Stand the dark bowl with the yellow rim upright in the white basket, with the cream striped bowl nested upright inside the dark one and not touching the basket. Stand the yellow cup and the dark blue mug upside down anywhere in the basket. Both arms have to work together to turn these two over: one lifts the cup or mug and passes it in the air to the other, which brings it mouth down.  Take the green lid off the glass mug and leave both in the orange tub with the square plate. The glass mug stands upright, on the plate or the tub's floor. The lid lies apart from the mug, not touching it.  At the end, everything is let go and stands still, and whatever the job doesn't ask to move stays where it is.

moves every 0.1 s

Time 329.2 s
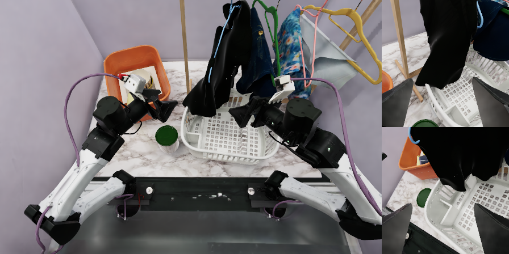C562 R539638343446523581580544541086 L478638355567497574572479434086

L497503505497500503500
L494506509495500506500
L490511517491500511500
L488509519491502513500
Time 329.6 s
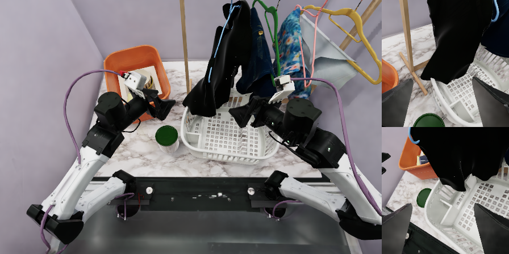C562 R539638343446523581580544541086 L475642359565507576575478438086

L486512522490504516500
L485519523488506518500
L490514513491507514500
L489512514491508514500
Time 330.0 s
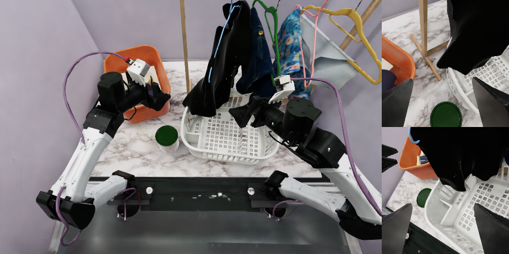C562 R539638343446523581580544541086 L470649369562527574579481441086

L487512516490509515500
L491505514493508512500
L487510518491507514500
L487516516489508515500
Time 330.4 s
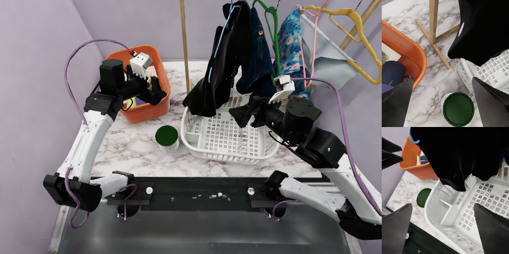C562 R539638343446523581580544541086 L465654375559543568579485440086

L490508513492507512500
L486514516491506513500
L484520513489507514500
L486513512492506512500
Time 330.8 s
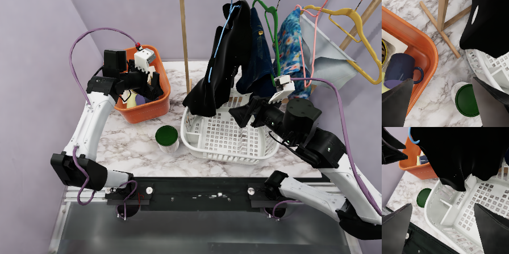C562 R539638343446523581580544541086 L461660382555558560578489439086

L481515515490506514500
L479517513488506516500
L474517518487506519500
L470523519485505520500
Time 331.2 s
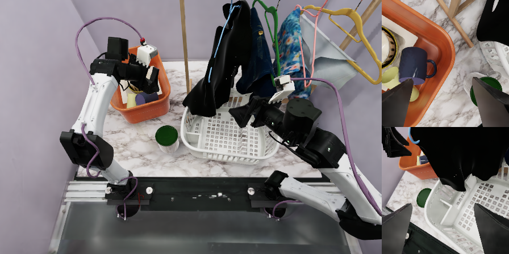C562 R539638343446523581580544541086 L456665390548572550577492437086

L469532513483505520500
L470536509483505520500
L475530504487504516500
L475522504487504517500
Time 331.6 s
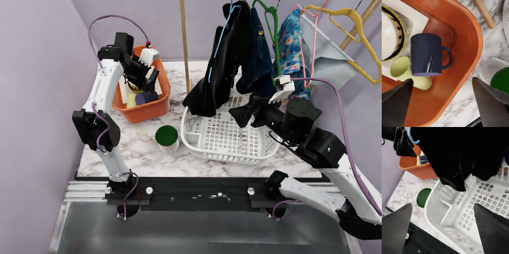C562 R539638343446523581580544541086 L448677395536586536576495435086

L473513506487504517500
L477504506491504514500
L481511500490503512500
L485516491490503510500
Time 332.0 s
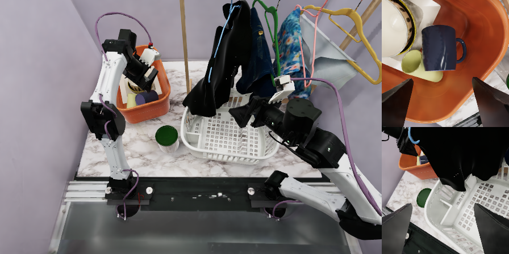C562 R539638343446523581580544541086 L443681398526593528575499434086

L489513494492502508500
L491512498494502507500
L493509500495502505500
L494507500496502504500
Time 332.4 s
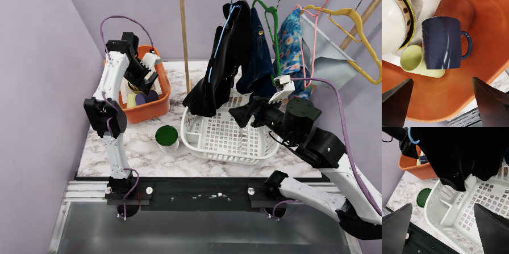C562 R539638343446523581580544541086 L441685398520595522574500433086

L495506500497502504500
L495505500497502504500
L495506500496502504500
L496505500497502503500
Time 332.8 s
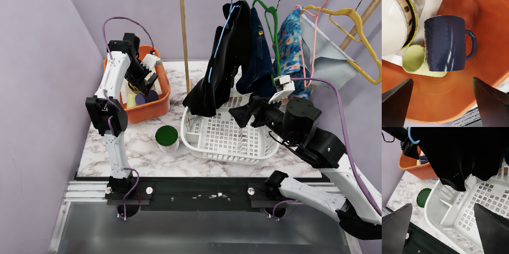C562 R539638343446523581580544541086 L439688399517596520574501433086

L497502499497502502500
L498499497
L498497497
L499498497
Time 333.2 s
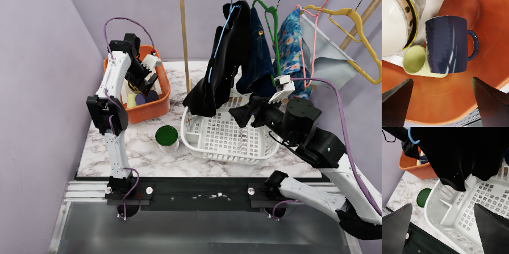C562 R539638343446523581580544541086 L439688400517597519574501432086

L499498497
L499498497
L499499498
hold
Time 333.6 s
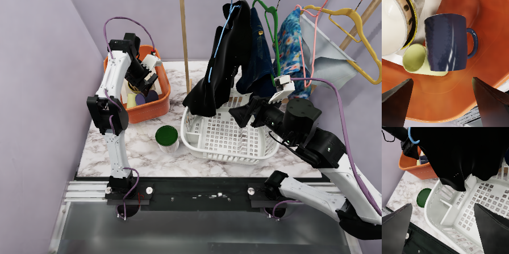C562 R539638343446523581580544541086 L439688399516597518573501431086

hold
hold
hold
hold
L504508500503499501500
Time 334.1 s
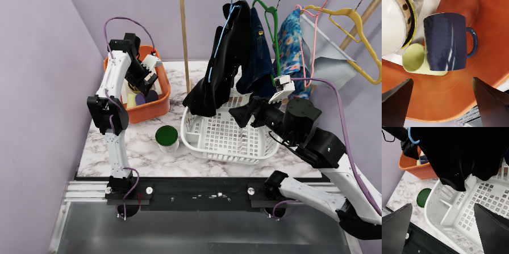C562 R539638343446523581580544541086 L439688399516597518573500431086

L508517500505499502500
L509525499505499502500
L513519504509499501500
L512511513512499500500
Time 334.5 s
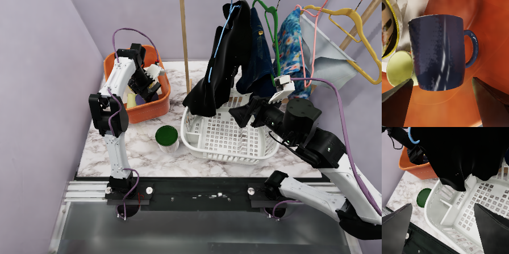C562 R539638343446523581580544541086 L441700396513598514572500430086

L510509516512498499500
L507502514510498499500
L507505511508498499500
L507506509507499499500
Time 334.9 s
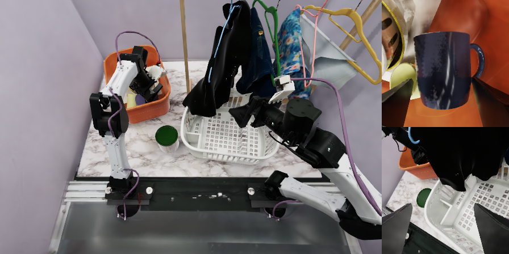C562 R539638343446523581580544541086 L441704399513597519572503431086

L508509507505499499500
L507505505504499499500
L507504506504499499500
L507506504503499499500
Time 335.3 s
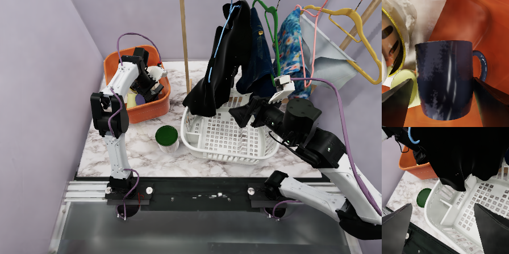C562 R539638343446523581580544541086 L442706401514597521572505431086

L507509503503498499500
L507511503
L507512503
L507511504
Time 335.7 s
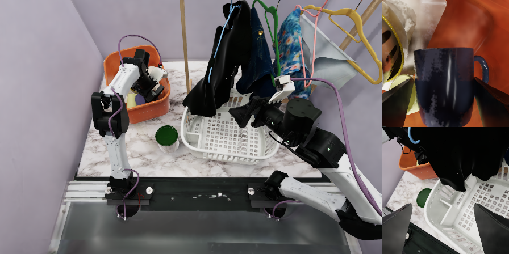C562 R539638343446523581580544541086 L442708401514597522572506431086

L506509503
L506507502
L505507501
L505506500
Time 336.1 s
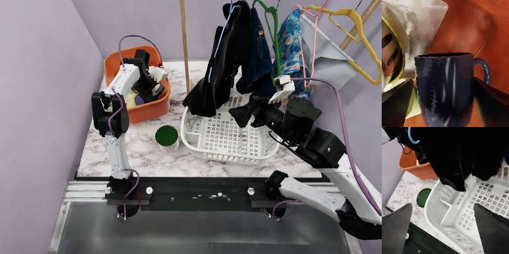C562 R539638343446523581580544541086 L442708402514596523573506431086

L505507500
L505507499
L504506499
L503503499
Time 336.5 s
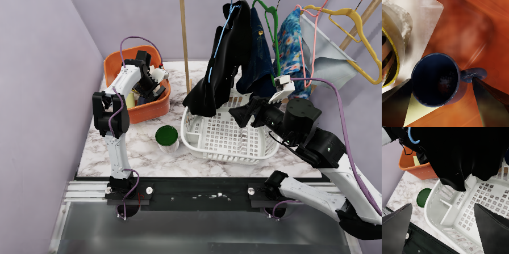C562 R539638343446523581580544541086 L443710402514596523573506432086

hold
hold
hold
hold
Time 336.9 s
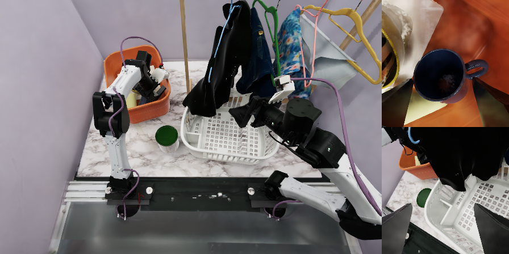C562 R539638343446523581580544541086 L444710402514596524573506432086

hold
L499489501
L499478503
L499468504
L499461506
L494464501498495500500
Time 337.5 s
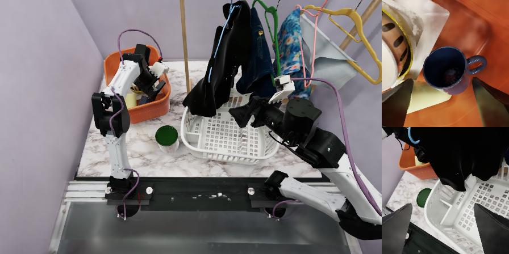C562 R539638343446523581580544541086 L444701405514595527574508433086

L488471494495489500500
L479477490493482500500
L473479488492476500500
L466482488493472499492
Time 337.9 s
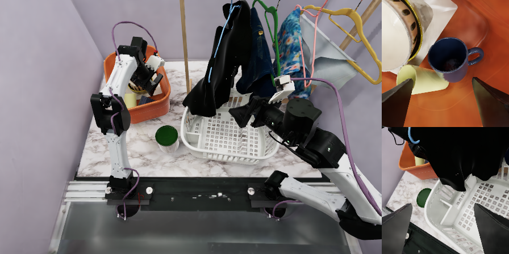C562 R539638343446523581580544541086 L441694405511596526582506443086

L464484489493470499492
L465489487494470499494
L468491488494471499500
L477494490496478499500
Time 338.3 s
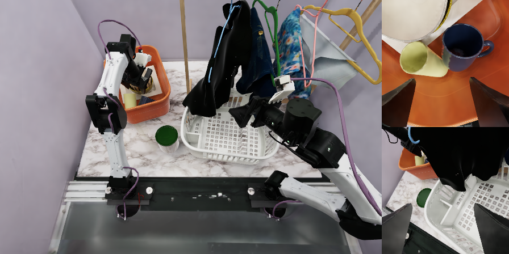C562 R539638343446523581580544541086 L431692402505597523595502470079

L479494491497480499500
L481494493498481499500
L481493493498482499500
L483493494498485500500
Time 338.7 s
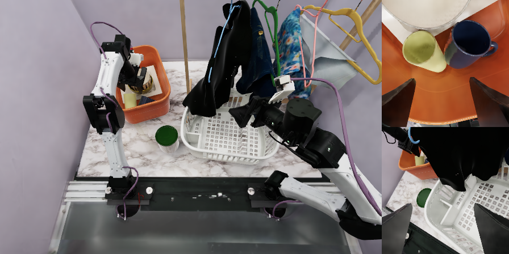C562 R539638343446523581580544541086 L428692401503598521599501484079

L484494495498487500500
L487496497499488500500
L486498498498488500500
L485500498498487500500
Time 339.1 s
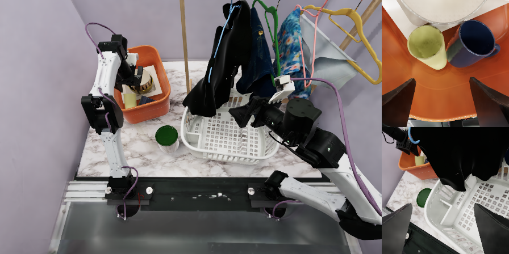C562 R539638343446523581580544541086 L425692400501598521600500494079

L484501499498487500500
L487500498498490500500
L490497499499493500500
L492496499499496500500
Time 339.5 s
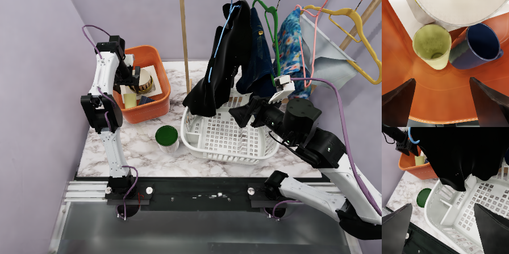C562 R539638343446523581580544541086 L423693400500598519600500502079

L494495499
L494495499
L493495498
L494496499
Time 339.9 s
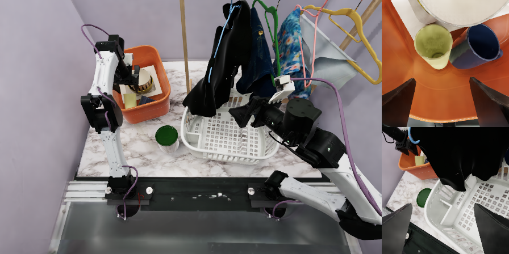C562 R539638343446523581580544541086 L422692401500598519600500503079

L496498498
L498499499
hold
hold
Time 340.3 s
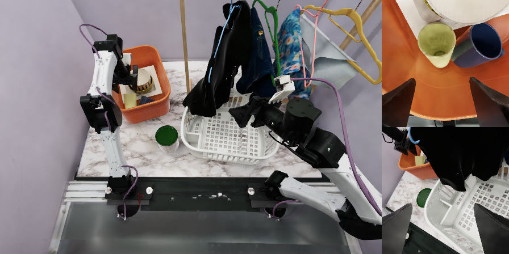C562 R539638343446523581580544541086 L421692400499598519600500504079

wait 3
L497508505
L493517509
L492526511
L492534512
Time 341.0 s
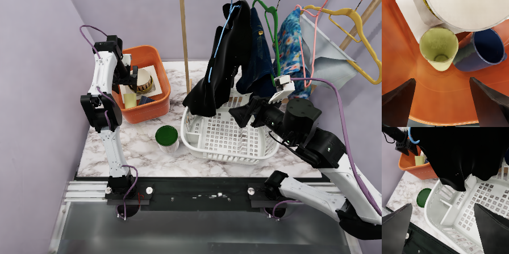C562 R539638343446523581580544541086 L420695402499598518600500505079

L495536510
L497533510
L498527510
L499519509
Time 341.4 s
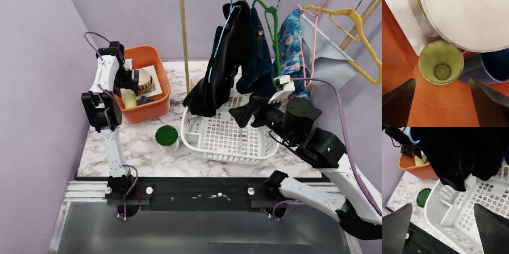C562 R539638343446523581580544541086 L420703403499599517600500506079

L499517507
L499516506
L499518504
L499518503
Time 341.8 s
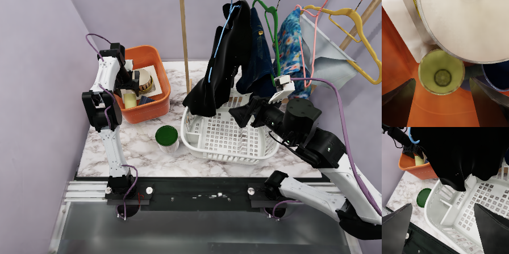C562 R539638343446523581580544541086 L419706405499598519600500506079

L499518503
L499518503
L499516502
L499513501
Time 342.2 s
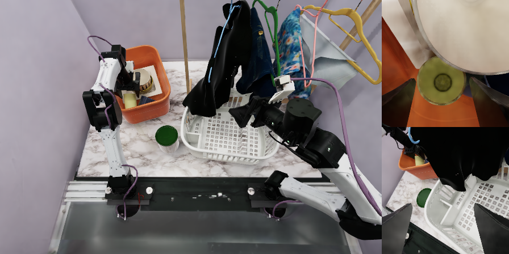C562 R539638343446523581580544541086 L419709405499598519600500506079

L499510500
L499508500
L499508499
L499508499
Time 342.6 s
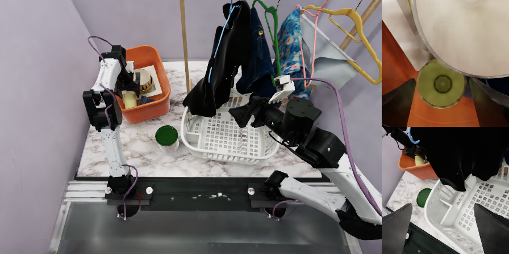C562 R539638343446523581580544541086 L419709405499598519600500505079

L499507499
L500504500
hold
hold
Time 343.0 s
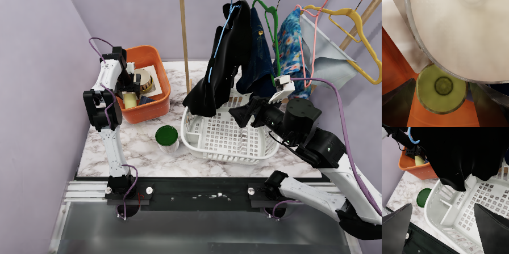C562 R539638343446523581580544541086 L419711405499598519600500504079

hold
hold
L500500499500500500460
L500500499500500500460
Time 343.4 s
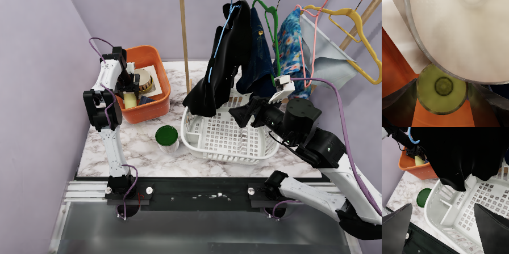C562 R539638343446523581580544541086 L419711405499598519600500504065

L500500499500500500460
L500499500500500500460
L500499500500500500460
L500499500500500500460
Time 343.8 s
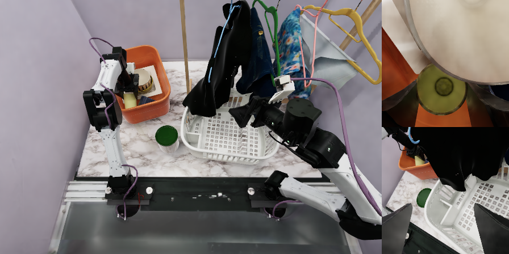C562 R539638343446523581580544541086 L419711405499598519600500504061

L499492502504500501490
L498484505508500501490
L496473508514500502490
L494460513520499502490
L493446513522498499490
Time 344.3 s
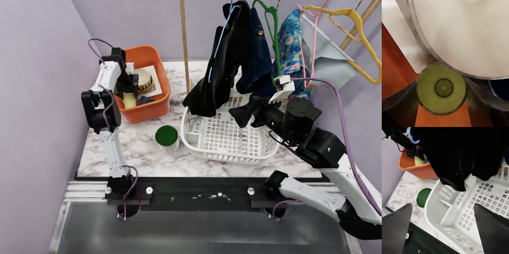C562 R539638343446523581580544541086 L419710405499597524600500504061

L493434513523498496490
L495439512519498495490
L500438508516498493490
L504438507514499492490
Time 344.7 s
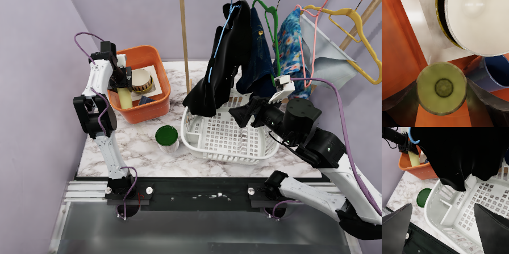C562 R539638343446523581580544541086 L415698407500593537600497507061

L506431505514499490490
L506439502512499492490
L509438498512498490490
L513437495511497488490
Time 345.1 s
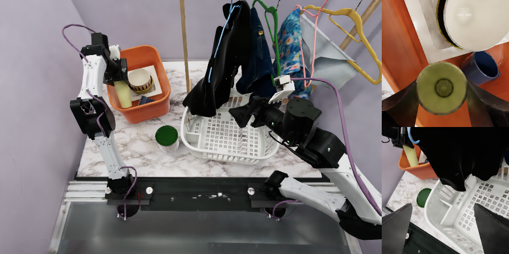C562 R539638343446523581580544541086 L415687409505590543599491508061

L515437495511497488490
L523435492512496485490
L532440487511496481490
L535446484509496481490
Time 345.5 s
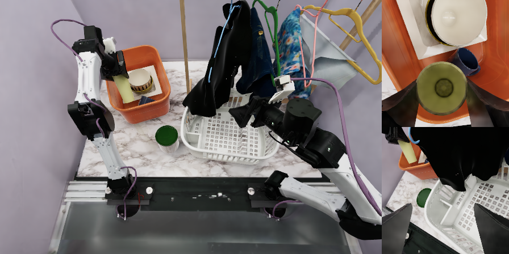C562 R539638343446523581580544541086 L418676408513586549597479512061

R498502497503499499500 L539444481509497481490
R496504494505499498500 L541444478507497481490
R496506493508499498500 L544444476506498481490
R497507496507500497500 L539452479505499484490
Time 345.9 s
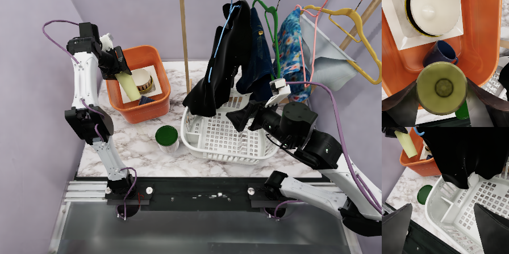C562 R536640340443523579579541545086 L425667404522583552593466516061

R499506497510501497500 L543457476503500484490
R498505496513501497500 L545461471501501484490
R495507492515500496500 L548463465499501483490
R496506496513502497500 L542467469500501485490
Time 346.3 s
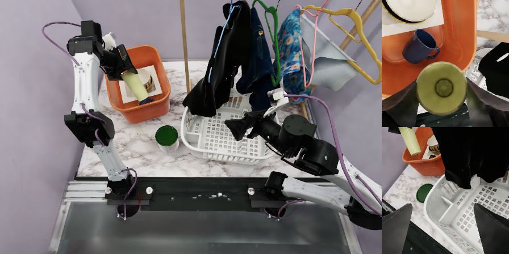C562 R534643336440516578577535553086 L435661398530581550588456518061

R497504498513503497485 L542475466497501484490
R498503499515504497485 L543481466495501484490
R497506495516503497489 L548486463493502483490
R498504496513502497500 L542485469495502485490
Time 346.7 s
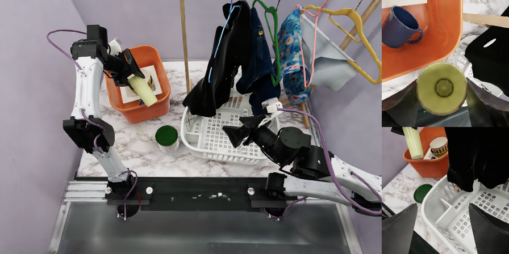C562 R531646332437508577576524560072 L446661388540581543582448522061

R500503496513503497500 L543483468495502485490
R500502495514503497500 L543482468495501485490
R497506491516502497500 L548485465493502484490
R497506492513502497500 L542484470495502485490
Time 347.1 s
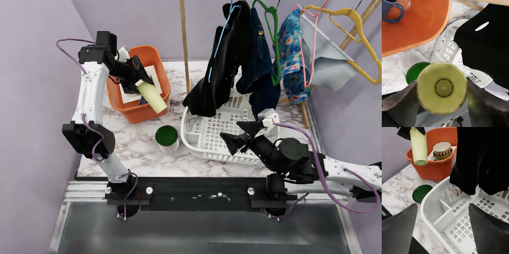C562 R529648329435501576575516564072 L454661381546581536578444526061

R499505493513504496500 L541483471495502485490
R499503492513504496500 L541483471495501484490
R497507488514503494500 L546485468494502483490
R498507490511502494500 L540483473496502485490
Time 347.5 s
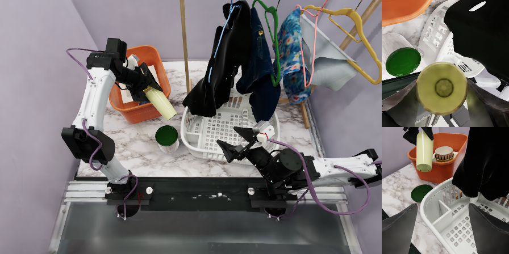C562 R527650324434494575574505567072 L464662373554580528573440532061

R496509493511503493500 L540482473496502484490
R492512493511503492500 L539484472495501484490
R486520490512502489500 L544488466493502483490
R487518490510501490500 L538485471495502484490
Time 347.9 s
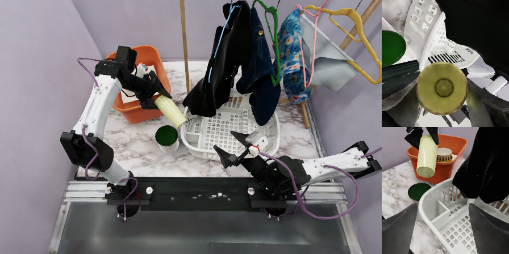C562 R523653321433492574575493566072 L473664364561577520568437537061

R486516494510502491500 L538483472495502483490
R485513497511502492500 L538484472495501482490
R481515496511501491500 L541487468493502482490
R482515495510500491500 L536485471494503483490
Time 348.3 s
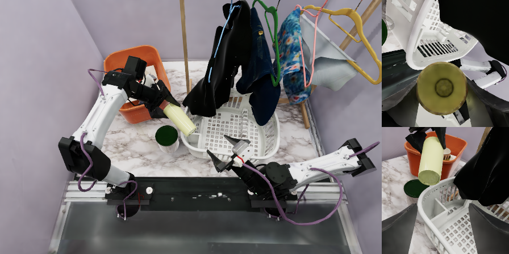C562 R518658319434491574574480564072 L482666356568572513562434542061

R490508497507500495500 L532481477496502484490
R497503498504499499500 L528481481496502485490
L527483480496502486490
L525482481497503487490
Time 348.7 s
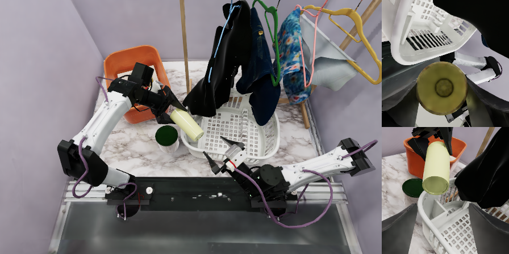C562 R516659319434490574574476563072 L488667351573568509558432546061

R500504499 L521482483498502488490
R500505498502499498500 L518481486499502488490
R500505498501499497500 L516481486499502489490
R499503498 L515481487499503489490
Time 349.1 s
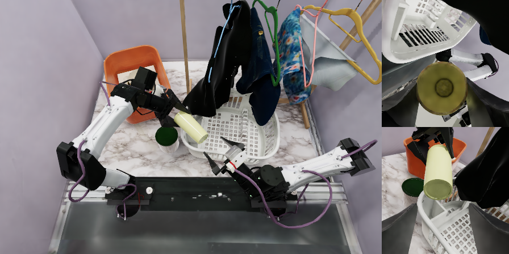C562 R516659319434490574574475563072 L492667348575565508554431548061

L515481486499503490490
L515482486499504490490
L513482487499504491490
L511482489500503491490
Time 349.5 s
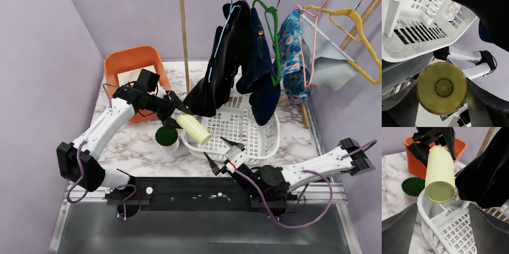C562 R516660319433491574573474563072 L494667347577563506553431550061

L508482490501503492490
L507483491501503493490
L507481490501504493490
R500498500 L507481491501504493490
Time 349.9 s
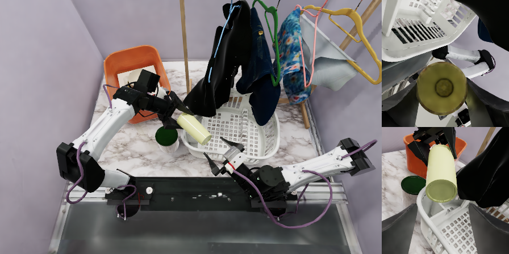C562 R516660319433491574573473563072 L495667346578562505552430550061

R500497500 L506483492502503494490
R500497500 L504486495502502495490
R500497500 L502491498502501497490
R500497500 L501496501
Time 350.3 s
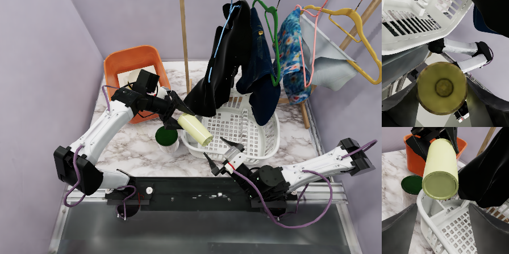C562 R516660318433491574573473563072 L496663344582558504549427548061

R500497500 L501499502
R500497500 L500500502
R500497500 L500500502
R500497500 L500500502
R500498500 L500500502
R500498500 L500501502
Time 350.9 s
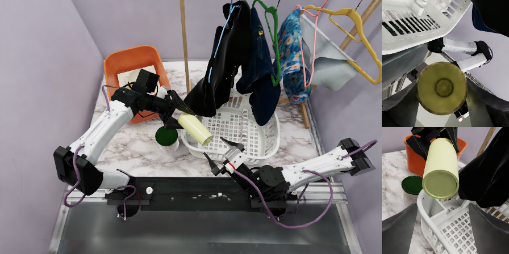C562 R516660318433491574573473563072 L496662344582557505549427547061

R500498500 L500502502
R500498500 L500502502
L500502502
L500502501
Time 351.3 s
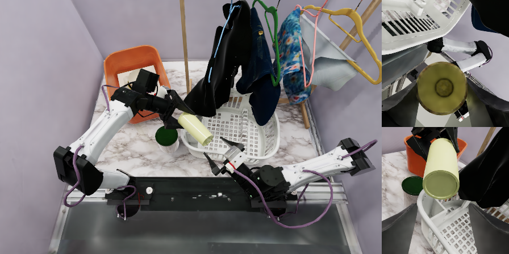C562 R516660318433491574573473563072 L496662344582557505549426547061

L500503501
L500503501
L500503501
L500502501
hold
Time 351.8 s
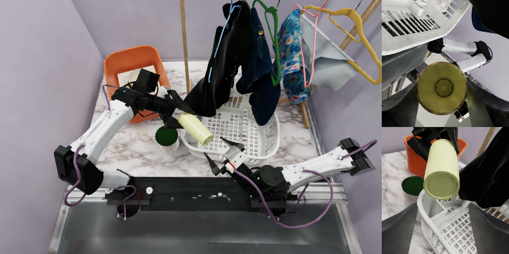C562 R516660318433491574573473563072 L496662345582557504549427548061

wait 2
R493497506
R487495511499501499500
R482495514
R482498516
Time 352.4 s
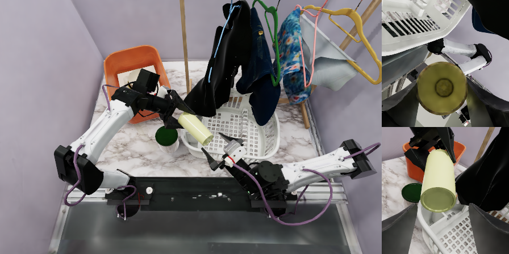C562 R513656322435490575575477562072 L496663345581558505549427548061

R483505512500498496500
R488508507501498496500
R491504506500498497500
R492502506
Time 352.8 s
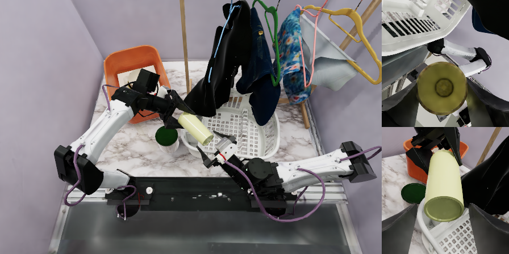C562 R509657324433492574573474563072 L496663345581558505549427548061

R492501509
R492503509
R492504509
R492504508
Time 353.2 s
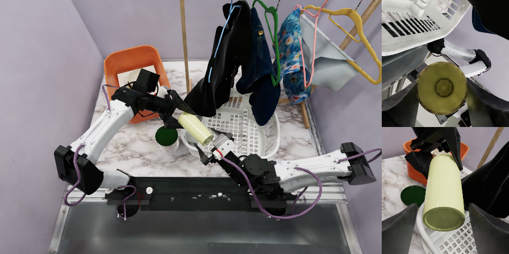C562 R507657326433492574573474563072 L496663345581558505549427548061

R495503506
R497503504
R499503503
R499503503
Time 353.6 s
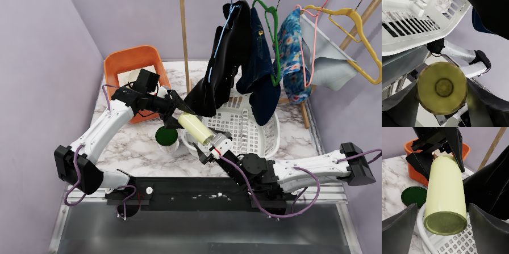C562 R506657326432492573572474564072 L496663345581558505549427548061

R500503504
R500503504
R500503503
R500502502
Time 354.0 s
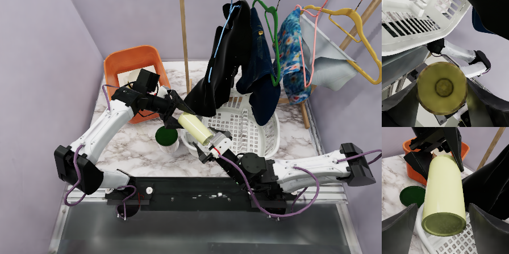C562 R506658327433493574572473564072 L496663345581558505549427548061

hold
hold
hold
hold
hold
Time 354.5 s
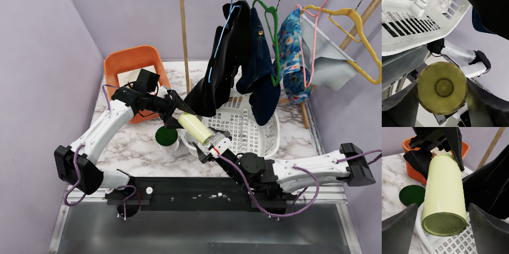C562 R506658327433493574572473563072 L496663345581558505549427548061

R500500500500500501460
R500500500500500501460
R500500500500500501460
R499500499500500501460
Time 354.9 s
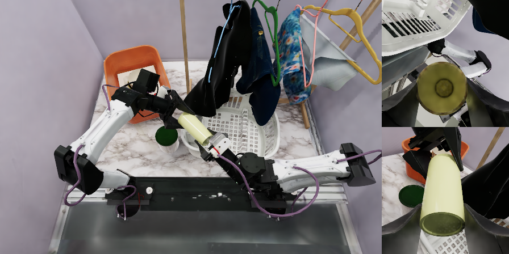C562 R506658327433493574573473563053 L496663345581558505549427547061

R499500499500500501460
R499500499500500501460
L500500500499500500518
L500500499499500500518
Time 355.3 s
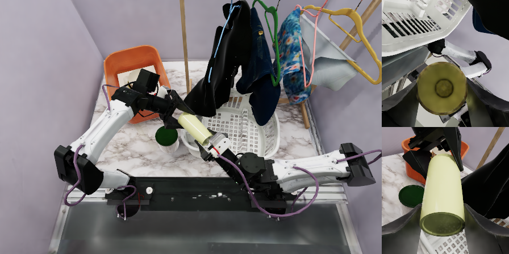C562 R506658327433493574573473563053 L496663345581558505549427547068

L500499499499500500518
hold
R502498500
R502499500
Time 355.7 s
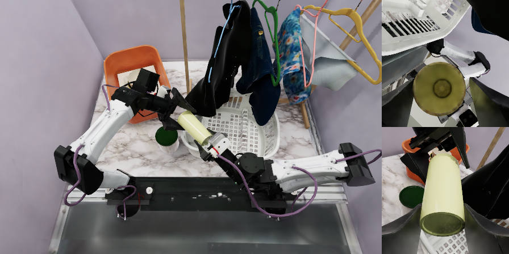C562 R506658327433493574573474563053 L496662345581558505549427548078

R502500500 L500501499
L488493498
R502500500 L476485498
R502500501 L466480501502501501500
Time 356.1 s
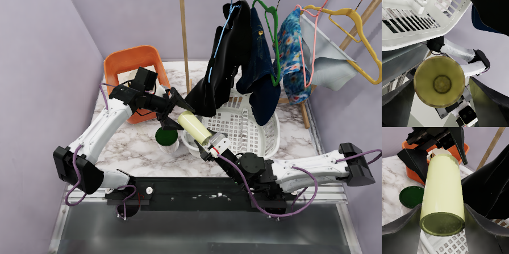C562 R506658327433493574573474563053 L493660345581558505549427548078

R502501501 L461480503503502502500
R503506503498499496490 L465493512506507507500
R504511504496498493490 L470506520508511512500
R504512503496498493490 L479513516507510511500
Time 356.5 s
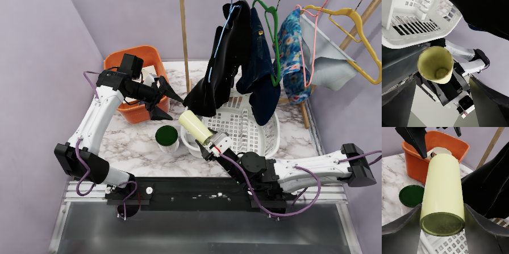C562 R507658328433494574573474564053 L484654352579561507554426542078

R504514505494497490490 L479520518509510513500
R503516506492496487490 L476522520511510515500
R502513506493496488490 L478517522512508514500
R505511506490495486490 L475521529513509516500
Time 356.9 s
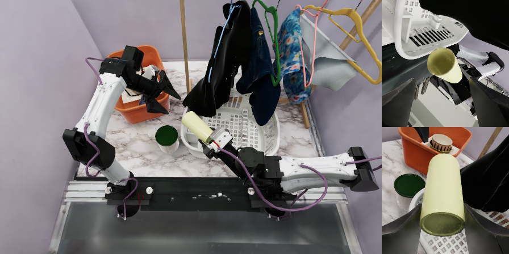C562 R509662330432505573569471566053 L481658359573568505564429530078

R506513505487494483490 L472523529514511518500
R506511504489495485490 L475517523512509515500
R509515504487495483490 L472518526513509517468
R512523503485493480490 L468518526513510518468
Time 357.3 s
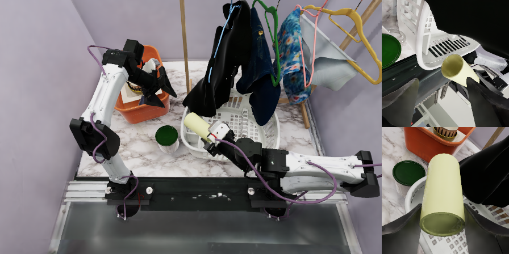C562 R511664333431520569563470572053 L476662367565575508574434515059

R511519503488495483490 L473514522511508515477
R511518503487495483490 L471519526512509516500
R511520500486494482490 L469523526511509517500
R509517500487495484490 L472519524511508515500
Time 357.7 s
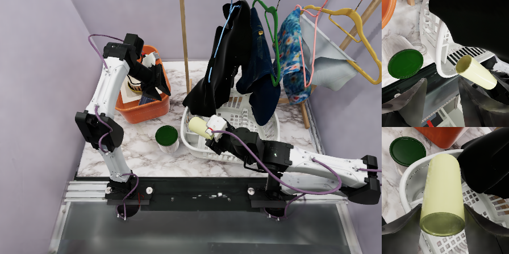C562 R515668335433538563556470577053 L471665375557581511582442500047

R512513503486496484490 L470522529512509516500
R512511500485495483490 L468523531513510517500
R511508500487495485490 L472519529513509515500
R513509501487495483490 L468519532514509517500
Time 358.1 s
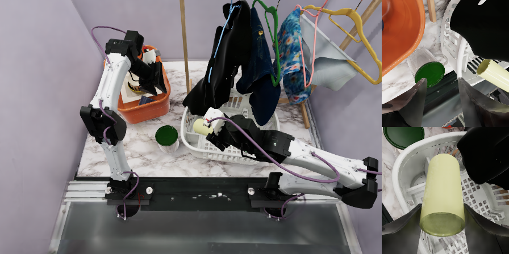C562 R518671337438554557551473582053 L466671383549586515587452487047

R515512500486494481490 L465519534515510518500
R513511500488494483490 L469513531514509515500
R514514501488494483490 L468517534514509516500
R516519499487493482490 L467520536514510516500
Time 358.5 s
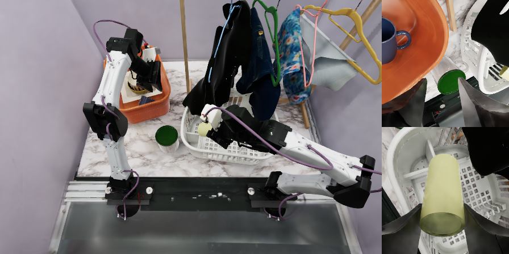C562 R521674338445568547544476586053 L460675390541589520590464474047

R514517500488494484490 L469519534514509515500
R511513501488494484490 L469523538514509515500
R509510499488494484490 L469526539514509515500
R508506499488494484490 L470529540514509516500
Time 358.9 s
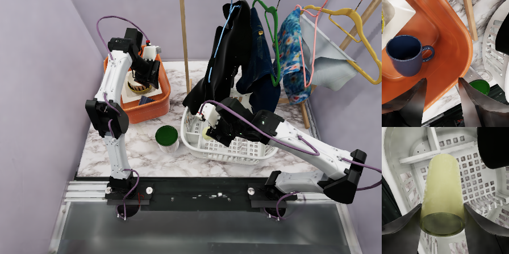C562 R523678340454581536538481591053 L454681400534590528589479460047

R505514500487494482490 L465526543515511518500
R504523500484493480490 L461520544515512520500
R504521499487494484490 L465513535512510516500
R501524499487495485490 L467511538512509515500
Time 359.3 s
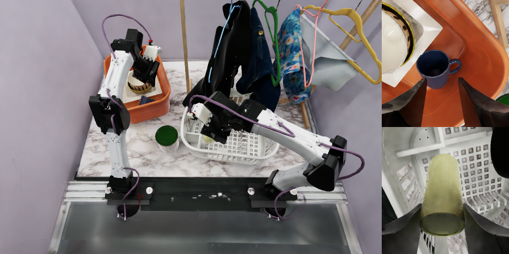C562 R522684341465590525532487594053 L448687409527591532586492450047

R500521498489495487490 L472510537511508514500
R496519500489495488490 L474511538511507513500
R495518500490496488490 L476513535509506512500
R496516498490496489490 L479509524506503510500
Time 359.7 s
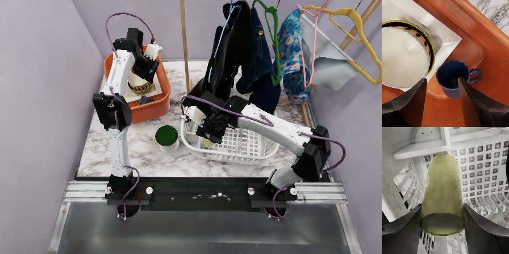C562 R519691342474595516529492595053 L445690417523590537582502443047

R497512497491496490490 L481503516505501507500
R498510496492496491490 L484498510505500506500
R499508496492496492490 L485497507504499505500
R501507495492496492490 L486497507504498504500
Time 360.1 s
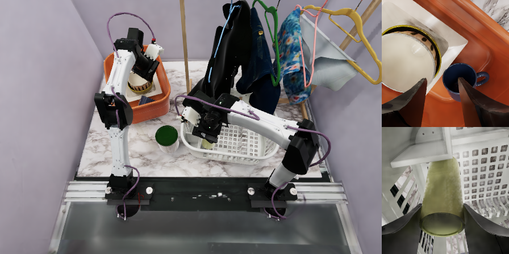C562 R517694344479597511527495596053 L444691419521590538581505441047

R501506495492496492490 L486497506503498504500
R501506495493496492490 L487497505503498503500
R501507494493497492490 L491498503502499502500
R503505493493497493490 L496498502
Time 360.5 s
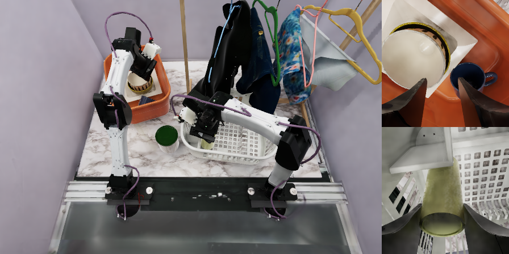C562 R515697344482598507526497596053 L440691421518590540582509443047

R504502493494497494490
R506500492495497495490 L502499498
R506499493496497496490 L502499498
R506499493496497496490 L502499498
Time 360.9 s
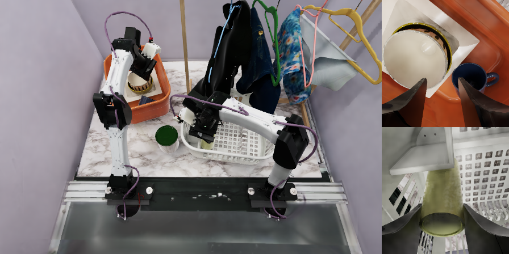C562 R515697344483598506526498597053 L440691421518590541582510443047

R506499493496498496490 L502500498
R506500493496498496490 L501500498
R505501494497499497490 L501499498
R504501496498499498490 L501498499
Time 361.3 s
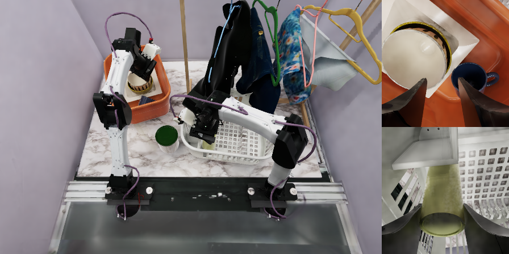C562 R516697343486599503524501597053 L440692421518590540582509443047

R502500498 L501497499
L501497499
L500497499
L501496500
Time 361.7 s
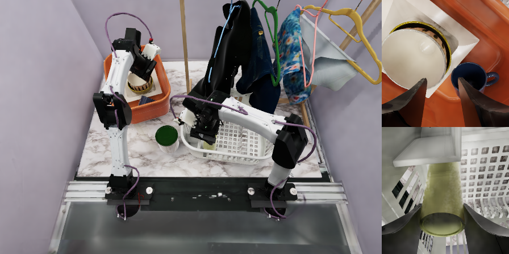C562 R516697342487599502524501597053 L440692421518590540582509443047

L501496500
L501497500
L500497500
L501498500
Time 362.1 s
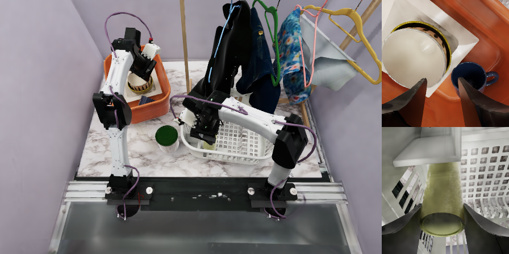C562 R516697342487599502524501597053 L440691421518590540582509443047

hold
hold
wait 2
R500507500 L503508502500498500500
R501514500 L506516504500496500500
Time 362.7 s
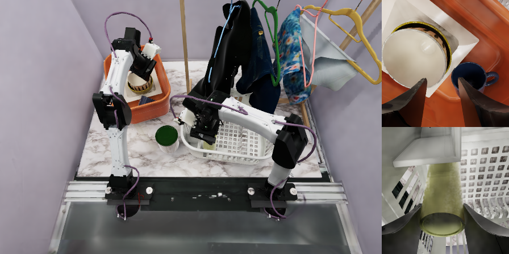C562 R516697343486599502524501597053 L440692421518590540582509443047

R502520499 L508524506500495500500
R504526498 L509527507500495500500
R504525498 L509528509501496501500
R502523499 L507527509502497501500
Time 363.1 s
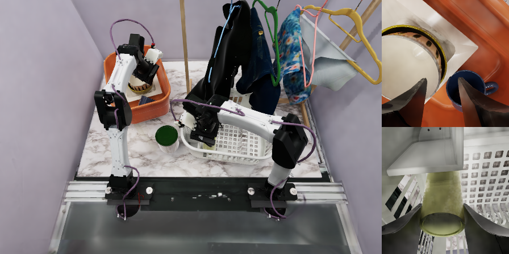C562 R516703342486599502524501597053 L442700421518590539584507446047

R502518499 L504519509503498502500
R503514499 L503517508503498502500
R503509499 L502513508503498502500
R504508498 L503514507502499502500
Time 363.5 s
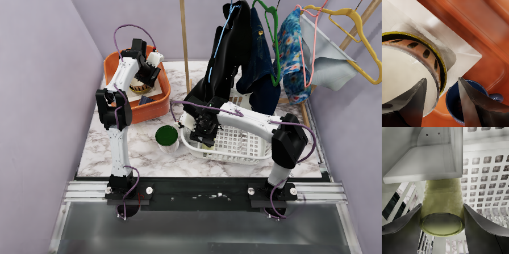C562 R515705343485599503524500597053 L443706422517590540584508447047

R505508497 L503513505
R506508496 L503512504
R506507497 L503514503
R504504498 L503515502
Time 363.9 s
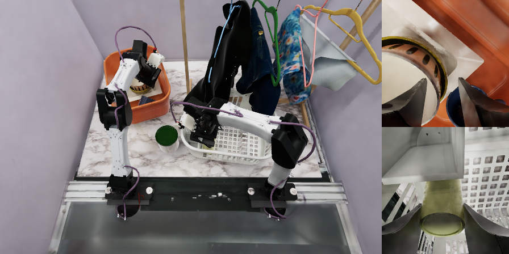C562 R516705343485599503524500597053 L443708424517589542584508447047

R504504498 L503516502
R503504497 L502518501
R503504497 L502516500
R503504497 L502513500
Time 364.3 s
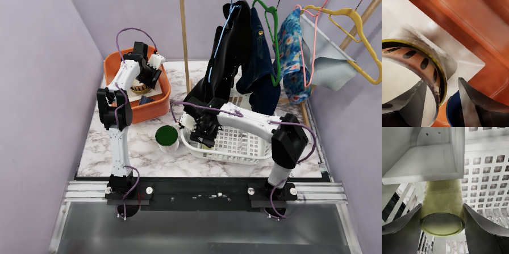C562 R516706343485599503524500597053 L443710424518589542584509447047

R504504498 L502510500
R504504498 L502510500
R504504498 L502510499
R503504497 L501510499
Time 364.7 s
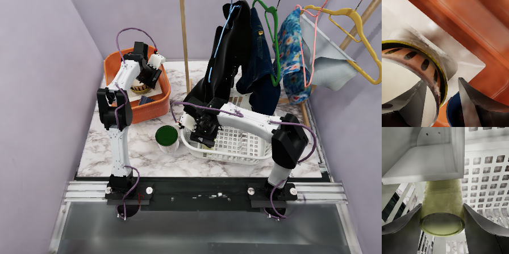C562 R516706343485599503524500597053 L443710424517589543584509447047

R503504497 L501510499
R503504497 L500510499
R504504498 L499509499
R504504498 L499509499
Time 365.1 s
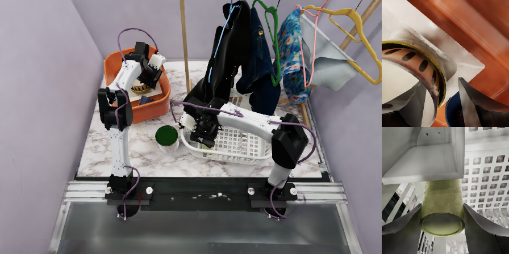C562 R516706343485599503524500597053 L444710424516589543584510447047

R504504498 L499508499
R504504498 L500508499
R504504498 L500506499
R503504498 L500503500
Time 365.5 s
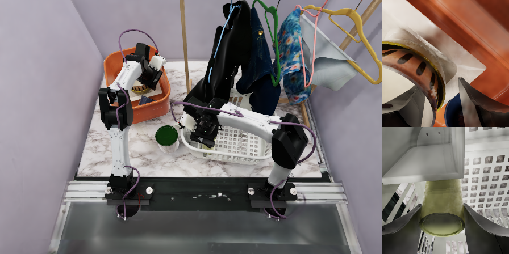C562 R516706343485599503524500597053 L444712424515590541584510447047

R503504497
R503504497
R503504498
R504504498
R504504498
R503504498
R503504498
R503504497
R503504498
R503504498
R504504498
R503504498498499499515 L499498501502500502460
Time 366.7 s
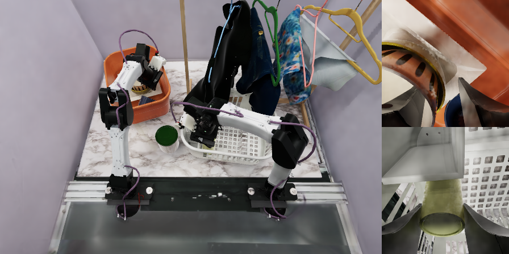C562 R516706343485599503524500597053 L444713424515590541584510447041

R503504498498499499515 L498498501504500505460
R504489497498499499514 L497499502506500508466
R503473498 L499502500506501509489
R504458499 L500503499506501509490
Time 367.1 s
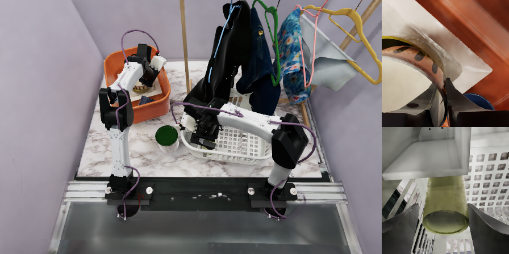C562 R517704342486599501523502597067 L443712425508589545584518449010

R503447501500501500500 L498502500506501509491
R514448499501504500500 L497501500505501507491
R528454496502507499500 L497500501504501505491
R541459492502511498500 L497493501503502503492
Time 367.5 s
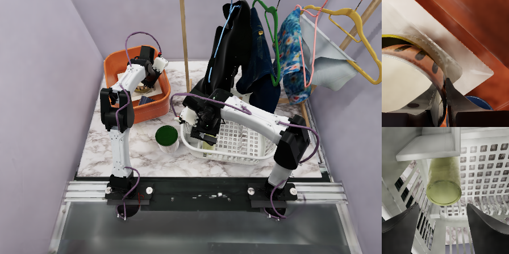C562 R518693342485599502524501597067 L443712425503587549583525450009

R546457491504513499500 L498487499502502502492
R546460491505515499500 L498483498
R546467485505516498500 L499475498501504502492
R548474481504517496500 L500466497501506501492
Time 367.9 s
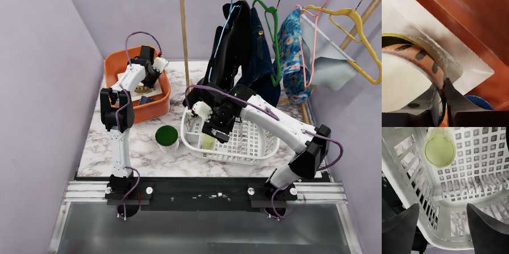C562 R529681339483598509534498594067 L443712424503588547582524449009

R549478477504518496500 L501459498502507501492
R538482483503515496500 L501461503504506501492
R539488483504516497500 L502454502506508502492
R541495481505518497500 L502447499507510502492
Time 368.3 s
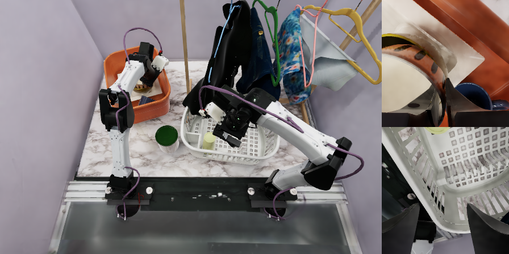C562 R539677333485598513544495589067 L444707422507590543580521444009

R547499477505520497500 L503439496507513502492
R538496483505517498500 L503442499508511502493
R536493488506517500500 L504436492510512502492
R537496492506518500500 L505433485510512502492
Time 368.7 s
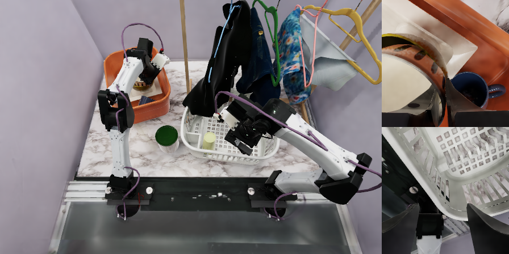C562 R549677327486597519556492583067 L445702419510591539575519436009

R543499490506520499500 L507428475509514501493
R534496492505516499500 L506431480510511501493
R523495495504512499500 L504438488511508501493
R524498498504512498500 L504440486511508501493
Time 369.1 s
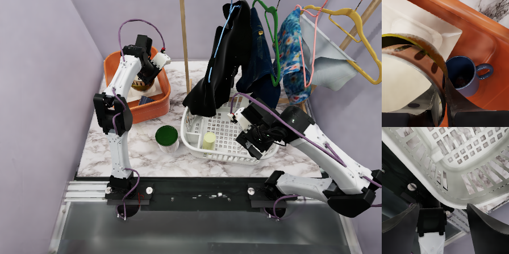C562 R557676324486596525565490575067 L447694413514592537570518430009

R531502498504516498500 L505439480510509502493
R540501496506519499500 L507432471510511502493
R531498496505515500500 L506433477512509501493
R521497497504510499500 L504439485513507500493
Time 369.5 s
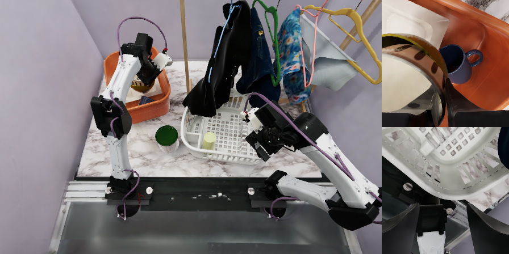C562 R565676322487594531575489565067 L449686406515593534565517426009

R521500499502510498500 L505443482512507501493
R527502500502514498500 L507446476510508502493
R535503500503518499500 L511442467509510502493
R527500499503512499500 L509443472511509501493
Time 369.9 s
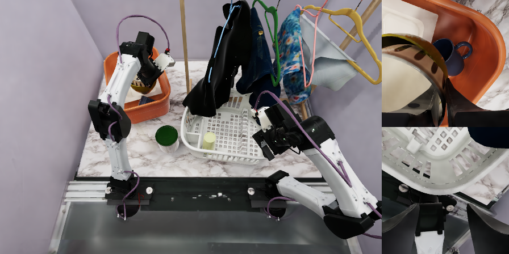C562 R573678323493594534585487552067 L452681400516593532560516422009

R525496500503511499500 L510441469511508501493
R524495502502510499500 L510444468511508501493
R528494504501513500500 L513446464509509502493
R522494503502510500500 L509452471510507502493
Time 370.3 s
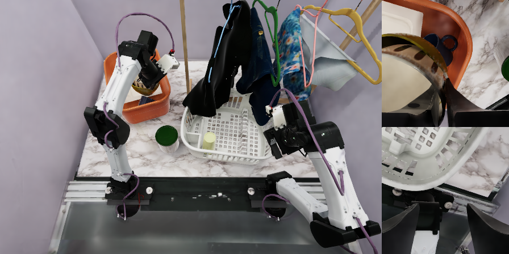C562 R581677323499593537592486537067 L457673390519593531554516417009

R522492507503508500500 L510454470510507502493
R524490511504507501500 L509455468510506502493
R531488516504511501500 L512456462510506502493
R523488517505507501500 L509461469509505501493
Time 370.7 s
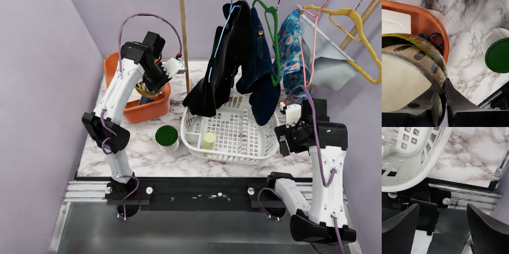C562 R590677323504593536597488522067 L463667381520593529547517413009

R524489523507505501500 L509465467509504500493
R528492526509506501500 L509471466508503500493
R538493529510511501500 L512475461507503501493
R530493526509507499500 L510479467507502500493
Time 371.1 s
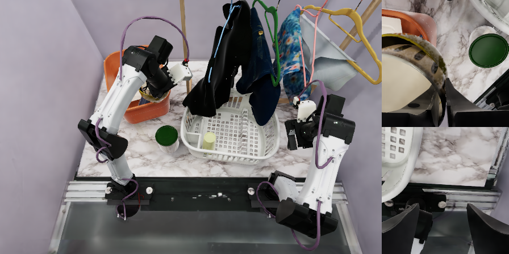C562 R598678328506593537599490511067 L469663371522593528541518411009

R531493528508506500500 L510481467506502500493
R534493528509507500500 L508485468506501500493
R542492529510510500500 L511487464506501500493
R535489525510508499500 L508487470506501500493
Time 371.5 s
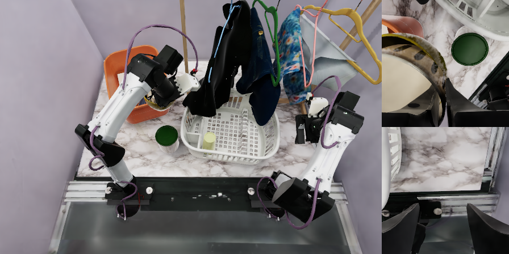C562 R608681333506593537600494500067 L476663361523594525536516408009

R521486521509503497500 L510486470507501498493
R510485515508500496500 L511487472507500498493
R506485511507499496500 L515490468507501498493
R505485509506499497500 L513488476507501497493
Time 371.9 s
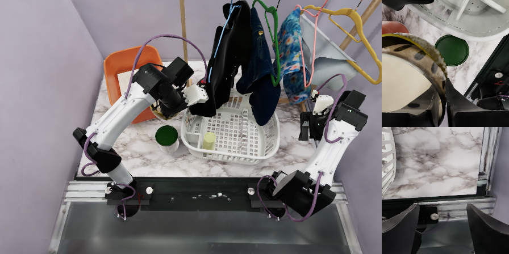C562 R611681335507592539600493498067 L482664350524594523532515406009

R504486508506499497500 L514488478507500497493
R504486508506499497500 L516488480508499496493
R504488507505500498500 L521490476508500497493
R502492504503500499500 L517490480508501496493
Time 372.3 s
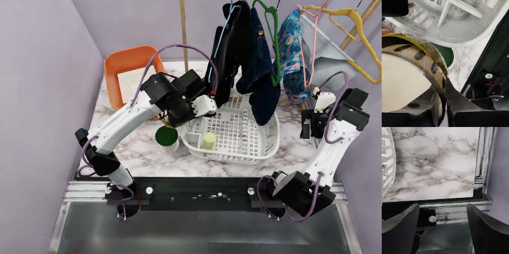C562 R612677337509590543600491499067 L491664339525595521526514404009

R501496501 L520490484508500495493
L522491489508499495493
L528492487508500495493
L525492491508500496493
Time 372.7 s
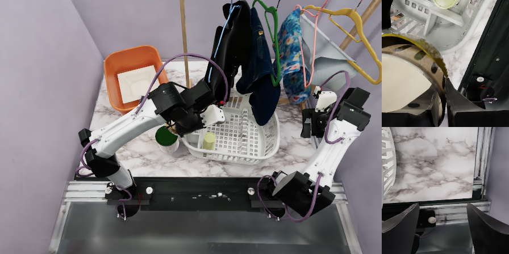C562 R612677338509590544600491499067 L497665331527594520523514404009

L531494495508500495493
L535494499509500494493
L542492498510501492493
L535490500509501492493
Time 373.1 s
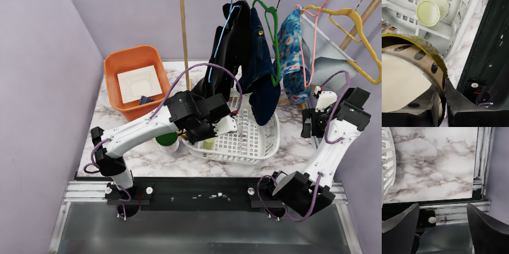C562 R612677337509590544600491499067 L506668328527594519520514403009

L537490503509502491493
L538491506510501491493
L545493506510502491493
L538491506510502491493
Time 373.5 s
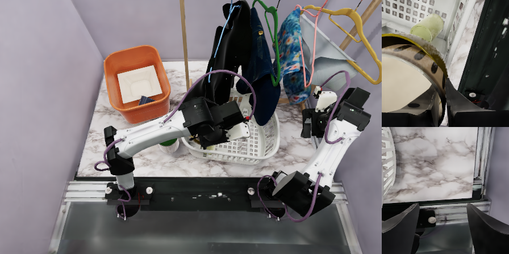C562 R612677337509590544600491499067 L516671325530593520516515403009

L540492509510503490493
L541490513510503490493
L547489515511503489493
L541488514511503489493
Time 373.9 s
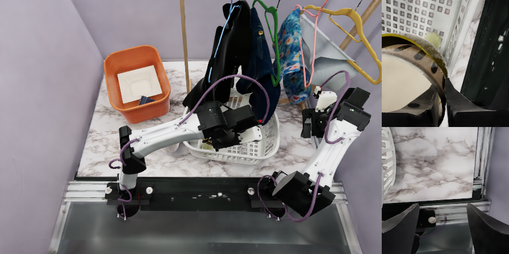C562 R612677337509590544600491499067 L528675326534592520514516402009

L538494519511505490493
L534496525511505490493
L538498532512506489493
L536500541512506489493
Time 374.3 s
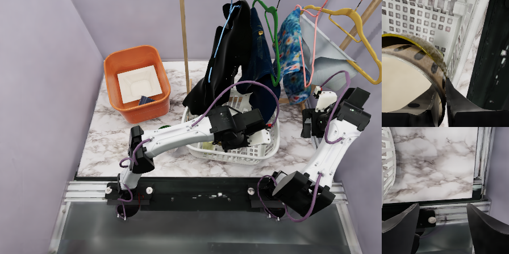C562 R612677337509590544600491499067 L538681329538590521508519402009

L530502549512506489493
L522500553511506490493
L517493544510505490493
L513494538510505491493
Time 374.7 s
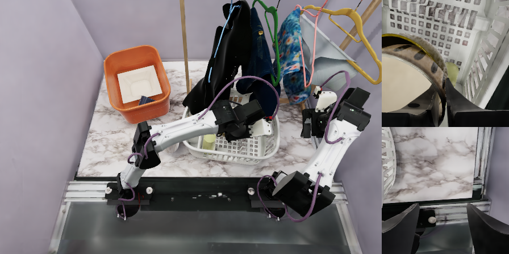C562 R612677337509590543600491499067 L540685340541588523508522403009

L511495531509505493493
L509496527508505493493
L508493527508505493493
L508491526508504493493
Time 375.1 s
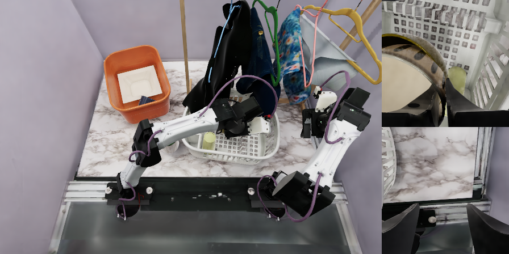C562 R612677337509590543600491499067 L541689345542588522504523403009

L507489526508503493493
L508488523508502493493
L509489521508502493493
L508490520508502493493
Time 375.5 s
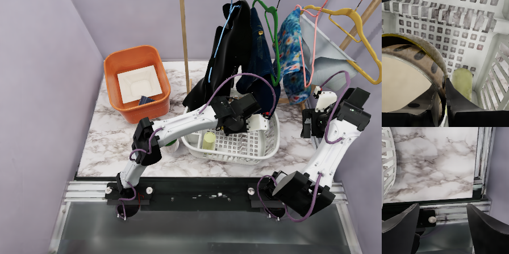C562 R612677337508590543600491499067 L541690348543587523503524403009

L507490521508502494493
L507489519507502494493
L507485518507502493493
L508484515507501493493
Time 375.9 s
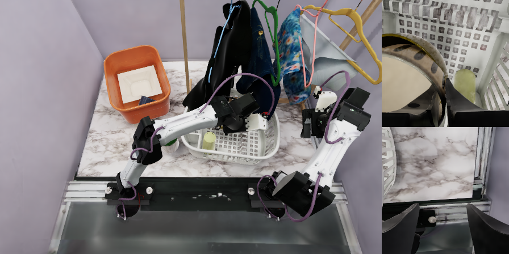C562 R612677337508590543600491499067 L541692350543588522502524403009

L508482514507501493493
L508482513507501493493
L508483513507501493493
L507483512507501494493
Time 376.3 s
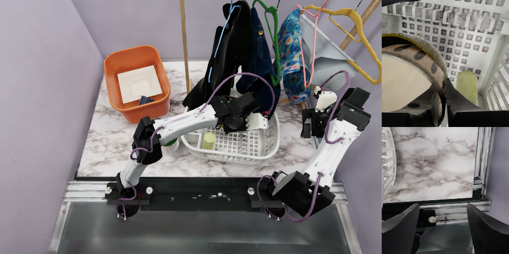C562 R612677337508590543600491499067 L542691351545586523502525403009

L505485510506500495493
L503487506505500496493
L500488504504499497493
L499490502503499498493
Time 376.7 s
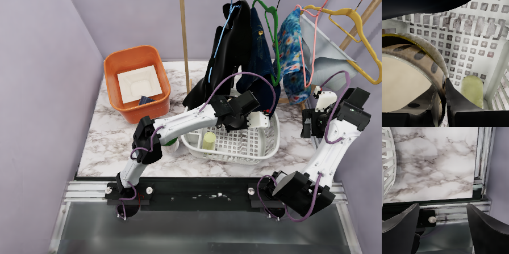C562 R612677337508590543600491499067 L544691353547584526501528404009

L497490501
L497489500
L498490499
L499493499
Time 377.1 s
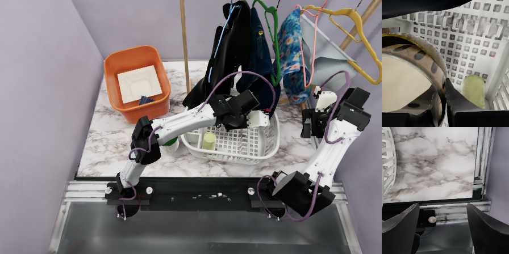C562 R612677337508590543600491499067 L543688353548583527503530405009

L499498499
L500503499
L500504499
L500504499
L499514506498500502493
L499525513497500503493
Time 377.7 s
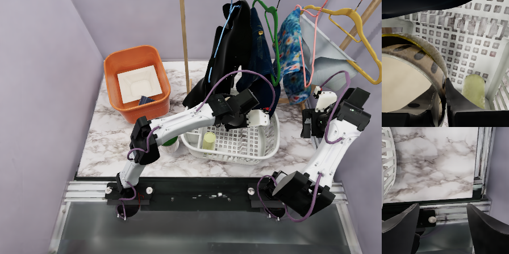C562 R612677337508590543600491499067 L543687354549583528503530405009

L499535518497500504493
L500544521496501505493
L503552519496502505493
L506557514495503505493
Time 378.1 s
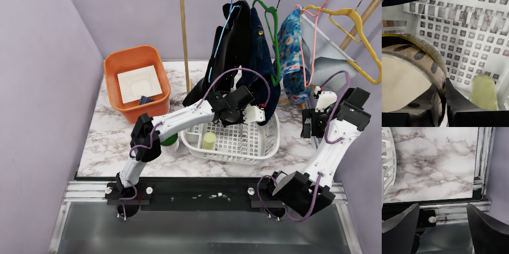C562 R612677337508590543600491499067 L540693361546584529505530405009

L507549507495503504493
L508543504495503503493
L509537503496503501493
L508535503497503501493
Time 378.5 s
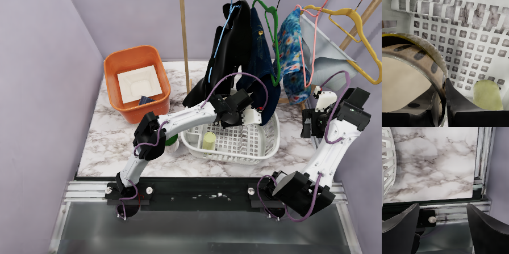C562 R612677337508590543600491499067 L541700362544585528503529404009

L506534502497502501493
L505534502496502502493
L505533501496502502493
L505532501496502502493
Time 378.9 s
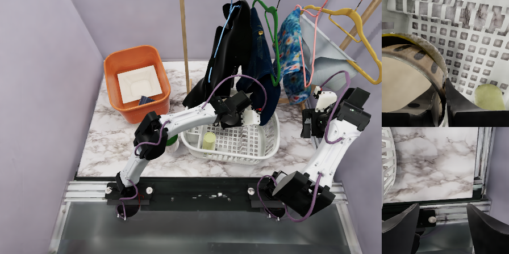C562 R612677337508590543600491499067 L541704363544585528503529404009

L505533500496502502493
L504534500496502502493
L504534500496502502493
L503531500496502502493
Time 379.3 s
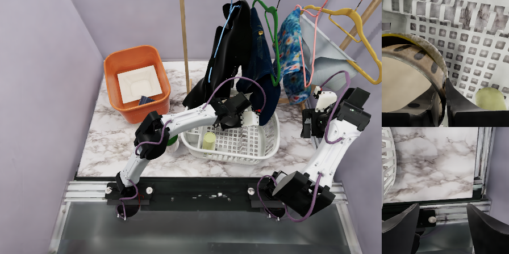C562 R612677337508590543600491499067 L541707363544585528503529404009

L503528499496502502493
L504525499496502502493
L504524498496502502493
L504523498496502502493
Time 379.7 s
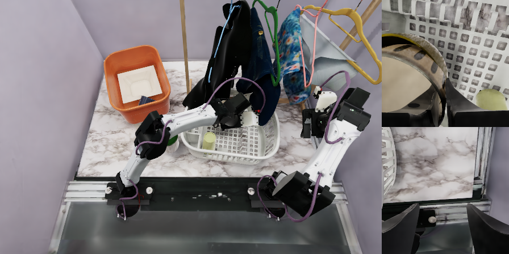C562 R612677337508590543600491499067 L541708364545585527503529404009

L504523498496502502493
L503521497496502502493
L501514498497501502493
L500505499
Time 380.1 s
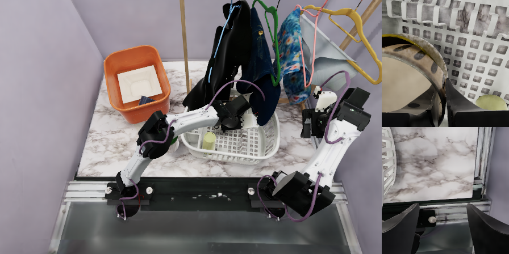C562 R612677337508590543600491499067 L542712364544586525502527404009

L499504499
L499504499
L499504499
L499504499
L498504498
L497503498
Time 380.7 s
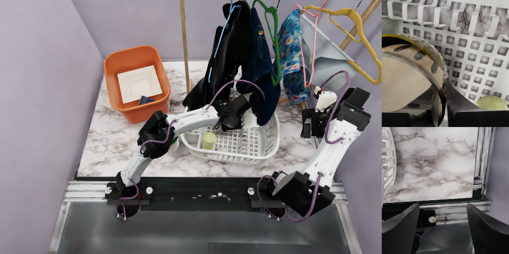C562 R612677337508590543600491499067 L543712364544586525502528404009

L497503498
L497503498
L497503498
L497503498
L497503498
L497503498
L497503498
L497503498
L497503498
L497503498
L497503498
L497503498499500501523
L497503498499500501523
L498502498499500501520
L500500498
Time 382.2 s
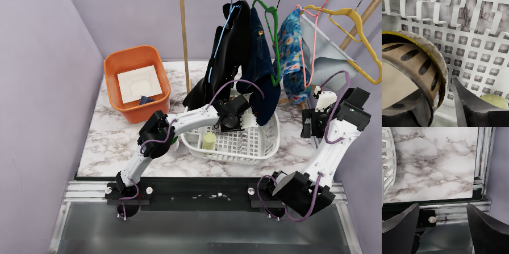C562 R612677337508590543600491499067 L541713364542587525502527404030

L502500497
L502499498
L502499498
L499484499
L496468499
L493454498
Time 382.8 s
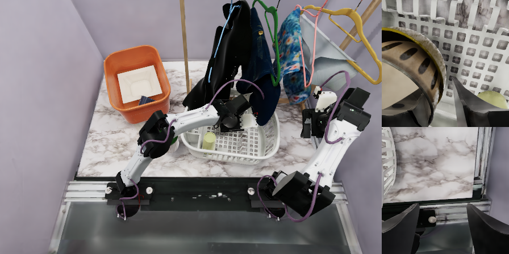C562 R612677337508590543600491499067 L540712363541588524501525403030

L493440497
L487439484501496496500
L480439471501492494500
L470435459501488492500
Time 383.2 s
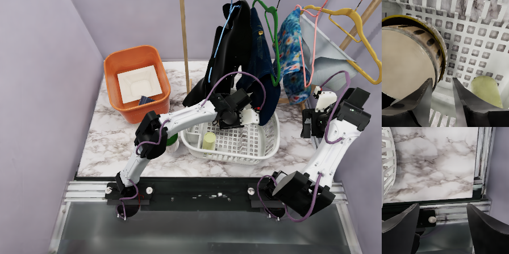C562 R612677337508590543600491499067 L537701360541588524505524403030

L464434450502486492500
L460445459502485492500
L456460474502484493500
L452474487501482495500
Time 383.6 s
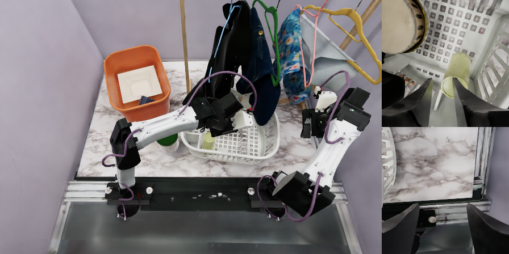C562 R612677337508590543600491499067 L526687346544586527516522404030

L465484496502486497500
L465484503502487497500
L462482507503488496500
L452481508502487496500
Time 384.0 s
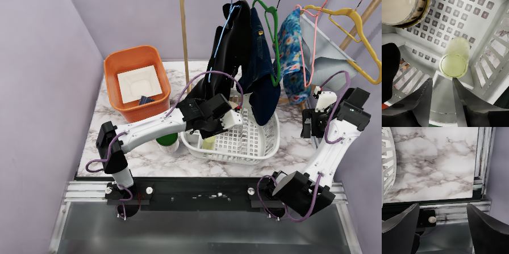C562 R612677337508590543600491499067 L515686345541586530527520406030

L460478507503489496500
L462475508503490496500
L461479508503491497500
L453483509501490498500
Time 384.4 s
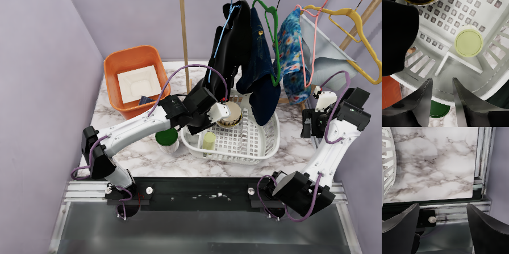C562 R612677337508590543600491499067 L504681348540585534537520409030

L459485507501492499500
L461484511501492498540
L463487513500492498540
L459490516498491498540
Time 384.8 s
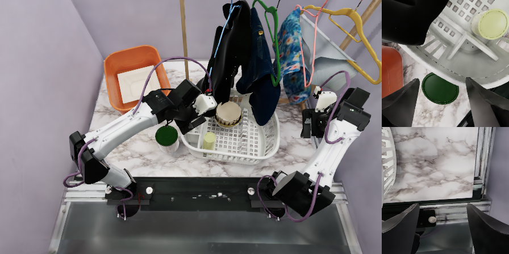C562 R612677337508590543600491499067 L492678353537585538547518414070

L465491513499493499519
L468493515499494499514
L470495518498494499505
L467496524498492498500
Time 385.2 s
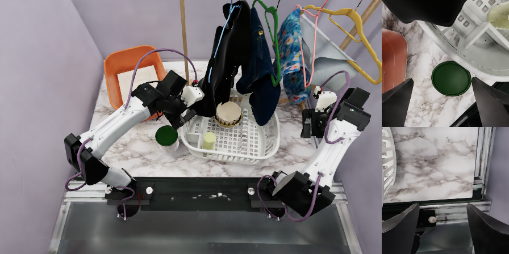C562 R612677337508590543600491499067 L482678359533586538557514419086

L472495522499493499500
L477494524499495498500
L480493528498496498500
L477492534497495497500
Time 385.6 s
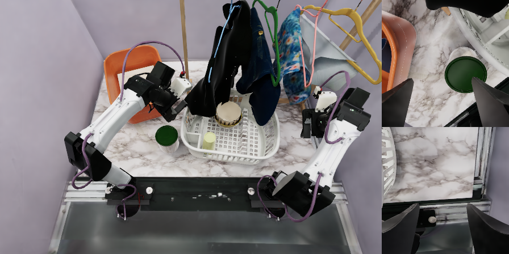C562 R612677337508590543600491499067 L473678367530588537565510425086

L479492529498496498500
L480491527497497498500
L480490526496497497500
L477488532496496496500
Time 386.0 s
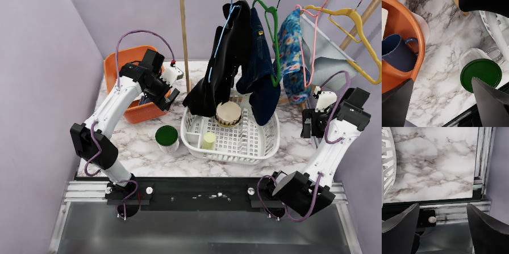C562 R612677337508590543600491499067 L465678377528589535571505430086

L479491526497497497500
L478494522496498498500
L477494521495498497500
L473493526496497497500
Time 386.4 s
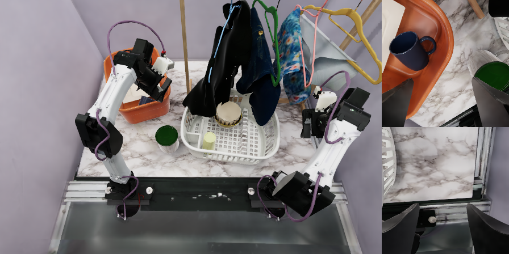C562 R612677337508590543600491499067 L458677386528590532576500435086

L475494522497497497500
L473500517496498498500
L474503514495499498500
L470505518495498498500
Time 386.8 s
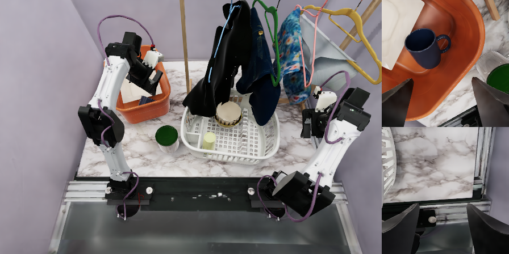C562 R612677337508590543600491499067 L448678394528592529580495440086

L474504514496498499500
L476513509492499500500
L481519503490500500500
L483522503489501500500
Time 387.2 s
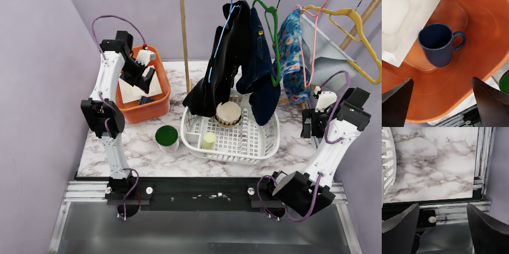C562 R612677337508590543600491499067 L440684398526594523583490445086

L485520500490501500500
L488517497491500501500
L494512496493501501500
L498509495494502501500
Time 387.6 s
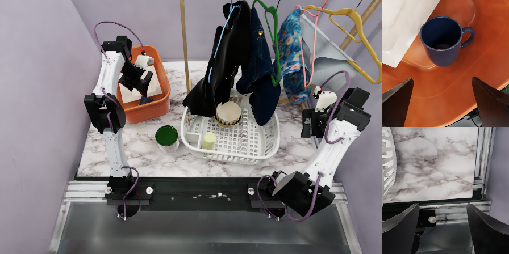C562 R612677337508590543600491499067 L436692398525596513584485448086

L498509496494502502500
L498508497495502502500
L498506497496502502500
L497504497496502502500
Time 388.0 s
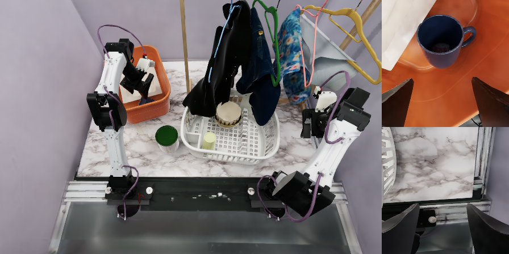C562 R612677337508590543600491499067 L436696398525596507584482449086

L497504497497502503500
L497504497496502503500
L497503496497501503500
L497501497498501503500
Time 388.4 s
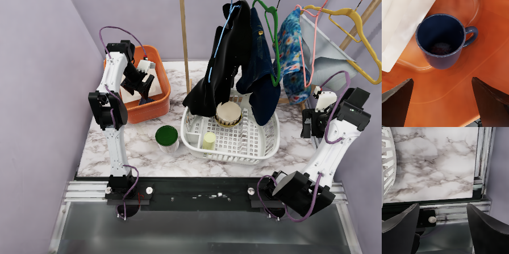C562 R612677337508590543600491499067 L436698397525597504584481450086

L497498497
L498497497
L498497497
L498497497
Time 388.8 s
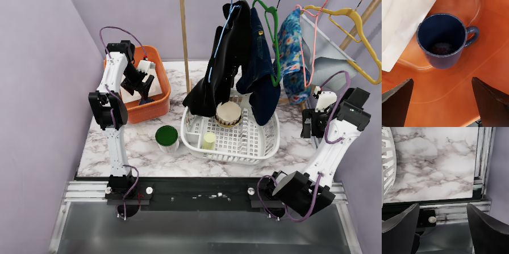C562 R612677337508590543600491499067 L436698397524597504584481450086

L498497497
L499497498
L500497499
L501497500
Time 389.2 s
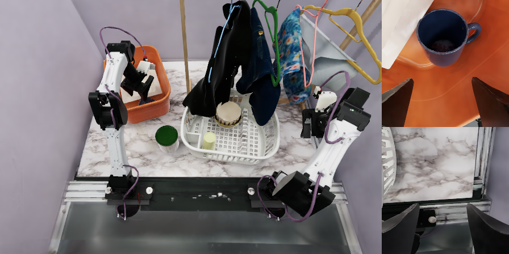C562 R612677337508590543600491499067 L435698396522597503585482450086

L501497501
L502497502
L502498501
L501498501
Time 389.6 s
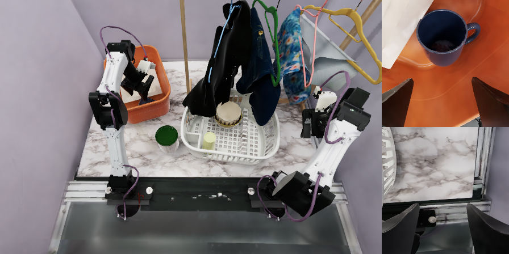C562 R612677337508590543600491499067 L435698397522597503584483449086

hold
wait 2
L502510499502499501500
L505520498503498502500
L506530499504497503500
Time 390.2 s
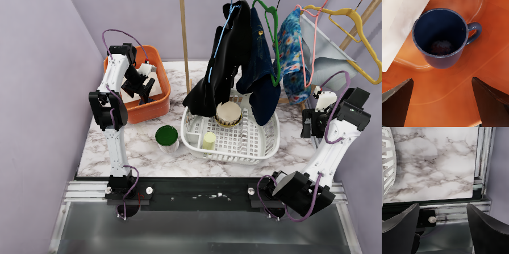C562 R612677337508590543600491499067 L436702394521598500584482449086

L508529504507496503500
L507524512509496502500
L505520514509496501500
L503515514508497501500
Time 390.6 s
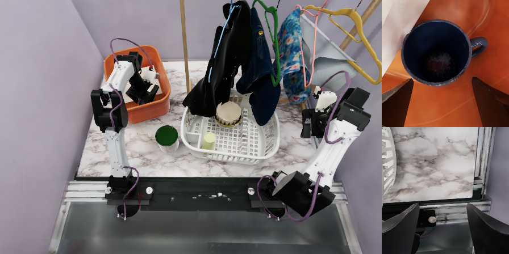C562 R612677337508590543600491499067 L438711395520598503585484449086

L502509510506497500500
L502508507504497500500
L503508505503497500500
L503511503502497500500
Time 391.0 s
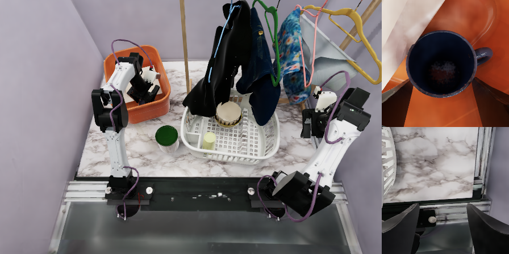C562 R612677337508590543600491499067 L439714396520598506585486449086

L503512501
L503513501
L502513501
L502512501
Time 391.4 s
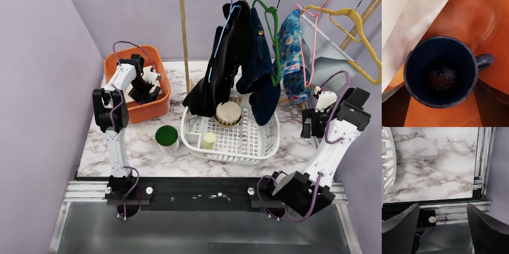C562 R612677337508590543600491499067 L439716397520598506585486449086

L501510501
L501508500
L501507499
L501507499
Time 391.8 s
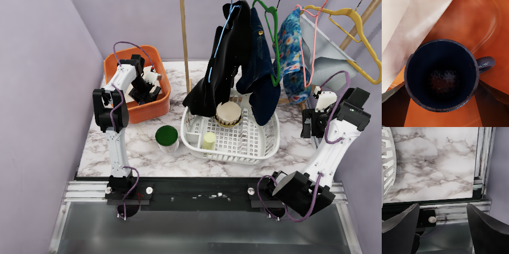C562 R612677337508590543600491499067 L439717397520598507585487449086

L501507498
L500505499
L500503500
hold
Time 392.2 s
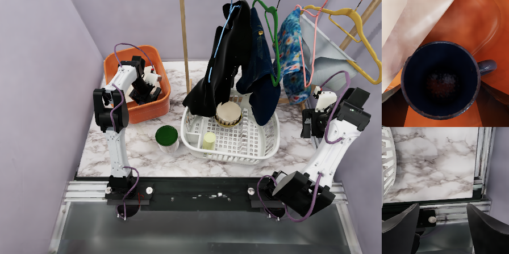C562 R612677337508590543600491499067 L440718397519598507586487451086

hold
hold
hold
hold
L500500499500501500460
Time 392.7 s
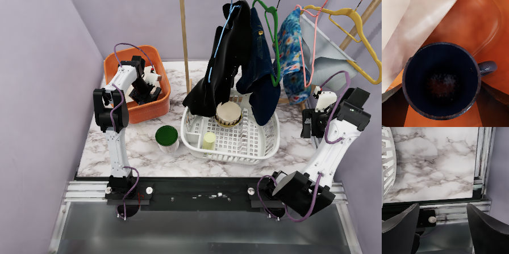C562 R612677337508590543600491499067 L440718397519598508586487451081

L500500499500501500460
L500500499500501500460
L499500499500500500460
L499500499500500500460
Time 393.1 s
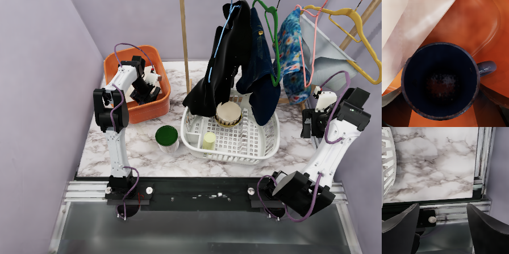C562 R612677337508590543600491499067 L440718397519598507586487451075

L499500499500500500460
L498493500501500500490
L497485502503500500490
L496474504505500500490
L494463506507500499490
R488497498503500502500 L495456509508497496490
R477494496506499504500 L497448512509494493490
R462491495510499507500 L499441515510490489490
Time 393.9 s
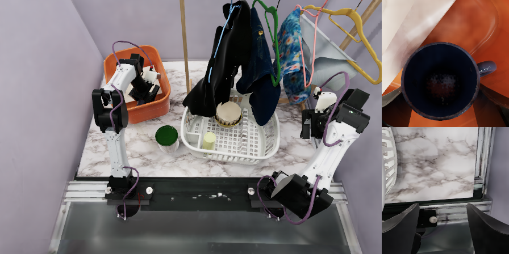C562 R610676336509588546600491498067 L439714398520597510587487452075

R452488495512498511500 L503439515510486486490
R455491497510498512500 L505446511508487486490
R454493500509498514500 L508442508507487485490
R452494502508498515500 L510437507507488485490
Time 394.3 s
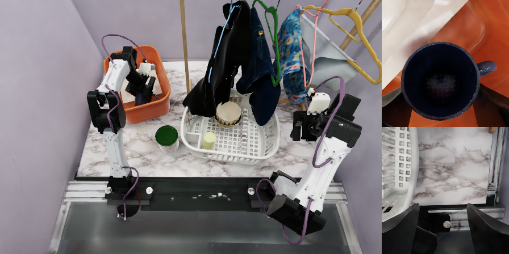C562 R598673336503583556600497500067 L439705402527595516590481461075

R447493503509498515500 L510430507507487484490
R447490505511499515519 L512431504506487483490
R449488508511500515519 L514437498504486482490
R454487512511502514514 L516444493501486481490
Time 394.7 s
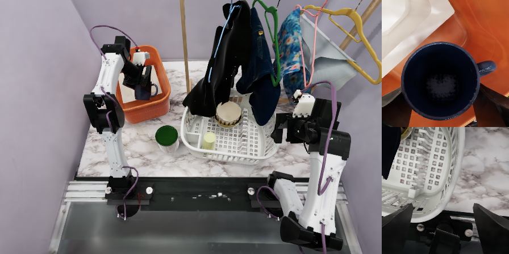C562 R581670335487576564599508510085 L441693404534591523592473471075

R471489513508505510500 L514455493501490484490
R473489514508506511500 L515451492502490483490
R472487515510508511500 L517448491503490482490
R462484514513505512500 L520443488502488480490
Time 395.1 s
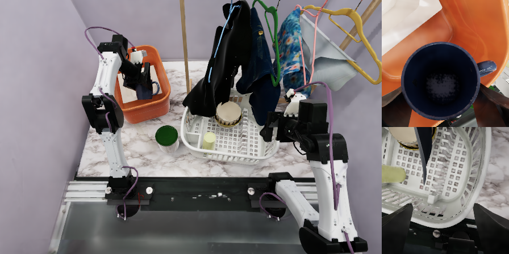C562 R570668336479571567598517513085 L443688401540589522591463482075

R457482512515504514500 L524436483502487479490
R460479513516507515500 L528431478501487478490
R466479514515509515500 L529433476500488478490
R465478512516509516500 L533438471497488478490
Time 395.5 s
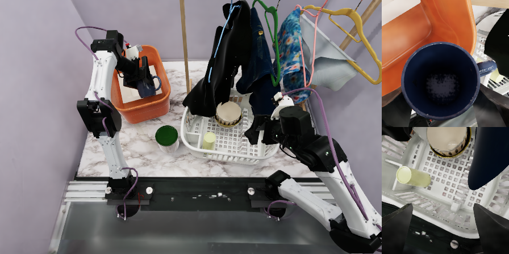C562 R556665336466560572594526522085 L448676397548584526587452494075

R465477510518509518500 L536445468494488477490
R470478509517510517500 L534454470493490478490
R468475507518509518500 L539458467492490477490
R468473508518510519500 L542459467492490476490
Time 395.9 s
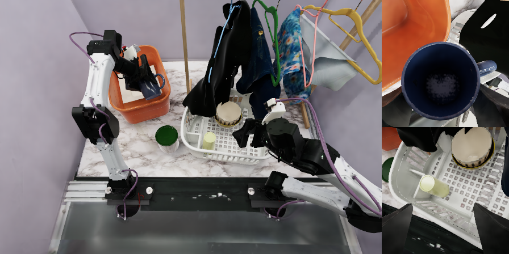C562 R544663334458546578590533528085 L455669388556579524580441509075

R472475507516510518500 L538462471493492478490
R469474504516508518500 L538458474495492477490
R467472503516509519500 L538457476496492477490
R467474501516508518500 L536461476495492478490
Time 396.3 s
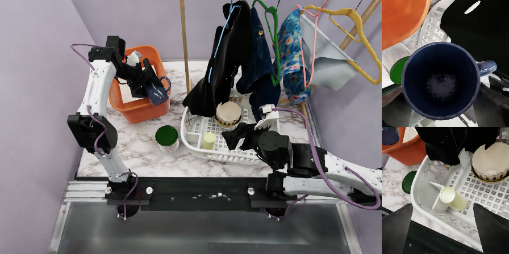C562 R533659332453529583585540534085 L463665379562575522571434524075

R463475498515506517500 L536460473495493477490
R463473499514507518500 L535459473496493476490
R462470498515506518500 L533460472495493476490
R459470498515505518500 L532461471495493475490
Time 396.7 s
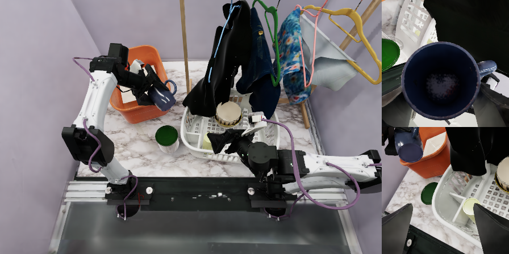C562 R521656330451513586580546539085 L470661370569569522560428536075

R458470498514503517500 L532461471495494475490
R458468499514503518500 L531463471495495475490
R457467500514502519500 L531463471495495474490
R459469500513500518500 L529463472496496475490
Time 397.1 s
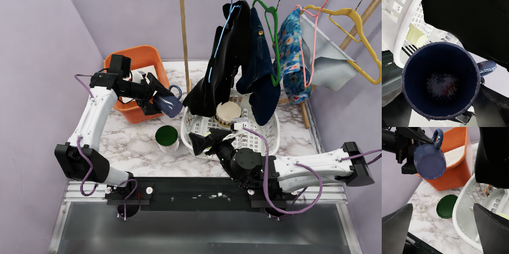C562 R503653330451496587576547545085 L477659359577560523544425549075

R465469502512500518500 L526464474497496476490
R474469501510499517500 L522463480499498478490
R484472499508498513500 L520464484499499479490
R493475499505498510500 L518465486499500481490
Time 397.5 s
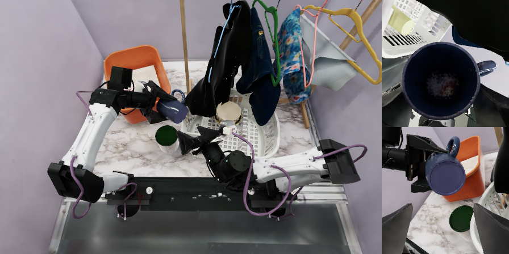C562 R497651330452486587572551548085 L481656353581553525533423555075

R498478499504498508500 L517468486500501482490
R498483499503498505500 L515468487501502484490
R498486499502498504500 L513468488502502485490
R497489498502498502500 L512468490502503486490
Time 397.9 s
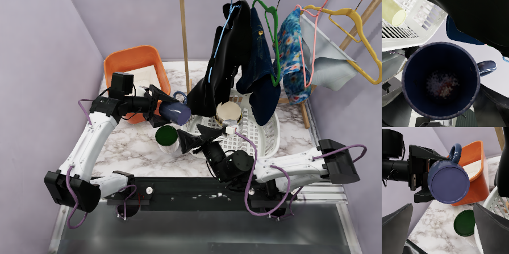C562 R497648330453483586570553549085 L483655349584548526525424560075

R497490499502498502500 L511470490503503487490
R498491499 L511471489503503487490
R498493499 L510472489503503487490
R499496499 L509472491504504489490
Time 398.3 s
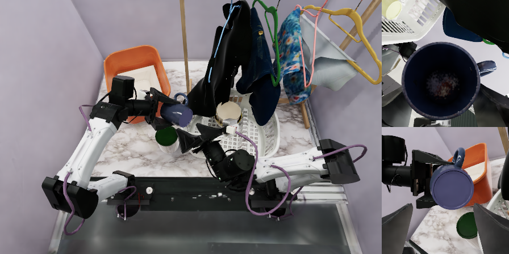C562 R496646330452481585568553551085 L485654347585545527520425563075

L507472495505504490490
L507474498506505491490
L506475498506505492490
L506475497507505492490
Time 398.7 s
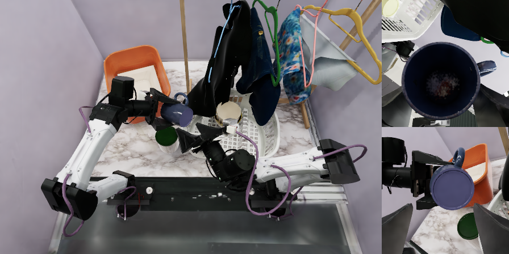C562 R496646330452480585568553551085 L485653347586544527519425563075

L506476497506505492490
L505477497506505493490
L504480497506504494490
L503484498505503496490
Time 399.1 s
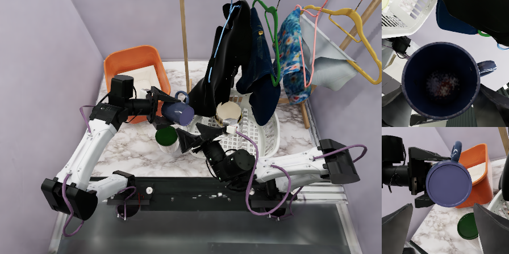C562 R496646330452480585568553551085 L486650346589539525517422561075

L501488499504502497490
L500491499503501499490
L500496500
hold
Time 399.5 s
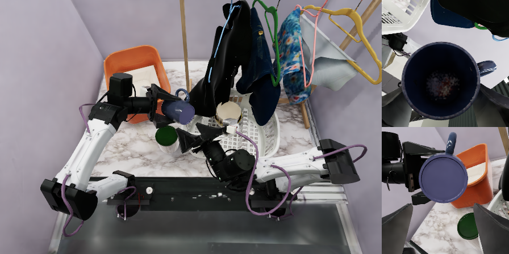C562 R496646330452480585568553551085 L487647346590536525516420558075

L499502501
L499503501
L499503501
L499503501
L499503501
L499503501
L499503501
L499502501
L499502501
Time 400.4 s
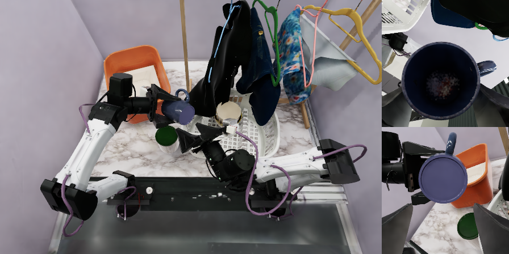C562 R496646330452480585568553551085 L487647346590536524516420558075

L499502501
L499501501
L500501501
hold
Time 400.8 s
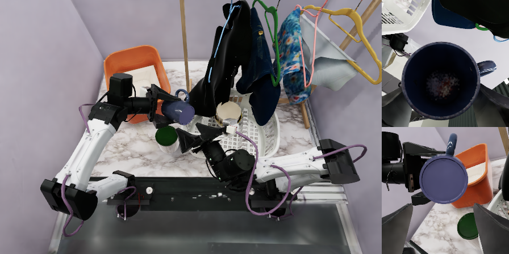C562 R496646330452480585568553551085 L487647346590537525516420558075

hold
hold
hold
hold
R496499509498501500500
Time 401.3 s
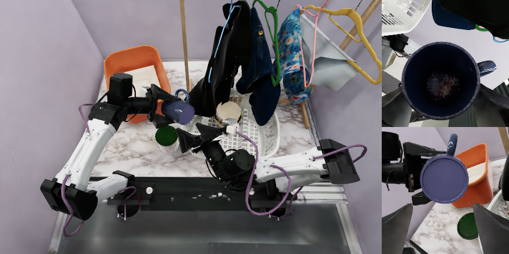C562 R496646330452481585568553551085 L487647346589537525516420558075

R492497516497502499500
R492497515497501499500
R491496516
R490498513
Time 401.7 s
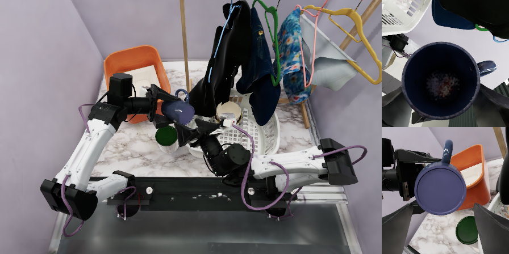C562 R495645335455483588570554547085 L487647346589537525516420558075

R488498513
R489497509
R490497506500497501500
R491496506
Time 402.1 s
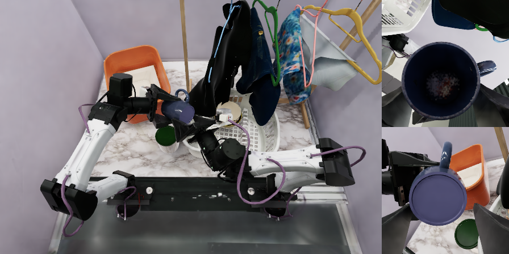C562 R493645338454484588571553546085 L487647346589537525516420558075

R492494507
R492494508
R493494508
R493494508
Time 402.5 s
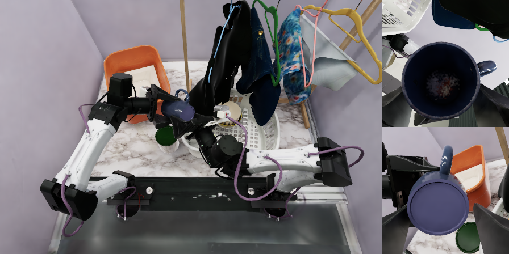C562 R492645341455484588571554546085 L487647346589537525516420558075

R494495505
R495495502
R497496500
R497496500
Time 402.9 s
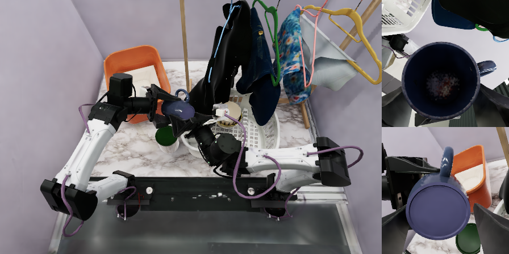C562 R491645342454484588571554546085 L487647346589537525516420558075

R497495500
R498495500
R498496501
R499497501
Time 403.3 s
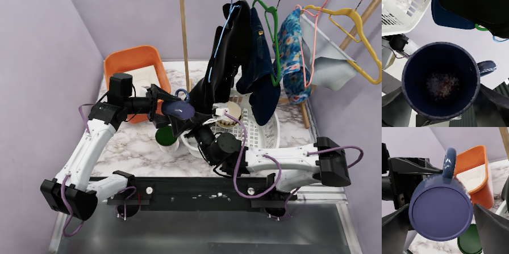C562 R490644342453484587569554547085 L487647346589537525516420558075

hold
hold
hold
hold
hold
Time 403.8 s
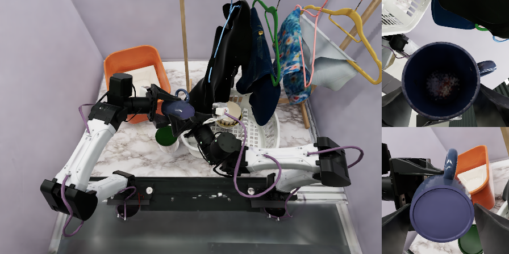C562 R490644342453484587569554548085 L487647346589537525516420558075

R501500500500500500460
R501500500500500500460
R501500500500500500460
R501500500500500500460
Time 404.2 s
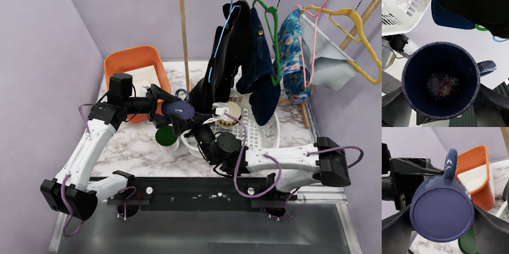C562 R490644342453484587569554548075 L487647346589537525516420558075

R501500500500500500460
L500500500499500500514
L500501500499500500512
L500501500499500500512
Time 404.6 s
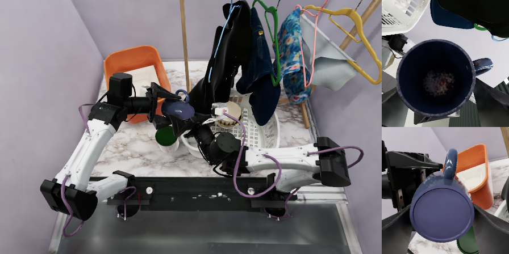C562 R490645342452485587570553548075 L487647346590536526516420558086

R501497500 L499502500
R501496500 L499502500
R501496500 L499502500
R501496500 L499502500
R501496500 L486497496
R501496500 L473492492
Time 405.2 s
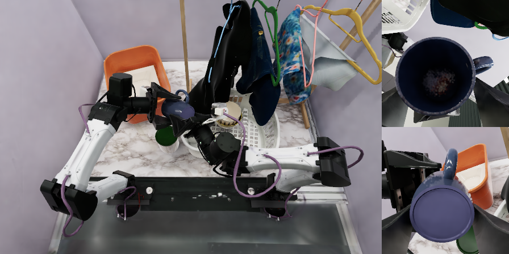C562 R490645342452485587570553548075 L486646346590536525516420558086

R501496500 L464490489500500502500
R501496500 L462489486502501504500
R504500499500498498490 L469495483506504509500
R508503499499496495490 L474504481507506514500
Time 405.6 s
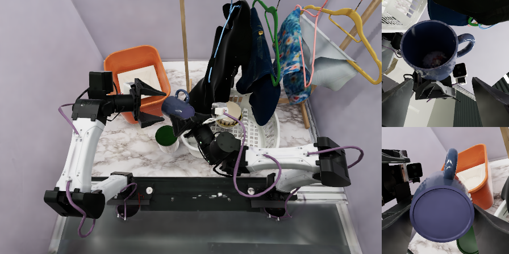C562 R490645342452486586571552548075 L474640344588538530518416551086

R512507500499493491490 L478513484507507519500
R516508499498491489490 L478517485507507522500
R518513498497488485490 L479520486508506525500
R518519496496485481490 L478522487509506527500
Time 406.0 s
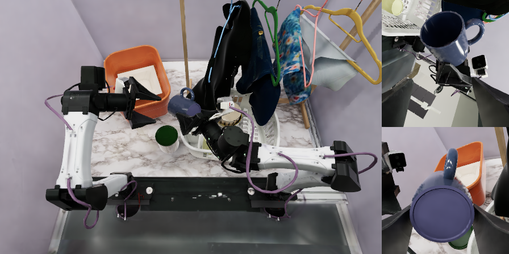C562 R496644344446490584572547552075 L470640341583547530534415540086

R519525494494483477490 L479527487510506527500
R520528493494481475490 L478530489510507528500
R521529492493480474490 L479535490510508527500
R522525492493480474490 L480534489512509528500
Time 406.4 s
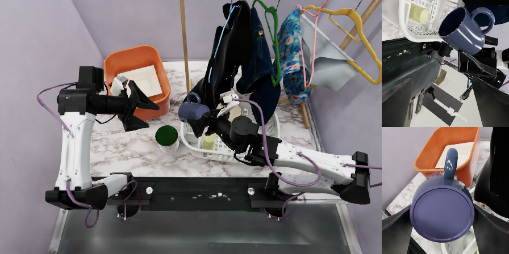C562 R504653345435510575573533559075 L465646339574559532553420526086

R523519492494480475490 L483534488513509527500
R525513491495480477490 L486534485513510527500
R527509491496480478490 L488538485513510527460
R529508490496480478490 L488539489513510528460
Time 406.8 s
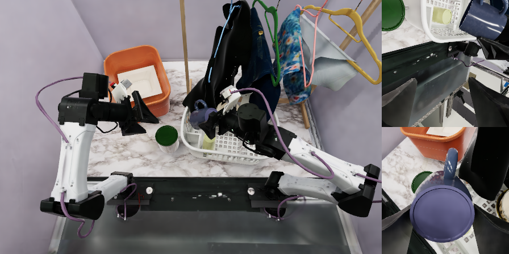C562 R513660345430533563570522568075 L464652333565569533571430507062

R531508490497479478490 L487540493514510527460
R532510490497478478490 L486538496515509527470
R534516491497479478490 L484535498515508525475
R534522491497480478490 L483531500515507524487
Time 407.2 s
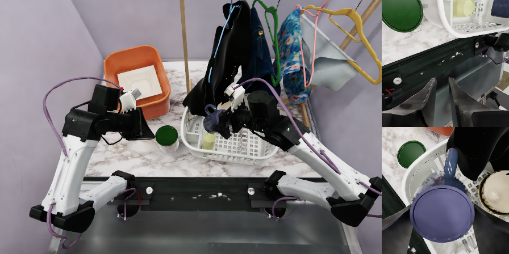C562 R525664345430551550564512576075 L463660327556575536582445487020

R526522491498482482490 L484525504512505520500
R527522491497482481490 L483526504513505521500
R530518490496481480490 L483528503514507522500
R527524494496483481490 L482531501515508523500
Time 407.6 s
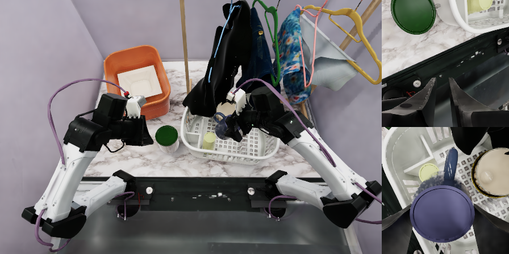C562 R535672344436567538556506583075 L461666325549578540587460472019

R522532495497484484490 L481530501515508523500
R513533494497486488490 L482524505513505520500
R506540495496488490490 L483523508512503520500
R501548498495490491490 L484522510511503519500
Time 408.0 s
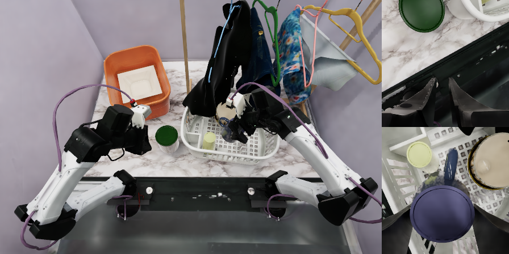C562 R539680343441575531548501588075 L459672322543579544587475459019

R497554501495491492490 L484524509511503519500
R496542503498492494490 L485519509510501516500
R491538507500492495490 L486518509511502516500
R488537509501492495490 L487517510512502516500
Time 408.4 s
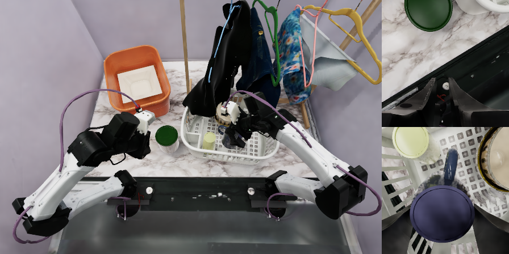C562 R539693344445580524543503590075 L458676322539579547586487451019

R486544511500492494490 L487520510512503518500
R489540507499493493490 L487516511511501516500
R494526505500495495490 L487517512513502518500
R498511504503497497490 L487519514516504520500
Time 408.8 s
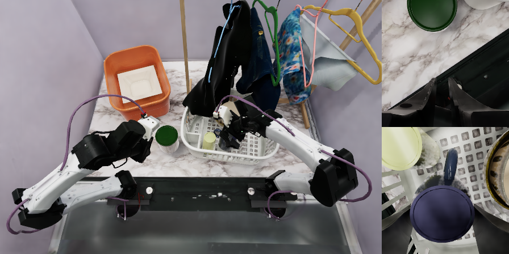C562 R536703346447583519539504592075 L457680321535578551583500444019

R499504502503498499490 L488523514518507524500
R501505499502498498490 L488523515520507525500
R502506497500498497490 L490519517521506525500
R502507496500498497490 L492517518522506525500
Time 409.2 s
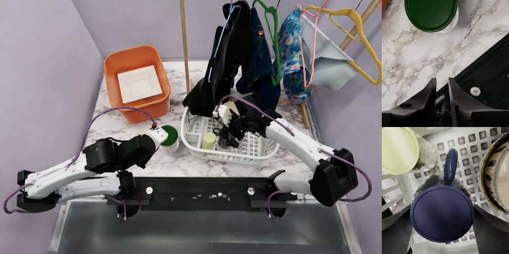C562 R536703347447582521538501593075 L457687321530577557572521434019

R502506496500498497490 L493515519523506526500
R502505497 L494514519523506527500
R502503498 L496513518524506526500
L498512518524506525500
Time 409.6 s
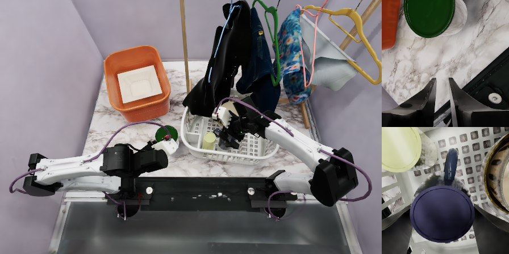C562 R536704346448583520536500593075 L459693323522573564557544430019

L500512517525507524500
L501511516525508524500
L501509515526509523500
L502506514526510523500
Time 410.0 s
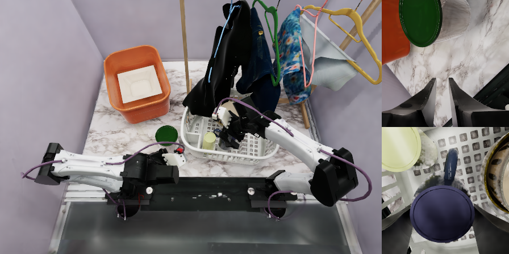C562 R536704346448583520536500593075 L462699323516567572537564433019

L501504514527510522500
L501503513527511522500
L497499513523508516500
L497497512522508515500
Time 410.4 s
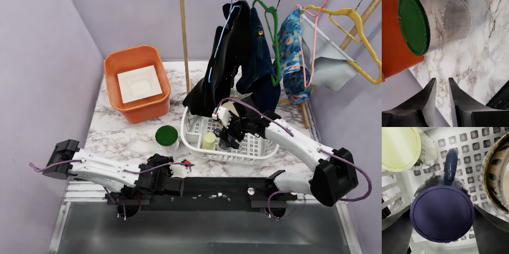C562 R536704346448583520536500593075 L464703324515559580519577439019

L497495512522507514500
L497497510522508516500
L496498510522508517500
L496496510522509515500
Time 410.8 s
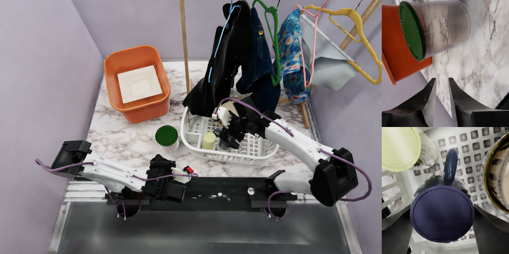C562 R536704346448583520536500593075 L465706324515552584507584446019

L497495510522509515500
L497494509520508513500
L496491509517506510500
L495488510515504507500
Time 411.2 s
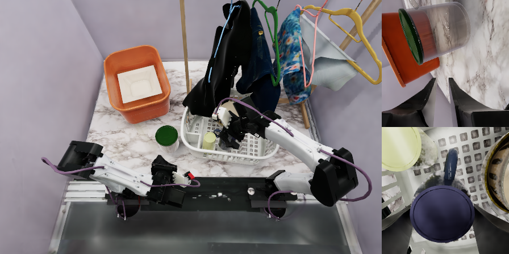C562 R536704346448583520536500593075 L466708323517547587498588452019

L494487510513503506500
L494487510513503506500
L493487510512502506500
L494488509511502505500
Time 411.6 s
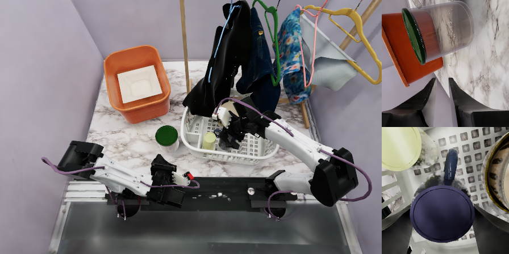C562 R536704346449583520536501593075 L465707324517544588495590456019

L496489507509502504500
L497491505508501503500
L498493503505501502500
L499496502503500501500
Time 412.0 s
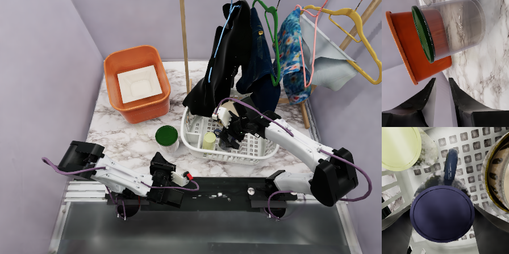C562 R536704346449583520536501593075 L464705326517538591492592463019

hold
hold
hold
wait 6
R499508500500497501490 L505501506
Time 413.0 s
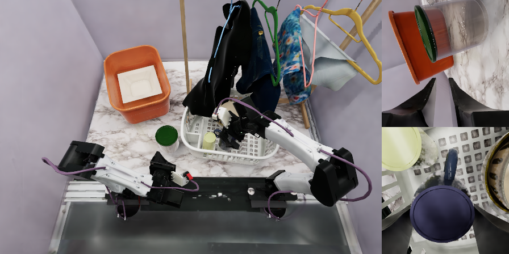C562 R536704346449584520536501593075 L464704326517537591491593464019

R498516499500493501490 L510500513
R497522500500493501490 L513500518
R494522502500493502490 L513500519
R493514506501495503490 L514499512500503499500
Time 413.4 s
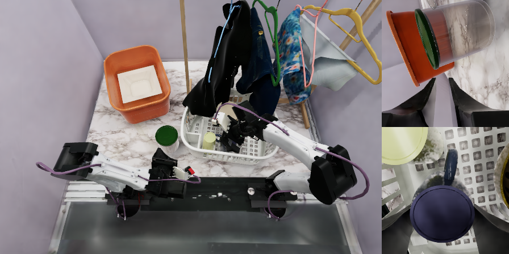C562 R537711344449585515532503595075 L465704331514538591492593463019

R493511507502496503490 L513500510500504499500
R493509508503498503490 L511500509499503499500
R494511507503498503490 L508500509
R495511506501499503490 L508500508499502498500
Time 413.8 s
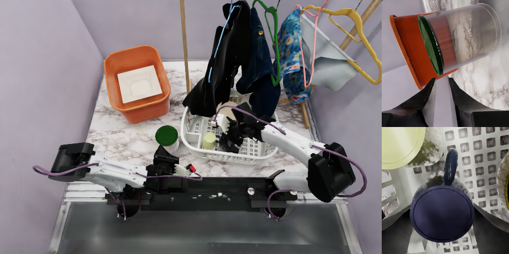C562 R536714344448584515531502595075 L467704334515537592490593464019

R496507506501499502490 L509501507498502498500
R495503506501499502490 L508502508498502498500
R496503505 L508502509497502497500
R497503504 L508502508498502496500
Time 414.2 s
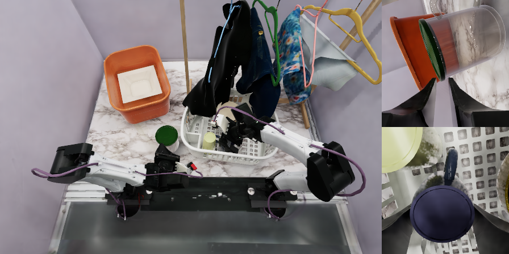C562 R536714345448584516530501595075 L467705336514537592489593465019

R497503504 L508502505498502496500
R498503503 L508501502498502496500
R499503501 L507501501498502496500
R500503500 L506501501497502497500
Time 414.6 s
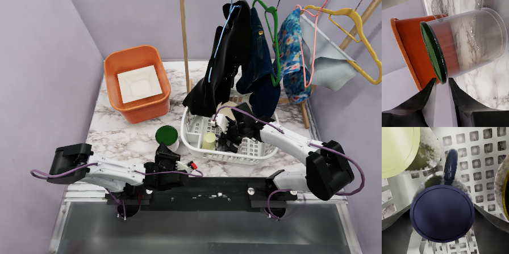C562 R535714346446583516530501595075 L468705337515537592489593465019

R501503500 L505502501497502497500
R501503499 L505501501498501497500
R501503499 L504501500498501497500
R502503498 L502501500
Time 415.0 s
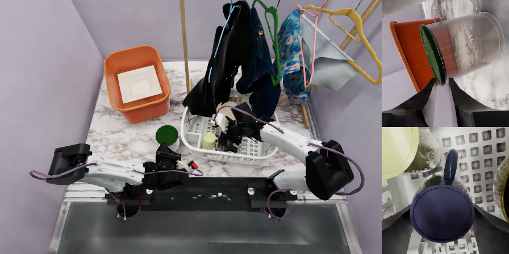C562 R535714346446583516530501596075 L469705337517538591491592463019

R502503498
R502503498
R502503498
R502503498
R502503498
R502503498 L499500500501500501495
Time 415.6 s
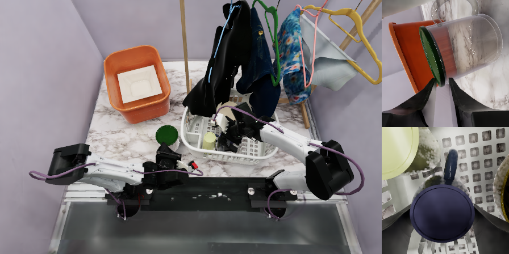C562 R535714346446582516529501596075 L469705337518539590491592462019

R502503498 L499500500501500501495
R502503498 L499499500501500501491
R502503498 L500499500501500500493
R502503498 L500499500501500500494
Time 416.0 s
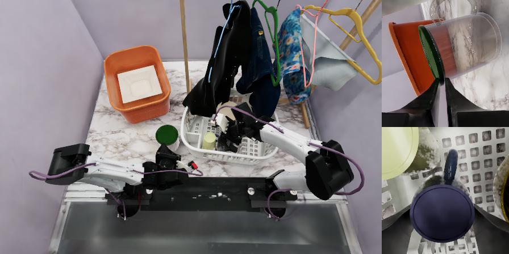C562 R535714346446582516529501596075 L469705337518539591491592462009

R502503498 L500499500501500500495
R502503498 L500499500500500500495
R502503498 L500499500500499500495
R502503498 L500493500500499500505
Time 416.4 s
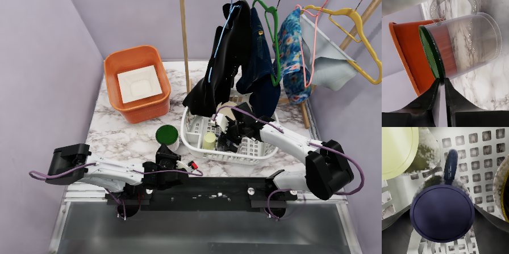C562 R535714346446582516529501596075 L469705337518539591491592463008

R502503498 L500486500
R502503498 L500480500
R502503498 L502474500
R502503498 L503478500
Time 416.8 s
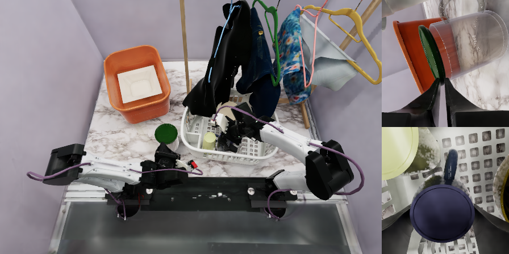C562 R535714346446582516529501596075 L469701337517539591490592463008

R502503498 L501486500
R502503498 L500492500
R502503498 L500494500
R502503498 L502493500
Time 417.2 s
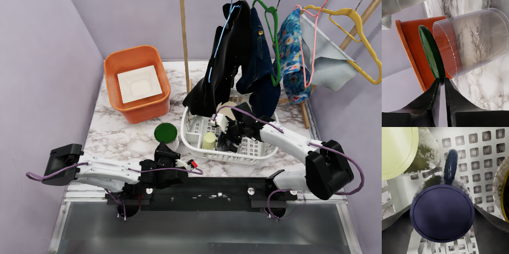C562 R535714346446582516529501596075 L468700337517539591489592462008

R502503498 L502493500
R502503498 L503493500
R502503498 L502495500
R502503498 L501497500
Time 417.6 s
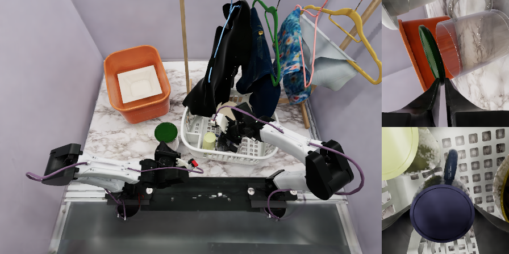C562 R535714346446582516529501596075 L469699337517539591491592462008

R502503498
R502503498
R502503498
R502503498
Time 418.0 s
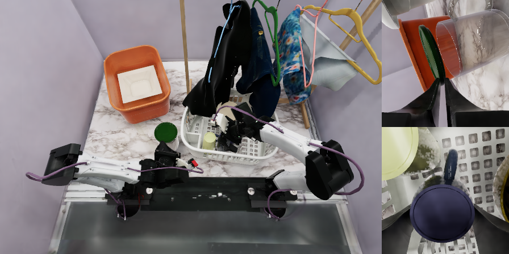C562 R535714346446582516529501596075 L469699337517539591491592462008

R502503498499500499514 L494491507499500500500
R502503498499500499511 L488484513498499500500
R504488497499500499511 L485469517496499500500
R506472496 L487461517495500502500
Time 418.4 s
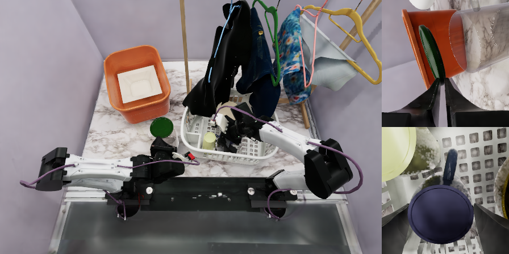C562 R535715346446583515529502596085 L465691341514538592498593462008

R508457496 L488461522492503506500
R507444498 L485467527489504508500
R507438494 L484472535487505510500
R509440486500500500500 L490471538486508510500
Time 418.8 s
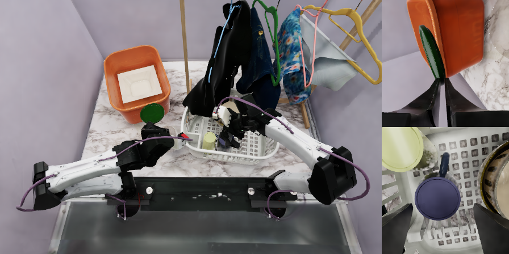C562 R535701348445582518530499596085 L457677351507543590501590457008

R512445477 L499481538486511508500
R515449471 L504492537486513507500
R516451467498500499500 L507504536486514506500
R513464471 L511507526489513504500
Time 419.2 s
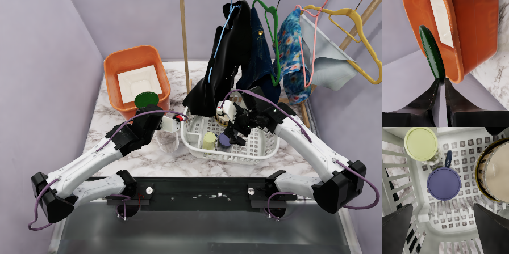C562 R538686344444581519530498595085 L452671363504553584497585447008

R518473466498500498500 L510507528491512502500
R523480460497500498500 L506508530491511501500
R527481453497500498500 L501508538491509500500
R522483461498500498500 L503506531493508499500
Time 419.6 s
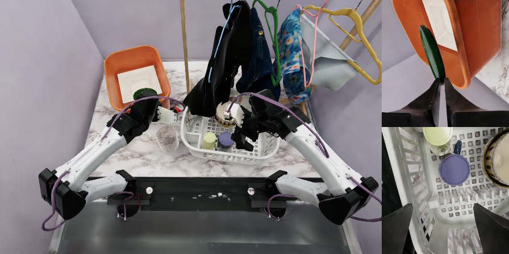C562 R543680335444581519529498596085 L448673371502562579494579439008

R527488464497500498500 L506505531494510498500
R532493466495500497500 L505504533495510497500
R539493464495500497500 L501503540494509497500
R532493469496500498500 L501504533495508497500
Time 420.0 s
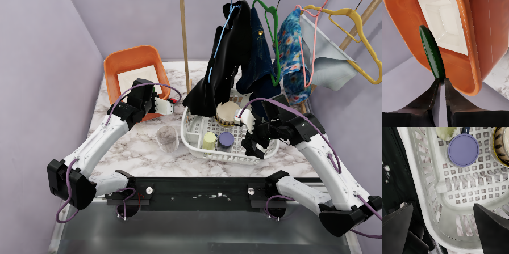C562 R552679328446582519532499595085 L445674380502567575493574434008

R520493474497497498500 L502506533495509497500
R508495481497496499500 L500508535495510497500
R504494486498497499500 L496509539494509497500
R503494490 L491516541493508497500
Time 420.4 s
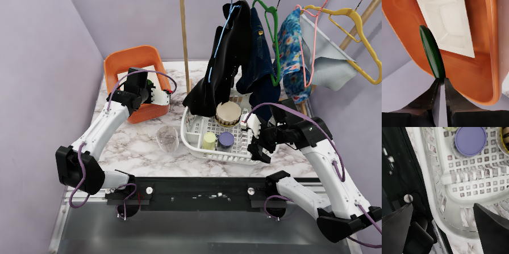C562 R554678324446582517530500595085 L440676390503571571493571430008

R503493492 L492520539493509497500
R502493492 L493520536494509496500
R502494493 L491519537494509496500
R501497495 L489517538494509496500
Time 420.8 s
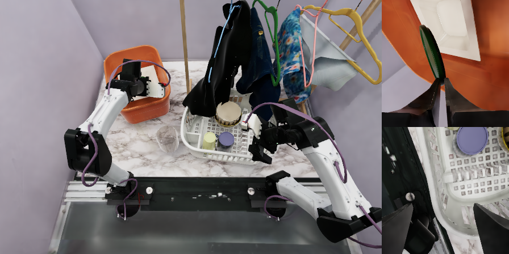C562 R555677323446583516530501595085 L434681400503576565493565425008

R501500497 L490515537495509496500
L489517537494509496500
L489519537493509496500
L493517532494509496500
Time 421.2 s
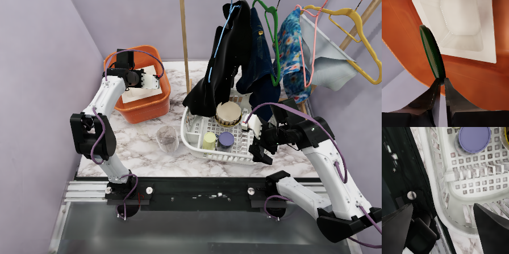C562 R555677322446583515530502595085 L427684412504579561493561421008

L498528526495508496500
L504539520495508497500
L508543519496508497500
L507545526496507497500
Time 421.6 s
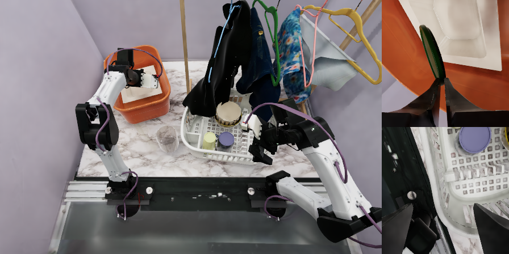C562 R555677322446583515530502595085 L425694417504583556491556417008

L505542530497507498500
L505531528499507498500
L504527523501506498500
L504523516503505497500
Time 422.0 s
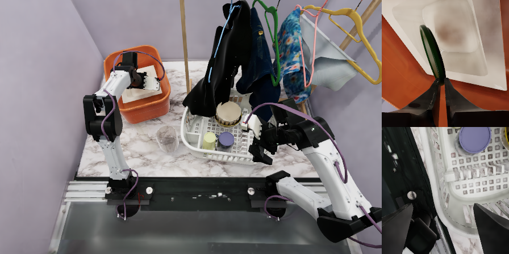C562 R555677322446583515530502595085 L425704422504586551489551415008

L505518514503505497500
L505521510503505497500
L504526506501505497500
L504529503500505497500
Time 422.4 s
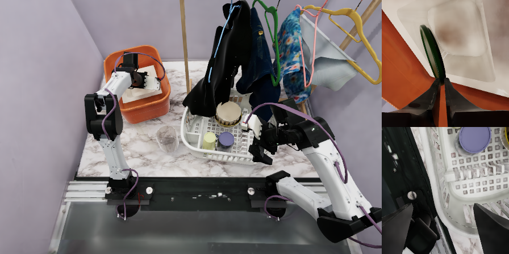C562 R555677322446583515530502595085 L425706425504584554489554417008

L504529501499504497500
L504525501499504497500
L504524500499504497500
L504523499499504497500
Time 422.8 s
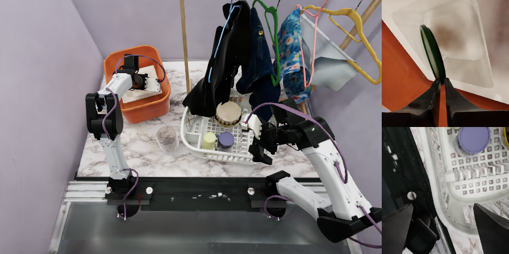C562 R555677322446583515530502595085 L425708425504584554489554417008

L504525497499504497500
L504526495499504497500
L504523497499504497500
L504518499500504497500
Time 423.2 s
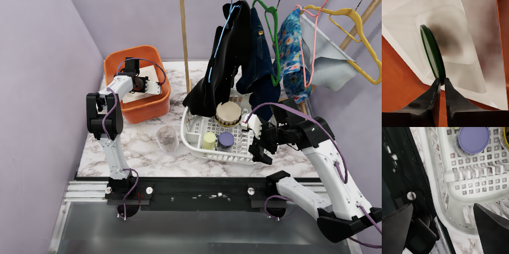C562 R555677322446583516530502595085 L425712423504585553489553416008

L504513501500504497500
L504513501500504497500
L504514499499504497500
L504514499499504497500
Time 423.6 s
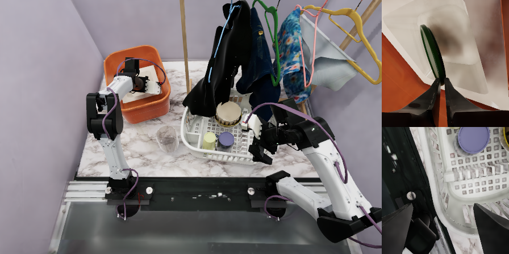C562 R555677323446583516530501595085 L425712424504584554488554417008

L504513499499504497500
L504511499499503497500
L504507500500503497500
L503503500
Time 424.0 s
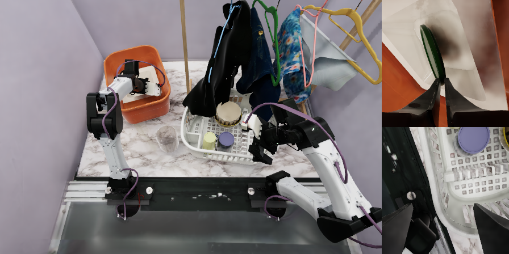C562 R555677323446583516530501595085 L425715424508584554487555417008

L502502499
L501502498
L501502498
L500502498
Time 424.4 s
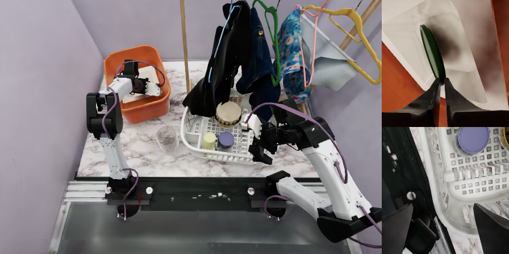C562 R555677323446583516530501595085 L426715424509583554487555418008

L500502498
L500502498
L500502498
L500502498
L500502498
L500501498
L500501498
L500502498
L500501498
L500501498
L500501498
L500501498499499501514
L500501498499499501513
L499501499499499501511
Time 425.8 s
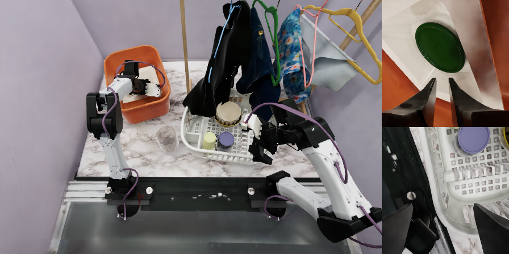C562 R555677323446583516530501595085 L426716423509585552487553416020

L498497503
L498495504
L498494505
L498485501
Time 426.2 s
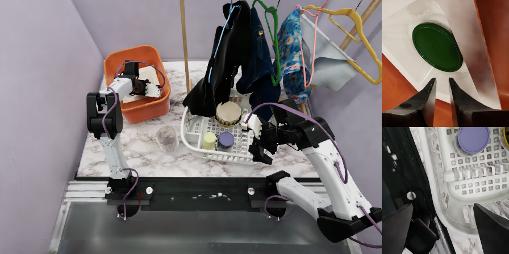C562 R555677323446583516530501595085 L425717422508586551487552415020

L498475498
L498465495
L498455493503500500500
L499444491504496497500
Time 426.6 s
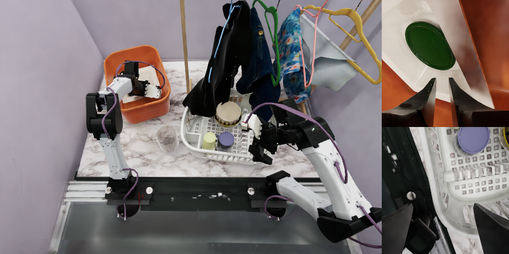C562 R555677323446583516530501595085 L425715419508588548487548413020

L501435490505493495500
L505430482504489491500
L507430473501485488500
L512439464499484487500
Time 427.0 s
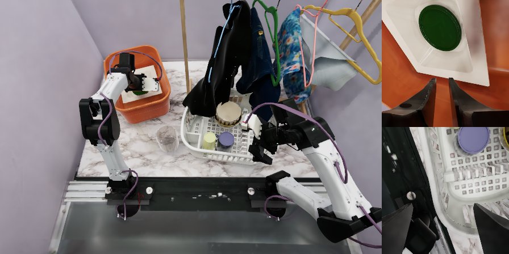C562 R555677323446583516530501595085 L425701415508587549500550413020

L518447460498483487500
L521460461498486488500
L525456457497486488514
L524449453497484488514
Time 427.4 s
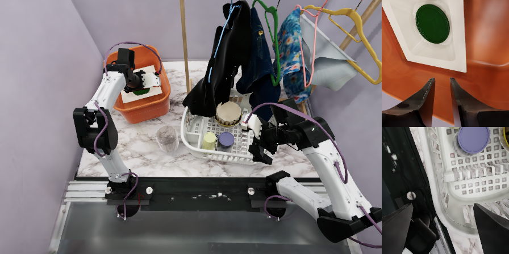C562 R555677323446583516530501595085 L430690404510588547517545412028

L523450450496483488511
L523450452497482488500
L519459456498483489500
L518473455496483489500
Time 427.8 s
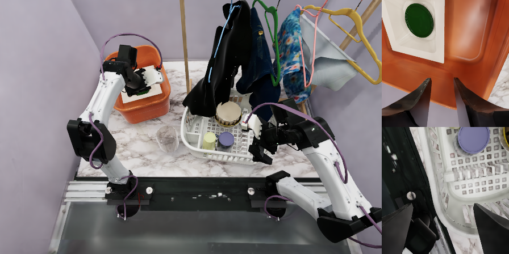C562 R555677323446583516530501595085 L437679390512589544537537415034

L518481453496483489500
L519485453496483489500
L520495451495483489500
L520503452494483489500
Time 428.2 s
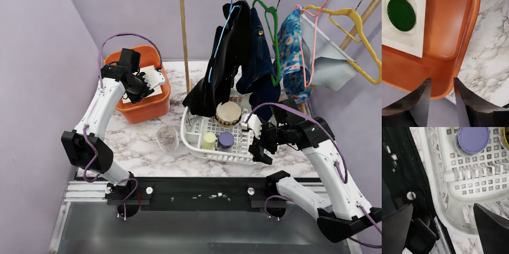C562 R555677323446583516530501595085 L442677379514590542550530419034

L518508456494484490500
L518515461495484491500
L518520466496484491500
L518525469496484491500
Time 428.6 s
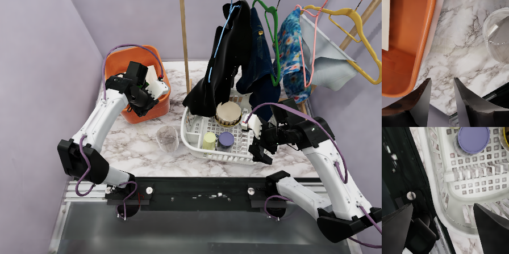C562 R555677323446583516530501595085 L447684366514593535563519425034

L521519471497482489500
L522511473499482488500
L521503478500483489500
L518503483501486490500
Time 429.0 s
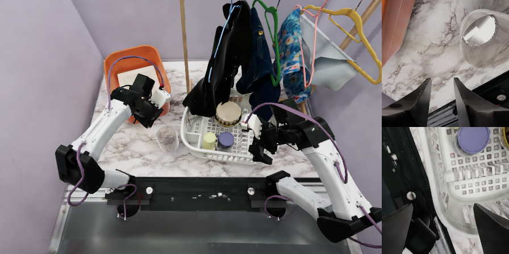C562 R555677323446583516530501595085 L453690356516594531575509434034

L514506488501488491500
L511510490501491493500
L510508492502493494500
L510503496503495494500
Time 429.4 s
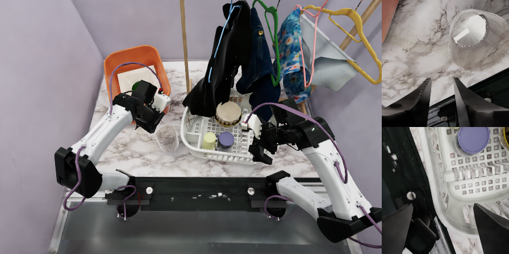C562 R555677323446583516530501595085 L455695352517594530581504442034

L510501498504496494500
L509501498503497495500
L509502497503497495500
L509501497503498495500
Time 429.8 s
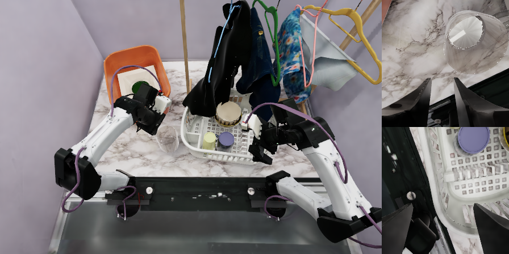C562 R555677323446583516530501595085 L456697351518594530584502445034

L508500498503498495500
L507497499504499496500
L506496501504500496500
L506495501504501497500
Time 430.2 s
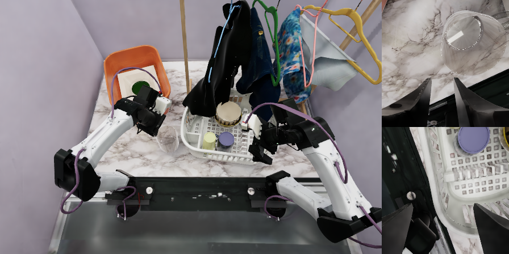C562 R555677323446583516530501595085 L456698350518594530585501447034

L505495501504501497500
L505495501503501497500
L505495501503502497500
L504496501503502498500
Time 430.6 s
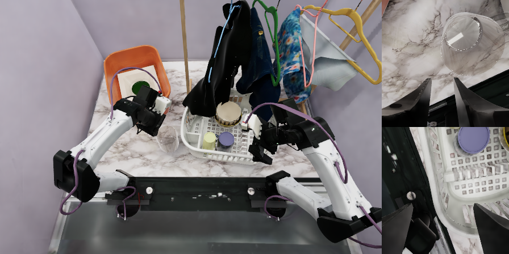C562 R555677323446583516530501595085 L457697350519593532585501447034

L504498501502502498500
L503499500
hold
hold
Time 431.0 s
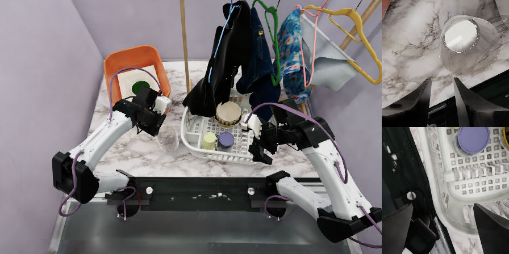C562 R555677323446583516530501595085 L458696350521592533584500446034

hold
hold
L500509505500496500500
L501517510500491501500
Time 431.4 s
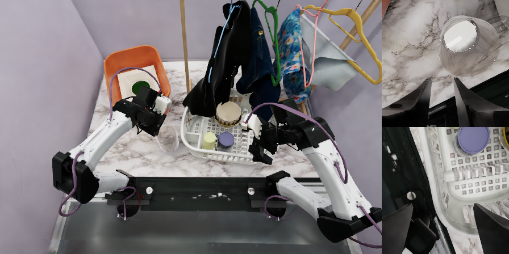C562 R555677323446583516530501595085 L458697351521592533585500447034

L502523512500491501500
L502524514500492501500
L502522514500494501500
L500514512501495501500
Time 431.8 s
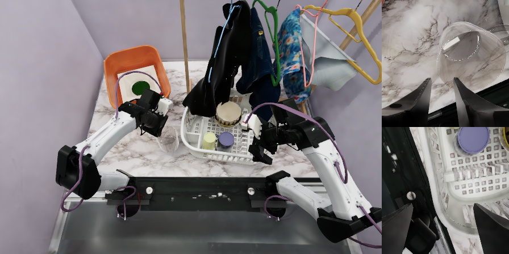C562 R555677323446583516530501595085 L459703352521592533587498450034

L500511511501496502500
L499510509501496502500
L498512508501497502500
L498514507500497502500
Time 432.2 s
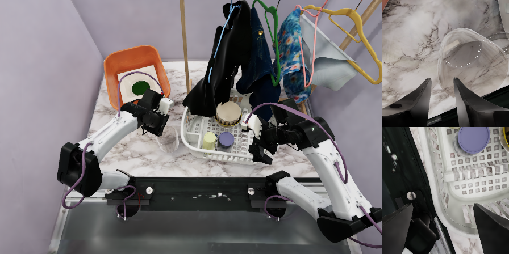C562 R555677323446583516530501595085 L460705354521592534587498451034

L498514507500497502500
L498513508500497503500
L498510506500497502500
L497507505500497503500
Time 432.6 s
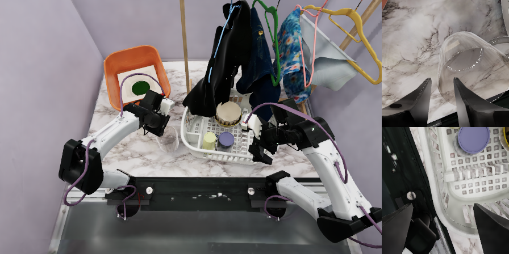C562 R555677322446583516530501595085 L461708355521592534587498451034

L496505504500497502500
L496505503500497503500
L496505502499497503500
L496505502499497503500
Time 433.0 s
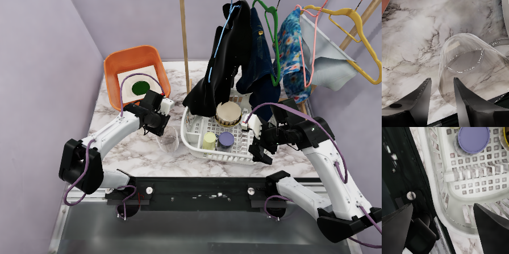C562 R555677322446583516530501595085 L461708356521592535588499452034

L496505501499498502500
L497502501
hold
hold
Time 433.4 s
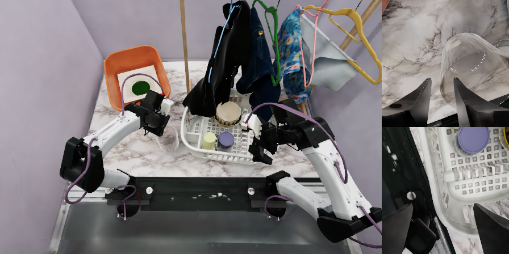C562 R555677322446583516530501595085 L460709356519592534588500453034

hold
L499500501500500500467
L498500501500500500467
L498500501500500500478
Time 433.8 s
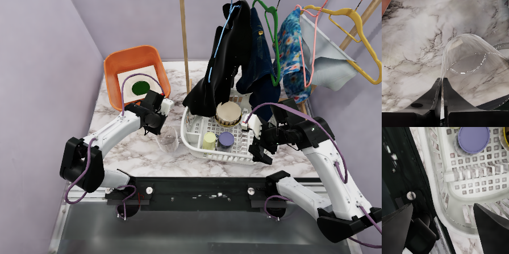C562 R555677322446583516530501595085 L460709356518592535588500453004

hold
L495492499
L491484497
L485475497
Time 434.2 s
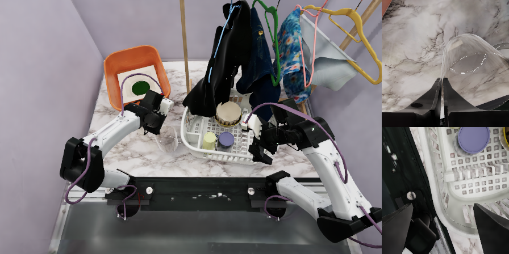C562 R555677322446583516530501595085 L458709356517592534589500454004

L481466497500500499497
L476451503502498497497
L475439509504497495497
L473428513504495493497
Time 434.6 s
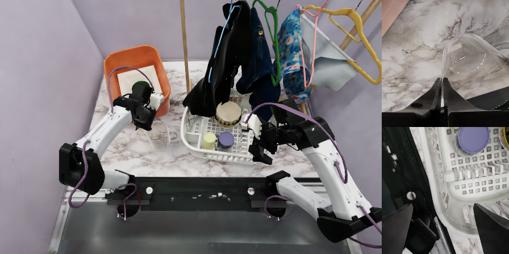C562 R555677322446583516530501595085 L449700358513593534592501461004

L472425512503494492497
L479421504502495491497
L487422496500497491497
L493426497499496491497
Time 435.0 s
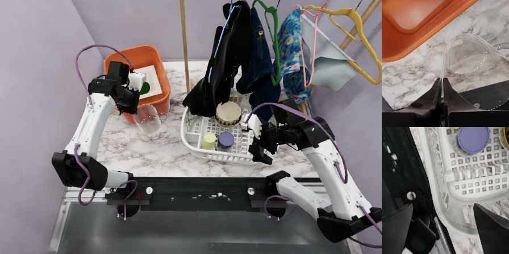C562 R555677322446583516530501595085 L440676364514590542596499472004

L495429501499494490497
L490438516501491490497
L485446529503489491497
L487465535504490493497
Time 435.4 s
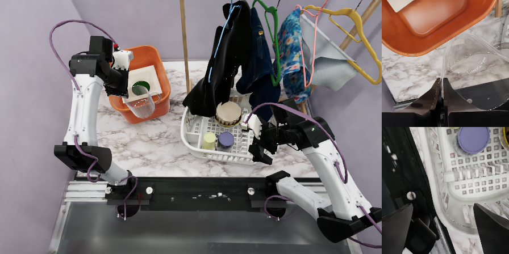C562 R555677322446583516530501595085 L434658373513588546598495482004

L490479537505492494497
L492488535506494494497
L496488524506496495497
L494489529508495496497
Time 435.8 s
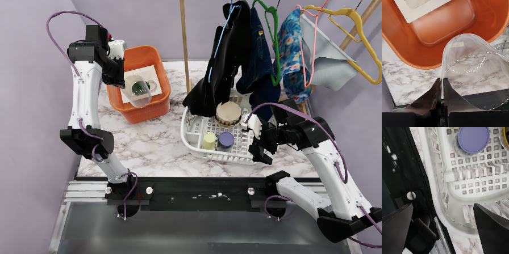C562 R555677322446583516530501595085 L430659382510588546599494490004

L495490534509495497497
L492492545510493498497
L492491539510494499497
L494502532508495500497
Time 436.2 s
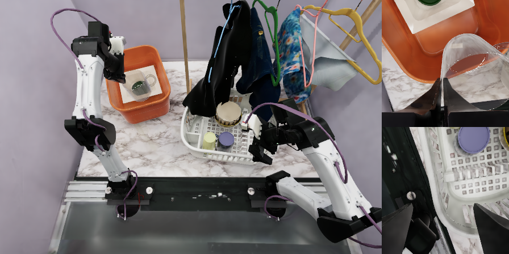C562 R555677322446583516530501595085 L428663392508588547600494495004

L498511523507497501497
L500519521506498501497
L502528519504498502497
L504525517504499502497
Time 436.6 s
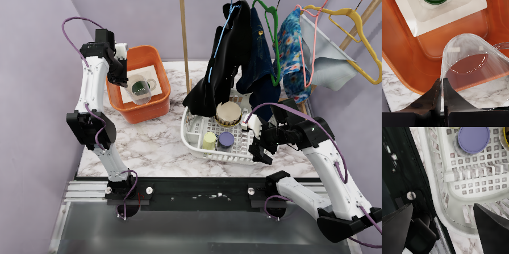C562 R555677322446583516530501595085 L426675395504590542600496498004

L507523518505499503497
L508513516506500502497
L508511514505500501497
L507508511504500501497
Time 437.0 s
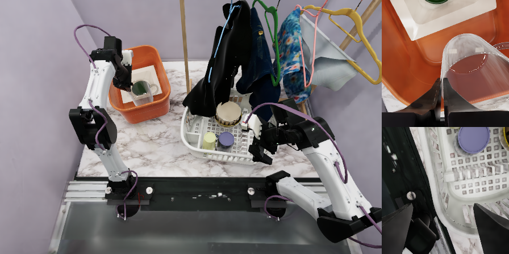C562 R555677322446583516530501595085 L427683396501591541600499499004

L507510510502500500497
L508511508
L508509507501500500497
L508506506
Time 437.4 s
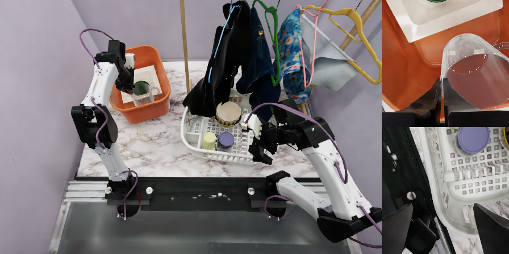C562 R555677322446583516530501595085 L427689397500592538600500499004

L507503506502500500497
L507502506
L507502506502500499497
L507503506
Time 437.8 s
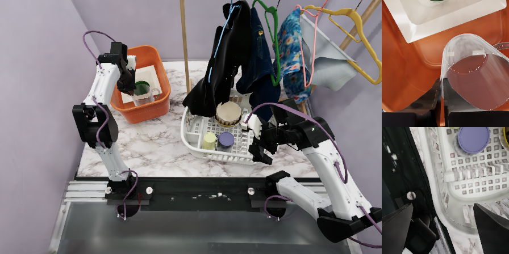C562 R555677322446583516530501595085 L428692397499593537600501500004

L507501506
L507498505
L506495505503501499497
L506494505503501499497
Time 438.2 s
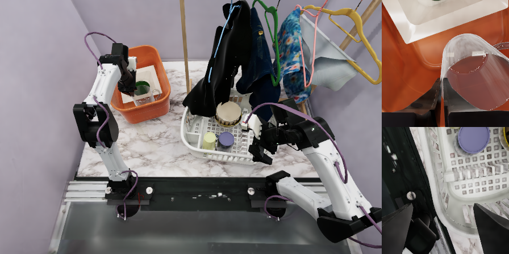C562 R555677322446583516530501595085 L428693397499593536600501500004

L506494505503501499497
L507494505503501499497
L506494505503501499497
L504494505
L502494504
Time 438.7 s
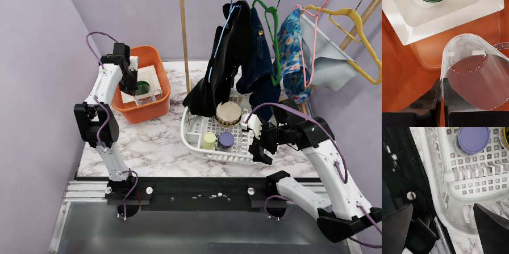C562 R555677322446583516530501595085 L429693397499593537600501500004

L501494503
L501495503
L500495503
L500495502
L500496502
L500497501
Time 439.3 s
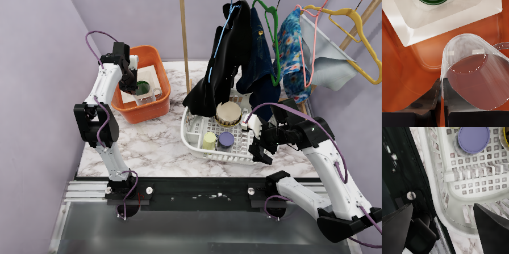C562 R555677322446583516530501595085 L429692398499592538600501500004

hold
hold
hold
hold
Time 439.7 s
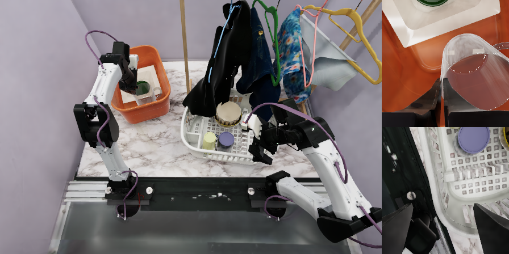C562 R555677322446583516530501595085 L430691398500592539600500500004

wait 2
L499505500498500501497
L500509501496500501497
L500515501496500501497
L499520501495499501497
L499525498495499501497
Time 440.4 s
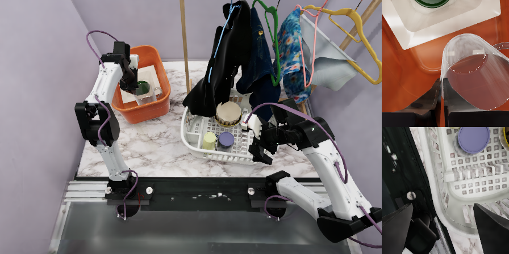C562 R555677322446583516530501595085 L430693400500593538600500499004

L499528497496499501497
L499532497497499501497
L499535496496499501497
L499532497497499501497
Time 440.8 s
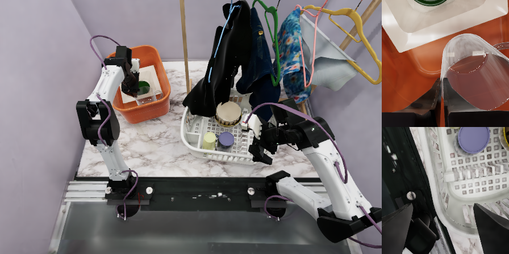C562 R555677322446583516530501595085 L430699399500593536600500499004

L499527498
L499526498
L499522497
L499521497
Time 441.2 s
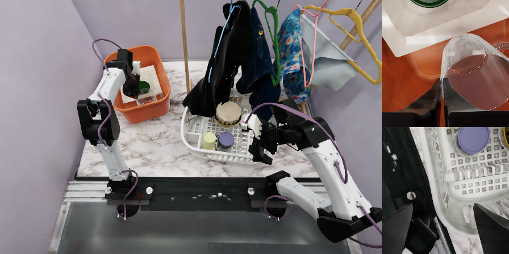C562 R555677322446583516530501595085 L430702400500593537600500499004

L499521496497499502497
L499523495497499502497
L499525494496499502497
L499523494496499502497
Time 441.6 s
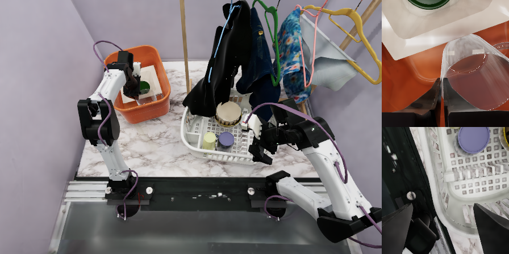C562 R555677322446583516530501595085 L430704400500593538600500499004

L499519495496499502497
L499517494497499502497
L499516494497499502497
L499515493496499502497
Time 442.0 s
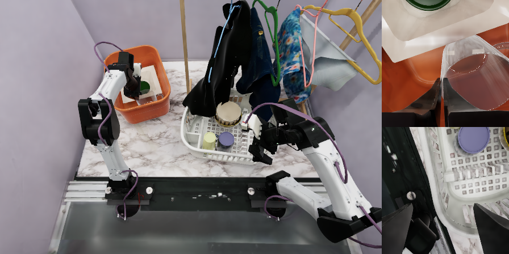C562 R555677322446583516530501595085 L430706400500593538600500500004

L499514493496499502497
L499512494497499501497
L499509495497500501497
L500506497
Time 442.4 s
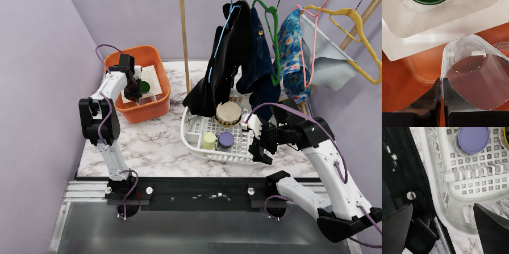C562 R555677322446583516530501595085 L429708399499593536600501500004

L500502499
L501502499
L501502499
L501502499
L501502499
L501502499
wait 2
L500502499499500500521
L500502499499500500521
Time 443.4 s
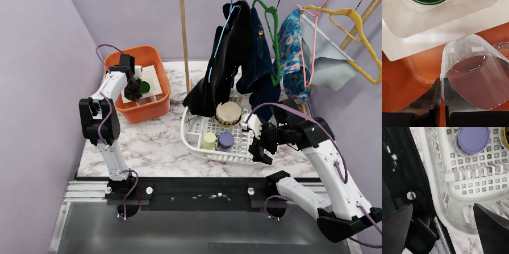C562 R555677322446583516530501595085 L430709399499594535600501500014

L500502499499500500518
hold
L498497500
L498497500
L498497500
L498487498
L498476496
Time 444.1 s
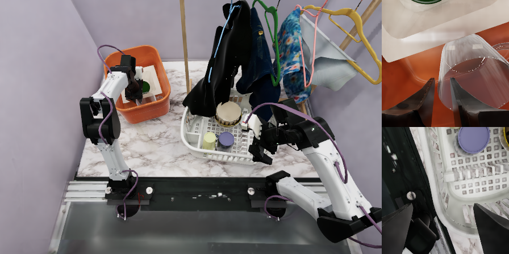C562 R555677322446583516530501595085 L430709398499594534600501500024

L498466495
L499458495
L499450484
L499444472
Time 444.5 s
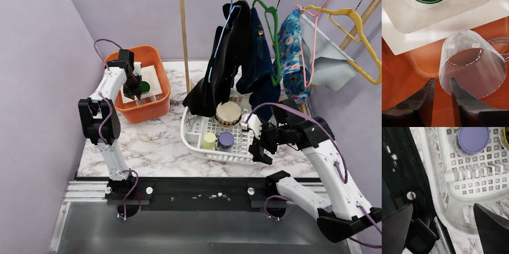C562 R555677322446583516530501595085 L430702398499594534600501500024

L499436460
L499428456
L499427453
L500430451
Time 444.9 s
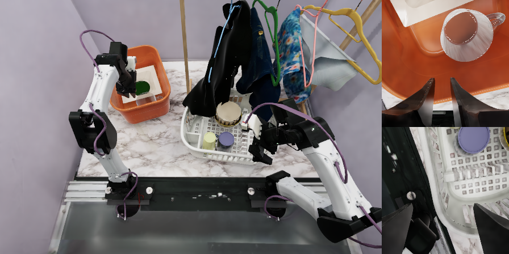C562 R555677322446583516530501595085 L430680387499593537600502500024

L500453460
L500472471
L500489481
L500495488
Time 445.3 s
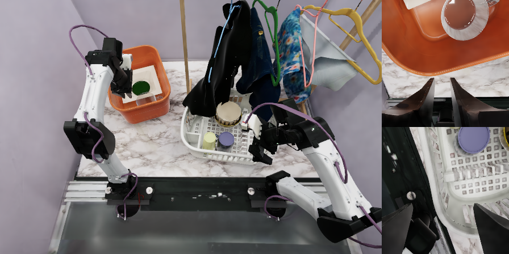C562 R555677322446583516530501595085 L429675381498594535600502500024

L500494493
L500493495
L500493496
L500493498
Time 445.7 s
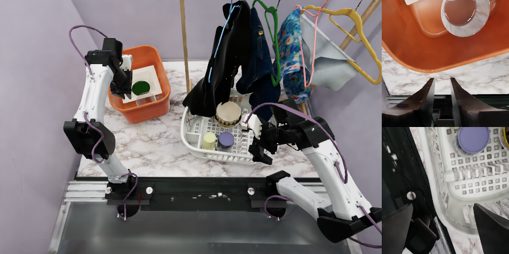C562 R555677322446583516530501595085 L429675380498594533600502500024

L501494499
L500495499
L500496500
L500498500
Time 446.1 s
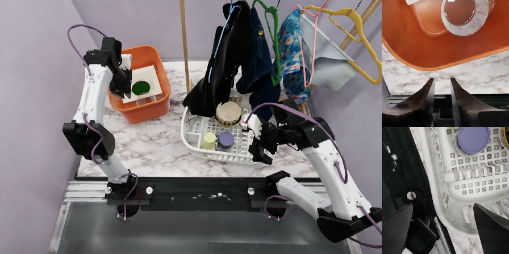C562 R555677322446583516530501595085 L429673380498594535600502500024

hold
hold
hold
hold
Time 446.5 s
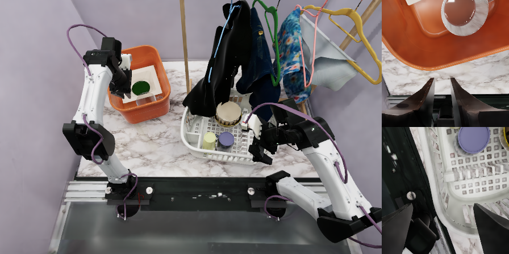C562 R555677322446583516530501595085 L429673380498594535600502500024

hold
hold
hold
hold
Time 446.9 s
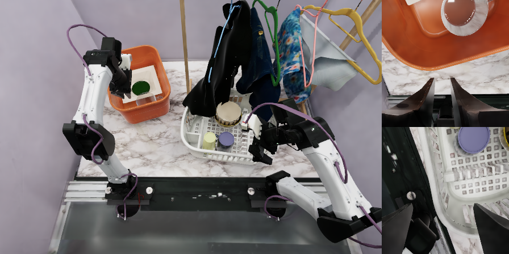C562 R555677322446583516530501595085 L430673380499594535600501500024

hold
hold
hold
hold
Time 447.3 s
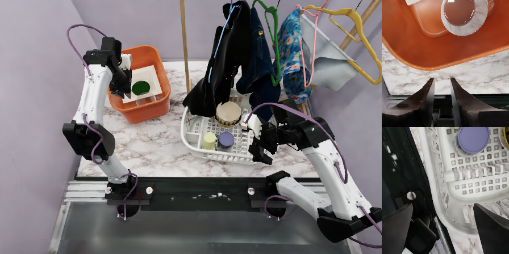C562 R555677322446583516530501595085 L430673380499594535600501500024

done
